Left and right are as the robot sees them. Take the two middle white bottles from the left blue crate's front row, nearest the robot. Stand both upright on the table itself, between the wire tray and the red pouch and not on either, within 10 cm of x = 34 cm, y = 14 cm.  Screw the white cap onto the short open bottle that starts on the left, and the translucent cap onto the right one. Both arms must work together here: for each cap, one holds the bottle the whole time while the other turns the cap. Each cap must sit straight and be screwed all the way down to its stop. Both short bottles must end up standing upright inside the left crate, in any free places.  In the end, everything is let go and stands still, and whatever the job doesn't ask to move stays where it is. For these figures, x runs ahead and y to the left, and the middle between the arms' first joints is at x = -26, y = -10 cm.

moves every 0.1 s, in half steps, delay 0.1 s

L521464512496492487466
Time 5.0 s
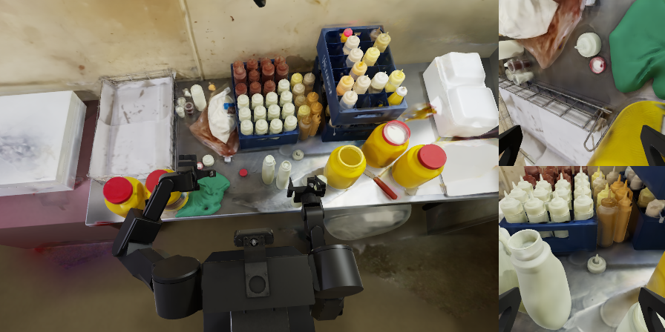C568 R548779353492535593600504507100e569787237 L436780364497582557505557418099e386756285

R500504500 L541428526491484475466
R501504501 L557408553495482470480e517462580
L559416551494482469500e507442582
L549456547491484480500
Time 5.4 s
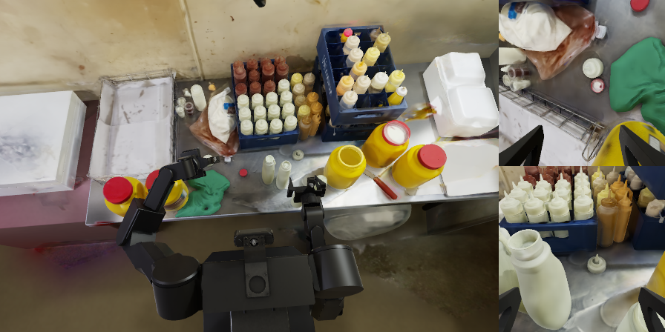C568 R548779353492535593600504507100e569787237 L446766369509586551525548416064e389753294

L549482547490486482500
L554496539490490482500e526482548
L556500540493492482500e522474546
L547500546493490485500
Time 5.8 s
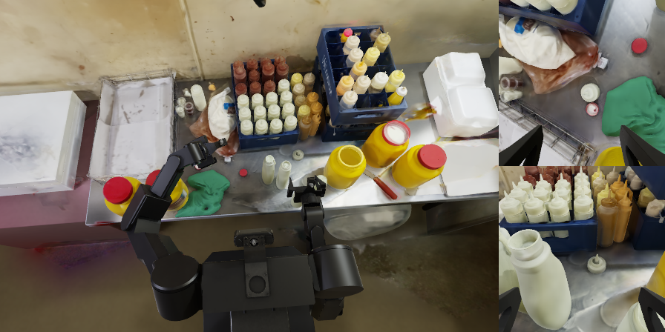C568 R548779353492535593600504507100e569787237 L456762377517587547540537416064e394748305

L547510546491488483500
L567510546490490479500e539486546
L560508547491488480500e533474546
L546502550493488485500
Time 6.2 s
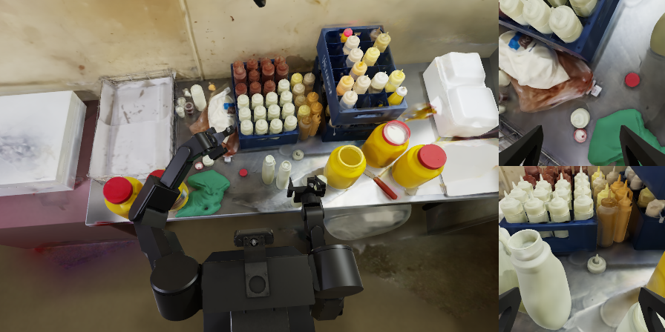C568 R548779353492535593600504507100e569787237 L467763386526586544552525419064e401747313

L553508549490488482500
L564510548490488479500
L560504547491488480500e545482540
L553504549491488480500e540476536
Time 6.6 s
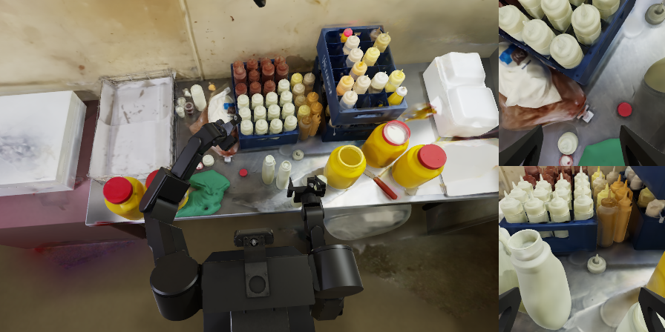C568 R548779353492535593600504507100e569787237 L478765395534584541562512423064e410745320

L546510550491488486500
L553518546490486482500
L559518546497482486500
L552516550504476493500
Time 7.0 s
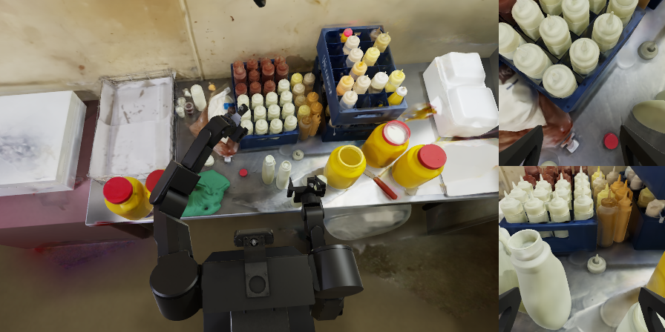C568 R548779353492535593600504507100e569787237 L488768404541582541571500429064e419744325

L547514543506478497500
L550518540504480499500
L549522542504478499500
L547524537503480497500
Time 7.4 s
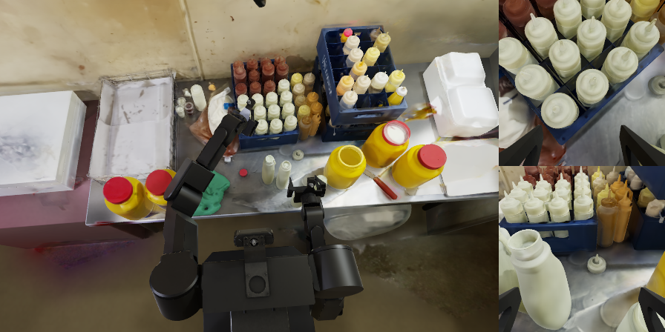C568 R548779353492535593600504507100e569787237 L497771414536578552582500443064e431745329

L533516521501490499500
L522514518501490501500
L516508524504488501500
L523510519501490501500
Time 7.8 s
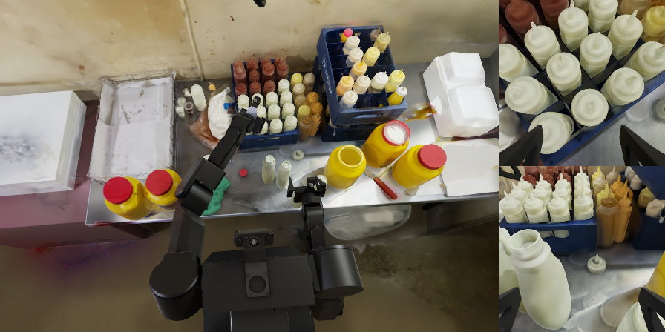C568 R548779353492535593600504507100e569787237 L503775419532576557588499452064e440745330

L527506515501494501500
L521504512501494501500
L512504514501494501500
L512504511501496501500e514482511
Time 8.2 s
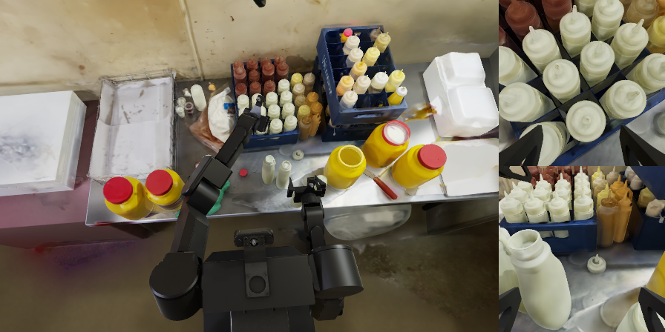C568 R548779353492535593600504507100e569787237 L507777422529575559591499458064e445744332

L514500511501496501500e514480511
L514498511503496503500
L514500508
L511500503
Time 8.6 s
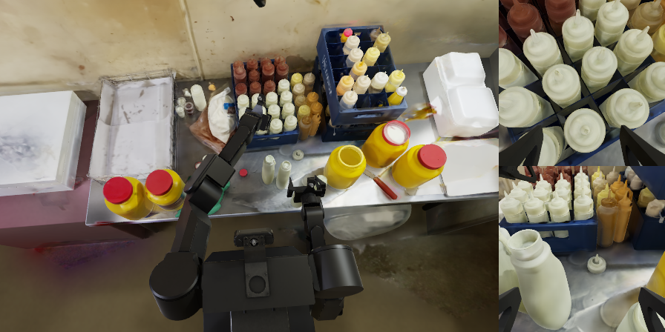C568 R548779353492535593600504507100e569787237 L508778424527575561592499461064e448742333

L503496503
L501492504
L501492504
L503494503
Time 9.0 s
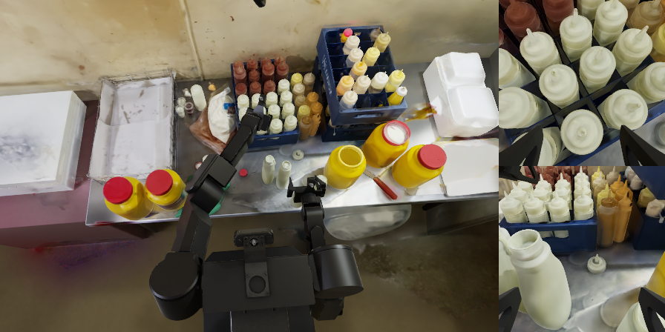C568 R548779353492535593600504507100e569787237 L509778424526575561592499462064e449741333

hold
L504500499
hold
hold
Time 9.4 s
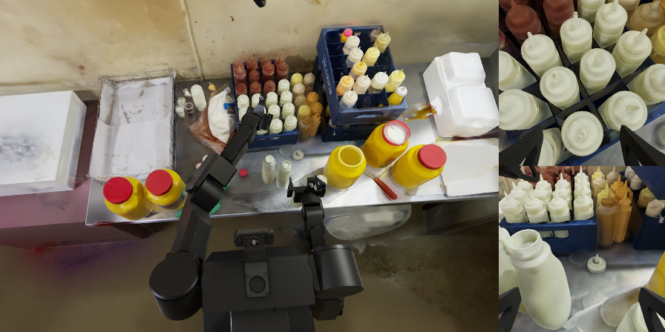C568 R548779353492535593600504507100e569787237 L509778424526575561592500461064e449741333

hold
L500526500
L500548500
L497562494
L497558492
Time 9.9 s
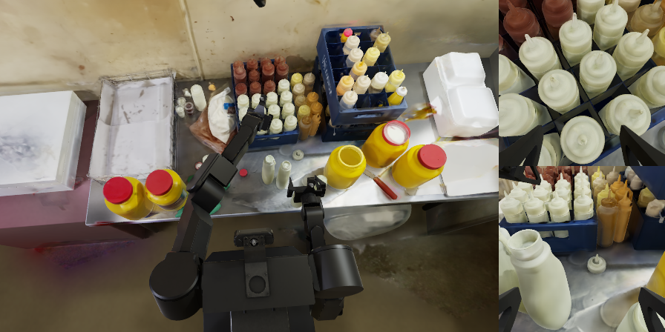C568 R548779353492535593600504507100e569787237 L510780426527573563592500461064e450741333

L497556489
L498548490
L497540492
L497536492
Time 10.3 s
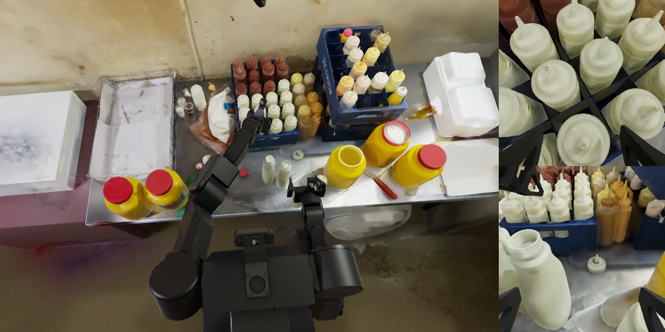C568 R548779353492535593600504507100e569787237 L509787425526573563592501461064e452742333

L498534490
L500536489
L501534490e503498500
L501532490e501496501
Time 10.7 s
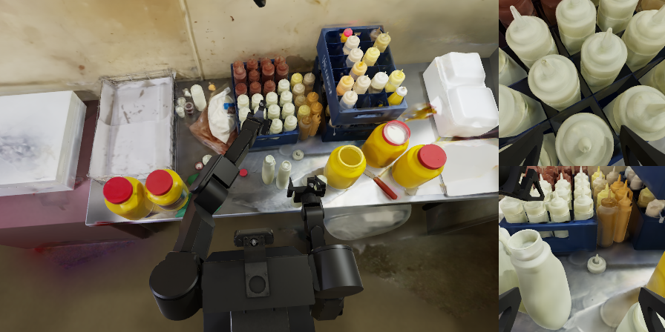C568 R548779353492535593600504507100e569787237 L510790425526573563592500461064e453742333

L493522496
L492510500
L494506500
L496504499
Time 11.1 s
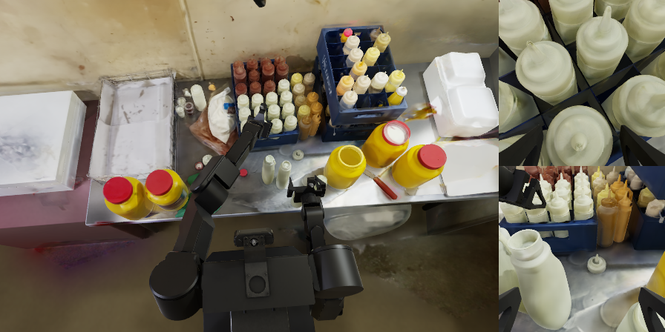C568 R548779353492535593600504507100e569787237 L510794424526574561592500461064e453742333

L497502500
hold
hold
L497502500
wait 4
L499512499500500500492
L496524499500500500492
L496520499
L501510496
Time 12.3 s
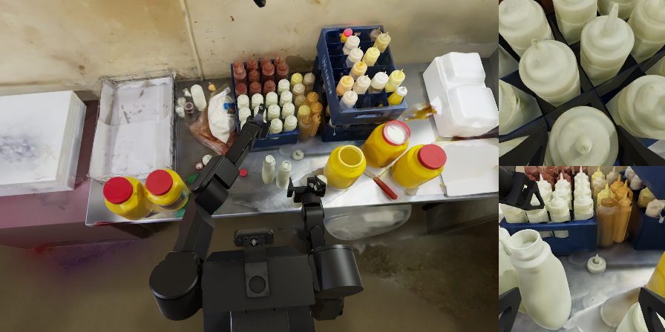C568 R548779353492535593600504507100e569787237 L509795425526573563592500461056e453742333

L501508496497500500460
L500508497497500500460
L500508497497500500460
L499508496497498500460
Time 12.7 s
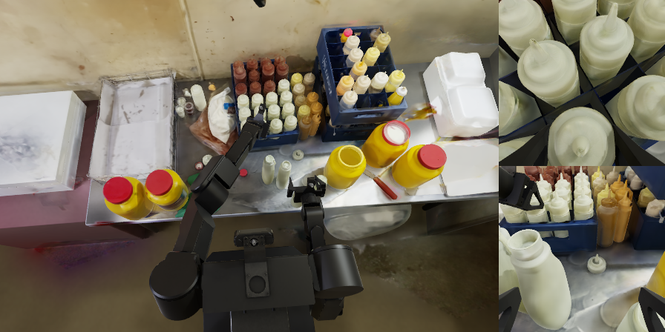C568 R548779353492535593600504507100e569787237 L509795425526573563592500461050e454741333

L499508496499498499460
L500488500
L500468503
L504440504
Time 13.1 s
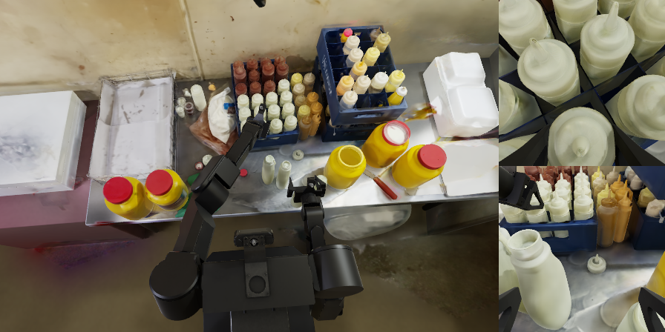C568 R548779353492535593600504507100e569787237 L509795424525575561592500462050e454741333

L506414511
L510396515507504496490
L512384520510504496490
L512376522511502494490
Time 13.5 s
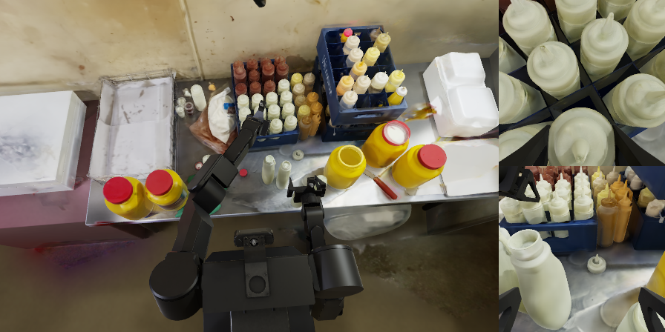C568 R548779353492535593600504507100e569787237 L508788423524578558592500462050e451740334

L510376521511502494490
L510360515513504496490e475448520
L509344511513504496490e472444520
L488370489514494500490
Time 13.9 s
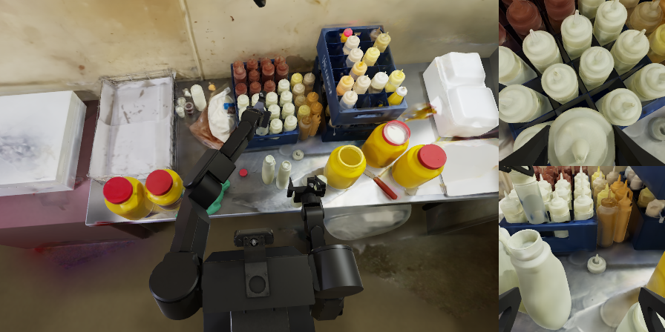C568 R548779353492535593600504507100e569787237 L508772424525578557593498463050e448736336

L477412464514480497490
L478448448510482496490
L471470447507482496490
L460466455510480498490
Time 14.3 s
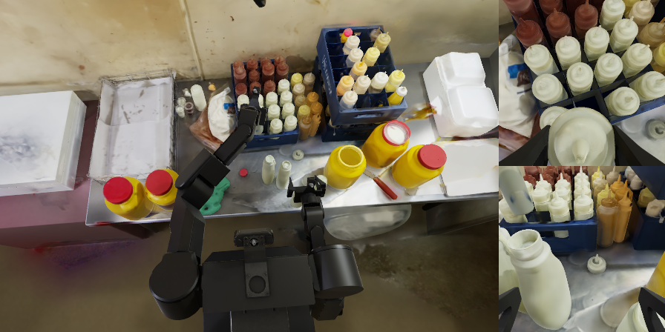C568 R548779353492535593600504507100e569787237 L501761417514577562598499478050e441736335

L463460467510484498490
L453464485510482498490
L445474494507478498490
L439484497506480500490e465490496
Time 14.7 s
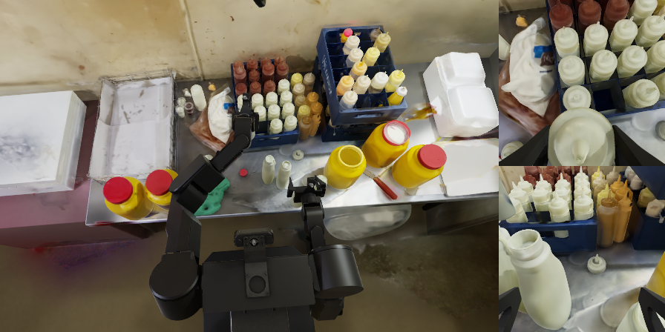C568 R548779353492535593600504507100e569787237 L491760411504577563600499495050e435740332

L431486500507478501490e459488496
L429482501507476501490
L439476502507480498490
L439478502507480498490
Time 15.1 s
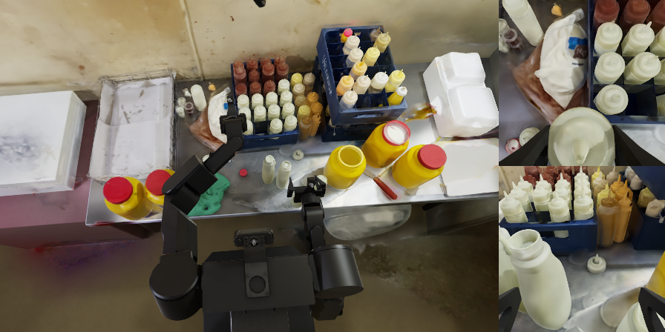C568 R548779353492535593600504507100e569787237 L477762410491578562599500514050e429740331

L429482504508476500490
L429486504506476500490
L428488503504476499490e466480498
L424488504506474500490e466476501
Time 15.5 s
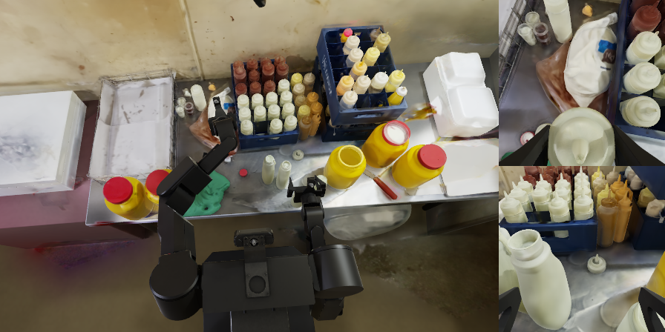C568 R548779353492535593600504507100e569787237 L464763409481578560595499531050e425739330

L421482507506476503490
L422474511507474504490
L422472511509474503490
L427472513509476503490
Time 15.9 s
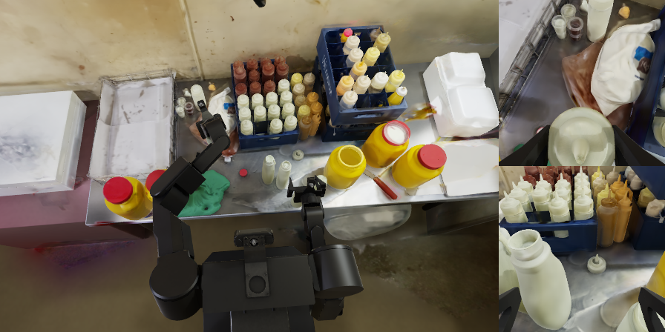C568 R548779353492535593600504507100e569787237 L450767408470579554588500547050e420738329

L421474510507474501490
L415474510507472501490
L420472511507472501490
L421482513507470501490
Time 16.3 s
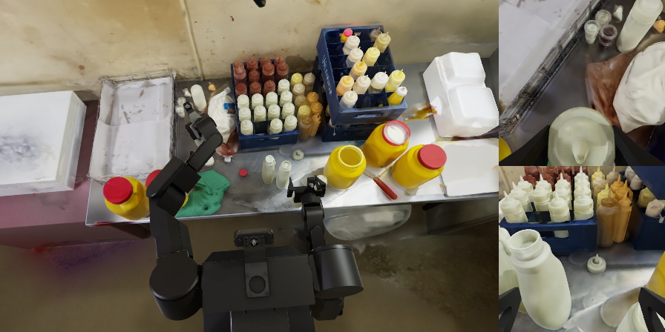C568 R548779353492535593600504507100e569787237 L436769407461579548578501562050e417737328

L425494514507470501490
L445496511506476503490
L465520508503488500490
L482538513
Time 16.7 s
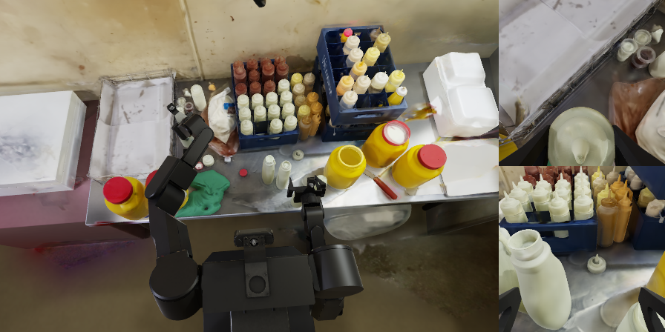C568 R548779353492535593600504507100e569787237 L421771408450577541565502576050e416738327

L490546507
L492556503
L494550509
L502540510
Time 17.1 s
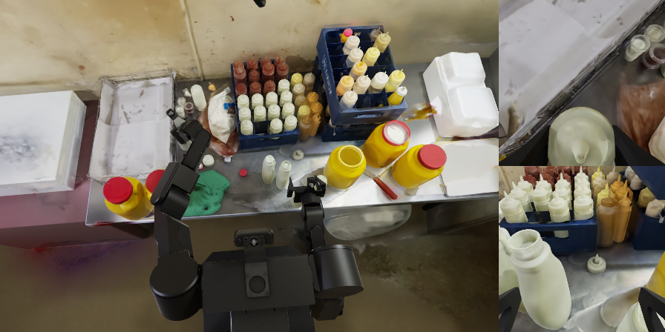C568 R548779353492535593600504507100e569787237 L418783409450577540565502576050e419745324

L504530510
L506512508
L502506507
L503504511506502500490
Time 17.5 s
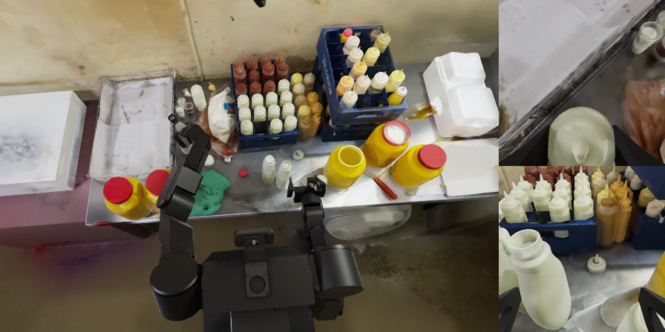C568 R548779353492535593600504507100e569787237 L417791409450577540565503576050e422750323

L507508510
L510506507
L509502508
L506496511
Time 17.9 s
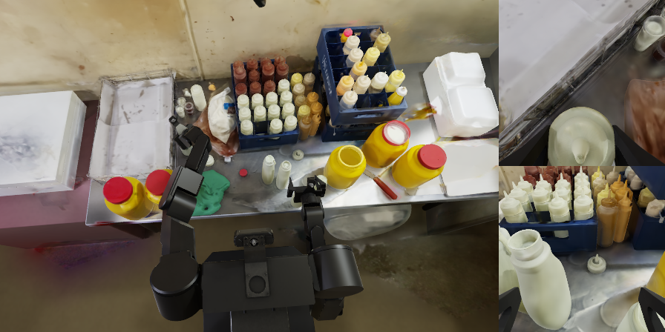C568 R548779353492535593600504507100e569787237 L417796409451577540565503576050e423751322

L506496511
L507500510
L509496508
L507492507
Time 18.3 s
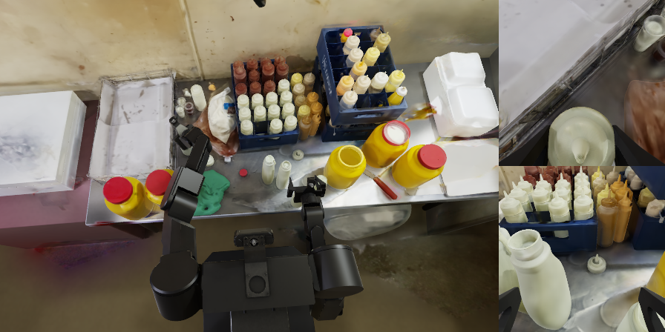C568 R548779353492535593600504507100e569787237 L417797410450577541565502576050e424752322

L509490508
L509490508
L507490507
L507492507
L509492506
L509494506
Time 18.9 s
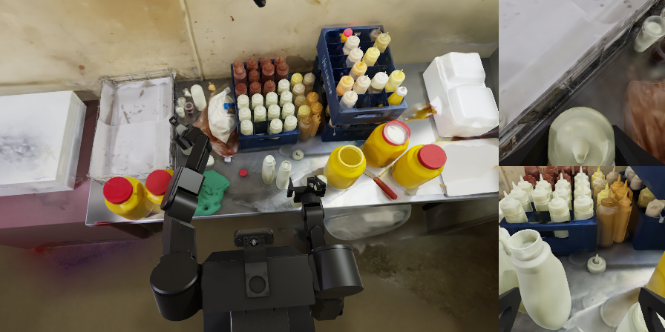C568 R548779353492535593600504507100e569787237 L417797410451577541565501576050e424752322

L507496504
L506496503
L500496503
L499496501
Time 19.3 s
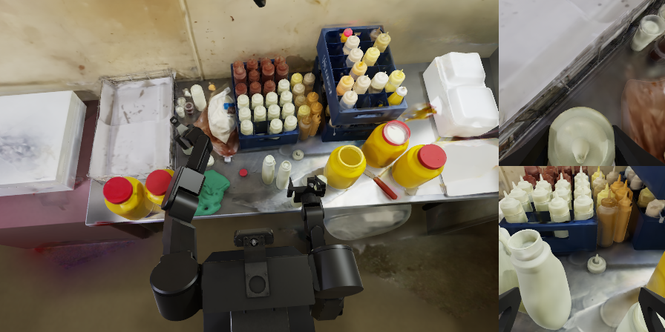C568 R548779353492535593600504507100e569787237 L418797410451577541565501576050e425752322

L499496501
L499496501
L499496501
L499496501
L499496501
L499496501
L499496501
L499496501
R497472506496496499500 L499498501501500501526
R495444514491492497500 L497498500501500501526
R496408527501490496500 L497500500500500500523
R494396538503486494500 L511464483499498499505
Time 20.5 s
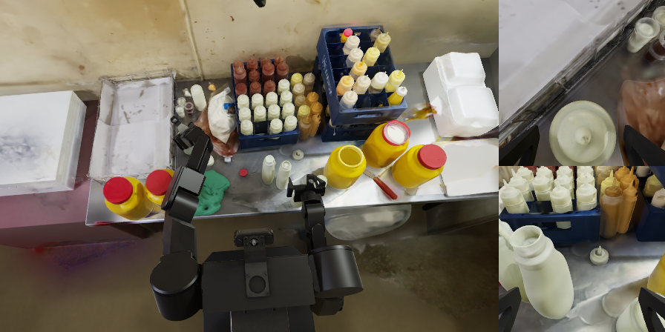C568 R547776354490544589599504510100e570788243 L418796411451576543566500575072e424752322

R489404543496484493500 L528424468
R487422560497486492467 L535416484503512506500
R479444568500486494467 L531440488500518506500
R478480551494490497481 L520472486497512503500
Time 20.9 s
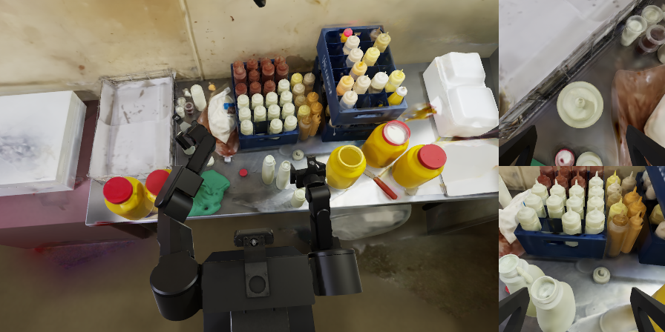C568 R545759363482547586598501519076e574788265 L425785406454579541567500574075e420748323

R484502557491492494500 L511490488493516502500
R477508564491488494500 L508494489489520500500e476498491
R476508574491488494500 L503494489490520502500e474496489
R480512572489490495500 L511504486487520499500
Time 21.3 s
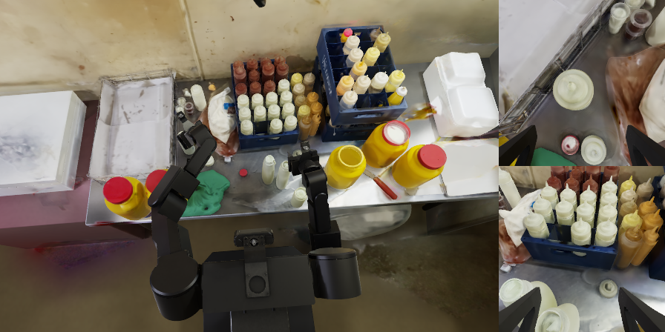C568 R540758374477551583596500526065e574786280 L430781404460581542576504565075e416746323

R477514573487490493500e517468578 L511510483486522500500
R480512572490490493500e518464576 L513504487489522500500
R480512572490490493500 L511504486487520499500
R480516572489490495500 L510508487487520499500
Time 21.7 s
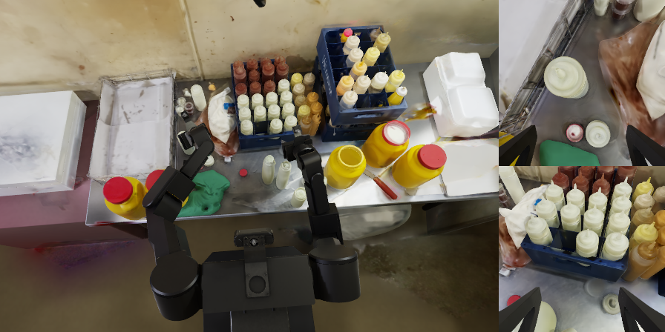C568 R535759388473557577594499533065e575780295 L433782401468586540585508551075e412744322

R477514573489490495500 L508508489487520499500e475472503
R481520571489490495500 L507510487487520499495e475468503
R477526570487490496500e504456562 L498502493490524504495
R481530565486492495500e505456558 L503508491489520500500
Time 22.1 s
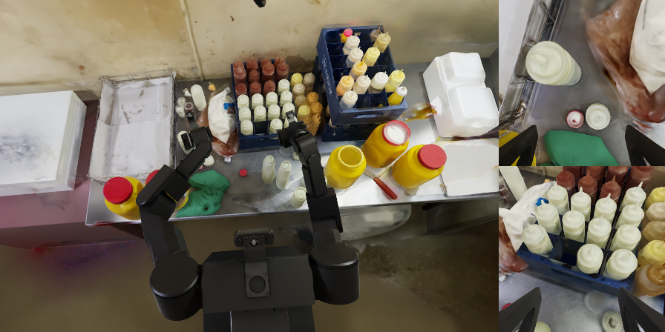C568 R530761402469563571591499541065e575774307 L437784399476590536593510536072e408741322

R490538562487490493500 L503518489489520500500
R498546562487492493500 L504520490486520500500
R501554557486494492500 L498520490486518500500e485472505
R497556555487492493500 L496522493487518499500e483468506
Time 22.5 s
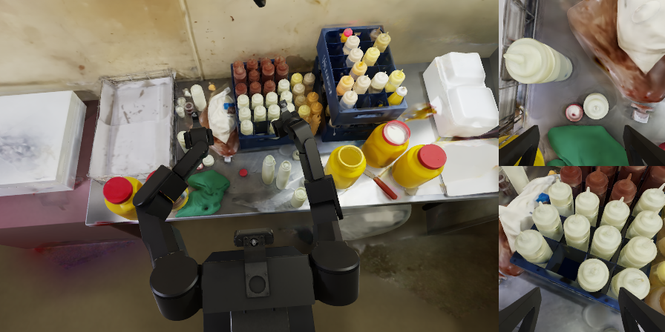C568 R526768414466568565588499547065e574766317 L441786398485594532598510519070e406739321

R494556555487492496500 L482516499490520504500
R495558554486492495500 L483524495487516502500
R498540531489496497500 L484524493490506502500
R496520510493500499500 L487528493487512502500
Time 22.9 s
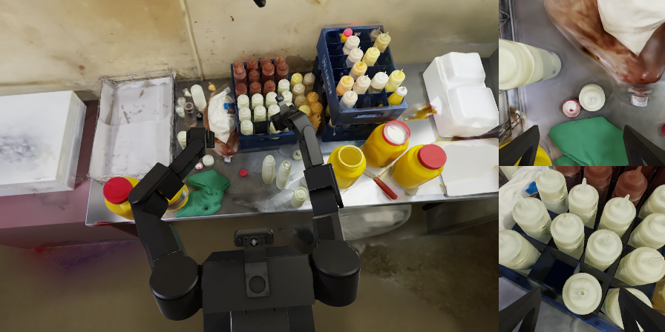C568 R526777424465573558585499552065e573759325 L442788397490596527599510503070e404735322

R487506499 L494536492482524499500e496476510
R484502496 L487542493480526500500e499470513
R484502496 L474536498482526505500
R484500499 L474526498487510504500
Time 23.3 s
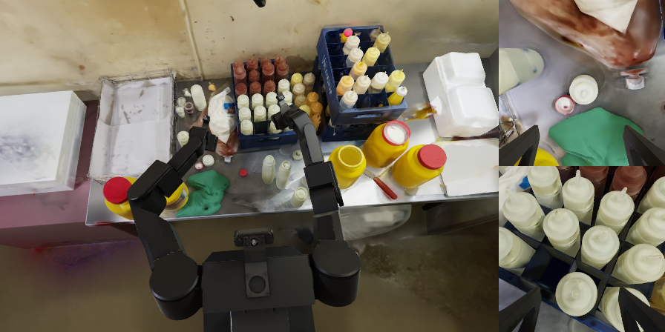C568 R527778425466575557586499552065e573757326 L446794396497598518598506481070e404732324

R487500499 L479528496489508503500
R491502497 L494528494486518500500
L489528497486514500500
L493518499492506500500e512482514
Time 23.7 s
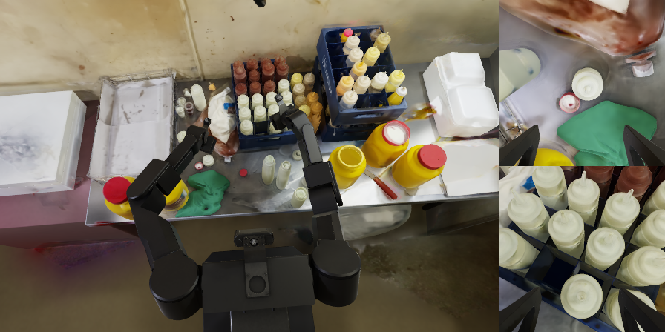C568 R525778425465575557585500553065e572757326 L443798395499600510595504469070e405730325

L499516499493506502500e513480515
L494514500493512504500
L496522499492510500500
L500524497490510499500
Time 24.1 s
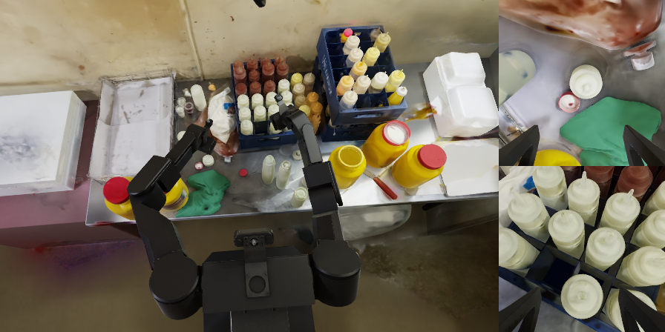C568 R525778425465574557585500553065e572757326 L443800395500600505592502461070e407728327

L499522496492508500500
L497514500494502503500
L496508499e509490508
L497504500e506490506
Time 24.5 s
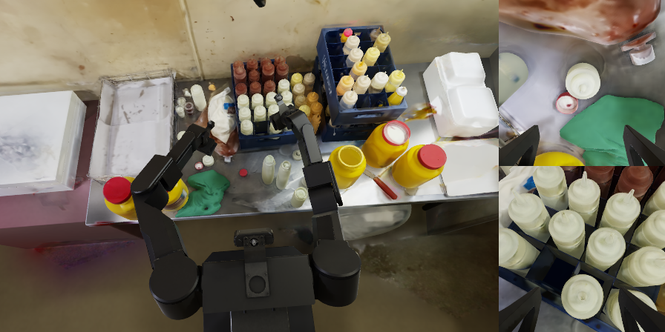C568 R525778425465574557585500553065e572757326 L444803394501600501590500457070e409728328

L494502503
L497506500
L496506499
L499506499
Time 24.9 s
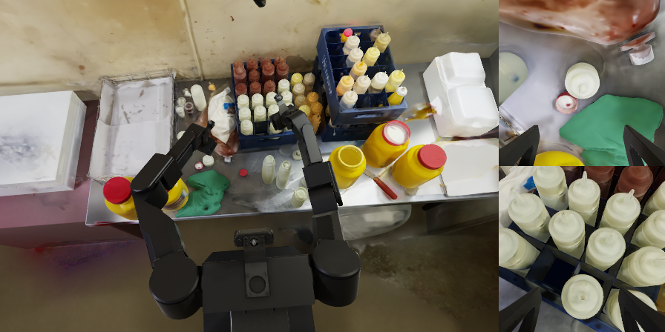C568 R525778425465574557585500553065e572757326 L444803394500600500590500457070e409726329

L500506497
L500504497
L500504497
L501504499
hold
R501526501 L500532500
R503554503 L500560500
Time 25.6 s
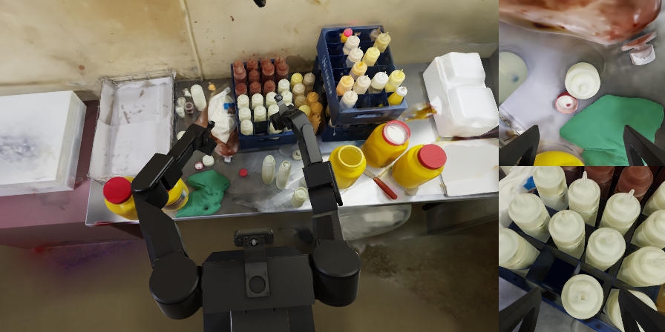C568 R525778425464573558585500553065e572757326 L444803395500600501590500457070e410727329

R508570500 L500576492
R511576494494502497500 L497580486
R508570491494500497500 L491566492
R507560493494500497500 L491552494
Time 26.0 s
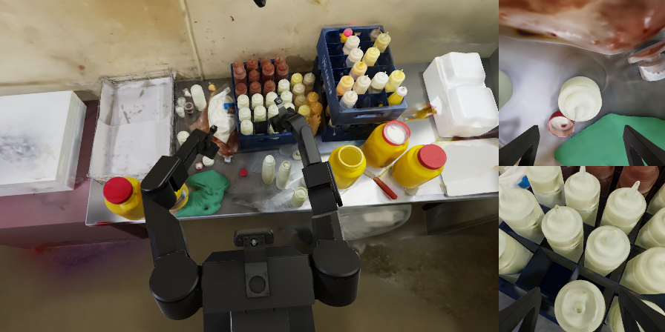C568 R524786426463572559585500553065e572758326 L445815395501600501590500456070e416732330

R507542496 L491538494
R506526494 L494534494
R504518496 L494532494
R504514496 L497532492
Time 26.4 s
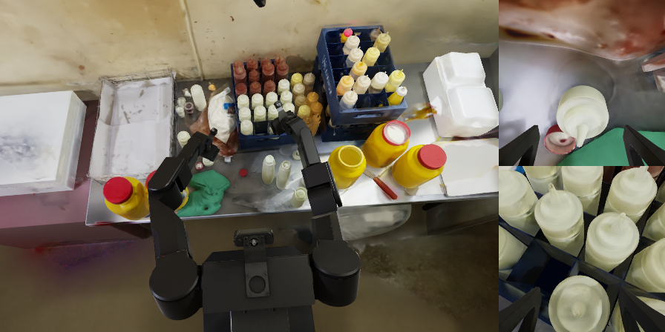C568 R525791426463573558585501553065e572758326 L444822395500600501590500456070e421734331

R504514496 L497528492
R504512496 L497526492
R504512496 L496522493
R504510496 L497524492
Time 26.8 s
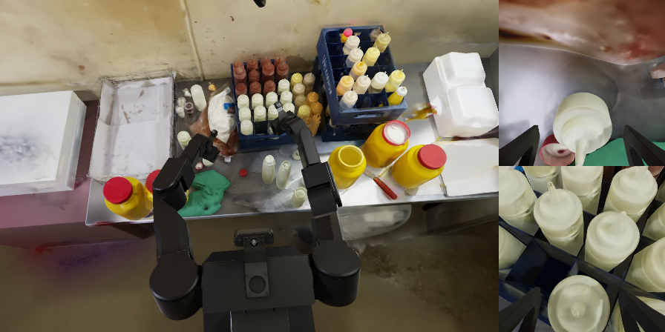C568 R525792426464573558585500553065e572758326 L444825395500600501590500457070e424736331

R503508497 L497524492
R501504499 L497518492
L498512493
L497508494
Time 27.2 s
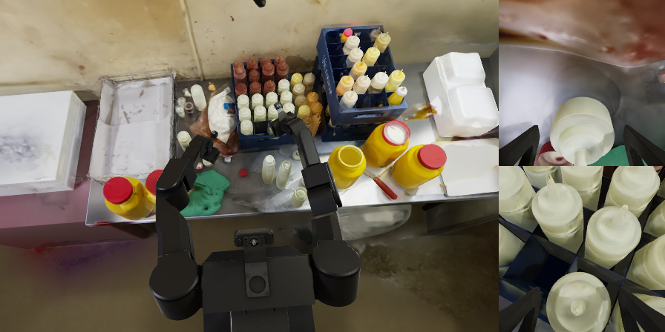C568 R525793426464573558585500553065e572759325 L444828395500600501590500457070e426737332

L500508494
L500508494
L500508494
L500506494
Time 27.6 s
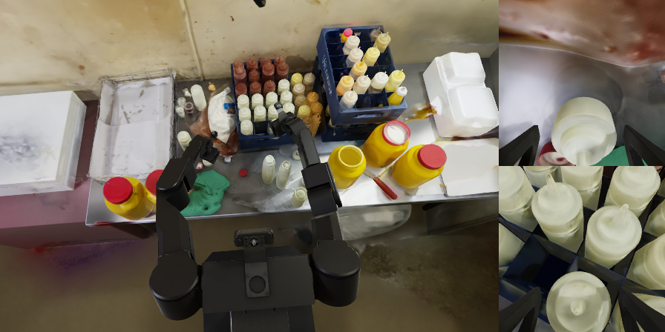C568 R525793426464574558585500553065e572759325 L444828395500600501590500457070e427737332

L501504496
hold
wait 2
R501516499500500500492 L501502499
R501532496500500500492 L503504500
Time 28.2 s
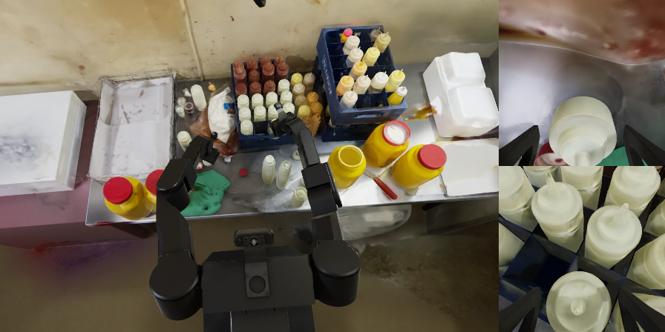C568 R525793426464573558585500553063e572759325 L444829394500600500590500457070e427737332

R501530493 L503504500
R501518493
R500500500500500500460 L500500500500500500460
R500496503500500500460 L497500500500500500460
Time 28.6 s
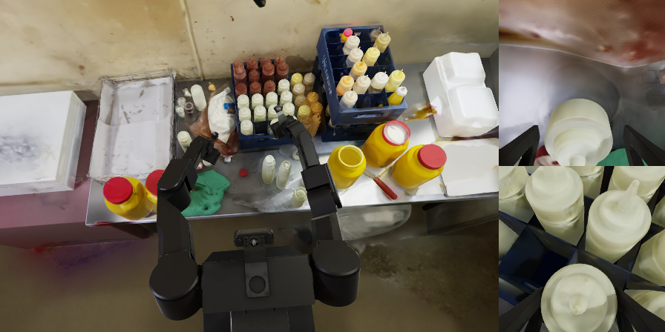C568 R525798425465574557585500552054e572759325 L445829394500600500590500457063e427737332

R500496503500500500460 L497502500500500500460
R500496503500500500460 L497500500500500500460
R500496503500500500460 L497500500500498500460
L497500500500500500460
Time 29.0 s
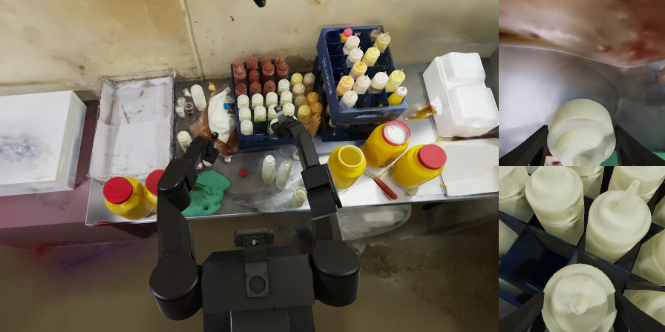C568 R525798425465574557585500553050e572759325 L445829394500600500590500456055e427737332

R499488504 L497470500
R499478507 L497440500
R499474507 L503418506504502496490
R499454510 L506396500506504494490
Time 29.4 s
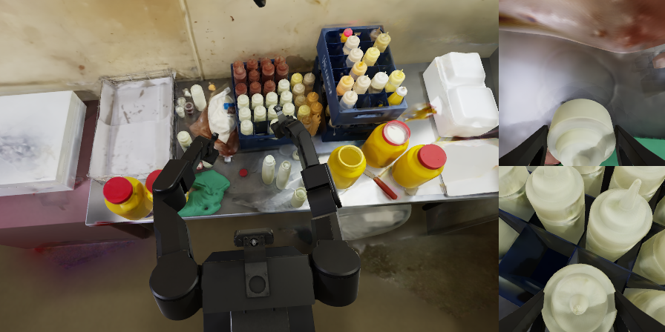C568 R525798425465575556585500553050e571759325 L444826392497600498590501457055e421736330

R499434513 L521378490506510494490
R497416517507500504490 L531376471507514493490
R498400520510500504490 L533380460506516491490
R499394521510500504490 L532384450504518493490
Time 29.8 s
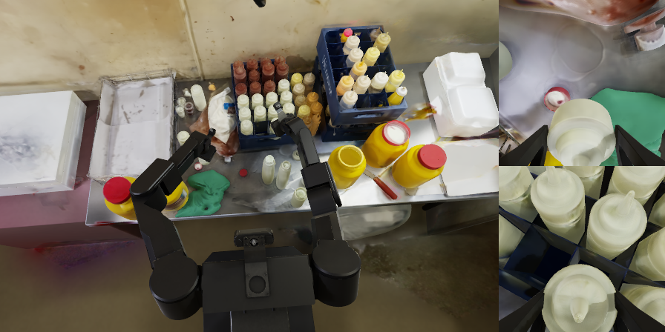C568 R526793424467578553585501552050e571758326 L444807387497600498589501455055e406729326

R499390524511500505490 L526386450506516494490
R500388525513500507490 L523390444506516494490
R502388524513500507490 L517398436506514494490e447428477
R502368516513500507490 L513406426504514496490e449422475
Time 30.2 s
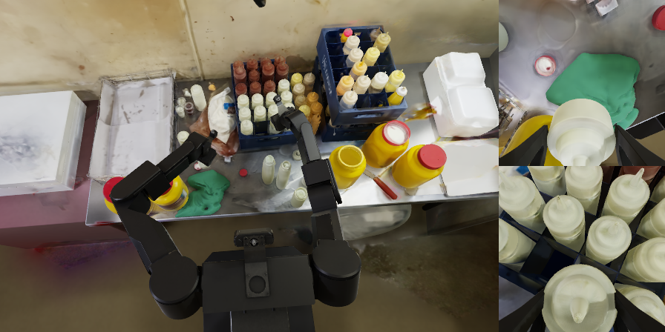C568 R525782425467579552585501553050e571756328 L447789375500600498586499449055e395722320

R504352507513502507490 L500410422506518503490
R491376483516496507490 L504434421504516499490
R478412459514490505490 L503450425504512499490
R476448441510488504490 L500452434501510499490e470444476
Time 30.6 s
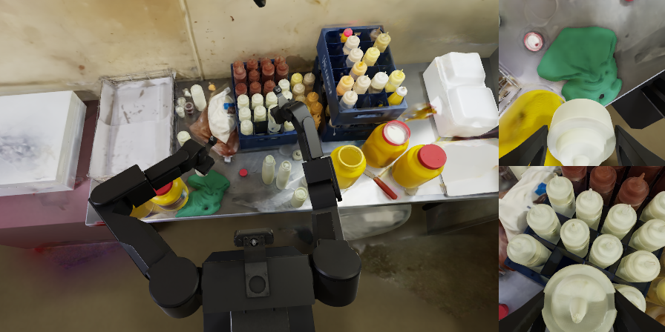C568 R523764422465577553584501555049e571754329 L447776361500600499582500443055e386711315

R489470462507494504490 L502464460501508499490e484438490
R484472468507494504490 L494460463506508503490
R472464462507492504490 L495464445503508500490
R455452454510486504490e513504493 L493460427501510499490
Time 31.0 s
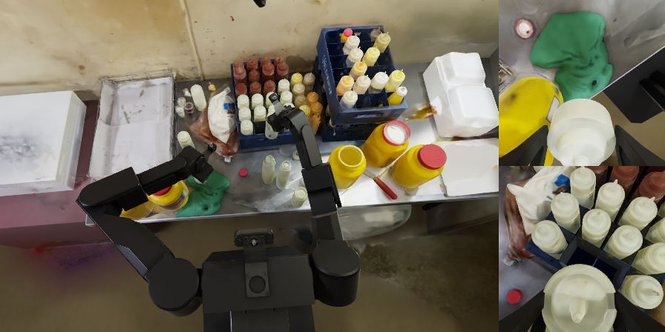C568 R519764413462578550580501560049e571759325 L447771351500600499580499440055e382704312

R437466461507484504490e504496501 L496456429503510500490e474444469
R437480473510484498490 L499454429504512499490e480436472
R443484484507488501490 L495452431503512500490
R428484483506488503490 L495472453
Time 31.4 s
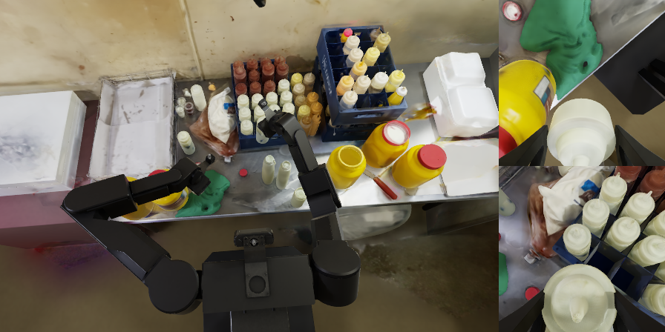C568 R508763406457577547575501567049e570759325 L446764338500600500577500436055e378696307

R415486482504486504490e473486519 L500486477
R416488486503486503490e476480522 L503490494e507460504
R460484498504492499490 L501490496e510452507
R456476502506492503490 L496488501504502504490
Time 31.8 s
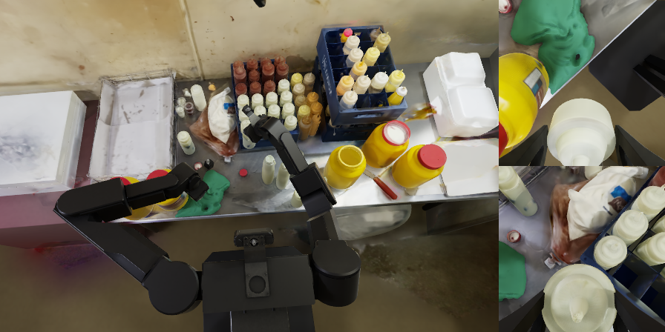C568 R493765402453578542568501573049e565759327 L445762334501600499576499435055e376693305

R442480500506490503490
R421482493506486503490 L504502496
R445478494506490503490e481478520 L503502497e511468508
R452478498504492501490e485476521 Le511462508
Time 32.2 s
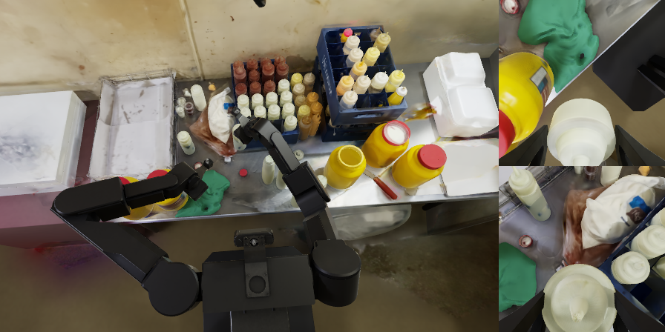C568 R482767400450577539563502577049e559757329 L445761334501600500576500435055e377689305

R449482501506490500490 L497494506
R435486498504490501490
R445482494503492503490
R442478494504490504490 Le509474506
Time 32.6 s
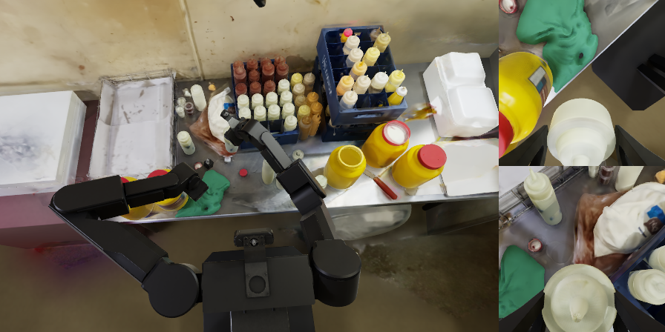C568 R472769398449578536559502581049e555755332 L445761334500600500576500435055e378686305

R443480501506490503490e475468523 Le511472505
R431484497504488501490e467462526 L497496503
R423496490504486501490
R426508490503486503490
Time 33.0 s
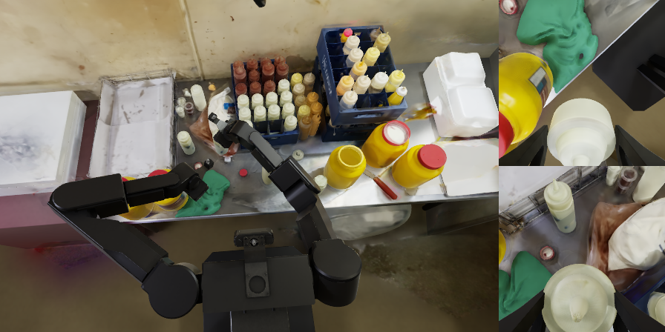C568 R461770397446578533553501585049e548751334 L445761334500600501576500434055e379683306

R448512494501490501490
R469524501
R477534506
R479540499e490492504
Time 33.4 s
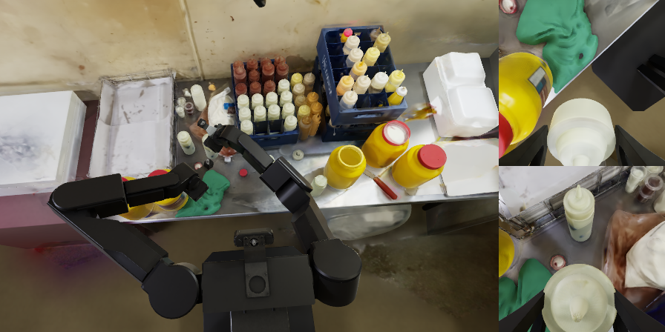C568 R451777395444577530548501588049e542750335 L445761334500600501576500435055e379683306

R480554492e492498500
R489554492
R497548500
R493536499
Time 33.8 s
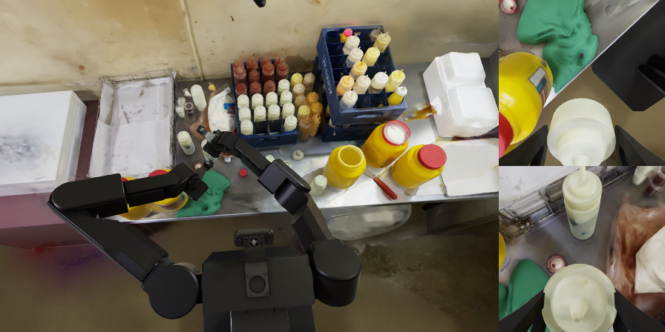C568 R449789394444577530548501588049e540751334 L445761334500600501576500435055e379683306

R489514497
R487506496
R489504500
R490510499e497490506 Le504490501
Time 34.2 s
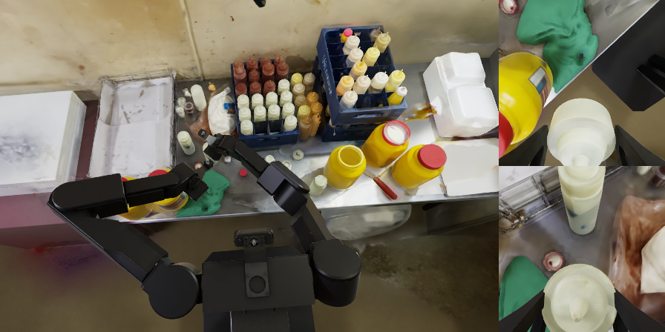C568 R449795394444578530549501587049e539751333 L445761334500600501576500435055e379683306

R493508499e499488507 Le504490501
R497502503
R499492513
R500494511
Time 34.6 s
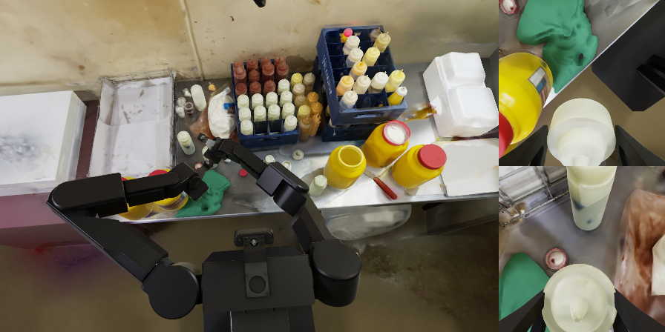C568 R448799392445578529547501588049e538751334 L445761334500600501576500435055e380682306

R499496510
R497492509
R497492506
R497492506
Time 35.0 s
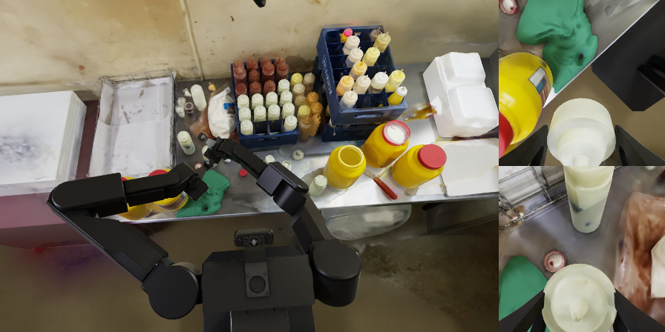C568 R448800393443577530548501588049e538751334 L445761334500600501576500435055e380682306

R497490506
R499492504
R499492504
R499492504
R499492504
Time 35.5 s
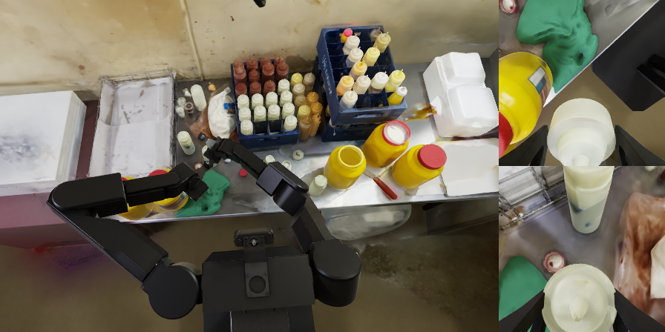C568 R448800393444577530548501588049e538751334 L445761334500600500576500435055e380682306

R499494501
hold
hold
R500504500
R500510500
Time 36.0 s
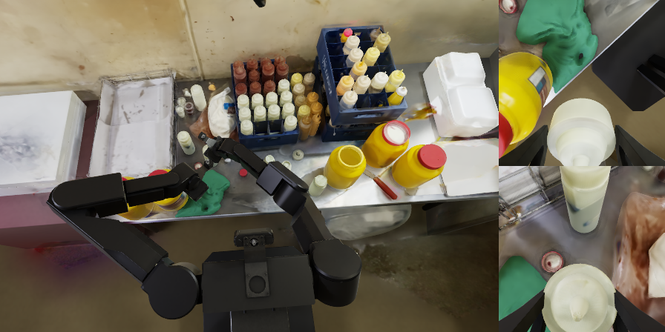C568 R448800394444577530548500588049e538750334 L445761334500600500576500435055e380682306

R500510500500500500530
R500510497499500499530
R499506496500498497525
R501510496500498497506
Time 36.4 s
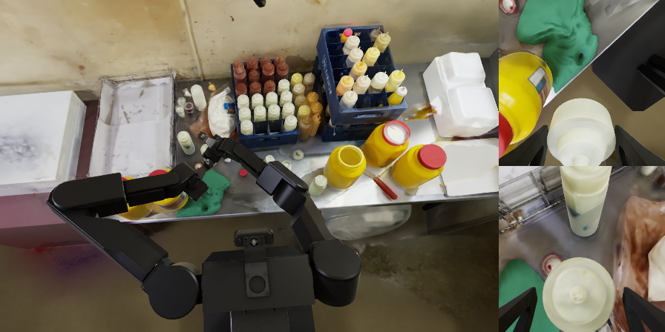C568 R447799394442576531548500588075e538750334 L445761334500600500576500435055e380682306

R503512497
R506514497
R503510497
R524468484
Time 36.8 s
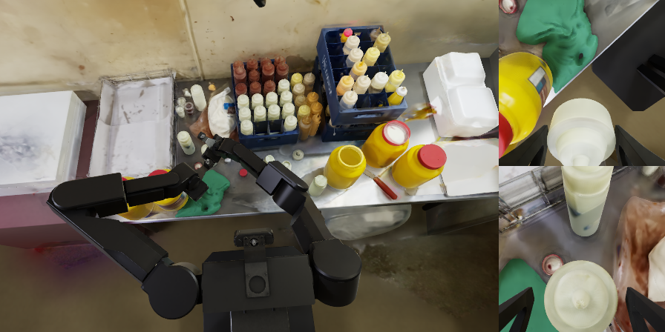C568 R447799394443576531547500588077e539750334 L445761334500600500576500435055e380682306

R546426472
R557400461507502513500
R573426453509506514500
R564466434507506513500
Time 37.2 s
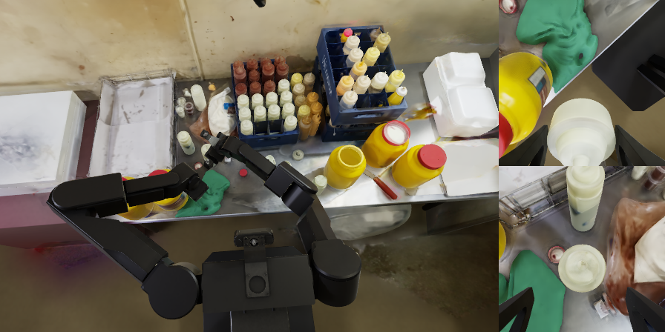C568 R455786389444576533549498587077e548754332 L445761334500600500576500435055e380682306

R551480433509506514500
R548486433512506514500
R542492457507506510500
R545494460506506508500
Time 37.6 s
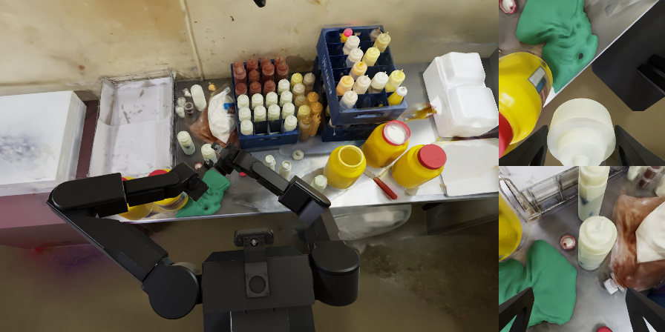C568 R463783376440570539552497585077e561765322 L445761334500600500576500435055e380682306

R550488454510508510500
R560494438509508511500
R549502455504506507500
R545494460507506507500
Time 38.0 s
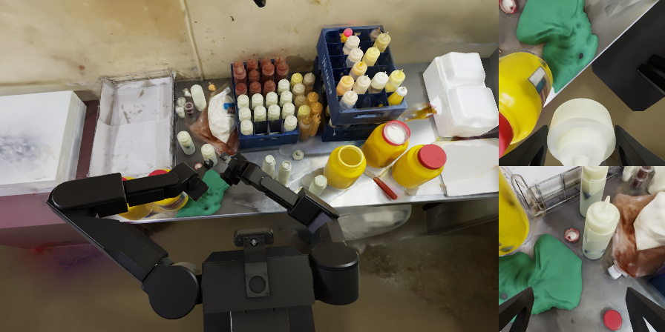C568 R470783366438565545556496583077e569771313 L445761334500600500576500435055e380682306

R553492457510510510500
R564500439509508511500
R552508455504506504500
R550500462506508506511
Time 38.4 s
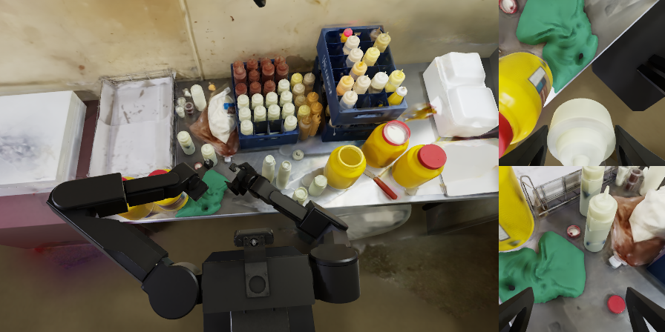C568 R477783357437558551560495580077e577776302 L445761334500600500576500435055e380682306

R556496459509510508511
R571506446509510508506
R554514461503506503500
R555508467504506504500
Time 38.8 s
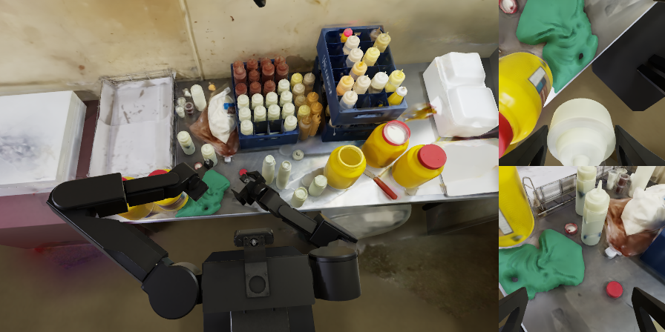C568 R485783349436551558564494576088e585778291 L445761334500600500576500435055e380682306

R560502466509508508500
R578514453507510507500
R557518464503506503500
R556510471503508503500
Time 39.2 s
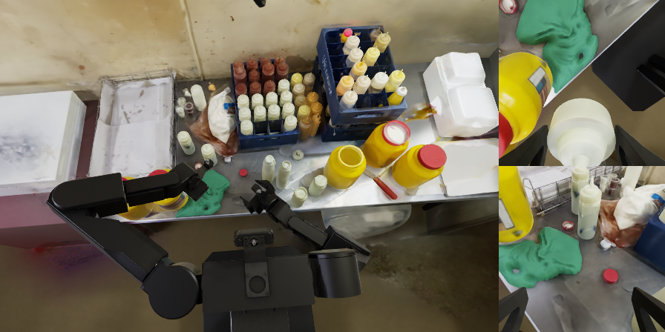C568 R494784342436544563568495573088e594777279 L445761334500600500576500435055e380682306

R563506469510510507500
R580518458509510506500
R560524464
R556512474504506501500e541474443
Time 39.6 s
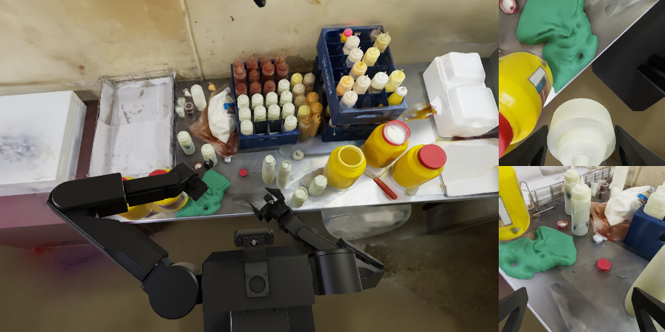C568 R504787335437537568572495569088e603774268 L445761334500600500576500435054e380682306

R563506472511508508500e543468433
R581524459507510504500
R559526468500506497500
R558522481503508500500
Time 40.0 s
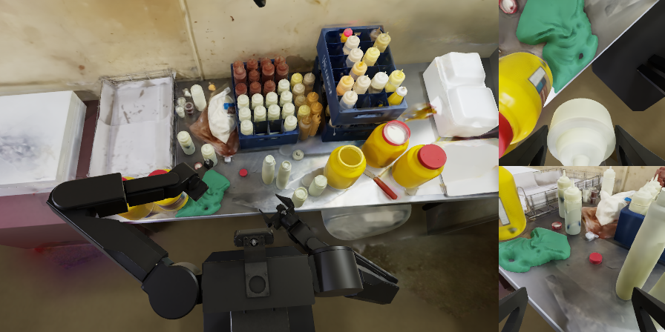C568 R514788329438529573575495566088e610769256 L445761334500600500576500435054e380682306

R566518480510510507500
R584540470503510503500
R560538481497506497500
R559534493501506496500
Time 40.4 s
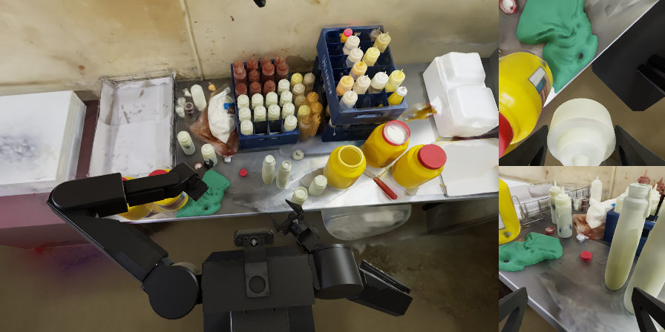C568 R523790325440520578579497561088e616763249 L445761334500600500576500435054e380682306

R568530496509508506500
R588552490504510501500
R564544492499506496500
R559538499500506497500
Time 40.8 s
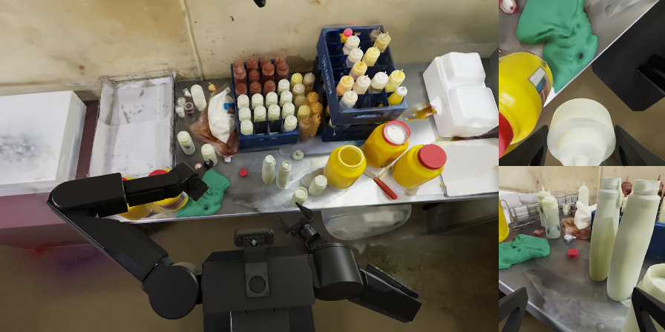C568 R534795324444512582582498557088e619759246 L445761334500600500576500435054e380682306

R568534504506508506500
R582552504503510500500
R568546502501508496500
R557534502503506497500
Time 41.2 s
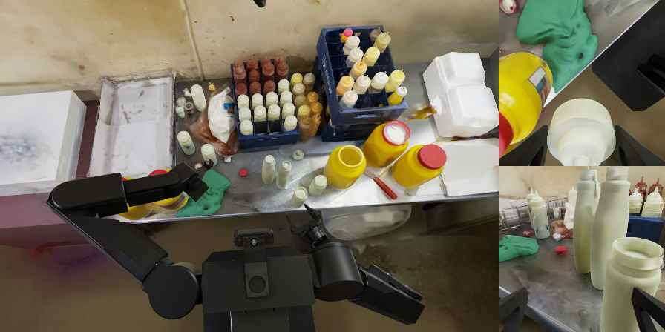C568 R543801325447505585585499553088e620757244 L445761334500600500576500435054e380682306

R551526502503506500500
R551528502500506497500
R544524501500504500500
R538518501
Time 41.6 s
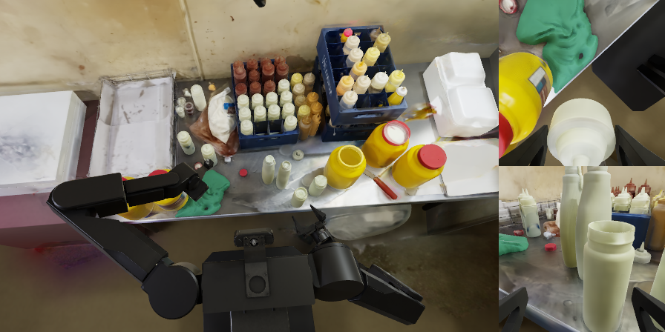C568 R549805325449501586586500551088e620756244 L445761334500600500576500435054e380682306

R535516504500504497500e501494490
R533510504e501496490
R531512502501506499500
R523512497
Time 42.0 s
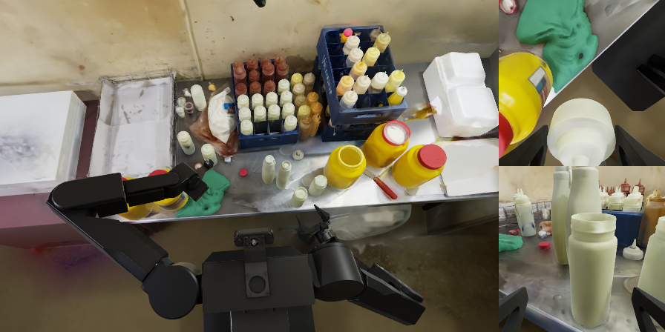C568 R554807326450500587587500550088e621756244 L445761334500600500576500435054e380682306

R521512498500504500500
R518508498
R514506500
R511502500
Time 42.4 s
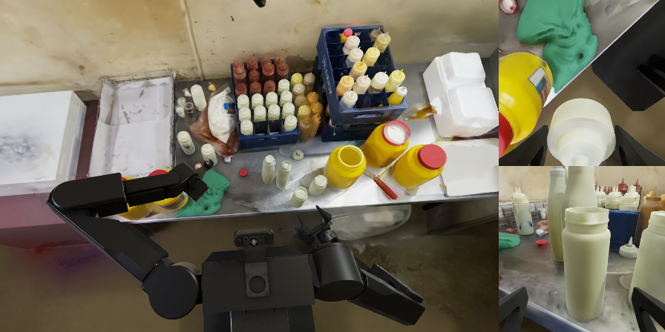C568 R556809326450499587587499550088e621756243 L445761334500600500576500435054e380682306

R508500500
R510502501
R510502501
R507502498
R503502497
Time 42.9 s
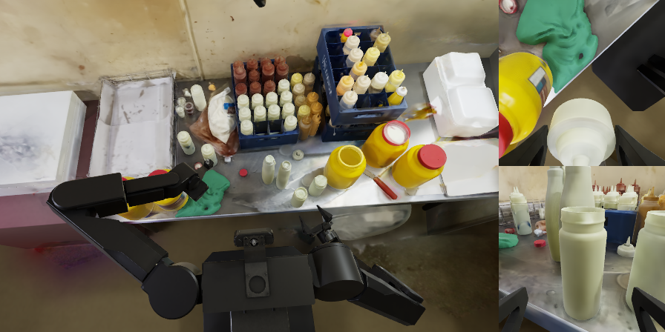C568 R557809326451499587587499549088e621756243 L445761334500600500576500435054e380682306

hold
hold
hold
R488504527
R475510549
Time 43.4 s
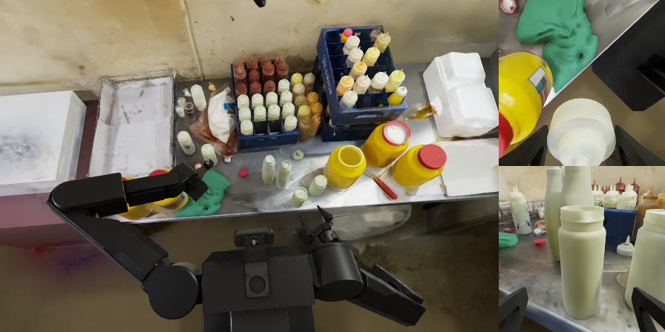C568 R557810326451500587587500549088e620757243 L445761334500600500576500435054e380682306

R470506560
R471500550
R477506533
R478508526
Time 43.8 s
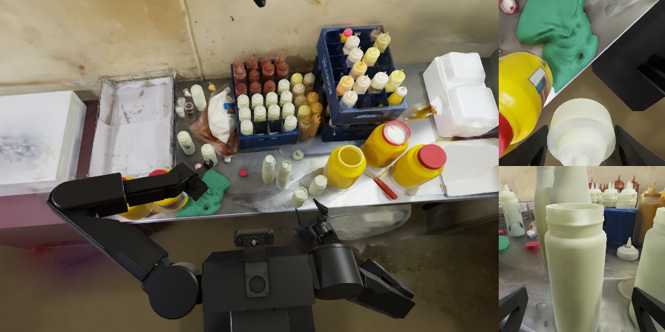C568 R553811335453500588588500547088e617762247 L445761334500600500576500435054e380682306

R479504524
R481502520
R483502517
R483502514
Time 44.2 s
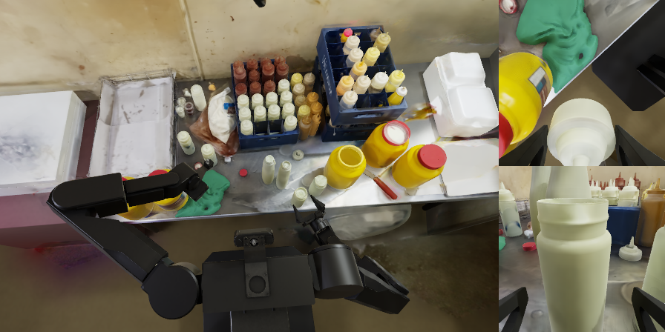C568 R551812339453500588588501547088e615764250 L445761334500600500576500435054e380682306

R483500514
R482502516
R483500514
R487498510
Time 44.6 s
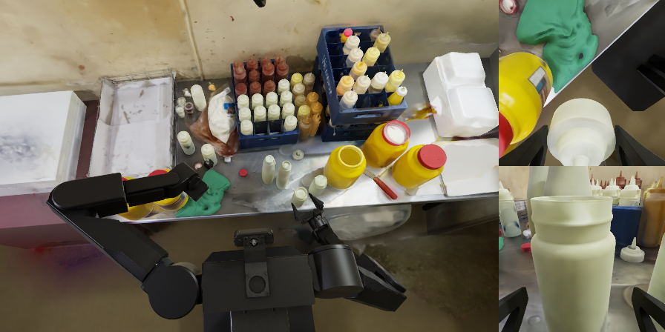C568 R550813341453500588588501547088e613766251 L445761334500600500576500435054e380682306

R489498503
R490498502
R490498502
R490498502
R494498503
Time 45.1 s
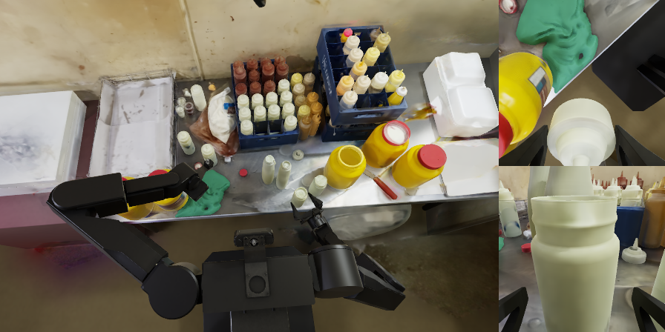C568 R549813341453500588588500547088e613766252 L445761334500600500576500435054e380682306

R497498503
hold
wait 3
R497498506
R494496509
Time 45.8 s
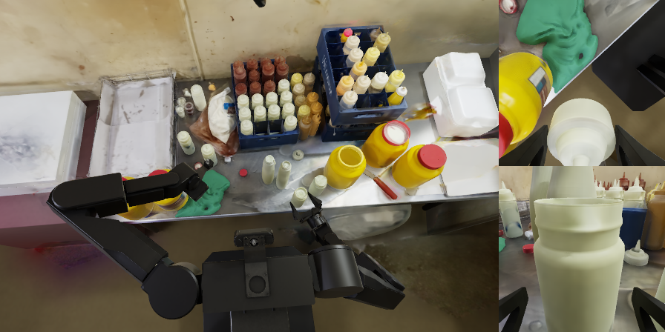C568 R548812342452500588588500548088e613766253 L445761334500600500576500435054e380682306

R494496506
R496496501
R496498499500500503460
R496498499500500503460
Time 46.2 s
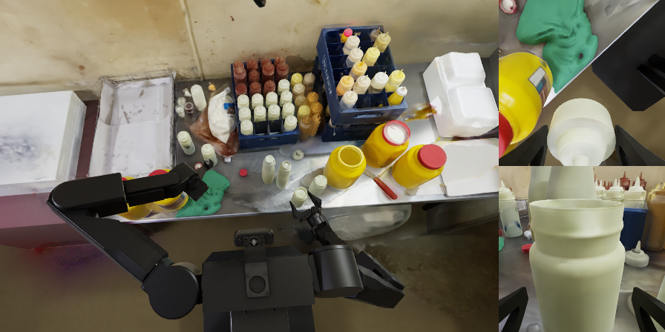C568 R548812343452500588588499548080e613766253 L445761334500600500576500435054e380682306

R497498500500502503460
R497498500500502503460
R496498499500500503460
R497498500500500500460
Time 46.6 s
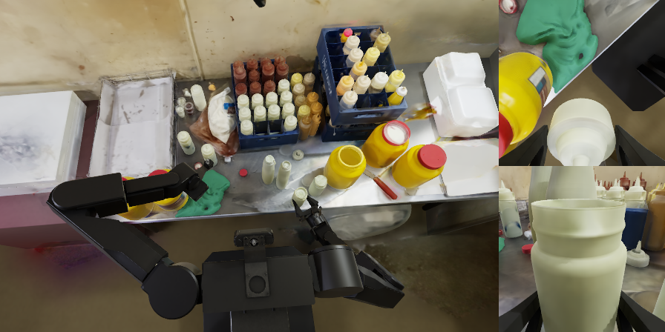C568 R548812343452500588588500548056e613766253 L445761334500600500576500435054e380682306

R497500500500500500460
R484478488500498500490
R470456476500494500490
R443456478503488503490
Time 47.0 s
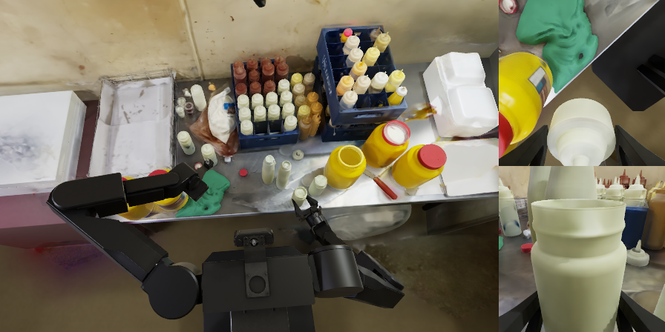C568 R547811343452502588588499548056e612767253 L445761334500600500576500435054e380682306

R425470483504484504490
R425484491504486501490
R448480502506492503490
R448474508507492504490
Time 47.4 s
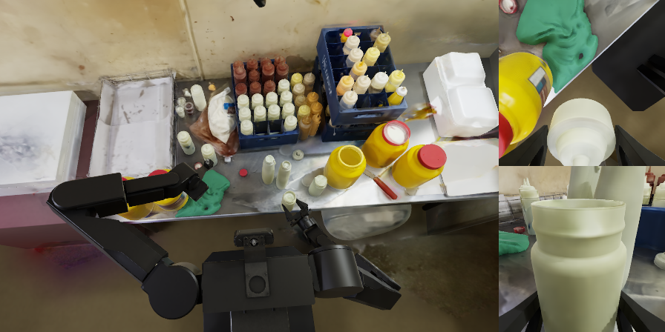C568 R534811338445504583583501555056e610769253 L445761334500600500576500435054e380682306

R439478505504490501490
R421478504504488504490
R445476502507492504490
R451478508506492503490 L527512507500496500490
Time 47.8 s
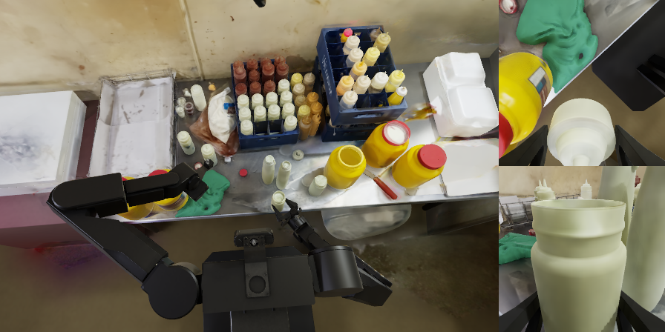C568 R523810338440503580580501560056e605773256 L445761334500600500576500435054e381682308

R442484511506488500490 L554524510500494500490
R427482515506488503490 L575534506496498499490
R448484511504492504490e468522513 L547528501
R455490515504492501490e469518515 L541526506499496499490
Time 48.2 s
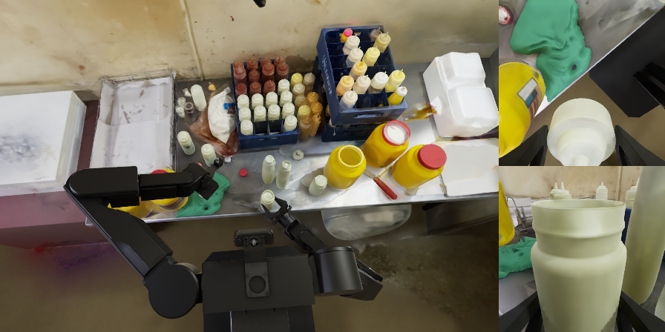C568 R511809339434502575575501566056e599777260 L455765336500600501577501437054e389684317

R452496526504492499490 L553530512500490500490
R441490538506492500490 L571538507496494499490
R454484525506494503490 L552528503
R452492521504492501490 L541526506497494500490
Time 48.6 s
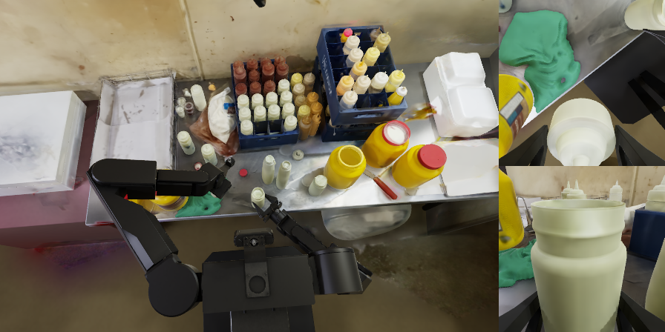C568 R501810342430502572572501570056e593781265 L466769338500600502580501440054e399689326

R447502524503490500490 L550530512499488501490
R440494536504490501490 L571536507496494499490e562558540
R454486528504492501490 L552528503e540548525
R480496514 L534524508499494499490
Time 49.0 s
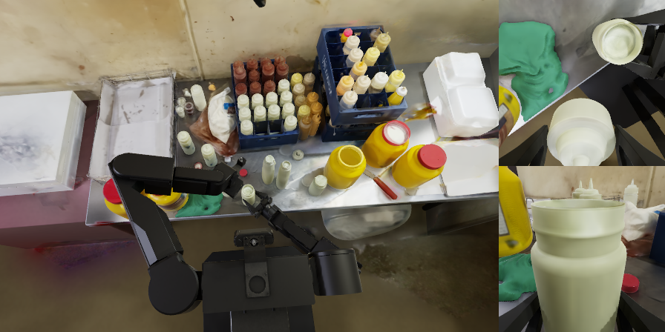C568 R490811346426502567567502574056e586783271 L476774339500600501582501443054e409695332

R497506506 L527520509500490500490
R499506504 L537522505
R494496506 L531520499
R494498506 L520516502499494499490
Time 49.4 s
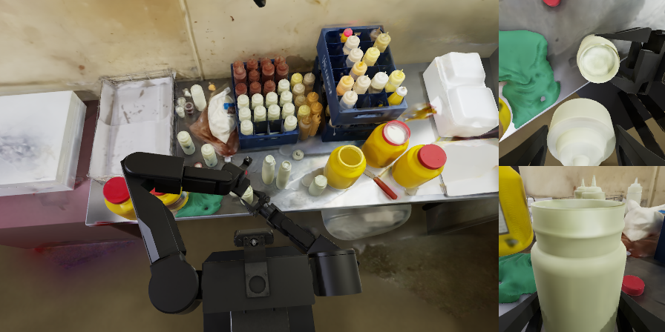C568 R489812347425502567567501575056e584784273 L482777341500600501584501446055e414700335

R496500504 L517514503
R497500503 L518516498
R497500503 L517514500
R497500503 L514512500
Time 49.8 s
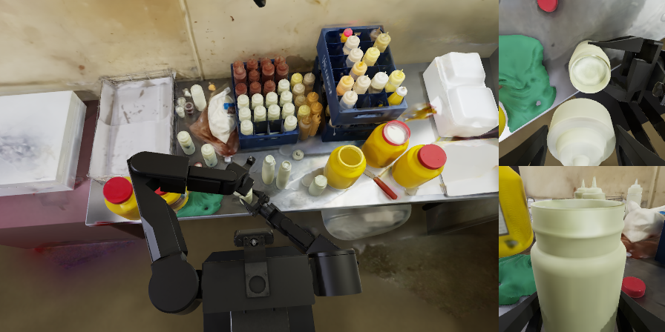C568 R489812347425501567567501575056e584784273 L485778342500600502585501447055e418702337

R496500504 L514514500497496500490
R496500504 L510512498
L507510496
L501508496
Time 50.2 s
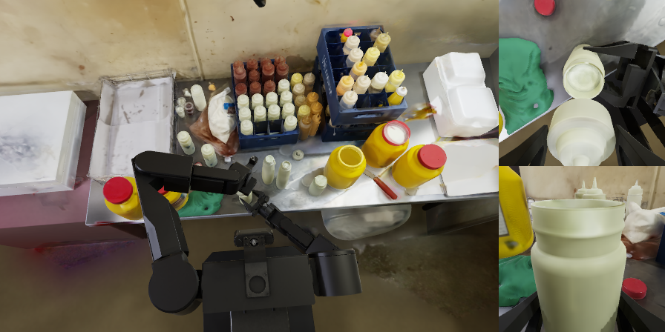C568 R488812347425500566566501575056e583784273 L487779342500600502585501448054e420703337

L501508496
L501508496
L501508496
L500504497
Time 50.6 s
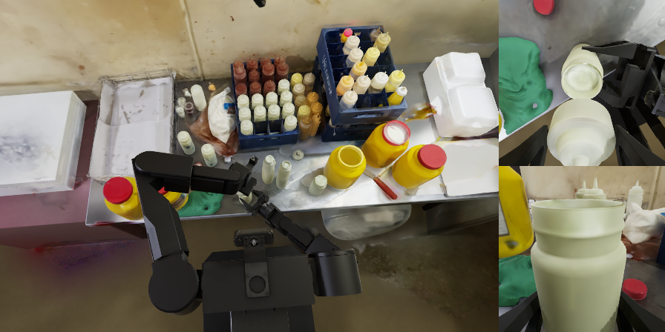C568 R488812347425500566566501575056e583784274 L487780342500600501585501448054e420703337

hold
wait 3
L501516504508500494490
L503532508520500488490
L500542503520500488490
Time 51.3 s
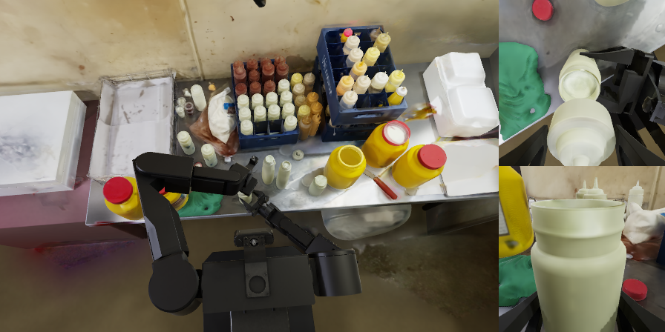C568 R488812348425500566566501575056e583784274 L489782344503600507586500449054e420706337

L493542496517500488490
L491534497511500494490
L488532489
L493522496
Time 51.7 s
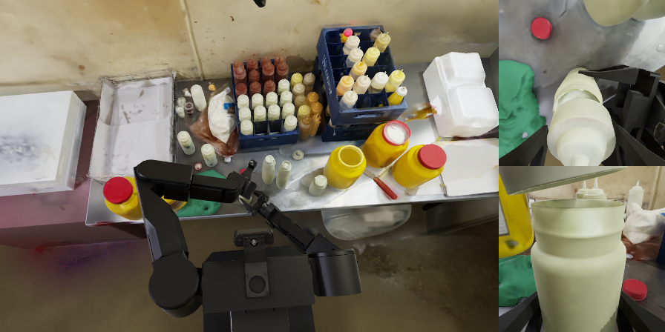C568 R488812348425500566566501575056e583784274 L489789344510598517586500449054e417714335

L494516500
L496514504
L499514504
L501514504496502501490
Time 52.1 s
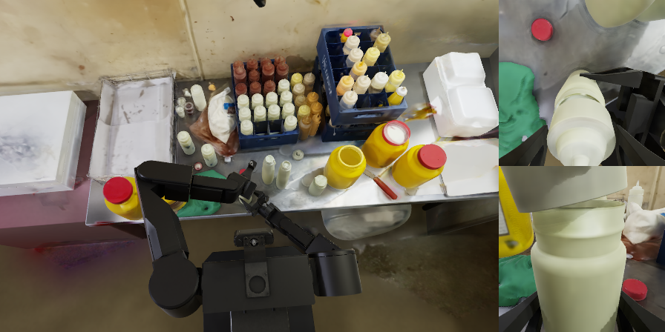C568 R488812348425500566566501575056e583784274 L489791345510598518586500450054e418715335

L503510506494502503490
L503508508492502506490
L506510508487500510490
L501514504482500513490
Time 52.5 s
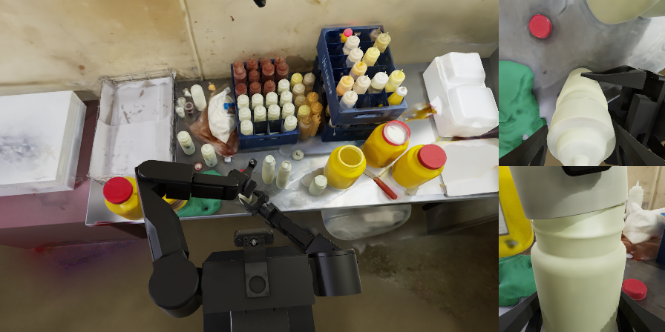C568 R488812348425500566566500575056e583784274 L489792346508599512586499449054e419715336

L499518499478502515490
L499522499486502512490
L499526499497502506490
L497530497e506522497
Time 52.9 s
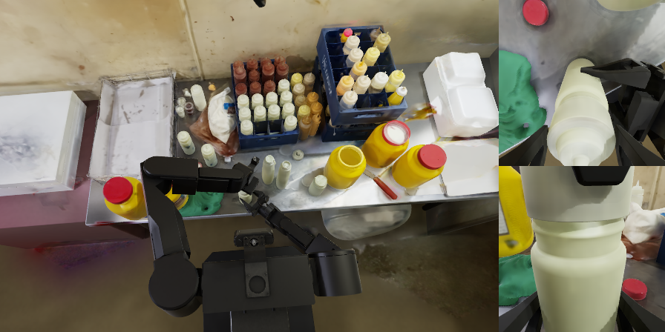C568 R488812348425500566566500575056e583784274 L490793347502600501586499449054e423713338

L496532496
L497532494499548504490
L497530494497594503490
R503504497 L500500500500500500490
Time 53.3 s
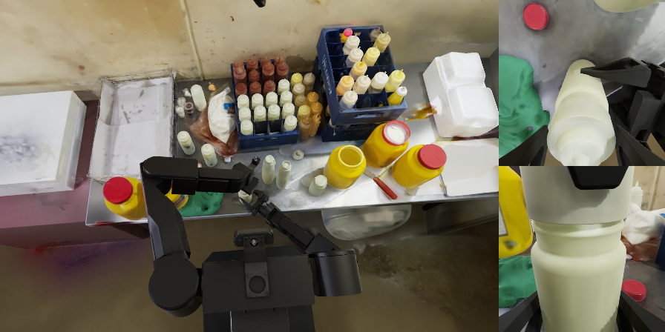C568 R488812348425500567567500575056e583784274 L490793347503600502576499436054e422712337

R498506490 L500500500500500500490
R501504490 L517510488500550492490
R493504487 L493506496499512501490
R496504490
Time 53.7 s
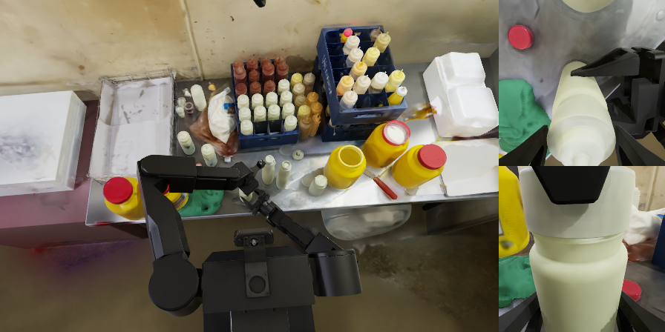C568 R489812349426500567567500574056e583784274 L491794348505600501568497427054e422710338

R496502493 Le499506499
R497502494 L497506494499502504490
R497502494 L494514492499502507490e513500504
R499502496 L494516492499502507490e517500505
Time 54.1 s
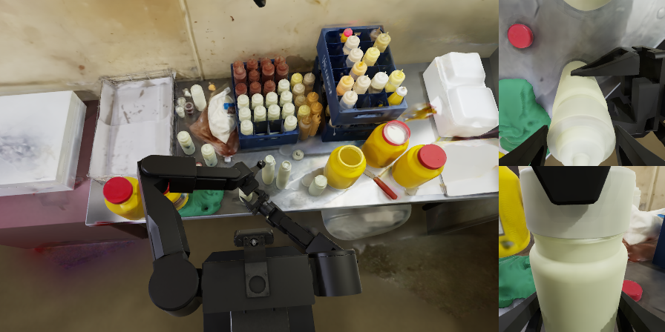C568 R489812349426500567567500574056e583784274 L491794348504600501568498426054e422710338

L491518492499502510490
L491518492499548507490
L493518490497598506490
L489518492499608507490e507484504
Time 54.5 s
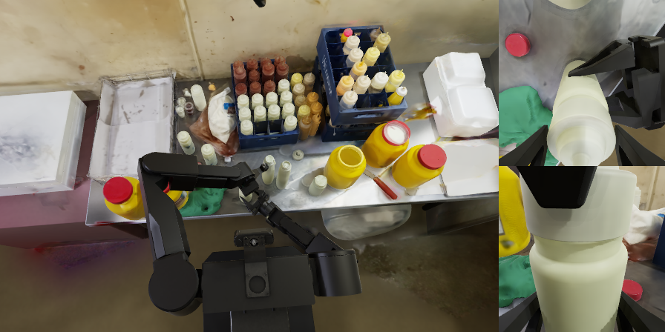C568 R489812349426500567567500574056e583784274 L491794347502600501546500411054e424707339

L491516494500606506490e511500503
L494516494497602503490
L493514499499604504490
L494514497499606507490e536506509
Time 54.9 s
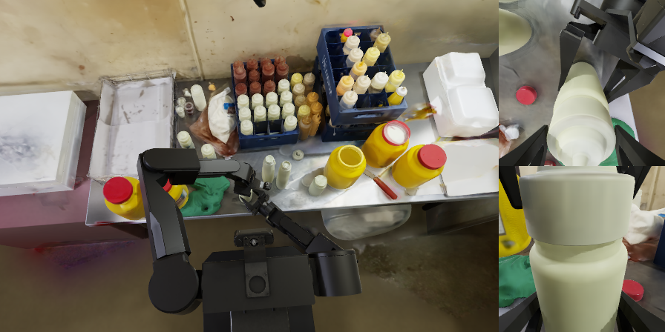C568 R489812349425500566566500575056e583784274 L491794347503600501464502407054e426702339

L494514497500606506490e523526505
R507502507 L503506503499552499490
R507500507 L504502504
R506502506 L502504507
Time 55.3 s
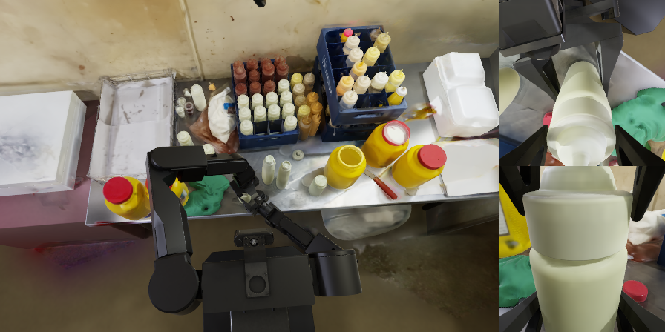C568 R488812348425500566566500575056e583784274 L490796346500600500419500441054e431703341

R506502506 L503504506
R504502504 L501504504
R504500504 L501504504
R503498503 L503504503
R503498503 L503504503
L503504503
L501504501
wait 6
L500502500500500500508
hold
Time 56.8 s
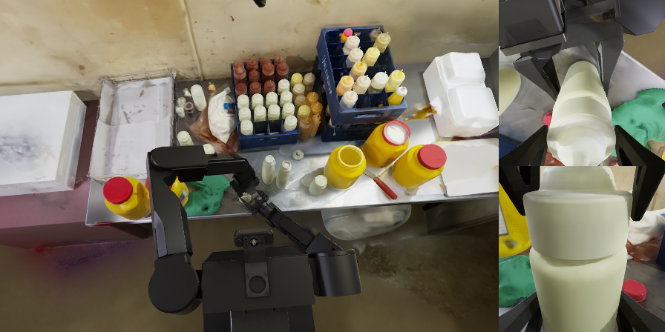C568 R488812348425500566566500575056e583784274 L490796346500600500420500441054e431703341

L500502500500548500500
L500502500500596500500
L501500493499604501508
R494498494 L500498489499606501500
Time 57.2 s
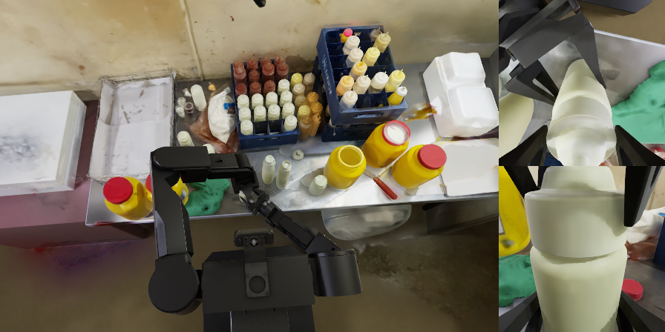C568 R489812349426501567567500574056e583784274 L490796347501600499402501483055e434702341

R494498494 L495498485501612504500e550428503
R493498493 L496496487501614504500e537444499
R493500493 L493496485497608503500
R491498494 L494494486499610504500
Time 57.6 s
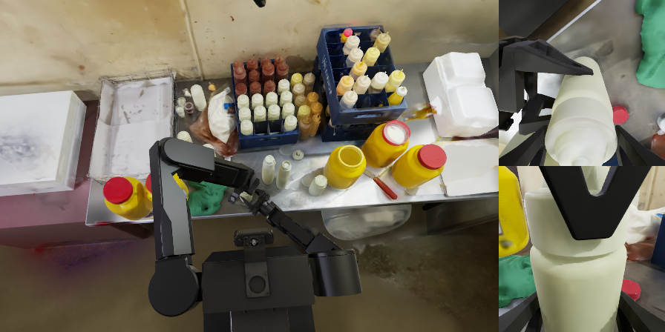C568 R489812349426500567567500574056e583784274 L491797348501600500421501561055e441691342

R494500494 L494494486500610506500e477502498
L497496492497602500508
L500500492496552496525
L501498496499512499523e492504500
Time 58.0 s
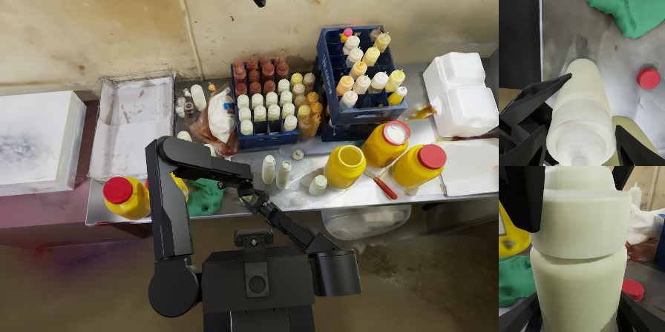C568 R489812348425500566566500575056e583784274 L490796347499600501485499599061e440689341

L500496497500502500513e490504499
hold
L497494503
L497494503
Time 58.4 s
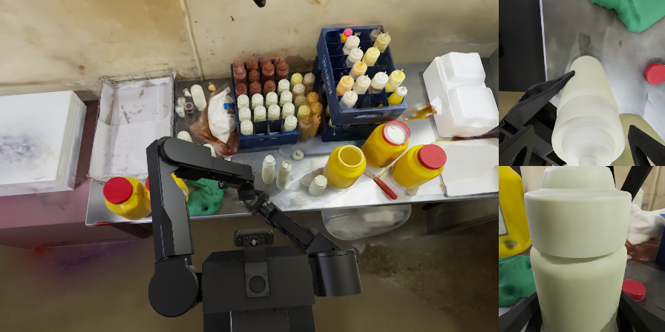C568 R488812348425500566566500575056e583784274 L491797345499600500489500599078e440688341

L497444503
L497396503
L480378506e423430473
L459394505e403452468
L439440488
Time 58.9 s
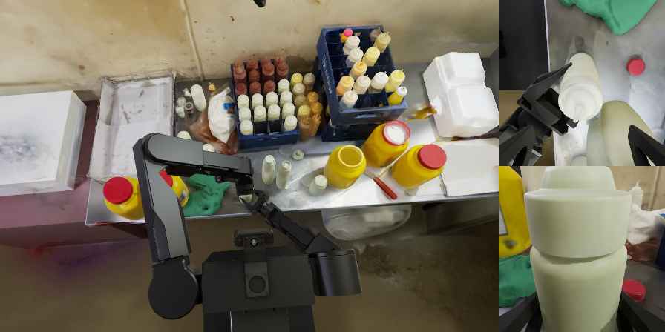C568 R488812348425500566566500575056e583784274 L488779346498600501489499599078e432679338

L435460487
L433462491e412496465
L448476494e420518470
L456480491499496496500
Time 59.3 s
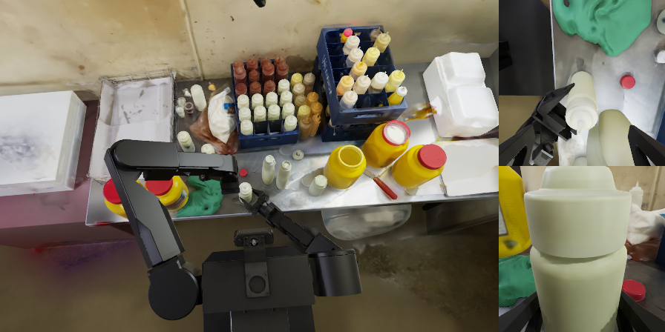C568 R488812348425500566566500575056e583784274 L474771345498600501489499599078e415676332

L449480484
L438472487e420510453
L443472501e421520455
L463480495500494494500
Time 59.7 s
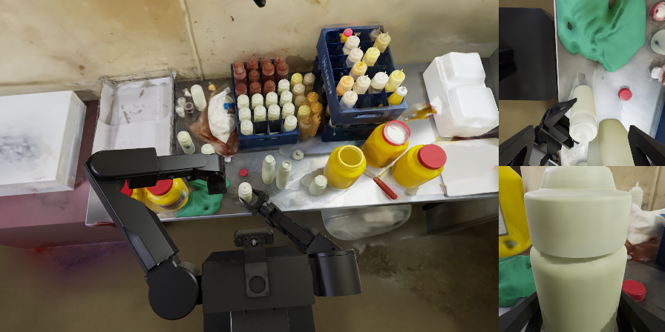C568 R488812348425500566566500575056e583784274 L463766344498600501489499599078e402677325

L470490485
L469486489
L466486498e463510472
L475484500e470510476
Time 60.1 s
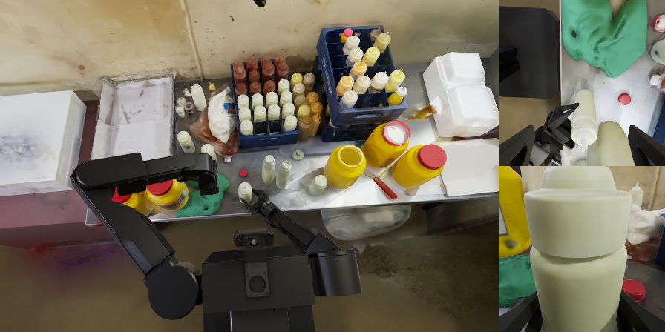C568 R488812348425500566566500575056e583784274 L457764342499600499488500599078e393679319

L487490499
L484498493
L484498493
L483494495
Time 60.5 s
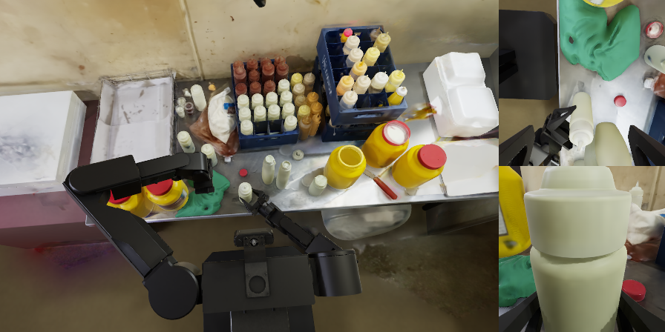C568 R488812348425500566566500575056e583784274 L454762342499600500488500599078e389680316

L483492495
L487494496
L492494500
L496494501
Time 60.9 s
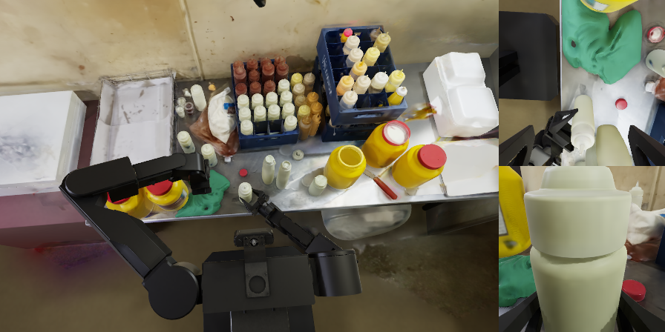C568 R488812348425500566566500575056e583784274 L452762342500600499488501599078e387680314

L496494501
L496494501
L496494501
L497496500
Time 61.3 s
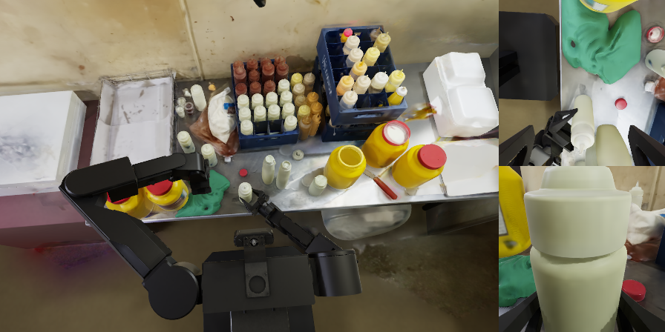C568 R488812348425500566566500575056e583784274 L452762342499600500488500599078e387680314

hold
hold
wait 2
R500500500500500500527
R500500500500500500527
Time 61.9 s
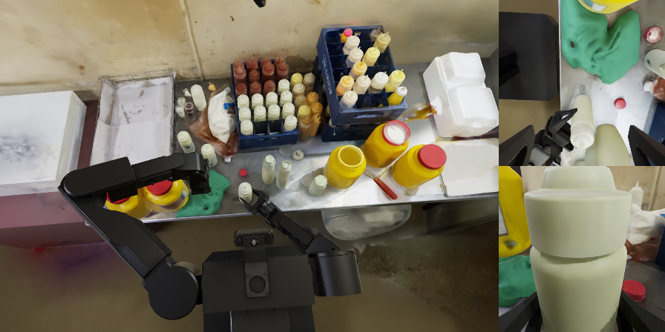C568 R488812348425500566566500575058e583784274 L452761342499600500488500599078e387679314

R500498500500500500523
R500498500500500500505
hold
hold
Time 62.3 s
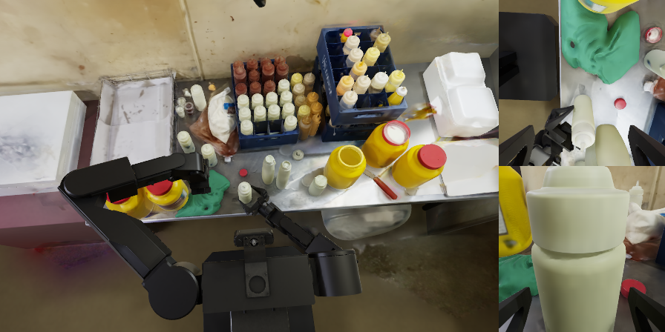C568 R488812348425500566566500575082e583784274 L451761342499600500488500599078e387679314

hold
R501484499488502489500 L500500500500454500500
R503470497478506476500 L500500500500406500500
R503442494480506481500 L504502487497398497500
R511444494478506479500 L511504483499398496500
R513446496478506479500 L514508483499400496500
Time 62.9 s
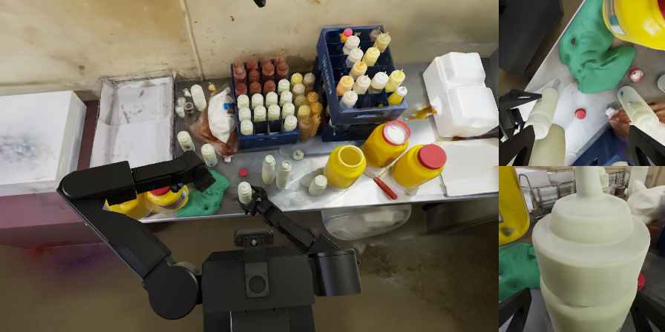C568 R487809348429525566568500573082e584784273 L449760344498600502426497567078e386680313

R510446496480506481500 L520506483497408497500
R506458500490504490500 L527504490499452496500e520528528
R503464503493502493500 L528506494499462496500
R507474504487504487500 L510504496499442499500
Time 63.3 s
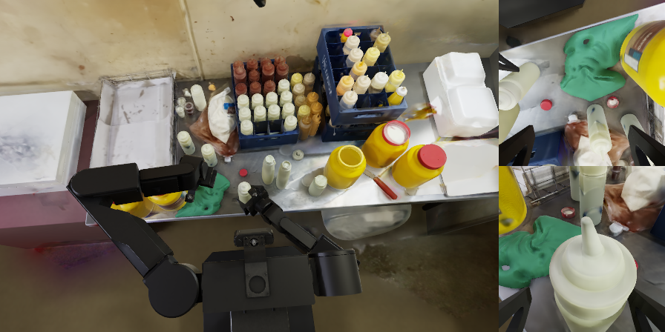C568 R489804345437545563571501571082e585783273 L449760343498600501401498514078e388686316

R502462510493504490500 L523508497499450496500
R496462507494502494500 L523508497497460494500
R492470506486506489500 L520506500500434494500
R492472506478508482500 L505490532511400503500
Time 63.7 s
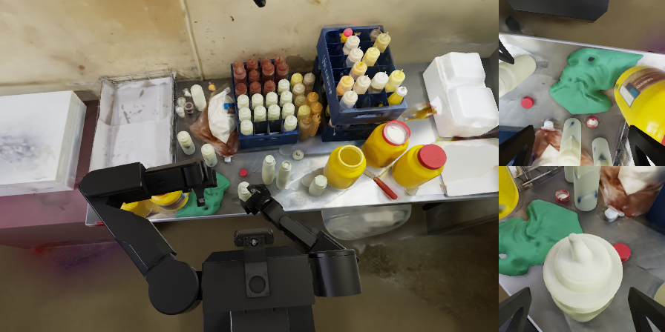C568 R491802345445559559573500568082e583783277 L451763338500600497402499478078e389692319

R483468509479508485500 L503480528504364501500e537356497
R485474510479510485500 L488480533502332510500e530364490
R483486506476510482500 L463480542500316523500e510406479
R482488505474508483500 L445494533495324526500e483464472
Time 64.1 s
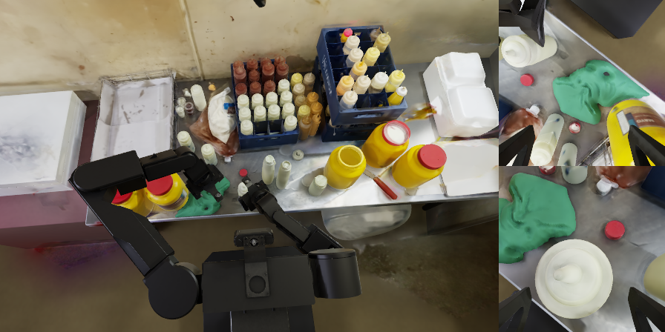C568 R492799345460577550579501562082e575784283 L458761339510600500436506423078e391680318

R483490506474508483500 L452508509492360517500
R489498509473508479500 L483510483492388500500
R487500507473508479500 L505508483497400500500e477540492
R486500509474510478500 L510508479496402499500e484546502
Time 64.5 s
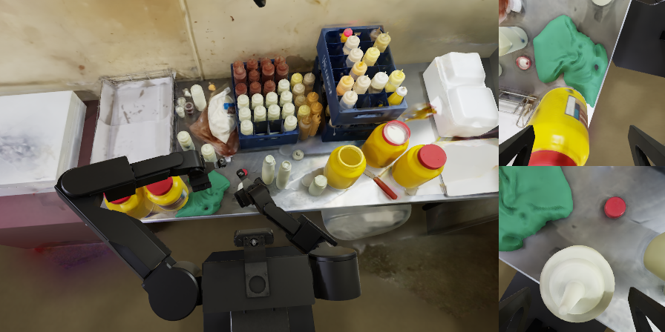C568 R489798344473591532584506554082e567782295 L450760345498600504538504408078e388676313

R516500524497496472500 L514510474493446493500
R527508524507496481500 L510504484
R512526484493500496500e507500498 L507502496
R511520488494500494500e506496503 L504504496
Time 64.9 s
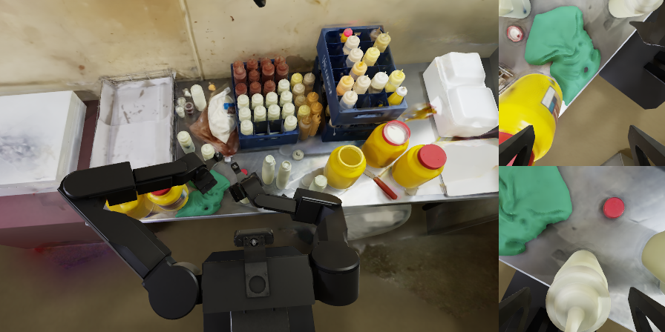C568 R488795347481594528585501553082e569763322 L451761343499600501566502425078e386680313

R511510500 L503504497
R513508504 L504504496
R510506504 L503506497
R509504503 L503504497
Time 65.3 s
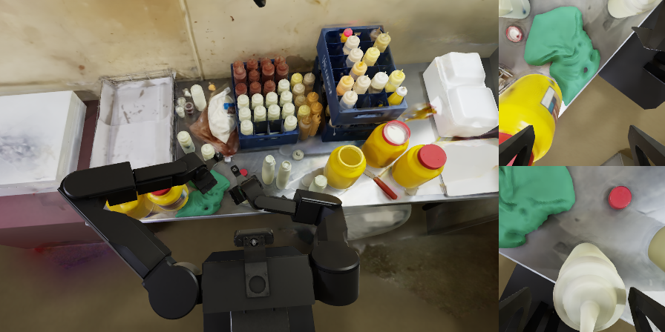C568 R488797346483595526584501554082e569764321 L451761343499600501566501425078e386681313

hold
hold
hold
hold
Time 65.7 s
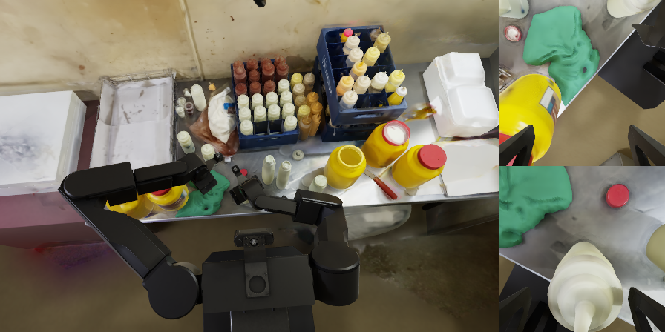C568 R489798346483595526585500553082e570763321 L451761342500600501567501425078e386681313

hold
R499494510
R496492518
R496492516
R496494507e499484516
R494494500500500503460e500486511
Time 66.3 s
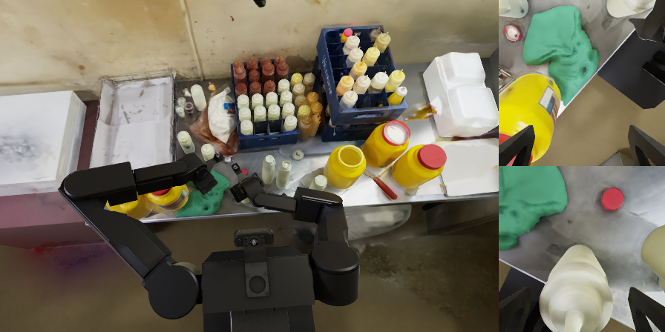C568 R489798348484595526585500553082e570762323 L451761342500600501567501425078e386681313

R497494503503498500460
R499500496500500503460
R499500496500500503460
R499498499499500501460
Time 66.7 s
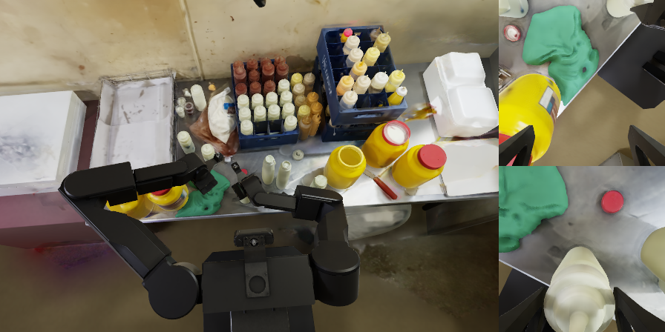C568 R489797349484595526585500553055e569760324 L451761342500600501567501425078e386681313

R500500500500500500460
R500474500
R499446501
R494428535503500503490e497422561
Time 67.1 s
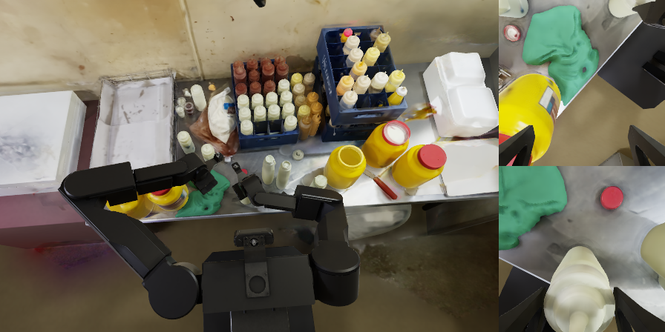C568 R490796348486596524586500551055e569759326 L451761342500600501567501425078e386681313

R488416570509500503490
R491430581509506503490
R491452575503508503490
R491458575503508503490e489438537
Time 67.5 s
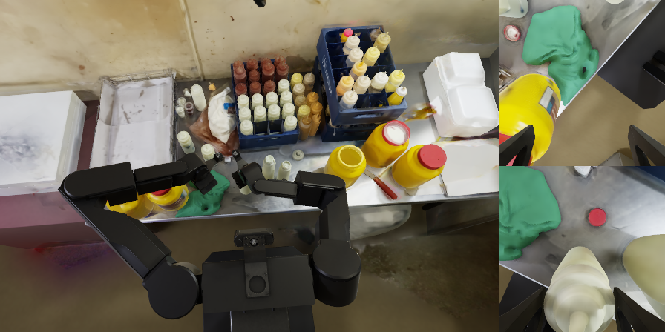C568 R490785358486596525586499550055e569747335 L451761342500600501567501425078e386681313

R485462550504504504490e488438536
R488454555510502498490
R488464553501502501490
R488460570501506501490
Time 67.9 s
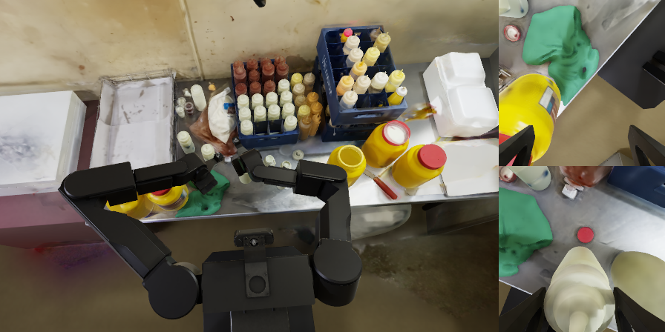C568 R490780368487596526588499547055e569737340 L451761342500600501567501425078e386681313

R481458551504506504490e481444526
R475452549504504504490e478434529
R480452556506498500490
R481454568503504503490
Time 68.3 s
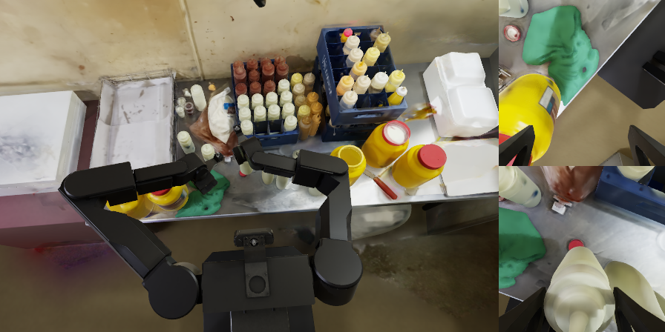C568 R491775379488596526590499544055e568729343 L451761342500600501567501425078e386681313

R496452571503508503490e482444519
R504446568504508504490e490434519
R510450559508504500490
R529466545503506500490
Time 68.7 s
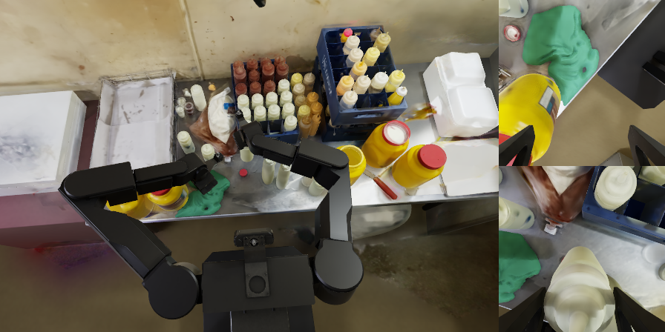C568 R492769391488595527592500540055e567720346 L451761342500600501567501425078e386681313

R546474539500508500490
R556468543501508501490e534458499
R563462544506510503490e541452498
R567460540507508498490
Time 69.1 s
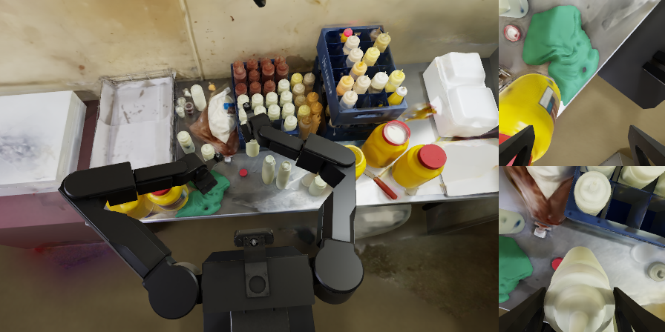C568 R500766397489596526593501537055e571716346 L451761342500600501567501425078e386681313

R567474529503506500490
R540480519
R539474523503504503490
R543470528503504503490e527466495
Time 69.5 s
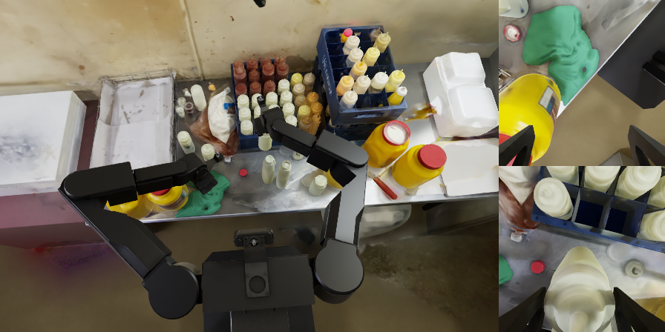C568 R512765401491596527594499533055e579712344 L451761342500600501567501425078e386681313

R561464537503508503490e534460491
R565468560507510498490
R546484567504512501490
R526488559501510501490
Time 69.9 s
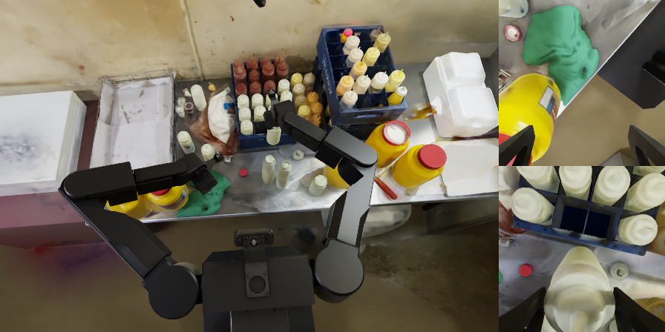C568 R523763408492596528595499530055e583708343 L451761342500600501567501425078e386681313

R508484555503506503490
R482480550504502504490
R471480542
R472478534503500503490
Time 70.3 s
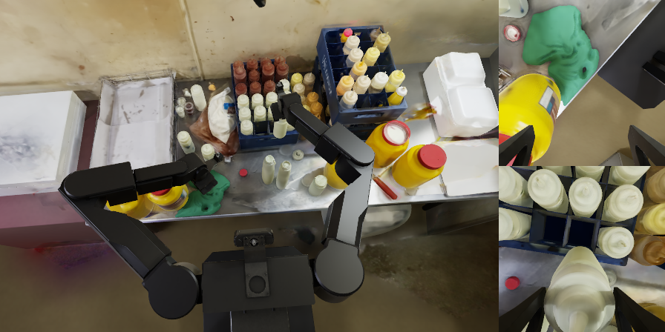C568 R529765417494596528597499526055e581707344 L451761342500600501567501425078e386681313

R481478531e466478512
R481476529504502504490
R481478523
R479486519
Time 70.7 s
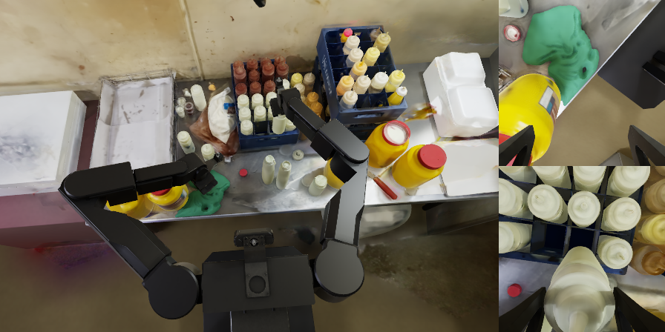C568 R529764422493596528597500524055e576706345 L451761342500600501567501425078e386681313

R478486520
R478484520503500500490
R478482515
R475478509
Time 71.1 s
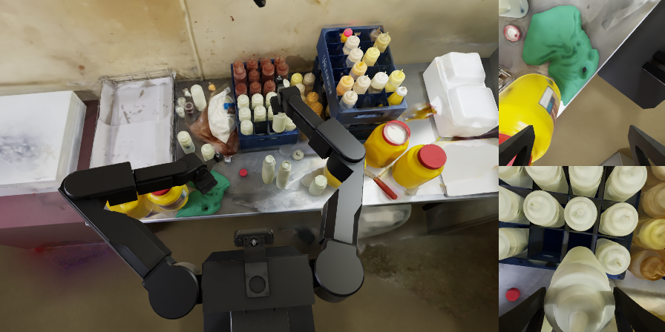C568 R529765424494596528597500523055e574706346 L451761342500600501567501425078e386681313

R475478506
R475478506
R475480506
R475480506
R479484505
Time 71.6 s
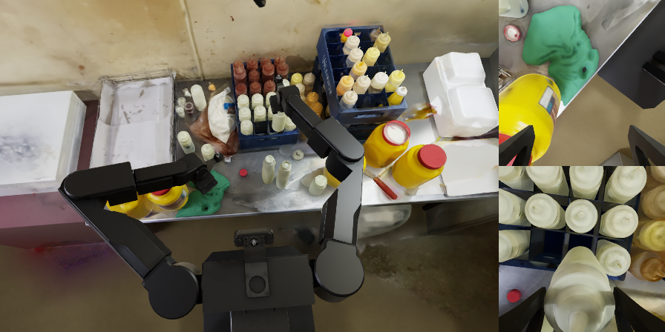C568 R528764425494596529597499523055e573706346 L451761342500600501567501425078e386681313

R490492502
hold
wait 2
R504514504
R509528508
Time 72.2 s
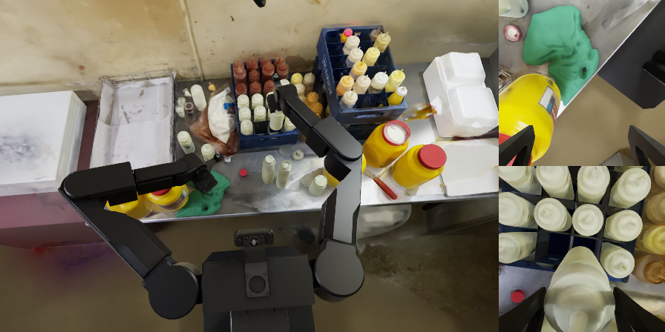C568 R526763426493595530597500524055e572705347 L451761342500600501567501425078e386681313

R509548506
R503566497
R497580492
R497594489
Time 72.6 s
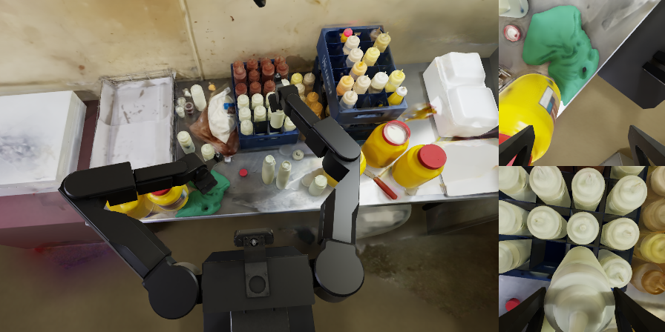C568 R527767428492594533597500524055e570707347 L451761342500600501567501425078e386681313

R500594489
R503596489
R504576490
R503544494
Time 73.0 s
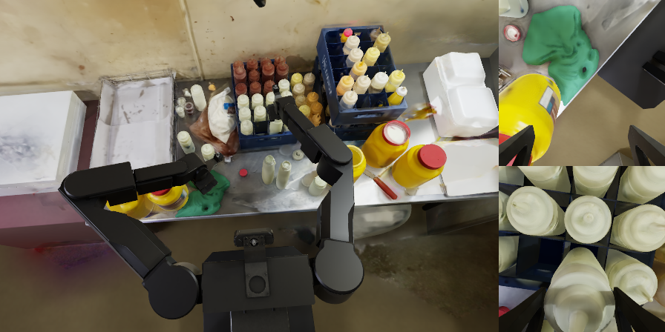C568 R527784427492595530597500524055e567715347 L451761342500600501567501425078e386681313

R500532497
R500536497
R500544492
R498542490e490530496
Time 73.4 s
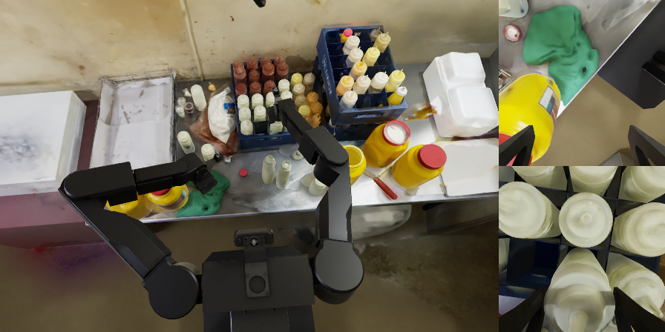C568 R527788428492595531597500524055e565717347 L451761342500600501567501425078e386681313

R500538489
R496532490496502504490
R496526493
R494524494
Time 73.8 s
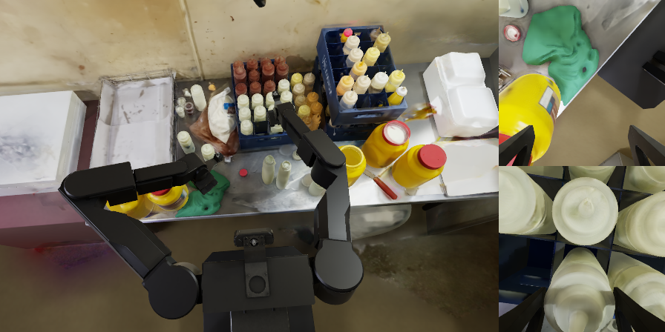C568 R528793427494595531597499524055e563721346 L451761342500600501567501425078e386681313

R494528492
R494524492
R494518492
R496514493
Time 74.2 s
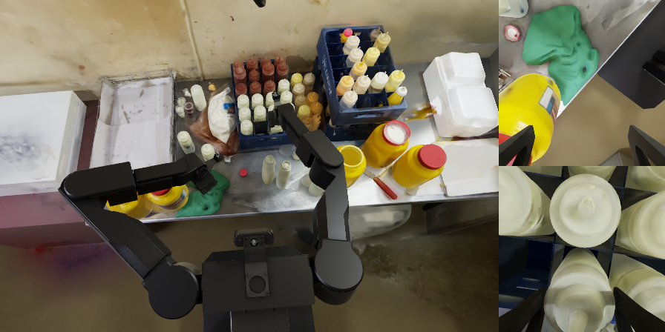C568 R527795427494595531597499524055e562721346 L451761342500600501567501425078e386681313

R494512492
R494512492
R494512492
R496512493
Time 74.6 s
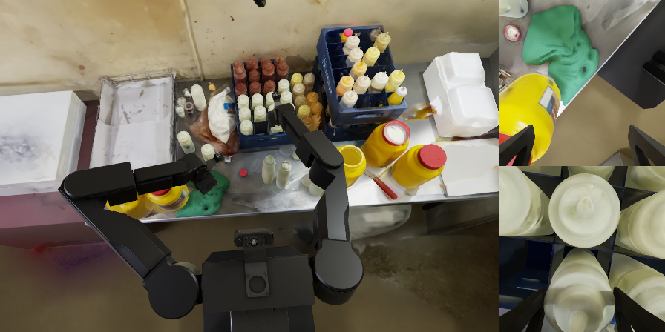C568 R527795427493595531597499524055e562722346 L451761342500600501567501425078e386681313

R496508496
R496504496
R497502497
hold
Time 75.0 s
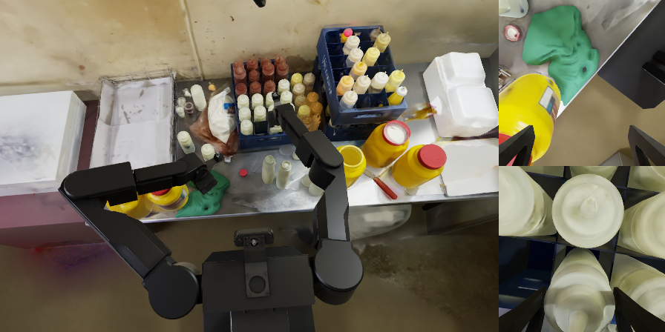C568 R527795427493595531597500524055e562722346 L451761342500600501567501425078e386681313

hold
hold
R503502500500500500514
R503502500500500500510
R503502500500500500508
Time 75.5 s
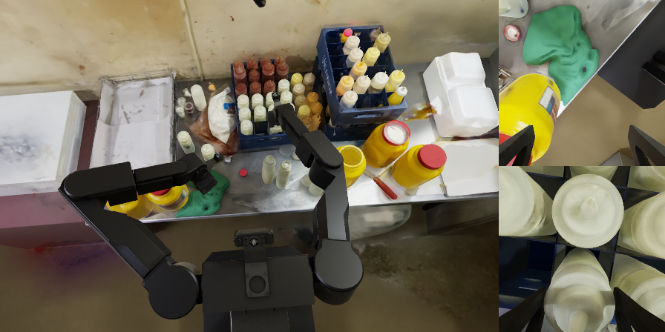C568 R527795427493595531597500524060e562722346 L451761342500600501567501425078e386681313

hold
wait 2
R503472500 L510510496510498493500
R503442500 L521520490518496487500
R500420503 L526524473518498487500
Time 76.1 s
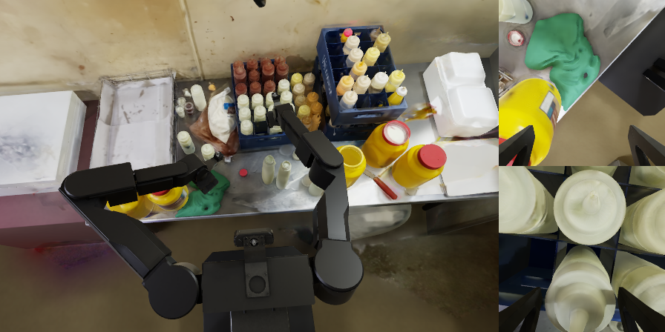C568 R526794426493596529597500524064e563721346 L453762343503600506568502427078e386682314

R509432511 L515514476510500493500
R516434501503494500500 L522516474514500488500
R521438478499488499500 L531524482527494481500
R524448487501492499500 L523526464511498486500
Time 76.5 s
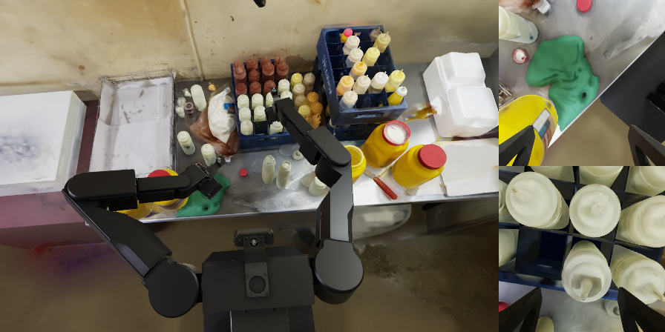C568 R526784424492596527596500527064e568717346 L457766342511597522572507431078e385687314

R534454477501484496500 L525524463513500487500
R532468453497470494500 L529524481527494481500
R538478461500476494500e566494478 L523530464510500487500e499562501
R546476464501480493500e565490476 L526532461511500488500e503568503
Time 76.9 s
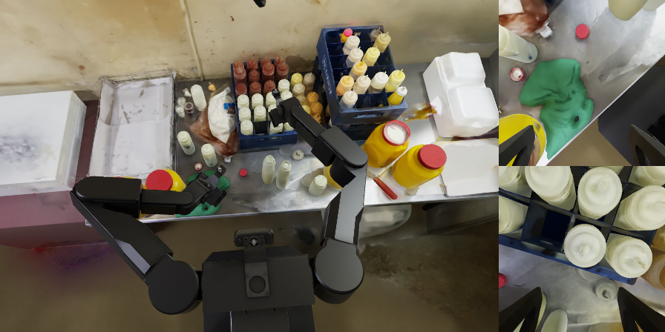C568 R530777418491596525591498540064e580714344 L462771338520591536575509435078e385697315

R532474447496472496500 L534524482527494481500
R528478457497478497500 L529528467511500486500
R536478460499480496500 L532530467511502486500
R537474447496470493500 L531528482524496481500
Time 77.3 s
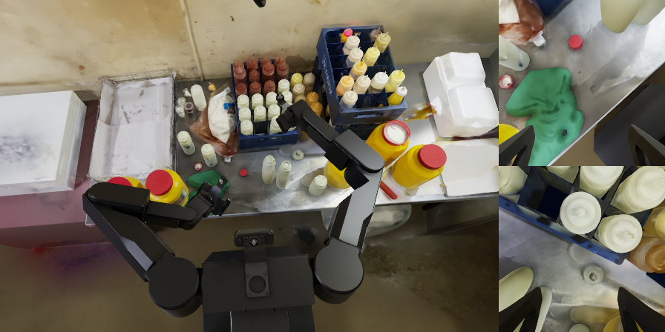C568 R536774410490597522584497555064e591712339 L466775336528582551579511440078e386711316

R535476458497478494500 L525536468511500488500e511580491
R539478460499482496500 L526538470511500488505e510586481
R537480444497472494500 L525534488524494481505
R533484454497480494500e539462477 L517538486514496488500
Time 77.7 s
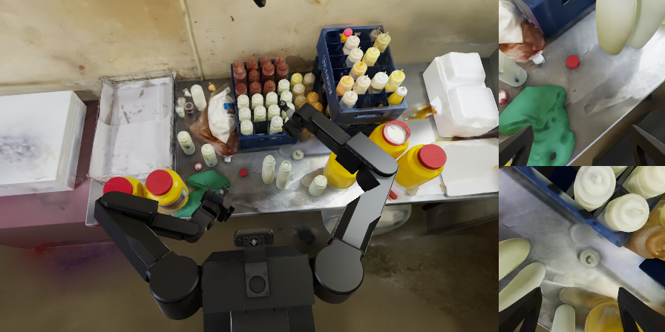C568 R541770400489598518571495570064e599709335 L471780333535568564582511444081e389726313

R539486457497482494508e538460475 L517542488514496488500
R540486447497470492508 L520538497527492484500e506590448
R537492456497480494505 L514544488513494490500e503578450
R543498455496482493500 L511552488511494488500
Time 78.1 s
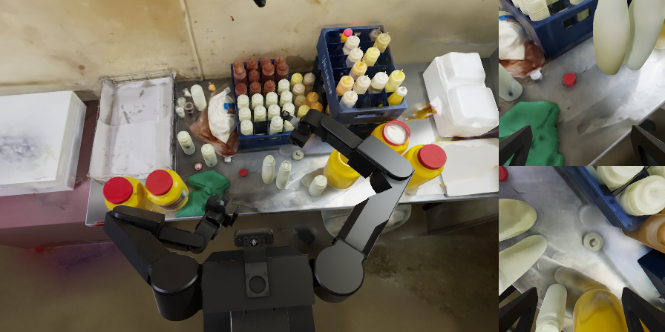C568 R547768391490599514558494582071e606704330 L475787330539555574585509448083e390742306

R539498443496470493500 L513532513531490482500
R536496457497480494500 L507542498515492490500
R543502458497484494500e528470474 L511552491514494491500
R540506447496474493500e529470473 L513536510529492484500
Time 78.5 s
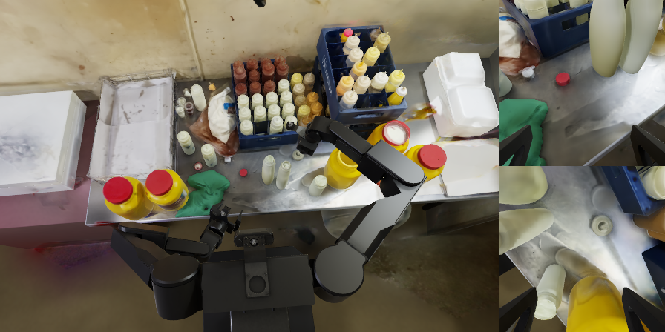C568 R552769382491599509543495590071e612702325 L478793329541538583588507453083e392755296

R539504454497480492500 L510548498514494491500
R540508455498482493500 L508552494514492491500
R540510444496472493500 L511538508528490483500
R536508451494480494500 L510546501515492490500
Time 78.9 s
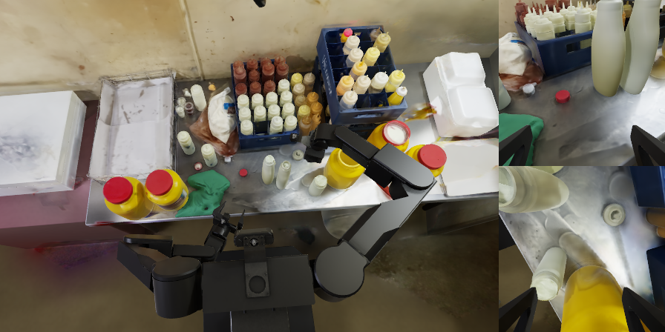C568 R558770373494600506525496597071e616699321 L480799329541517590591504458083e395763287

R537508458497484494500 L507552496513494493500
R533510454497478494500 L506536506521492487500
R536510451496482496500 L507544504517492491500
R528508471497492497500 L507534498506496497500
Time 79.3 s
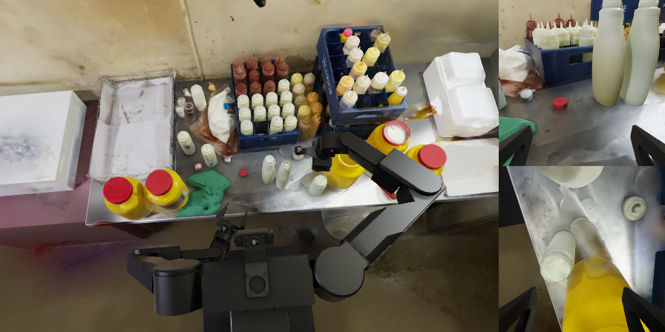C568 R563772364496600503509497600071e620698317 L482806328538501592592501462083e399771279

R522506474497492497500e510486487 L497516506e507510484
R519506471497490494500e508486489 L497500509e501504490
R526502473497490494500
R522500480500492497500
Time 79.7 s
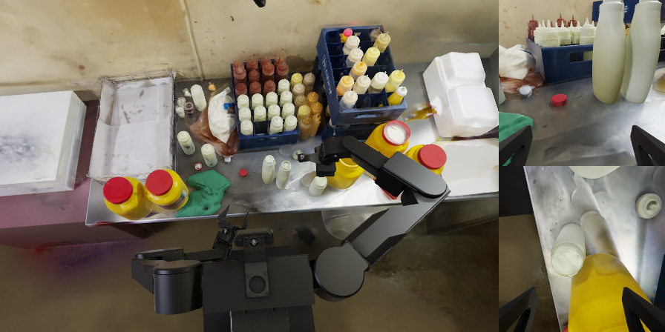C568 R566773359498600501501499600071e621697315 L483809329537500593593501463083e401774276

R520502483500496497500
R517502480499496499500
R517502480497494497500
R519504480497494497500
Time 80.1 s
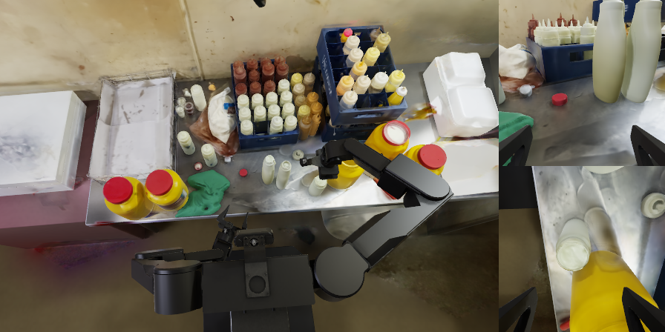C568 R568774357499600501496499600071e623697313 L482809329537500593593501463083e401774276

R517504486
R514502488
R511502491
R510502493
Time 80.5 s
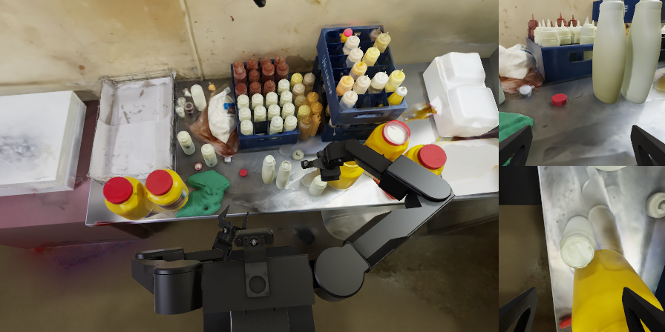C568 R569774356499600501493499600071e624697312 L483809329537500593593501463083e402774276

R510502493
R510502493
R508500494
R506500497
hold
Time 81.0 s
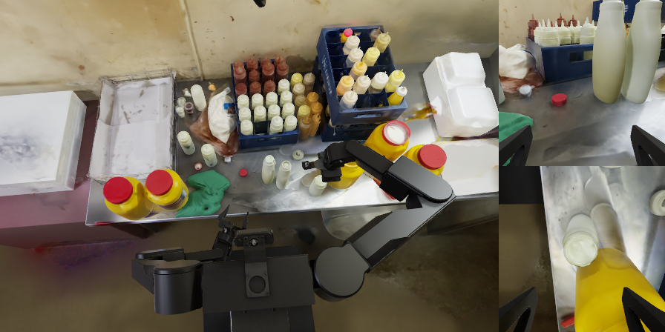C568 R570774355500600500494500600071e624697311 L483809329537500593593501463083e402774276

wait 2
R501528501
R504558501
R503572497
R500576494
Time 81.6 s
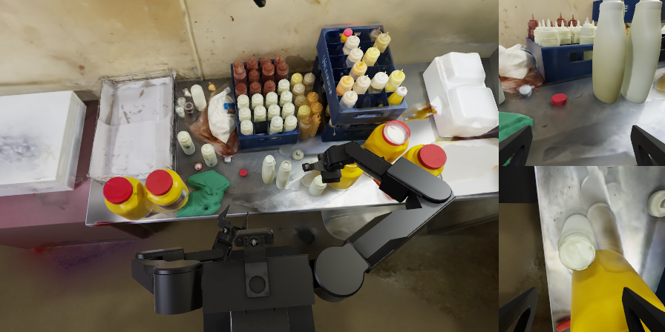C568 R571779355499600502492498600071e624698311 L483809329537500593593501463083e402774276

R494564503
R487556502
R490540502
R492536500
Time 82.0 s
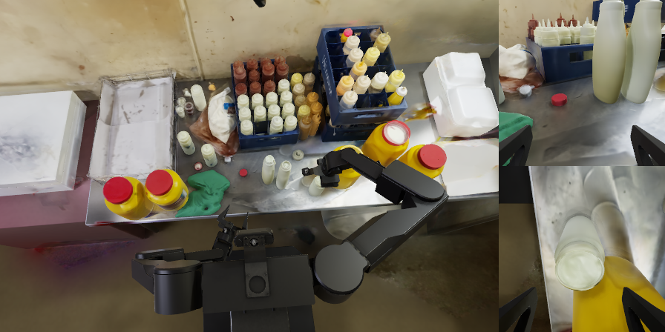C568 R572790355499600502493498600071e623703313 L483809329537500593593501463083e402774276

R490534502
R487534499
R487530502
R489528500
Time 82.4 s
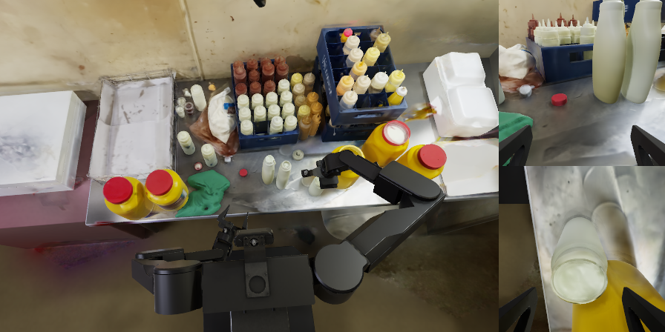C568 R572794355499600502494498600071e622706314 L483809329537500593593501463083e402774276

R490526499
R490526499e492526509
R490528499e490526507
R485518505
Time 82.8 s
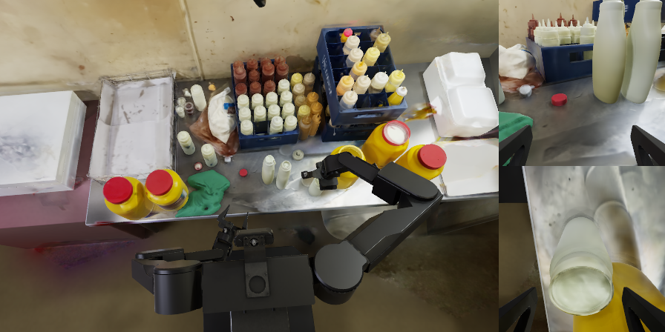C568 R573798354500600501494499600071e622707314 L483809329537500593593501463083e402774276

R483506509
R483504509
R485504507
R485504507
R485504507
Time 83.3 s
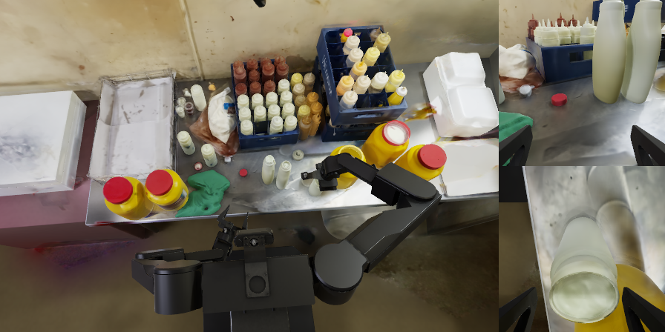C568 R572799354500600501494499600071e621709314 L483809329537500593593501463083e402774276

R489504503
R494504500
hold
hold
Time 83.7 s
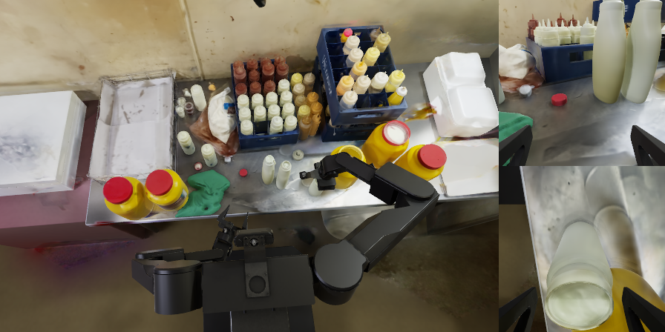C568 R571800355500600500493499600071e621710315 L483809329537500593593501463083e402774276

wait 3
R499504499
R499506499
R499506499
hold
R501500501501500499460
R501500501501500499460
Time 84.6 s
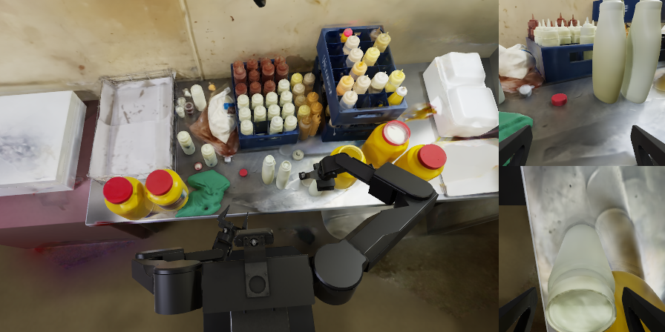C568 R570801354499600500493500600064e620710316 L483809329537500593593501463083e402774276

R500500500500498500460
R500500500500498500460
R501500501500500500460
R501500501500500500460
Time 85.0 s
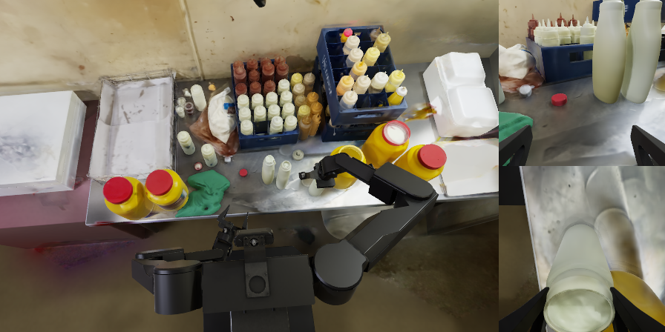C568 R570801355499600500493499600050e620710316 L483809329537500593593501463083e402774276

R500470500
R499440499
R496422499
R481424485506506503490
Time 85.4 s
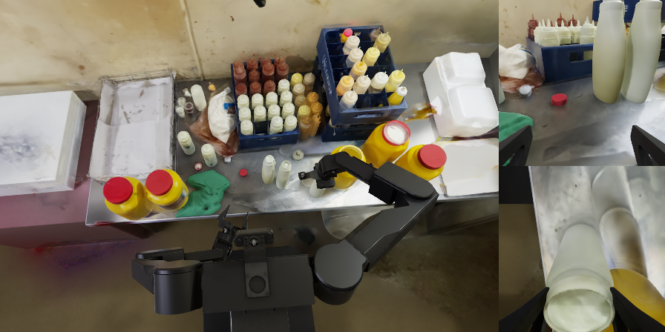C568 R569797353501600498493502600050e621709315 L483809329537500593593501463083e402774276

R471444464504512501490
R464462451500506503490
R450472460501504504490
R441480466501510504490
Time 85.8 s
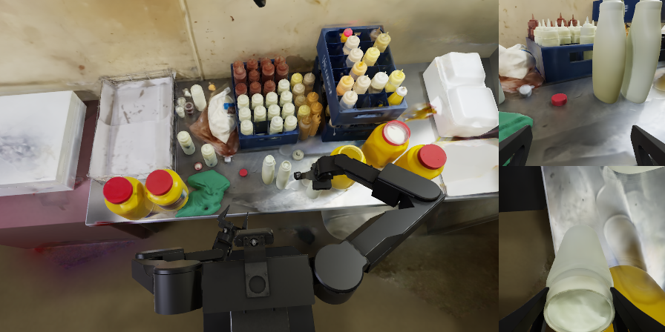C568 R563788348501600499501501600050e622706314 L483809329537500593593501463083e402774276

R433486463499508504490
R419488469499504504490
R411492477499504504490
R411490483499504504490
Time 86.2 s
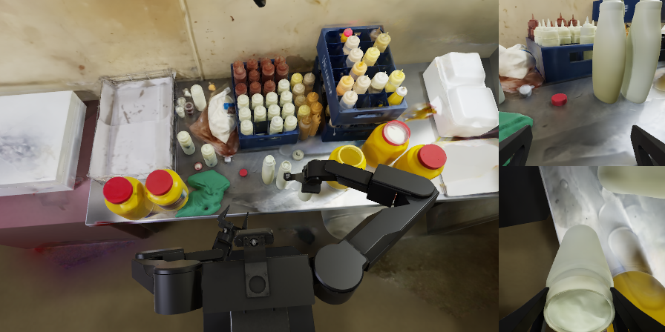C568 R552787345502600501512499599050e619708317 L483809329537500593593501463083e402774276

R442490488
R442490488500502506490
R436490491500510503490
R412490487499506504490e439502552
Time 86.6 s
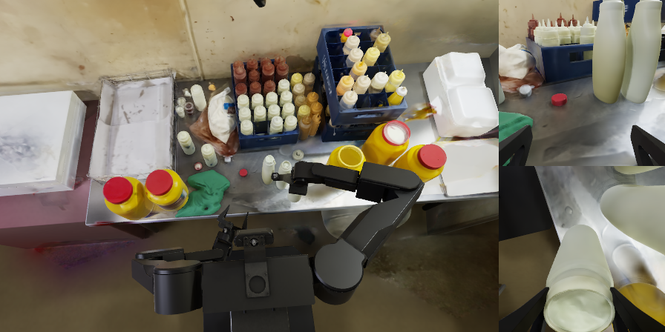C568 R541787344503600501519498598050e612712324 L483809329537500593593501463083e402774276

R430488486499500507490e454486542
R447490485499498501490
R446488495501510499490
R421490493501508501490
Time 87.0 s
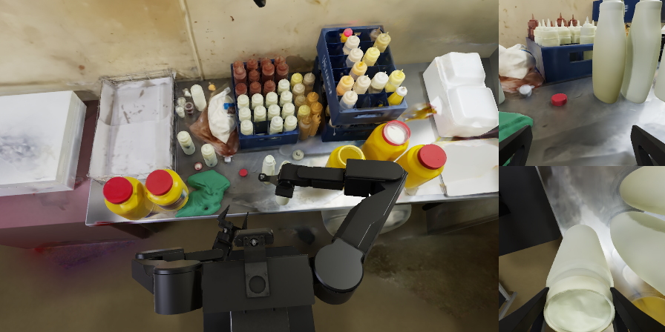C568 R529787342502600500525500597050e602713332 L483809329537500593593501463083e402774276

R438490487e444484538
R448494494499504504490e447476532
R451498505501508496490
R424498504500508500490
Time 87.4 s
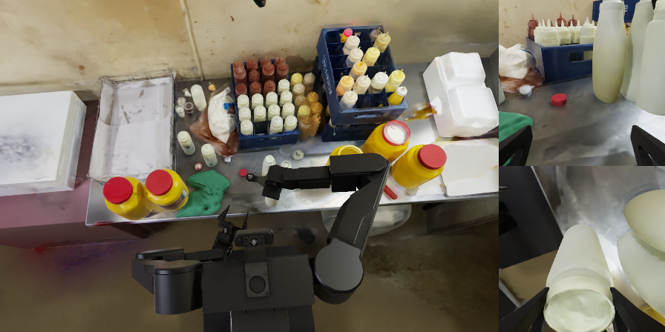C568 R517788341501600500531500595050e591714339 L483809329537500593593501463083e402774276

R445496500
R455504509500506503490e449484521
R451512519500514500490e440484522
R435516521503508497490
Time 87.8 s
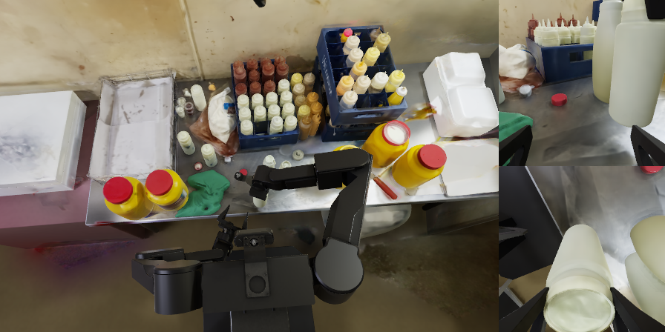C568 R505790341500600499536501593050e579715344 L483809329537500593593501463083e402774276

R449500515
R461512515500508500490 L509510525
R455524518500514500490e445506508 L521518551
R449524515499510501490e441502510 L519514555
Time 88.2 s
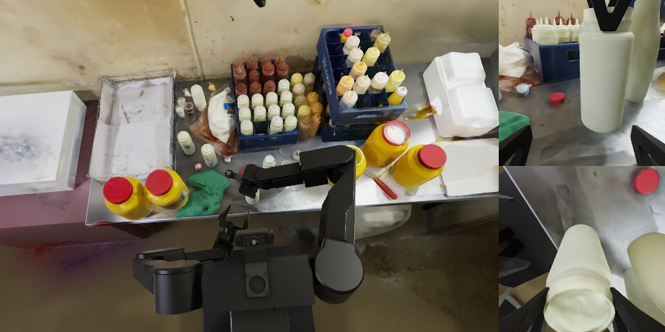C568 R495792345500600501542499591050e568716347 L484811330538501593593500462083e403774277

R475528503 L512502559507498501500
R501534504 L507506551
R510536504 L508506547
R504526501 L506498542
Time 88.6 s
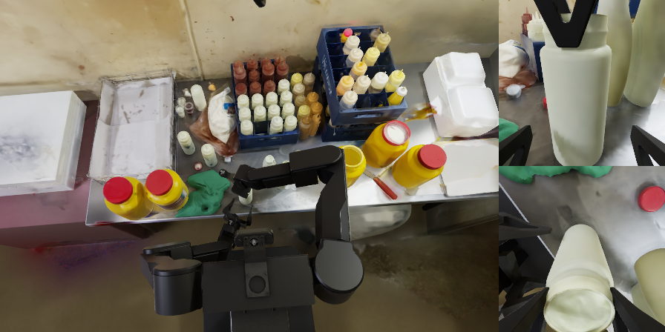C568 R490798346500600500544500590050e560718347 L488814338537500593593500463083e408776281

R500510500 L503496537
L501496531
L503494528
L503492528
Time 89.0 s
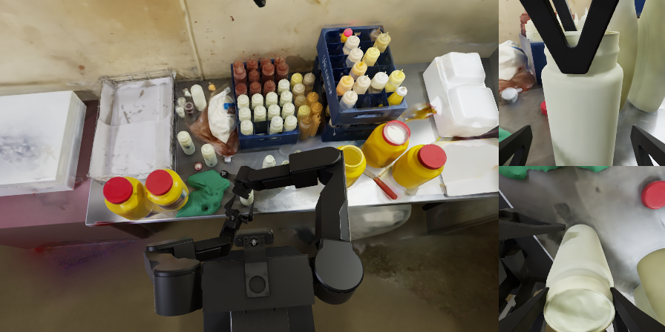C568 R490801346500600500545500589050e560719347 L489814343537500593593501463083e410776284

Re492488503 L503492528
Re493486504 L502494527
R504504496 L502494524
R506504497 L500492520
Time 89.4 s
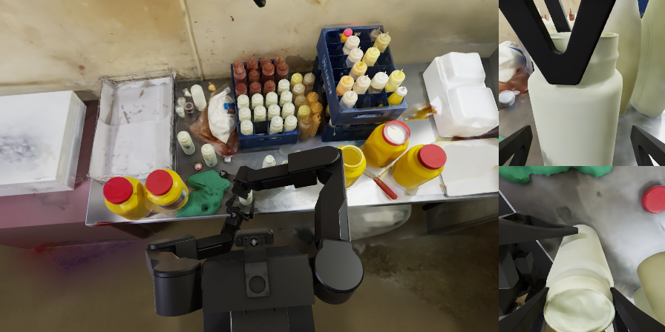C568 R489801346499600501544500590050e559719347 L490814345537500593593501463083e411776285

R504502499 L499492516
R504502499 L497492514e499500499
R504502499 L497492511e499500499
R504502499 L497494509
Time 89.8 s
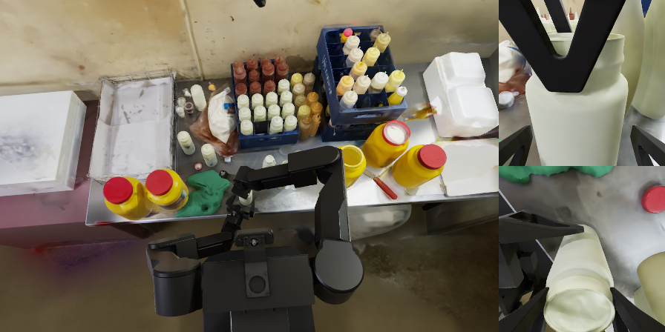C568 R489801346499600500544500590050e559718347 L490814347537500593593501463083e411776286

hold
hold
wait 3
R503502500500500500521 L500498500500500500460
R503502500500500500521 L500500500500500500460
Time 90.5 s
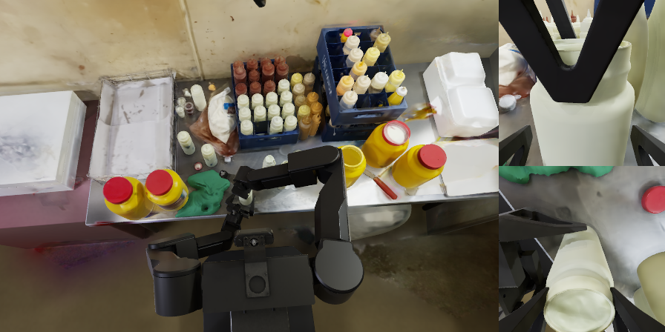C568 R489801346499600500544500590050e559718347 L490813348536499593593501464075e411776286

R503500500500500500519 L500498500500500500460
R496492504 L499498501500500500460
R494494503 L500500500500500500460
R494496503 L500500500500500500460
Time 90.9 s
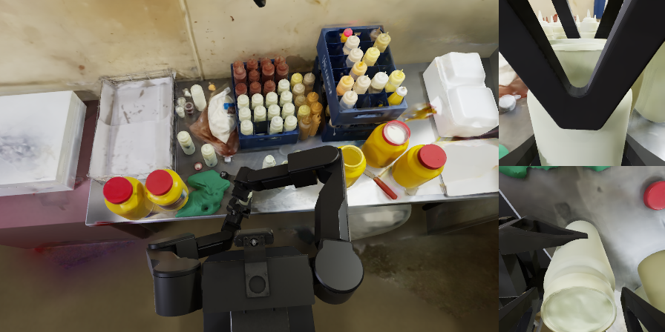C568 R490802345501600500544500590069e559718347 L490813348536499593593501464053e412776286

R494494503
R496466504504506504500
R497438506506510506500
R497420500506508508500
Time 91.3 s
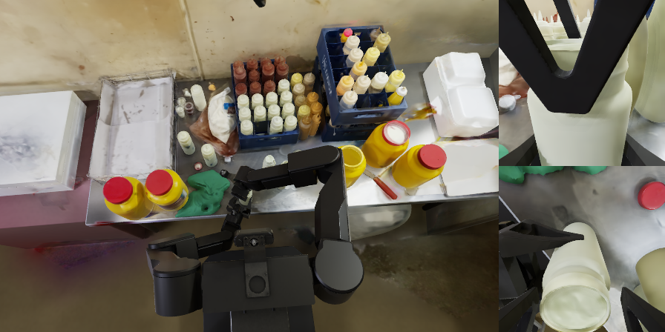C568 R490799346500600501547499588069e559717348 L490813348536499593593501464053e412776286

R502444507507506507500
R504448504506506506500
R507438504506510506500
R504422510509510508500
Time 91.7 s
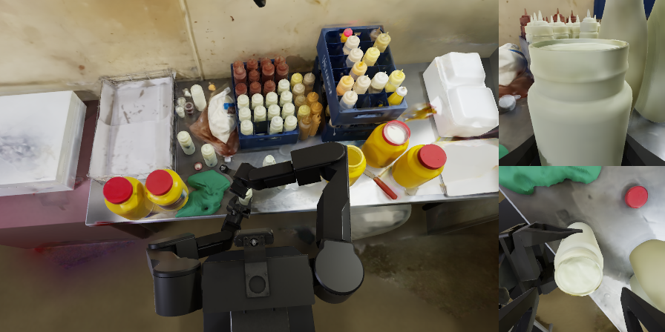C568 R489787346496600505552498585069e562712348 L490813348537499593593501464053e412776286

R513426527510512510500
R520436536507512510500
R522454535507512507500
R526468548509512506500e534468494
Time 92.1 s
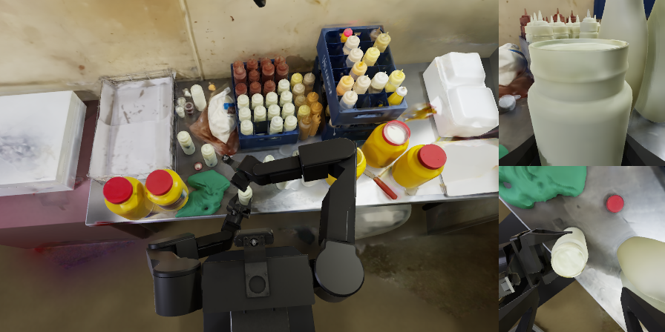C568 R491775351491599511559497580069e568705348 L490813348537499593593501463053e412776286

R531478555507510507500e537476491
R542480571510514504500
R545486577509518506500
R540484580510518507500
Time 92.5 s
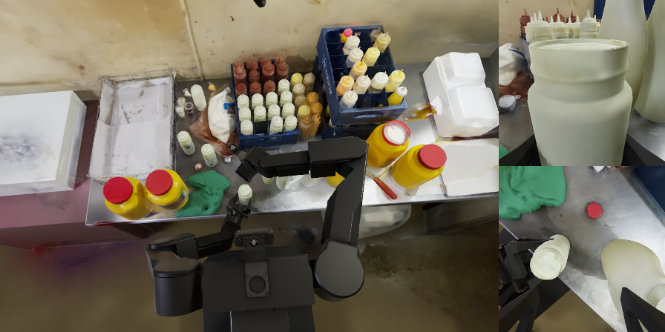C568 R496771360487598515564496577069e574702346 L490813348537499593593501463053e412776286

R541482581510518507500
R532488556507512504500
R538488553507512504500
R543490559509514506500
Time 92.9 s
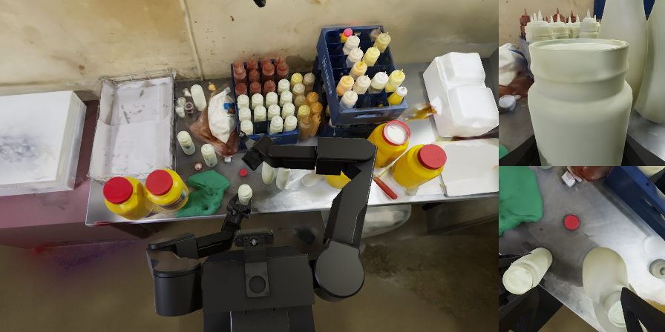C568 R501769371485597520570496572069e580701344 L490813348537499593593501463053e412776286

R558490570509518506500
R566496564509518506500
R569502555509518506500e553520476
R570504548509516506500e552524475
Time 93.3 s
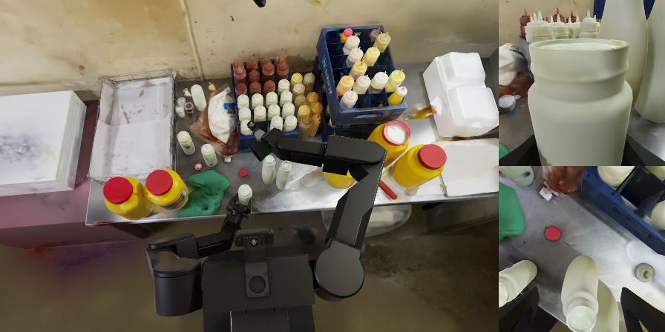C568 R509767382482594528576495565069e587701342 L490813348537499593593501463053e412776286

R574518535504516507500
R580522530506516506500
R583518533507518504500
R584520531507516504500
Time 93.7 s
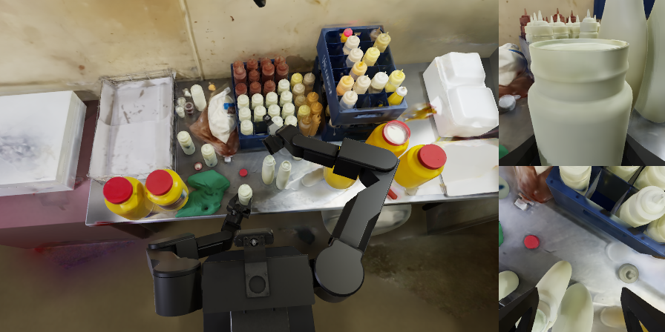C568 R522769389480592534581497558069e597704336 L490813348537499593593501463053e412776286

R581520528506514506500
R587522528506516506500
R561514520504514501500e533520474
R560518516503514503500e529524475
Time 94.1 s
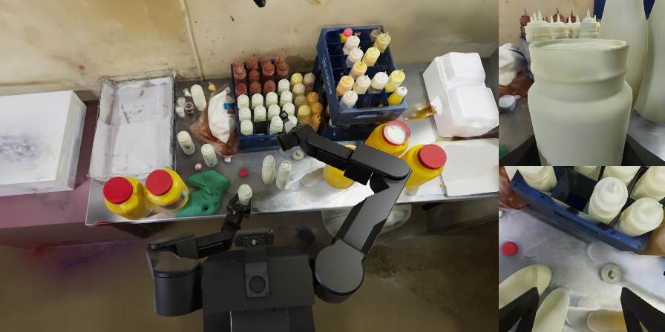C568 R535771394479589540586497551069e605707331 L490813348537499593593501463053e412776286

R557522519506512508500
R584528523504516504500
R582544521503516503500
R564556517503514503500
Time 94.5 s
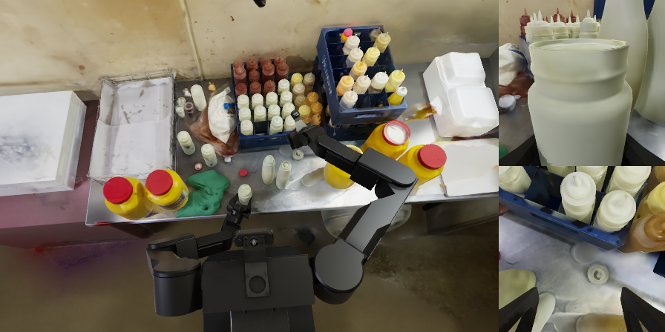C568 R545774398477586546589499546069e610710326 L490813348537499593593501463053e412776286

R545554508499510501500
R534560502499506499500
R526566505
R521580498e491546497
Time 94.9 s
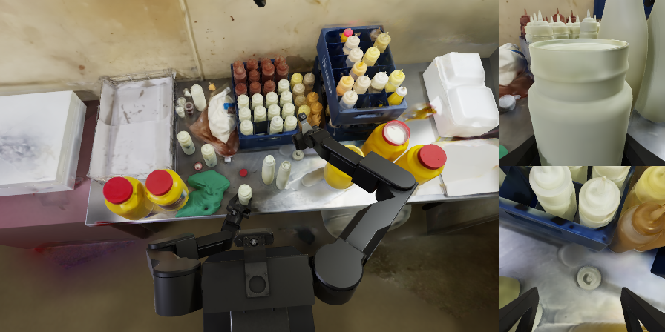C568 R550784400477585548591501542069e611715325 L490813348537499593593501463053e412776286

R513556498e491536497
R494542500
R489534506
R494534506
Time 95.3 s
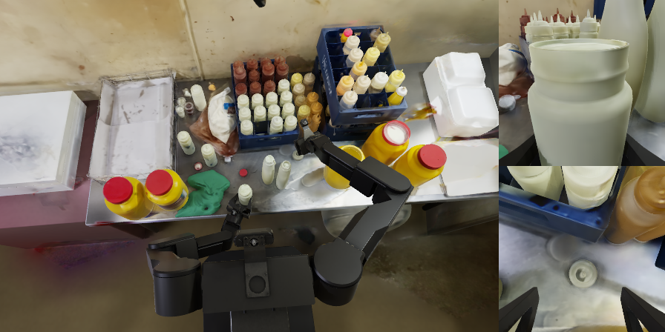C568 R553794400479585548591500540069e610720324 L490813348537499593593501463053e412776286

R497540497
R497534497
R496528499
R494526497
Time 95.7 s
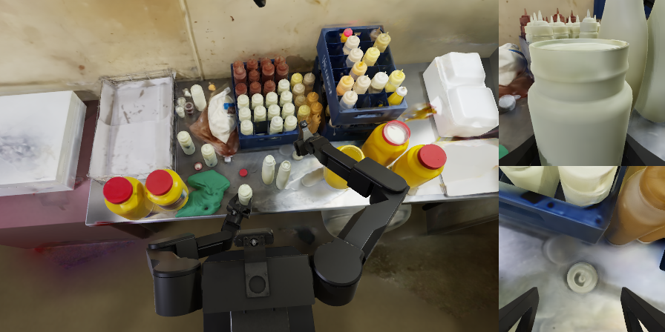C568 R554799400479585548592500540069e609723324 L490813348537499593593501463053e412776286

R494526497
R494526497
R494528497
R496522496
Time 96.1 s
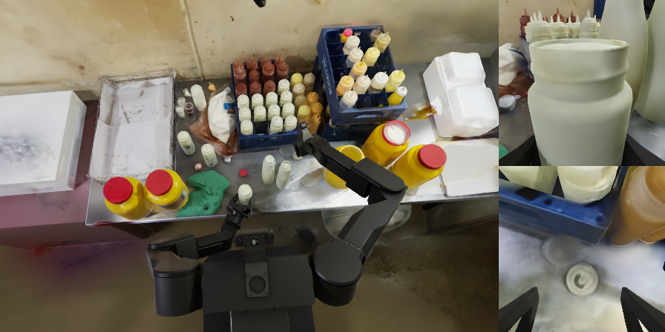C568 R554801401479585548592500540069e608724325 L490813348537499593593501463053e412776286

R494516494
R494512494
R494512494
R493512496
R494512494
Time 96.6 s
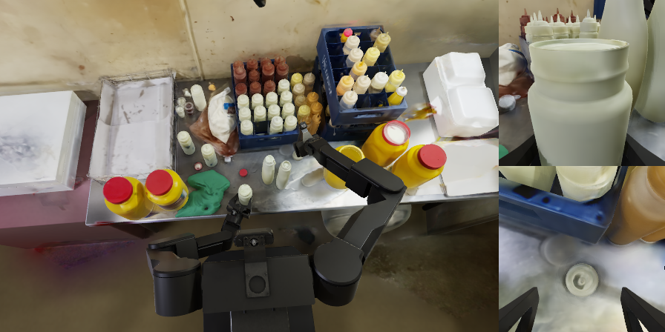C568 R554802401479585548592500540069e607725325 L490813348537499593593501463053e412776286

R494512494
R499508496
hold
hold
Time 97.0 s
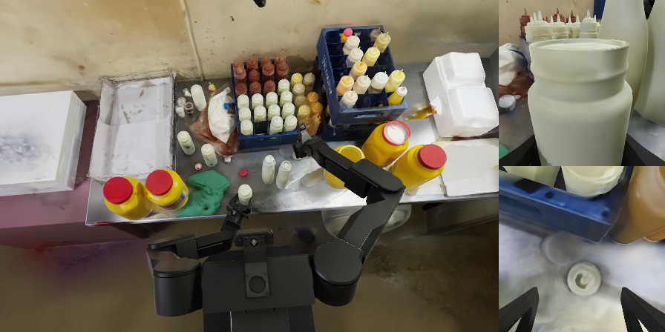C568 R553803400479585548591500541069e607726325 L490813348537499593593501463053e412776286

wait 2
R501532501
R503560503
R507578498
R508572500
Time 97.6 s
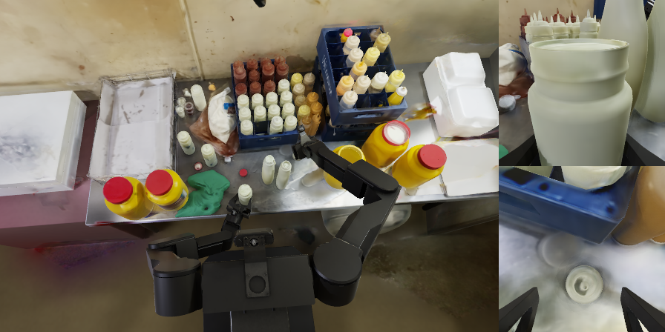C568 R552811400478585548591500541069e604729326 L490813348537499593593501463053e412776286

R511558505
R509548506
R509534503
R506526503
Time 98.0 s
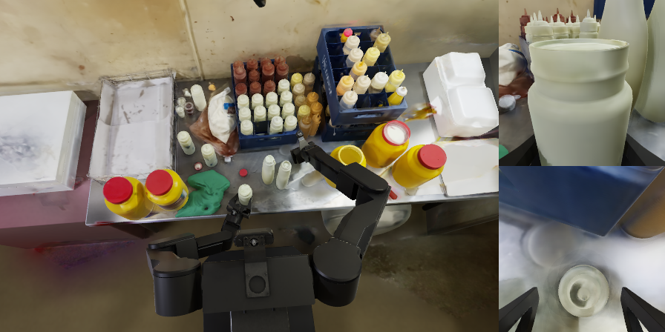C568 R553822401479585548591500541069e600734327 L490813348537499593593501463053e412776286

R506524503e490520496
R501524501e490522496
R499518501
R500508508
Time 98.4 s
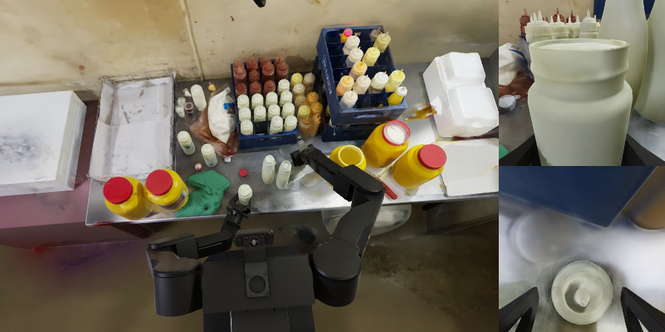C568 R554828400480586547591499541069e597738327 L490813348537499593593501463053e412776286

R502504510
R502510507
R500510506
R500504506
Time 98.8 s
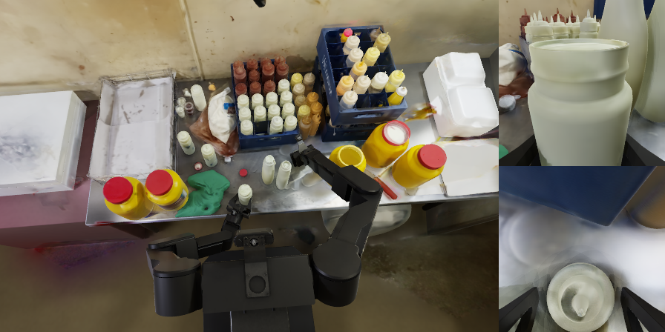C568 R554830401480586547591499541069e596739327 L490813348537499593593501463053e412776286

R500498506
R500496506
R500494506
R497494506
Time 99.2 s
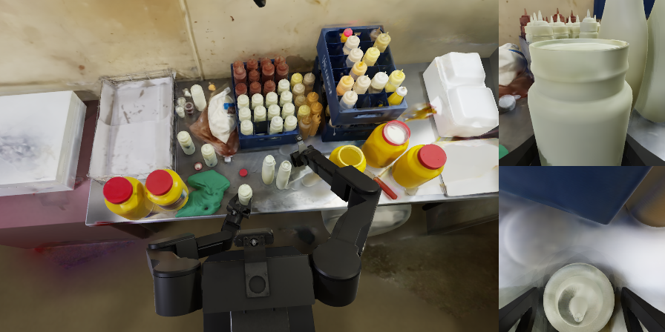C568 R554831401480586547591499541069e595740327 L490813348537499593593501463053e412776286

R496494504
R499494504
R497496503
hold
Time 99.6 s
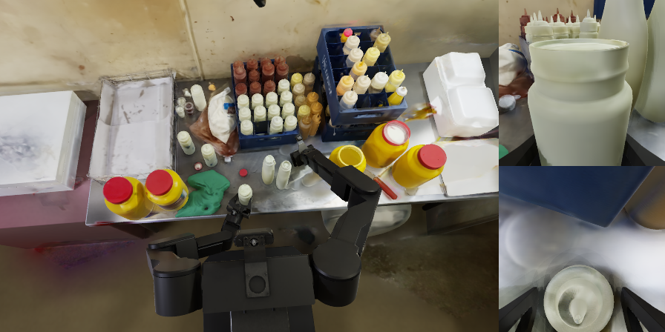C568 R554830401480586548591499541069e595740327 L490813348537499593593501463053e412776286

hold
hold
R497500500500500500460
R497500500500500500460
R497500500500500500460
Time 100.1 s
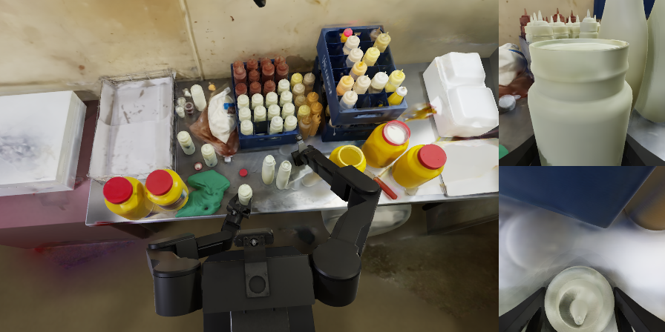C568 R554830401479585548591499541055e595740327 L490813348537499593593501463053e412776286

R500500500500500500460
R501500499500500500460
R501472499
R503444497
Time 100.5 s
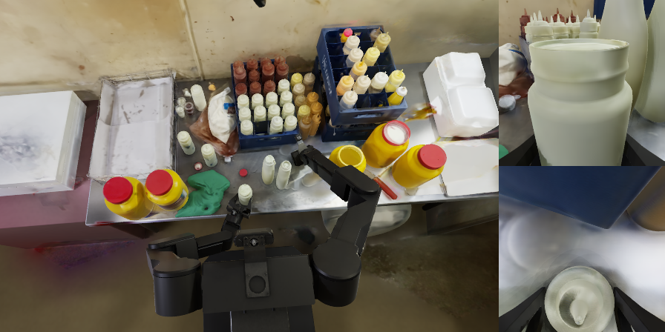C568 R553830401480586547592499540055e596739327 L490813348537499593593501463053e412776286

R504402499
R520372508
R517354514506500503490
R506362506504500504490e556448476
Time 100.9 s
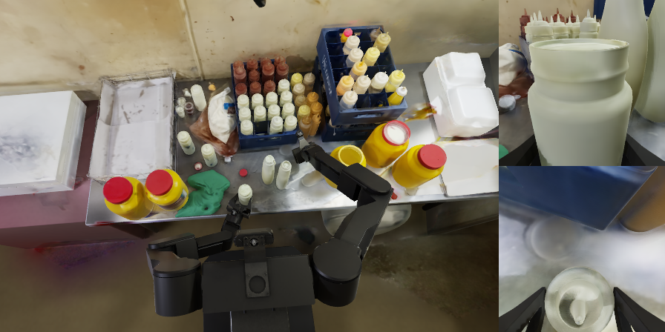C568 R554815400481587545591499540055e603733325 L490813348537499593593501463053e412776286

R501370499e548458477
R503370500504500504490
R509368503
R510364504506500503490
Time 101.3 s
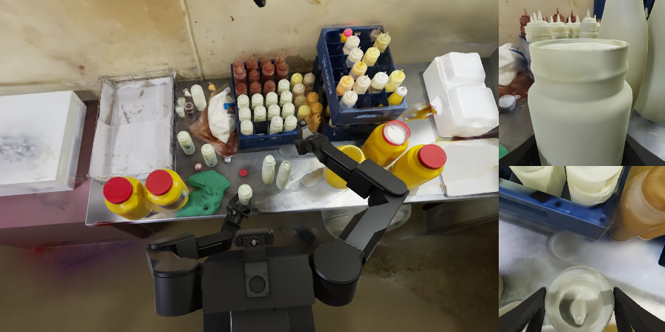C568 R553792399480587545591500541055e610724322 L490813348537499593593501463053e412776286

R496386490504496501490
R485404478504496501490
R465436461501484501490e518488484
R455456451501474501490e515496484
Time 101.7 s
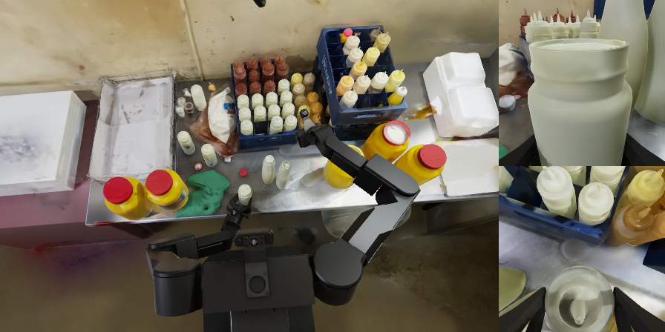C568 R549772397478587545590500544055e614716321 L490813348537499593593501463053e412776286

R468472461504478501490
R471492452501480499490
R469498451500480497490
R459502444499476499490
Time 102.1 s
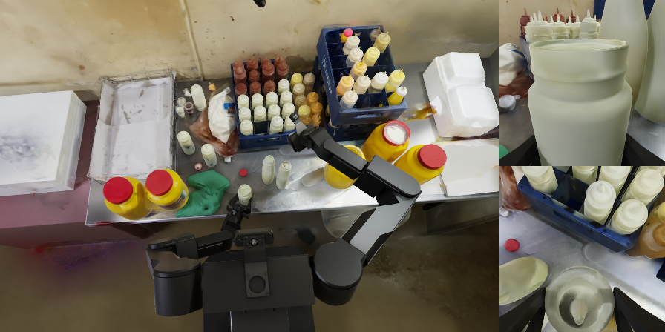C568 R539766389469585543581500558055e615716321 L490813348537499593593501463053e412776286

R475506459499486499490
R472508459497486497490
R461508448497480497490
R447508440499474499490
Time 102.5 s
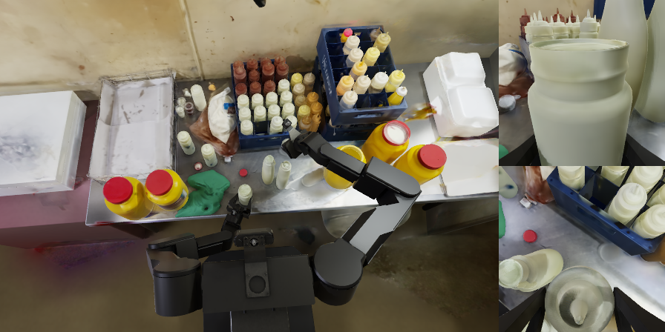C568 R533765382465585539574500567055e614716321 L490813348537499593593501463053e412776286

R457506455499480499490e492516506
R457508455497482497490e487518507
R450504451499480501490
R438496443500474503490
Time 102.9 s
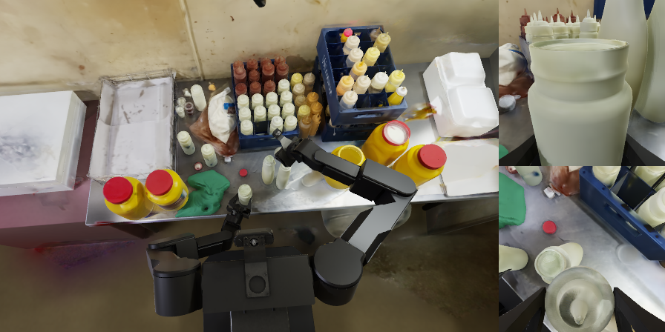C568 R524766374461586534565499576055e613718322 L490813348537499593593501463053e412776286

R458502457499480501490
R462510455499480499490
R461520448497478497490
R445522436497472497490
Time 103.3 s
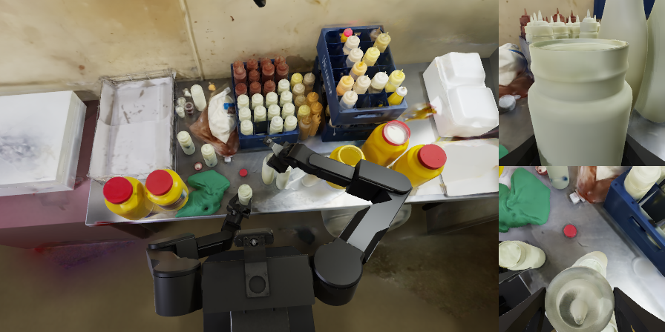C568 R516765366456585529554499584055e610720324 L490813348537499593593501463053e412776286

R451534436499472499490
R462546436497472500490e483532503
R475552440494476497490e487534499
R482534461496486499490
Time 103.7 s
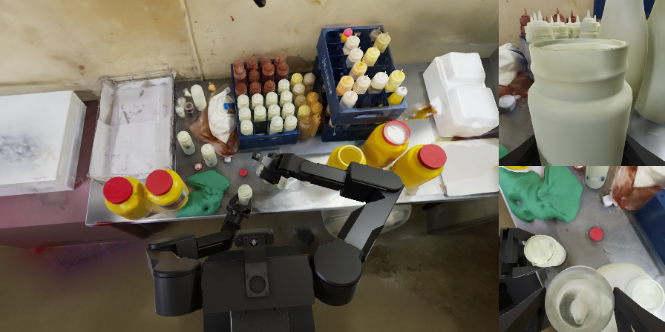C568 R507771355452585520537499593055e606724327 L490813348537499593593501463053e412776286

R485526472499488499490
R490530470499488499490
R491538466496488499490
R492534470496490499490
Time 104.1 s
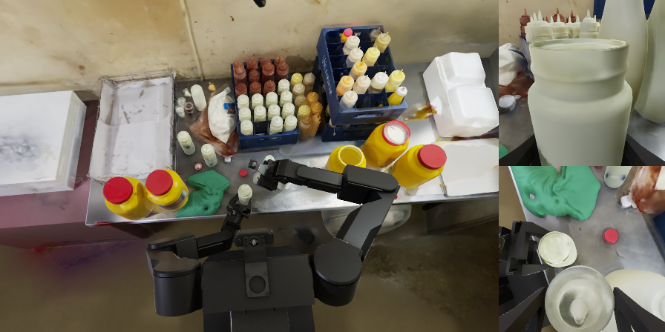C568 R504776350450585516529499596055e604727327 L490813348537499593593501463053e412776286

R495526479499492499490
R495522482499492499490
R498522482497494497490
R497520483497494497490
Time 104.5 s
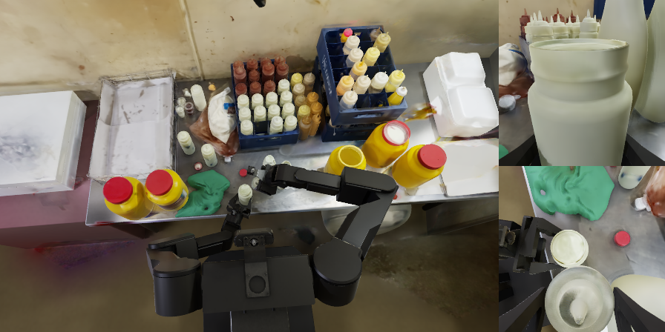C568 R502779347449585513523499597055e604728327 L490813348537499593593501463053e412776286

R495520482497494497490
R497522486
R500520489
R503516491
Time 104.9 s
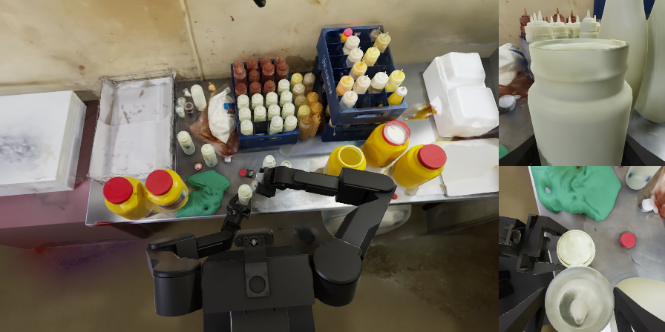C568 R501781345449585512520499598055e603729327 L490813348537499593593501463053e412776286

R503510494
R503510494
R501508496
R501504499
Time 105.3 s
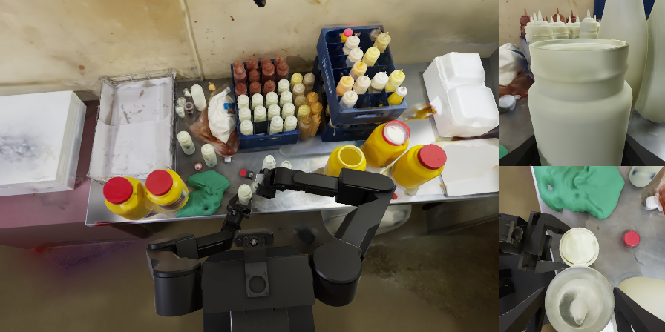C568 R501782344449586511520499598055e602730327 L490813348537499593593501463053e412776286

hold
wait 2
R479516505502498513490
R458530506503498523490
R455544506502502521490
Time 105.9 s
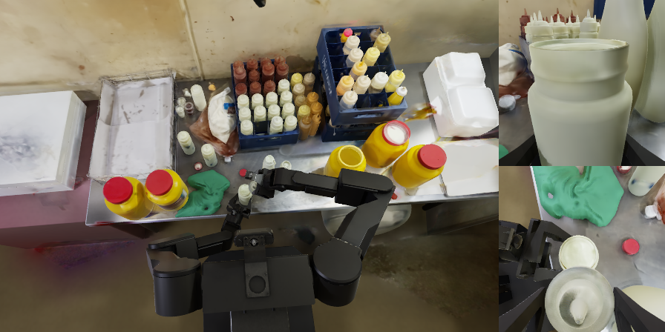C568 R498783345443582512519499598055e602731327 L490813348537499593593501463053e412776286

R458536506503502520490
R475526506500500511490
R492524503
R500524506
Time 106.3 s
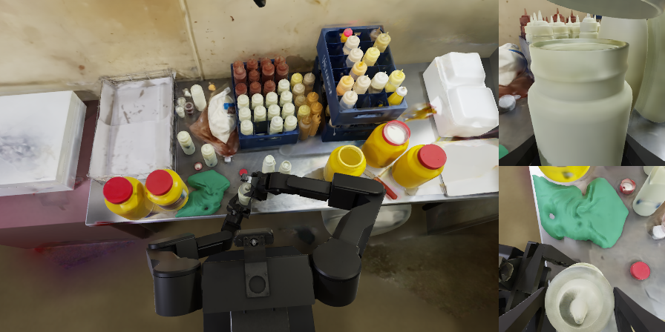C568 R491790345434574513519500598055e598738326 L490813348537499593593501463053e412776286

R501524501
R501518499
R496508501
R490506502
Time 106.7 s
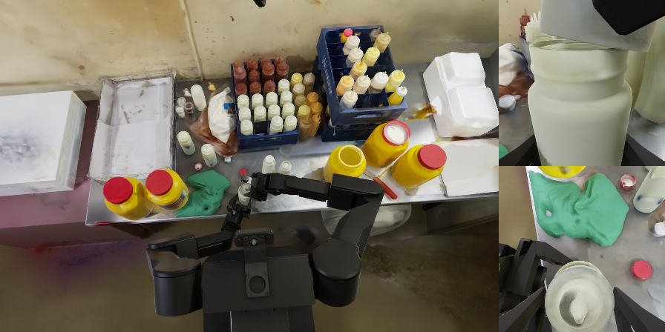C568 R491793346434574513519500598055e597740326 L490813348537499593593501463053e412776286

R486504503
R487504504500500497490e486512503
R493502502
R493500502497502492490
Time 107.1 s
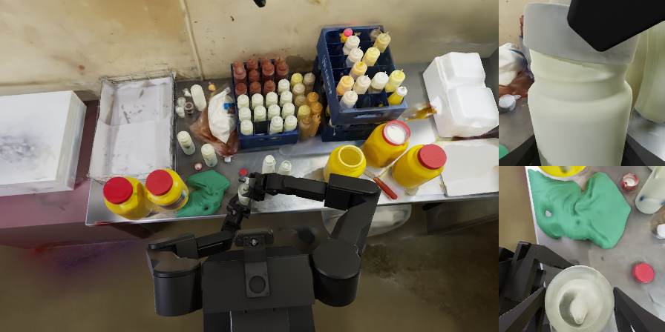C568 R489794346435575513519499598055e595741327 L490813348537499593593501463053e412776286

R493504502495502485490
R494504500497500480490
R500508500495498476490
R500506497495498485490
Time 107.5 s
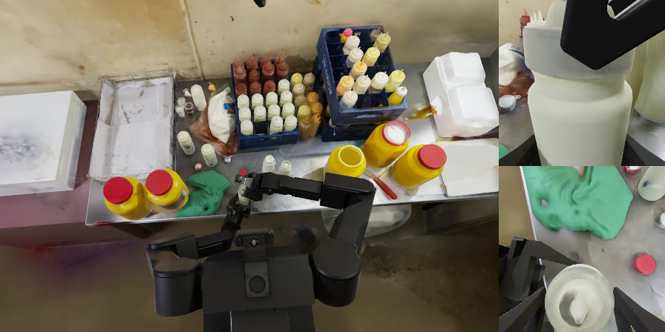C568 R488796346445583512520500598055e591742328 L490813348537499593593501463053e412776286

hold
R501496499
R500496497
R500496497
hold
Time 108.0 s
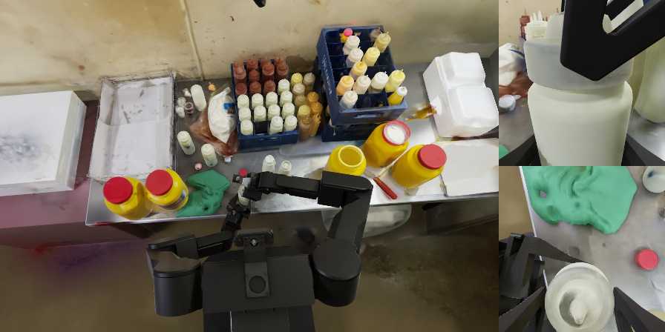C568 R488797346449585511520500598055e589741330 L490813348537499593593501463053e412776286

R501498499500498500526
R501500499500498500526
R501500501500500500522
R502496507500502500505
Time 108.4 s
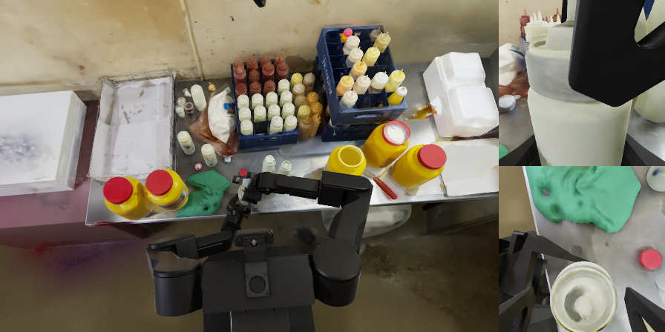C568 R488798345449586509519501598077e589741330 L490813348537499593593501463053e412776286

R500494506
R499494507
R500496506
R501496504500500486500
R503494503495498470500
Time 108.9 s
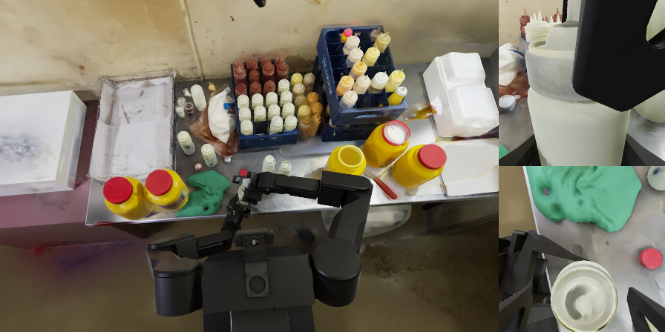C568 R490798345452587509520501598080e588740331 L490813348537499593593501463053e412776286

R487488499495496468500
R486496497495496468500
R494502494494496466500
R499504501494498463500
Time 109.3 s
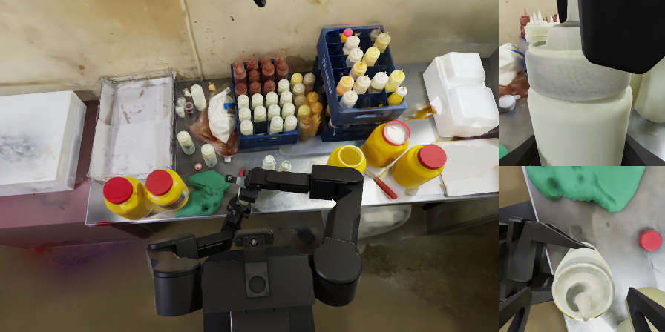C568 R490796345474597505518500598080e580736337 L490813348537499593593501463053e412776286

R496500501492498465500
R493500502494498466500
R496504501500452480500e445428536
R496506501500404494500e455406538
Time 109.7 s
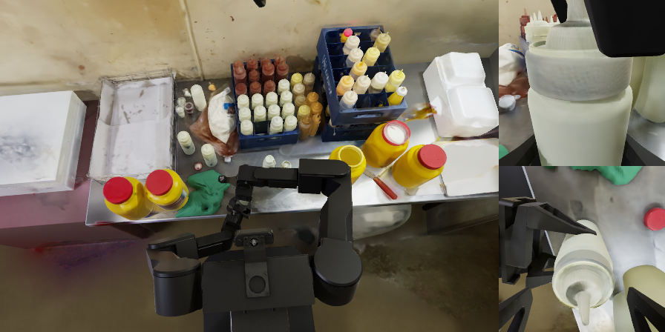C568 R489796344496600499508502600080e569731342 L490813348537499593593501463053e412776286

R516502521508396491500
R506506517506396497500
R502510507501396496500
R497504511504398496500
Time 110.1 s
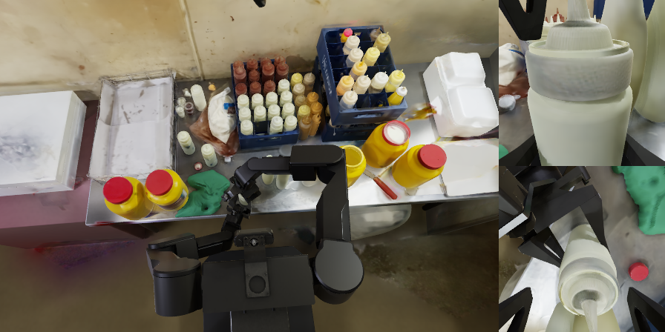C568 R490796343498600498433500574080e561717348 L490813348537499593593501463053e412776286

R496502510503396497500
R489496500497398500500
R476496482492398506500
R487500462492380500500e421358510
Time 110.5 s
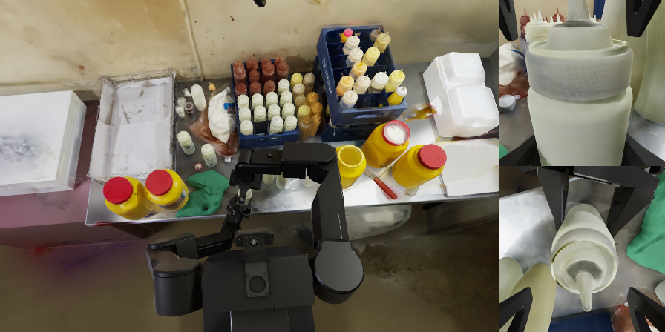C568 R490797349497600501401497509080e553712348 L490813348537499593593501463053e412776286

R517488480508372489500e418352501
R520496497508384491500
R525514485501390490500
R521512487501390490500e484476496
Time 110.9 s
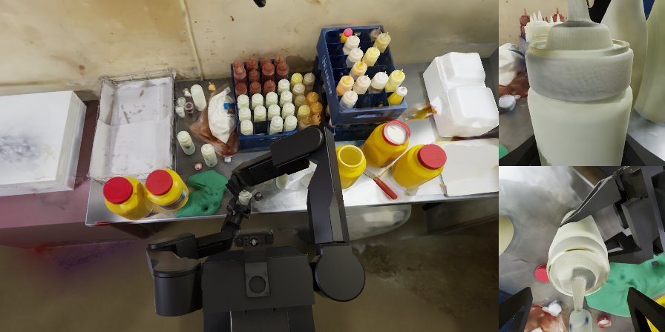C568 R488795347496600500431497428080e541690349 L490813348537499593593501463053e412776286

R513504493501440493500e503496500
R507506498
R506504500
R506504500
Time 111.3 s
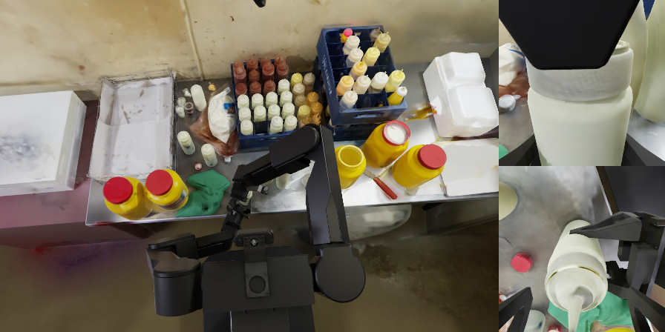C568 R489796345500600500463500407080e538688348 L490813348537499593593501463053e412776286

R506504500
R506504500
R506502503
R504502501
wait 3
R501504501500500500492
R501506501500500500492
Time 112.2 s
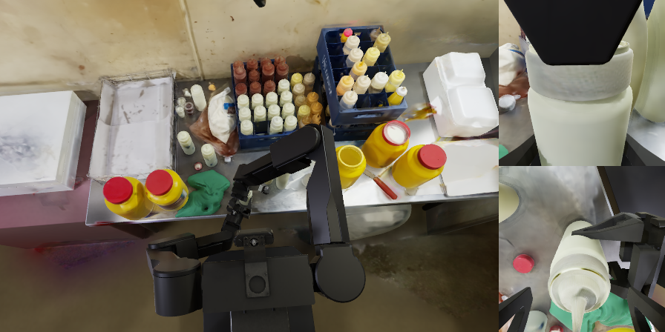C568 R490796345500600500463500407078e539688348 L490813348537499593593501463053e412776286

R501506501e520520505
R503506500e520520505
R498506493496502504460
R494500497499498501460
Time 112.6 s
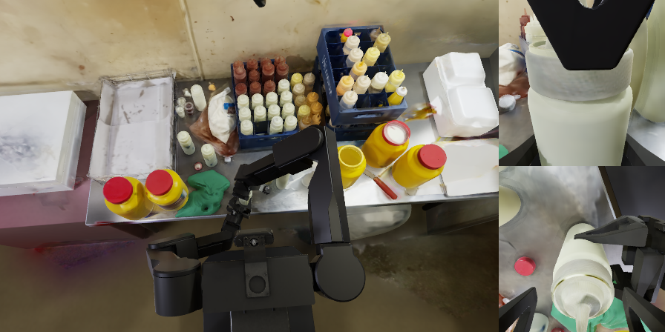C568 R491796346501600500463500407065e542690349 L490813348537499593593501463053e412776286

R496500499500500500460
R494500500500500500460
R494500497500500500460
R496500499500500500460
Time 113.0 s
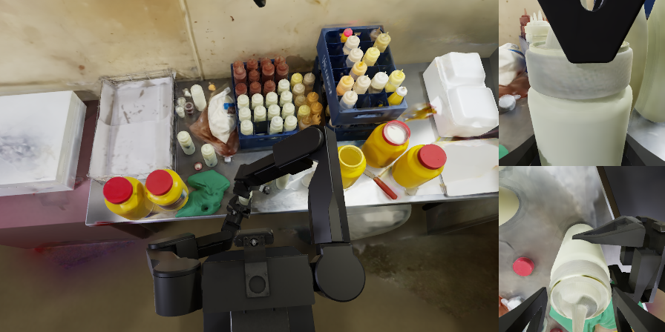C568 R491796345501600499463500407055e542691349 L490813348537499593593501463053e412776286

R496506499
R496512499
R497518500e523540505
R500522500e530552507
R499526496497504506490
R500524497499548501490
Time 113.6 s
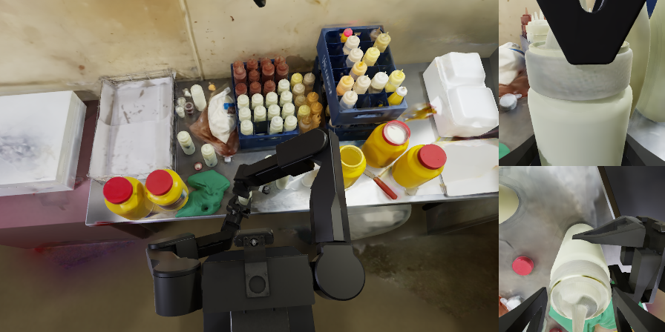C568 R490797346501600499463500407055e546695349 L490814348536500593593501464053e411776286

R501524499500596500490e533590501
R499524496500608503490e538614495 L503498497
R500500500500500500490 L504500499
R500500500500500500490 L503502491
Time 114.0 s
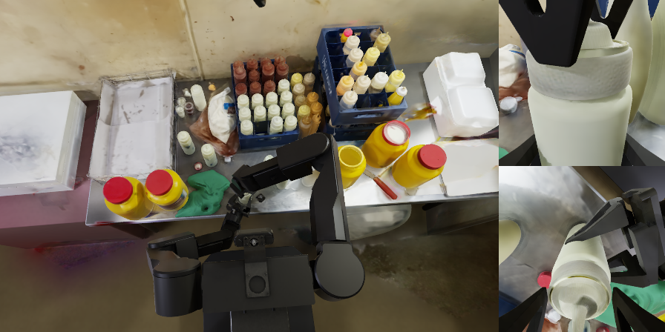C568 R490796346501600501425501434055e548702350 L489813349536499593593502464054e411776286

R513502504503484494490 L508500494
R511502503503494494490 L508498494
R508502500 L506500494
R507502501e489486500 L506498494
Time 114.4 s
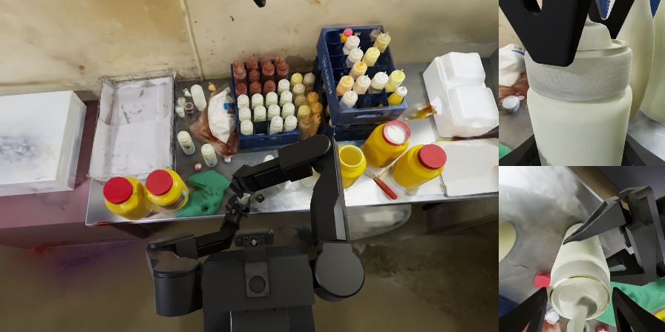C568 R490797346500600501427500432055e550704350 L489813349536499593593502464054e411775286

R507502501e489486500 L504500496
R507502501 L504500496
R504502501 L503500497
R506502500
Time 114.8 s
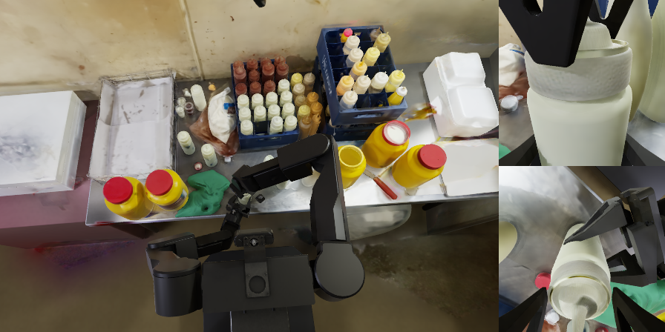C568 R490796346501600501427501431055e549703350 L490813349536500593593502464053e411776286

R504502501
R504502501
R503502503
R503502503
R503502503500500500518
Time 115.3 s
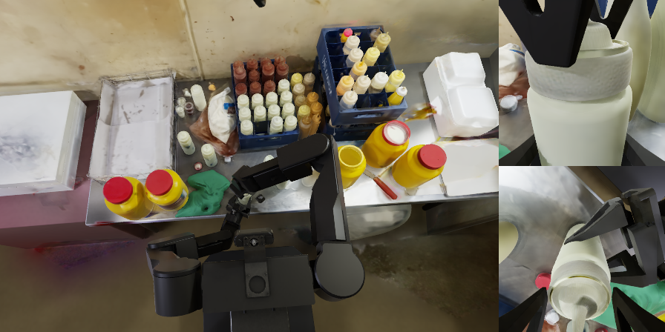C568 R490796345501600501428502431055e548702350 L490813349536500593593501464053e411776286

R503502503500500500518
R503502503500502500517
R494496500 L497500506
R493494499 L496498507
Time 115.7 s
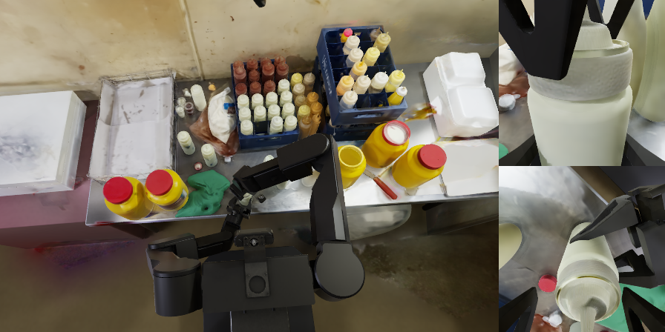C568 R491797346503600502428503431072e548702350 L490813347537499593593500463053e411776285

R496496499 L496498507
R494496500 L496498507
R497502497 L497498506
R500508494497500500500 L496500504
R503514491 L497502503
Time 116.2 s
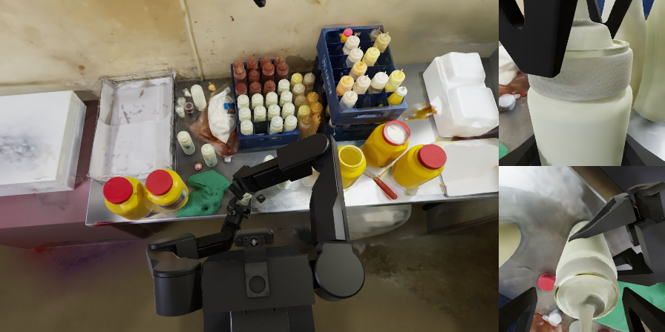C568 R491797346502600502427503431072e548702350 L490813347537499593593500463053e411776285

R503514494 L497500503
R504510496e511520500
R503510494e511520500 L497500503
R503510491 L497500503
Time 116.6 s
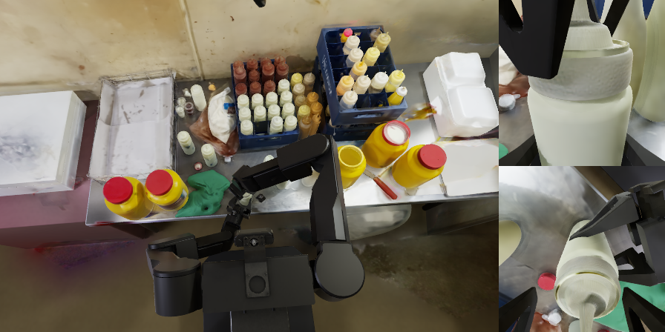C568 R490798346502600502428503431072e548703350 L490813347537499593593500463053e411776285

R507506498
R507504498
R506504497
R503504497
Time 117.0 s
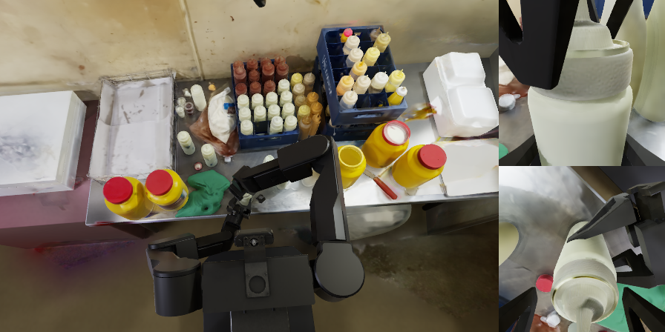C568 R491798346502600501428502431072e549704350 L490813347537500593593500463053e411776285

hold
hold
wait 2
R496498499497500503500
R493498496494500506500
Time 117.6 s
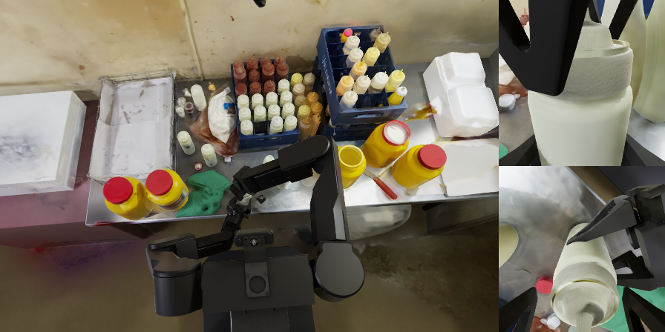C568 R491798346502600501427502431072e550705350 L490813347537500593593500463053e411776285

R496500499496500504495
R500502500500500500495
R500502500500502500495
R499502499500500500495
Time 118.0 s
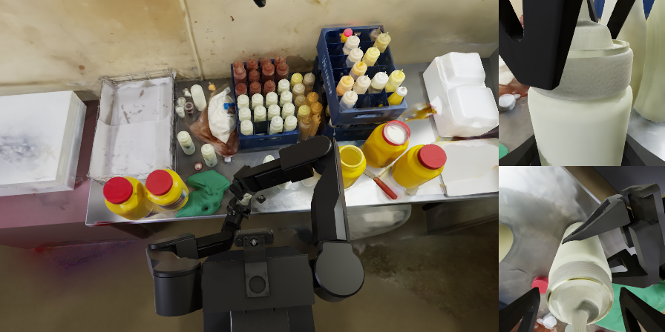C568 R490798345499600499428499431067e551705350 L490813347537500593593500463053e411776285

R499500499499500499495
R499500499499500499495
R499500501500500500495
R499500501500500500495
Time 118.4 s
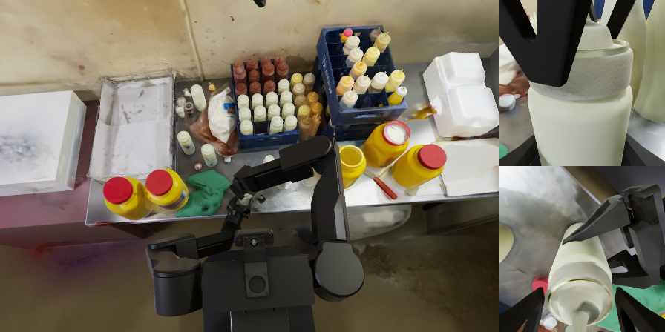C568 R490798345500600499428499431059e551706349 L490813347537500593593500463053e411776286

R500500500500500500495
R500500500500500500495
R500500500500500500495
R500500500500500500495
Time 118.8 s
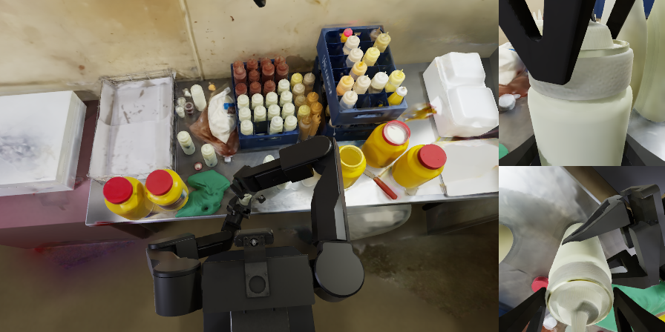C568 R490798345500600499428499431055e551707349 L490813348537500593593501463053e412776286

R499500499500544500508
R500500500500590500500
R493502496499600501500 L499502496
R491502497496602504500 L499502496
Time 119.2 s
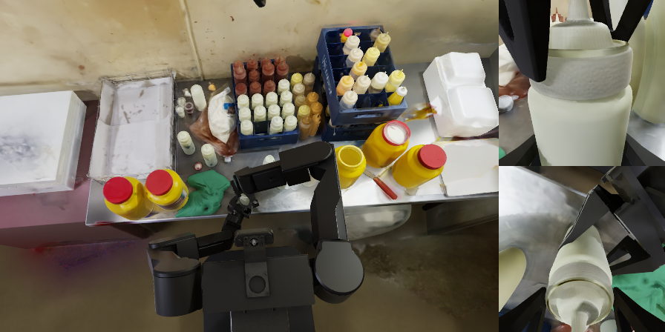C568 R491798345501600501406501467055e553715348 L491813348537500593593500463053e412776286

R490502499497604506500
R492500509499604504500 L497502500
R496498510500624500500e521460510
R503500511497648497500e534462508
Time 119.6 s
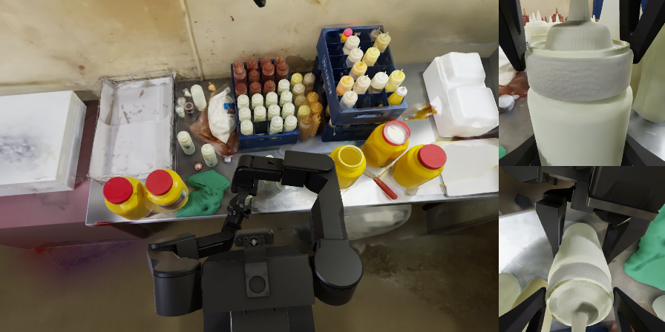C568 R489798345496600500403496526056e557728345 L490813348536499593593501464053e412776286

R520500511495650485508e535480501 L511500497
R527502509495624485500 L514502494
R521504498499602496500 L511500494
R511504494499600501500 L506500497
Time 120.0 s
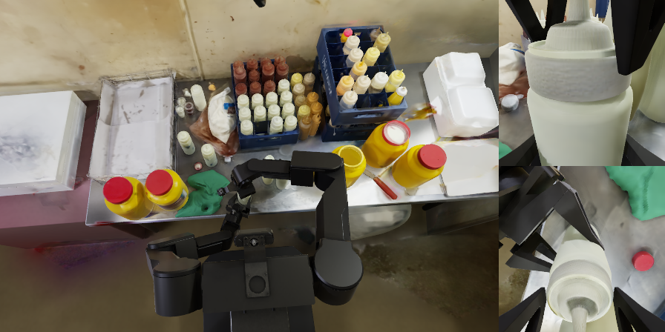C568 R489798346500600500468500595056e563727345 L489813348536500593593501464053e411776286

R501500490499598504500e518532484 L504500496
R498500493499600504500e504524490 L504500496
R506500491501594499500 L503500497
R499498496501598501500
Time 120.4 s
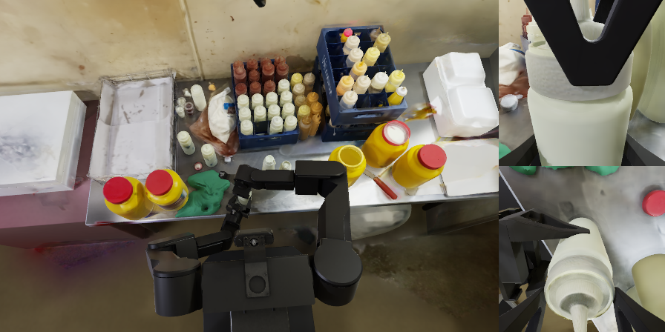C568 R491798346501600499544500590056e567735341 L490813348536500593593501464053e411776286

R493498502501556504514
R490496507503510503515e493498502
R496496504501500501509e494490506
R496494504
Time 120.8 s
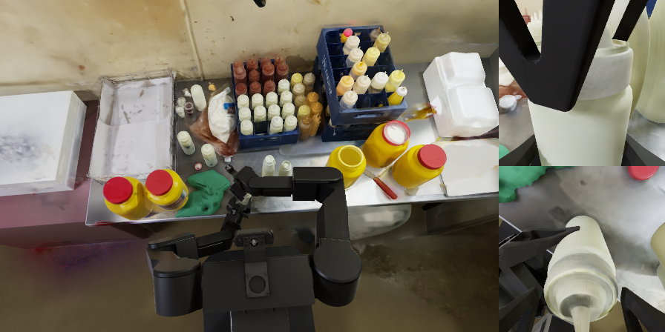C568 R491799345500600498572502569069e565741339 L490813348536499593593501464053e412776286

R497496503
R497496503
R497496503511506505500
R494496503521514515500
R497500492520514519500
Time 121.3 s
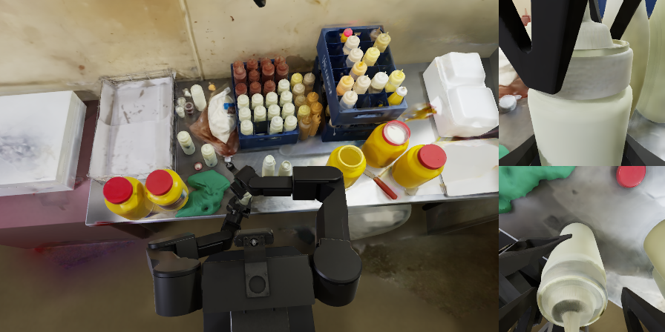C568 R490798348497600505576499565070e566741339 L490813348536499593593501464053e412776286

R504504482517516520500e518508493
R511508486517518517500e518506493
R513502487519514512500
R506498491512508511500
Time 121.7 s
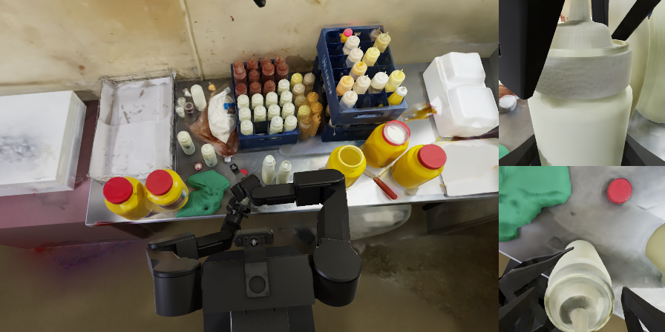C568 R489798348486596523584499555070e567743337 L490813348536500593593501464053e412776286

R508508483
R510506493
R508502497
R508502497
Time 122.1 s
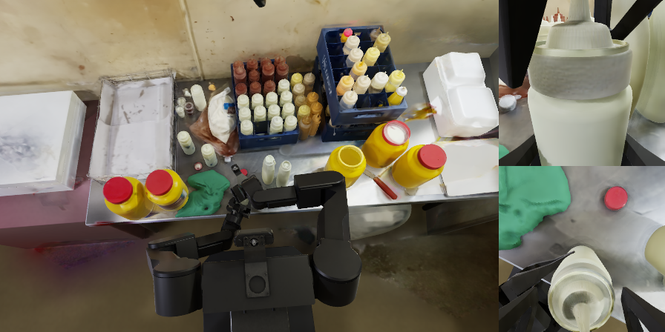C568 R489798347484595526585500553070e568744336 L490813348536500593593501464053e412776286

R508502497
R507502498
hold
hold
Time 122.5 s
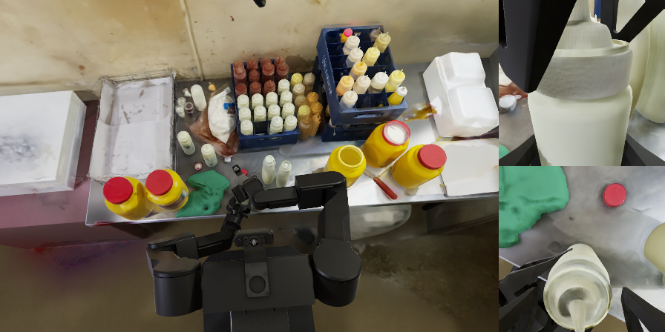C568 R490798347484595526585500553070e569744336 L490813348536500593593501464053e412776286

hold
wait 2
R497500503
R493502504
R494502503
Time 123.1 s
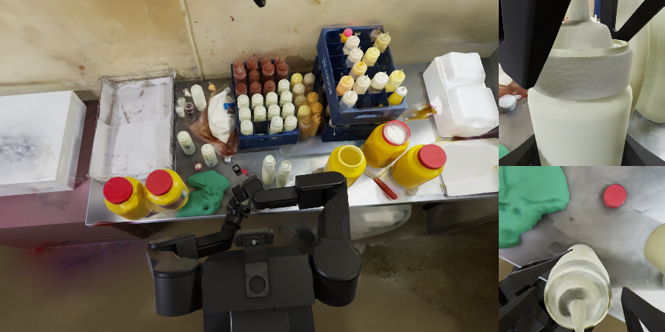C568 R490798347483595526585501553070e569745336 L490813348536500593593501464053e412776286

R494502500
R493500499499500499460 L500500500500500500531
R494500500499500499460 L500500500500500500531
R493500502500500500460 L500500500500500500526
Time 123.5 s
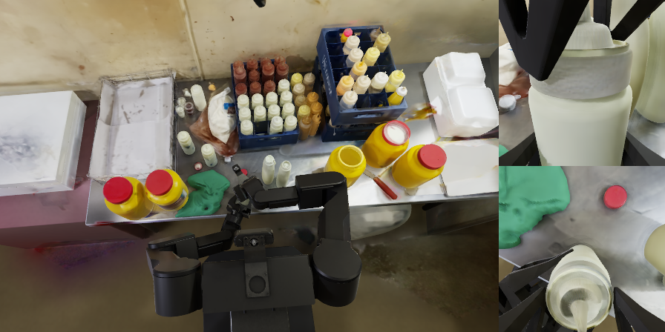C568 R489798347483595526585501553056e569745336 L490813348536499593593501464067e412776286

R496500501500500500460 L499504501499500501507
R496500501500500500460 L499504501
R496500501
R496500501
R494476503 L488496475
R496450504 L476488447
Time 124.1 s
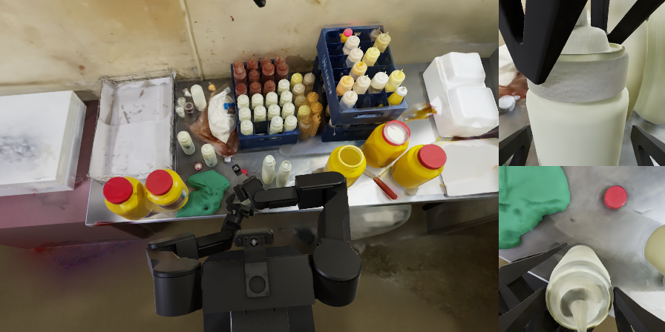C568 R489798347483595526585501553055e569744336 L490813348536499593593501464083e411776285

R494448503 L481492440
R488442530504496504490e495446528 L479496438
R488446544501500504490e496442527 L482484444
R491442564509504503490 L479486441
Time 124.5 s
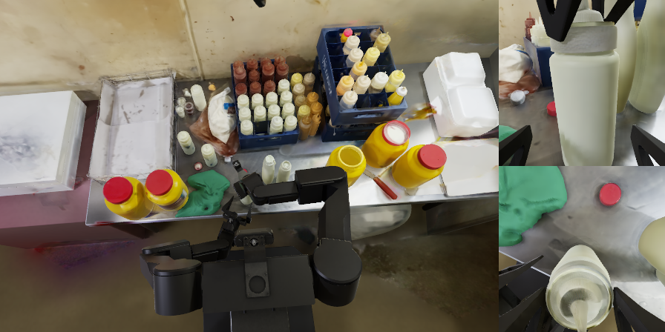C568 R490792349485596522586501551055e568738339 L486810338536499593593501464083e406775280

R491448569506506503490 L488496461
R491454569503506503490 L497498483
R490450577504508501490 L501496499
R490456560506506503490
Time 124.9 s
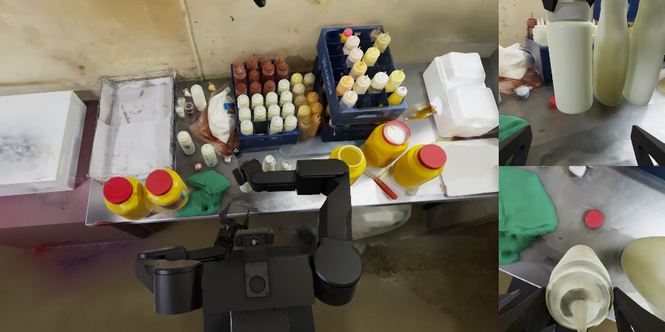C568 R490786361487596524588500548055e568731342 L484810332536500593593500464083e403775276

R488456555504504504490 Le498502490
R490458560501504504490e490454516 Le498502490
R489448575504508504490e485446519 L497502497
R493450565510506501490
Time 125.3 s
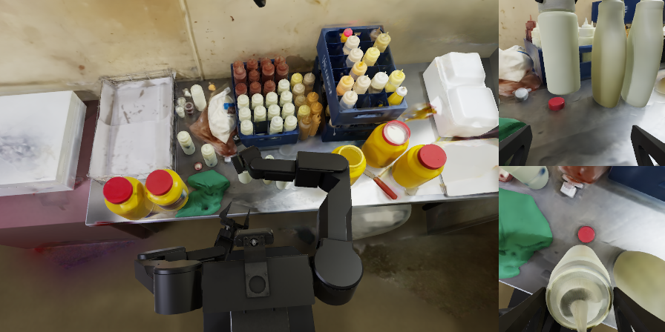C568 R489781372487596523589501545055e567726344 L485809332537499593593501463083e403775276

R495460557506506503490
R492462557501504501490
R489448572504506501490
R491450561507506504490
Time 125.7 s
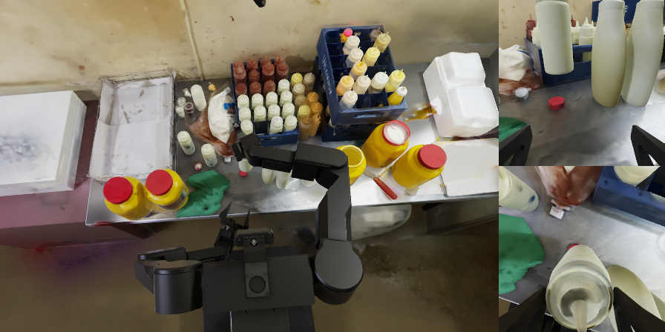C568 R490776383489596525591500541055e565720346 L485809332537500593593501463083e403775276

R508454552504508504490
R522460552500506503490e506458506
R528450563503508503490e509450506
R551448571510510498490
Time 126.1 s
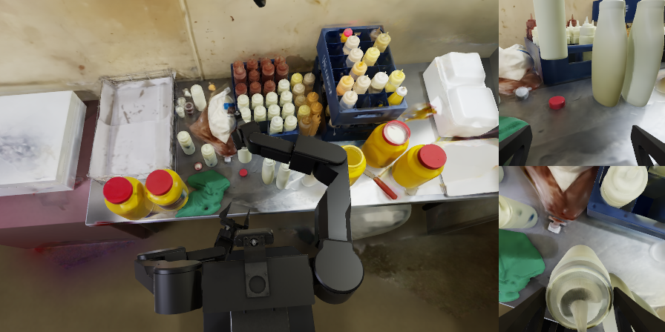C568 R490771392488596524592502538055e564715347 L484809332537500593593500463083e403775275

R565460557506510500490
R577468550503512500490
R557466541504510501490
R542466552506510503490
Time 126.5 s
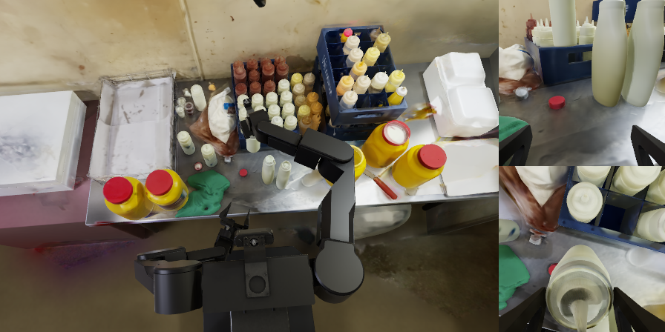C568 R501767401491596526594500533055e567710347 L484809332537500593593500463083e403775275

R534470560503508503490
R538472567503510503490e494470503
R528476569504512501490
R509480556506506500490
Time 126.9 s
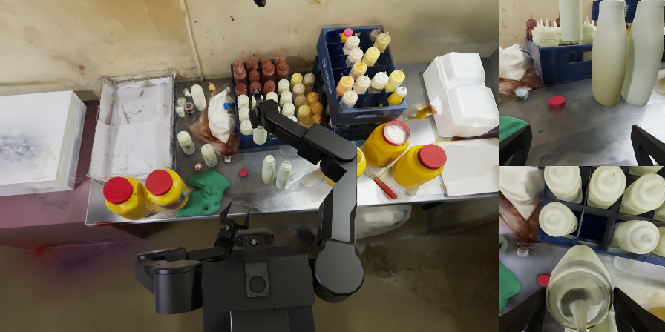C568 R508766411491596526596501528055e568708347 L484809332537500593593500463083e403775275

R494490541
R492490531503502500490
R493488527
R495486526
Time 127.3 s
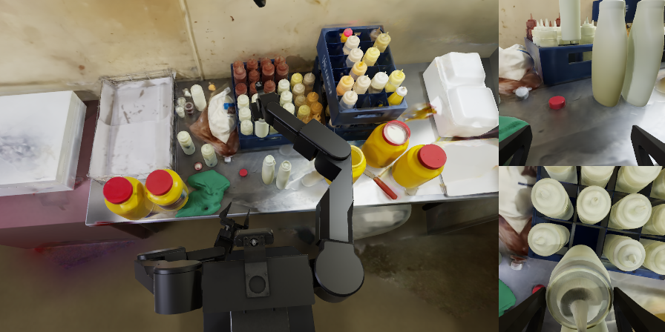C568 R509766419492596527597500526055e564707348 L484809332537500593593500463083e403775275

R498482523503502500490
R496480521
R492480520
R489480520504500501490
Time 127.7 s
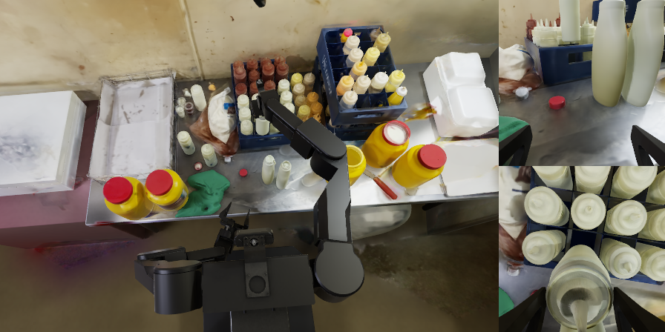C568 R510767422493596527597500525055e560707349 L484809332537500593593500463083e403775275

R490480516
R490478510
R490476507
R489476506
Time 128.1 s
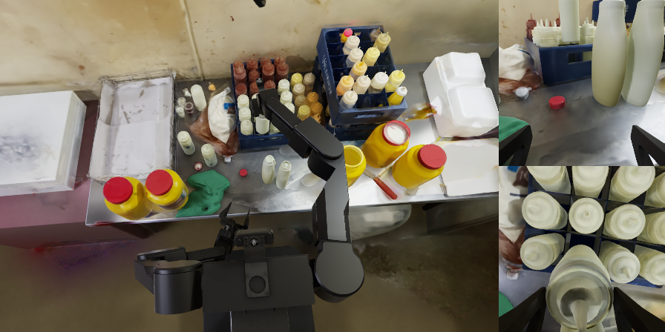C568 R510768424494596527597500523055e558707349 L484809332537500593593500463083e403775275

R487476504
R489480503
R492492500
hold
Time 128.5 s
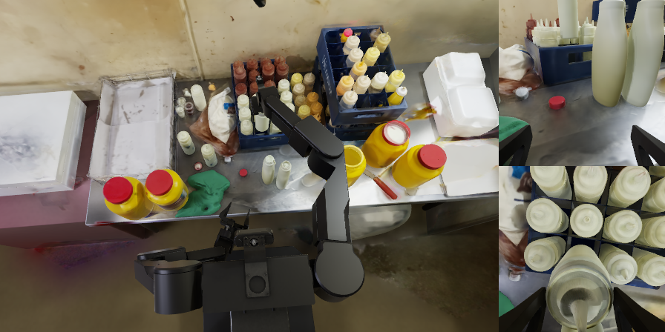C568 R510765425493596529597500524055e558705349 L484809332537500593593501463083e403775275

hold
hold
hold
R500516500
R500530500
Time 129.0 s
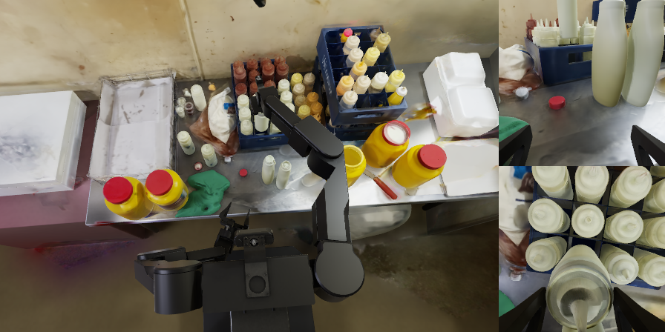C568 R509765425493595529597500524055e558706349 L484809332537500593593501463083e403775275

R501552496
R501568493
R506580494
R508590494
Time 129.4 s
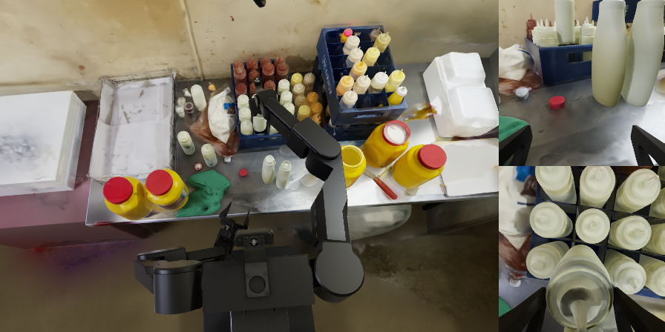C568 R507770426491595531597501525055e556708349 L484809332537500593593501463083e403775275

R507594493
R510618481491504497490
R514634469486504495490
R515634456481502493490
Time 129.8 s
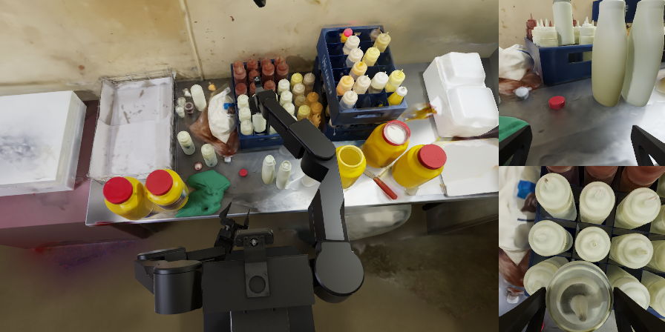C568 R506771432489592538597501525055e553709349 L484809332537500593593501463083e403775275

R515632447479502493490
R515630442477500492490
R515630442477500492490
R515630442477500492490
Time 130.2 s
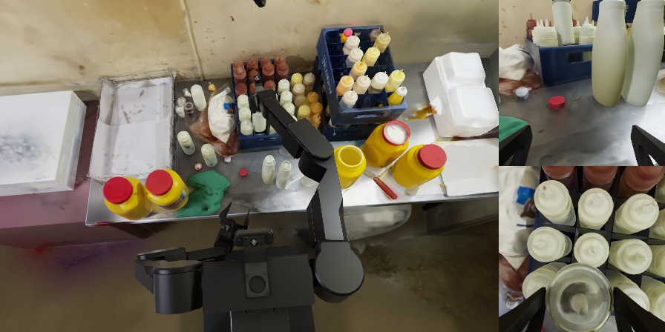C568 R506771433489591540597501524055e551710349 L484809332537500593593501463083e403775275

R515630442477500492490
R515630442477500492490
R515630442477500492490
R515630442477500492490
R515630442477500492490
R515630442477500492490
R516630440477500492490
R516630440477500492490
R515630439477500492490
R500500500500500500490
hold
R501498496
R503510491
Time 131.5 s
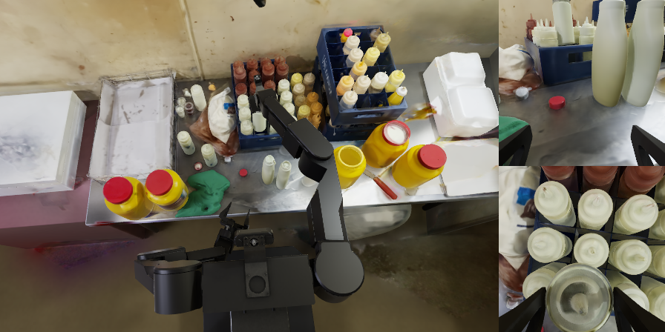C568 R506771433489591540597502524055e551709349 L484809332537500593593501463083e403775275

R508496491500502497490
R510480490504502496490
R514472480517498500490
R531470477526500502490
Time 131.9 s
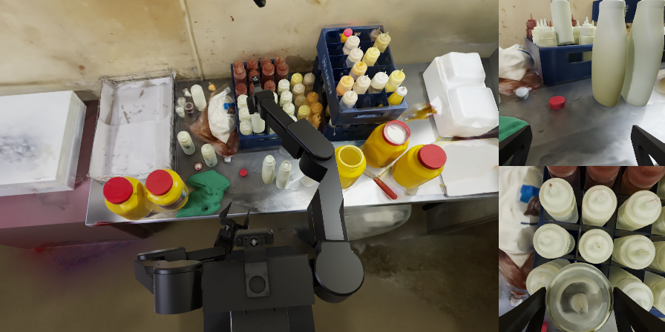C568 R505769431490590542597501523055e554709349 L484809332537500593593501463083e403775275

R533490471521496504490
R519510471513494504490
R507512473510496504490
R507512479509498503490
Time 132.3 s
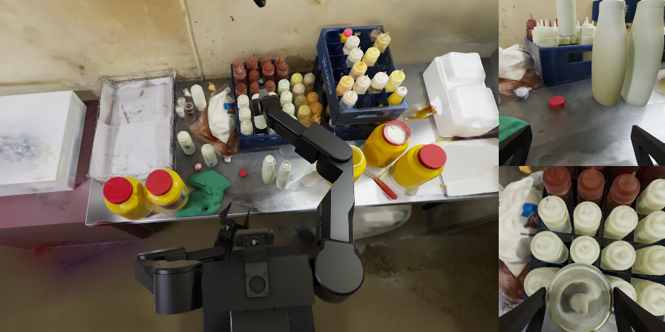C568 R508764428488583555597499523055e566711348 L484809332537500593593501463083e403775275

R517518488
R521512501
R523518502
R523518502
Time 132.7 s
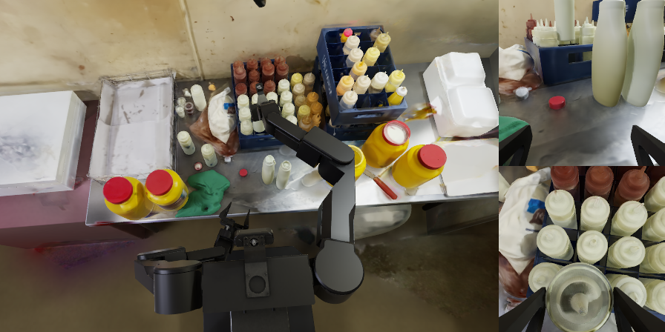C568 R507767425486581556597500525055e568714347 L484809332537500593593501463083e403775275

R523514502
R524506504
R523506505
R523506505
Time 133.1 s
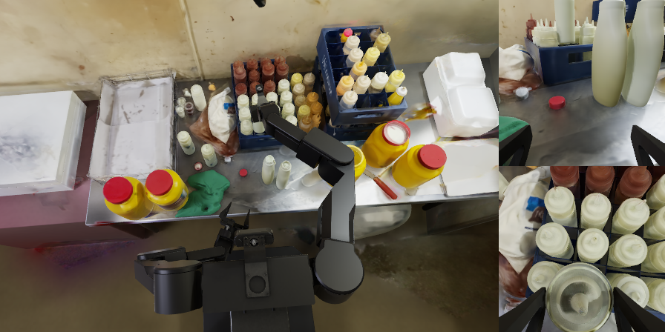C568 R507768425486582556597500525055e569714347 L484809332537500593593501463083e403775275

R521506504
R514504503
R507502501
R500500500
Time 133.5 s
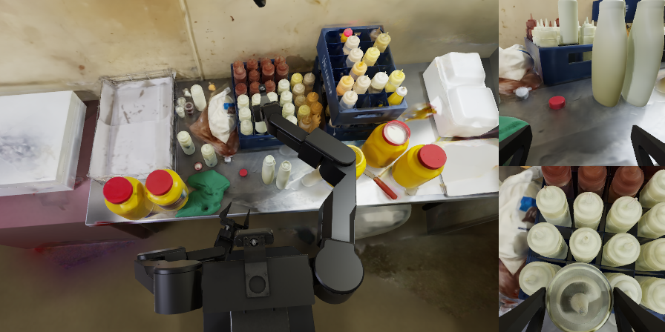C568 R510769425487582556597499523055e570715346 L484809332537500593593501463083e403775275

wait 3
R501506501
R501512504
R501518501
R500518500
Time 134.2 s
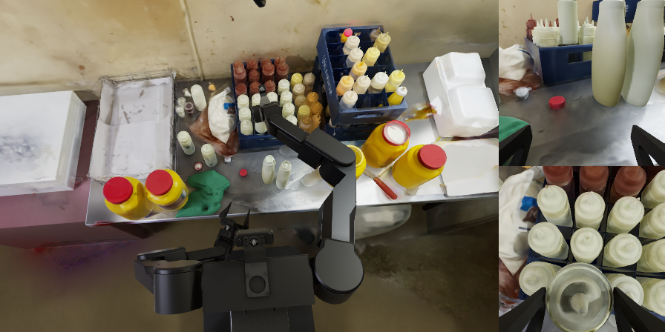C568 R510770425486581556597500524055e570716346 L484809332537500593593501463083e403775275

R496516499
R494514500
R492512500
R490508499
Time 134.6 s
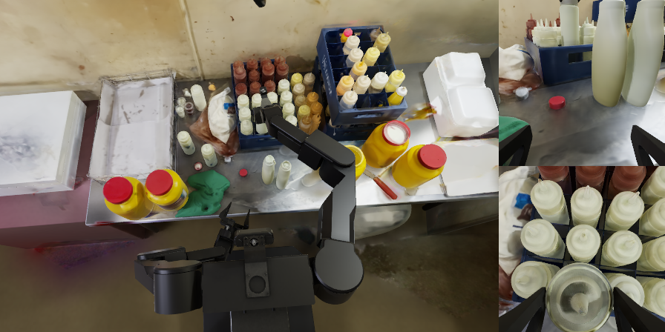C568 R511773426487581556597500523055e570717346 L484809332537500593593501463083e403775275

R493504499
R492502500
R493502499
R493502499
R490502499
R490500499
R491500497
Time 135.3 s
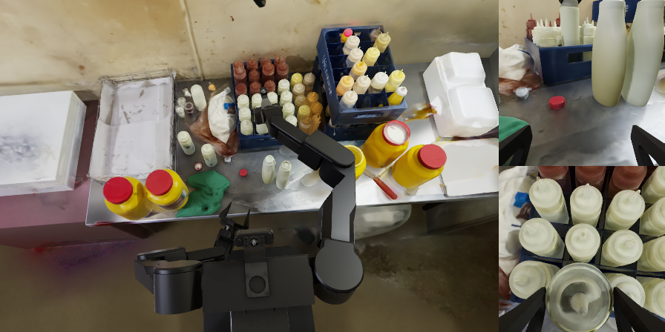C568 R511774426487582556597500524055e570718346 L484809332537500593593501463083e403775275

R491500497
R491500497
R491500497
R494500497
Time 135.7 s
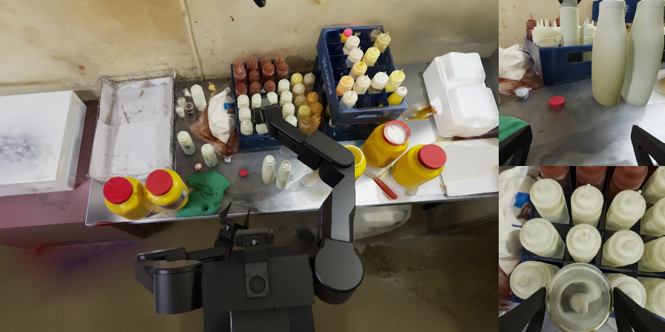C568 R510774426487582556597500524055e569718346 L484809332537500593593501463083e403775275

hold
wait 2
R500524500
R501548501
R501568499
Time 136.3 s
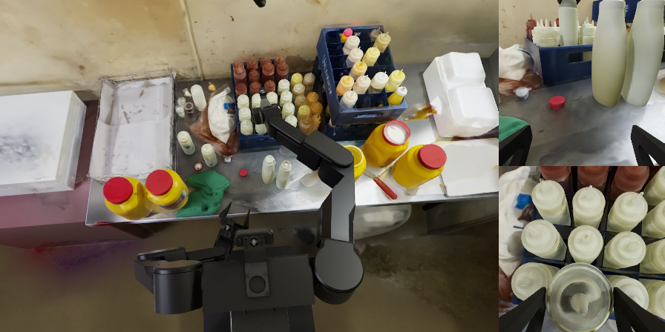C568 R510775426486581557597500524055e569719346 L484809332537500593593501463083e403775275

R503570497
R504560499
R503534500
R501518504
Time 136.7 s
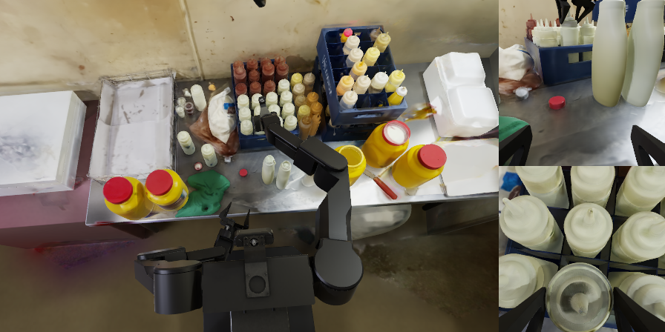C568 R510788425486582556597500523055e566726345 L484809332537500593593501463083e403775275

R500522503
R499530499e493524493
R500528497e494522494
R499520499
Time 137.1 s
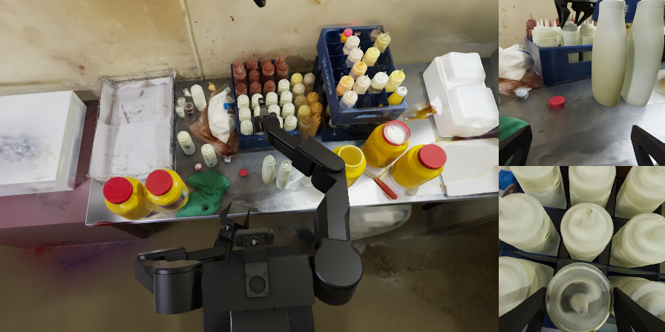C568 R510791426487581558597498524055e564727344 L484809332537500593593501463083e403775275

R500522497
R501528496
R504534493
R506536491
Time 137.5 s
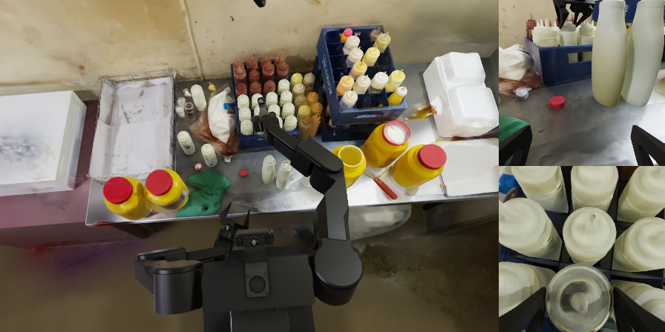C568 R509792427486580558597499524055e563728344 L484809332537500593593501463083e403775275

R503516497
R501510496
R501510496
R501510496
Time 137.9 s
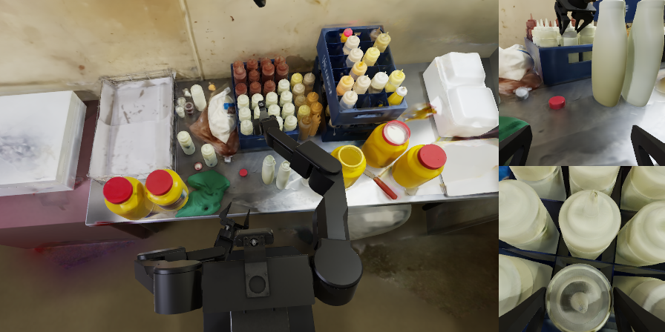C568 R510796426487581558597499524055e563730344 L484809332537500593593501463083e403775275

R501510496
R501510496
R503506497
R501504499
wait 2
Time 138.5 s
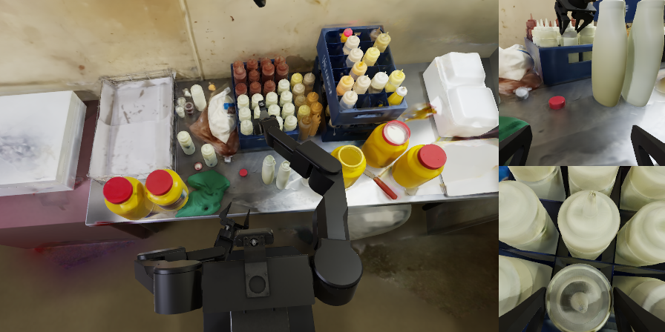C568 R510796426487581557597499524055e563730344 L484809332537500593593501463083e403775275

hold
R500502500501500501514
R500502500501500501510
R500500500500500500508
hold
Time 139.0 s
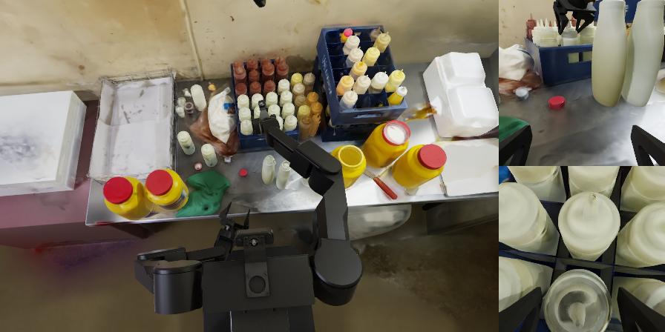C568 R510796426486581558597500524064e563730344 L484809332537500593593501463083e403775275

hold
hold
R500458500
R500418500
R497392497504496501500
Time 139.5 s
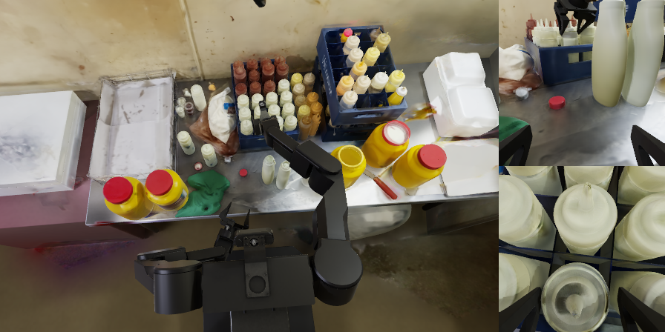C568 R510795425488583555597500522064e564729344 L484809332537500593593501463083e403775275

R513380501507498501500
R531400477
R537416456e582480484
R539418443504496501500e586484477
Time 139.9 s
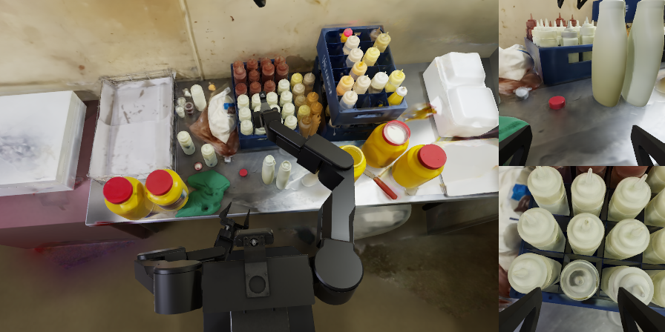C568 R512775422488582556598499522064e572721344 L484809332537500593593501463083e403775275

R533416437504496504500
R519446460504494501500
R508464491507494501500
R506486503
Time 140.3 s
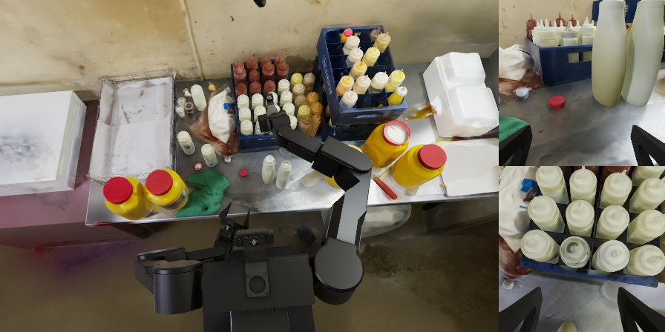C568 R516765412486582555597500524064e583718341 L484809332537500593593501463083e403775275

R507490504
R510490504
R510490504
R511492505
R510494504
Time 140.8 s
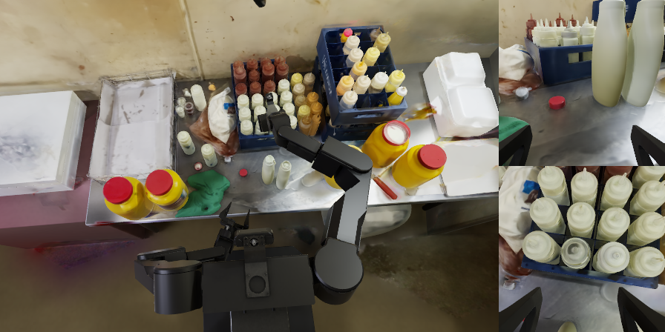C568 R516764412486582556597500524064e583718341 L484809332537500593593501463083e403775275

R509494503
R504494501
R500496500
hold
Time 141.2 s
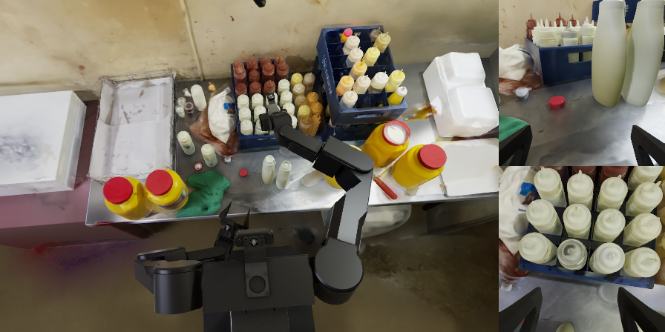C568 R517764412486581556597500524064e584718341 L484809332537500593593501463083e403775275

hold
hold
hold
hold
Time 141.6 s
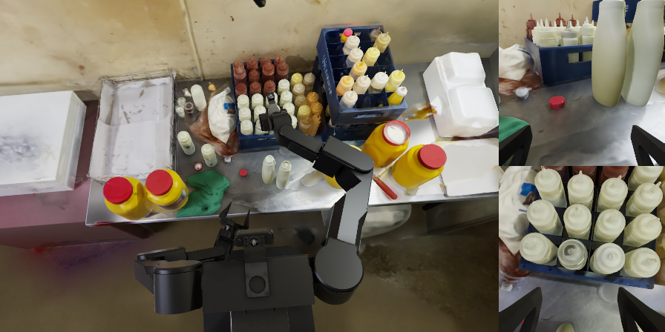C568 R517764412486581557597500524064e584718341 L484809332537500593593501463083e403775275

hold
hold
hold
hold
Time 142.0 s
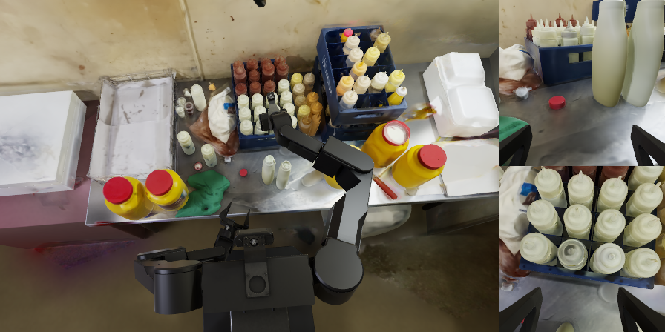C568 R517764412486581557597500524064e584718341 L484809332537500593593501463083e403775275

hold
hold
hold
hold
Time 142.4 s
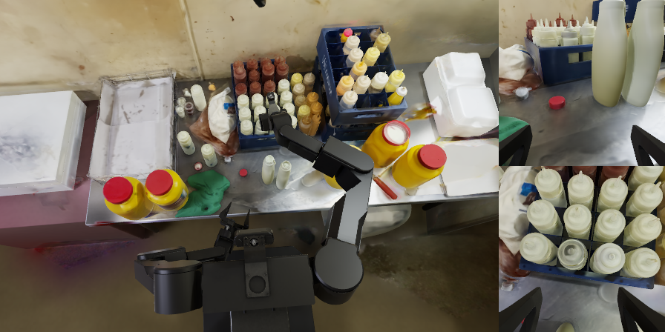C568 R517764412486581557597500524064e584718341 L484809332537500593593500463083e403775275

done
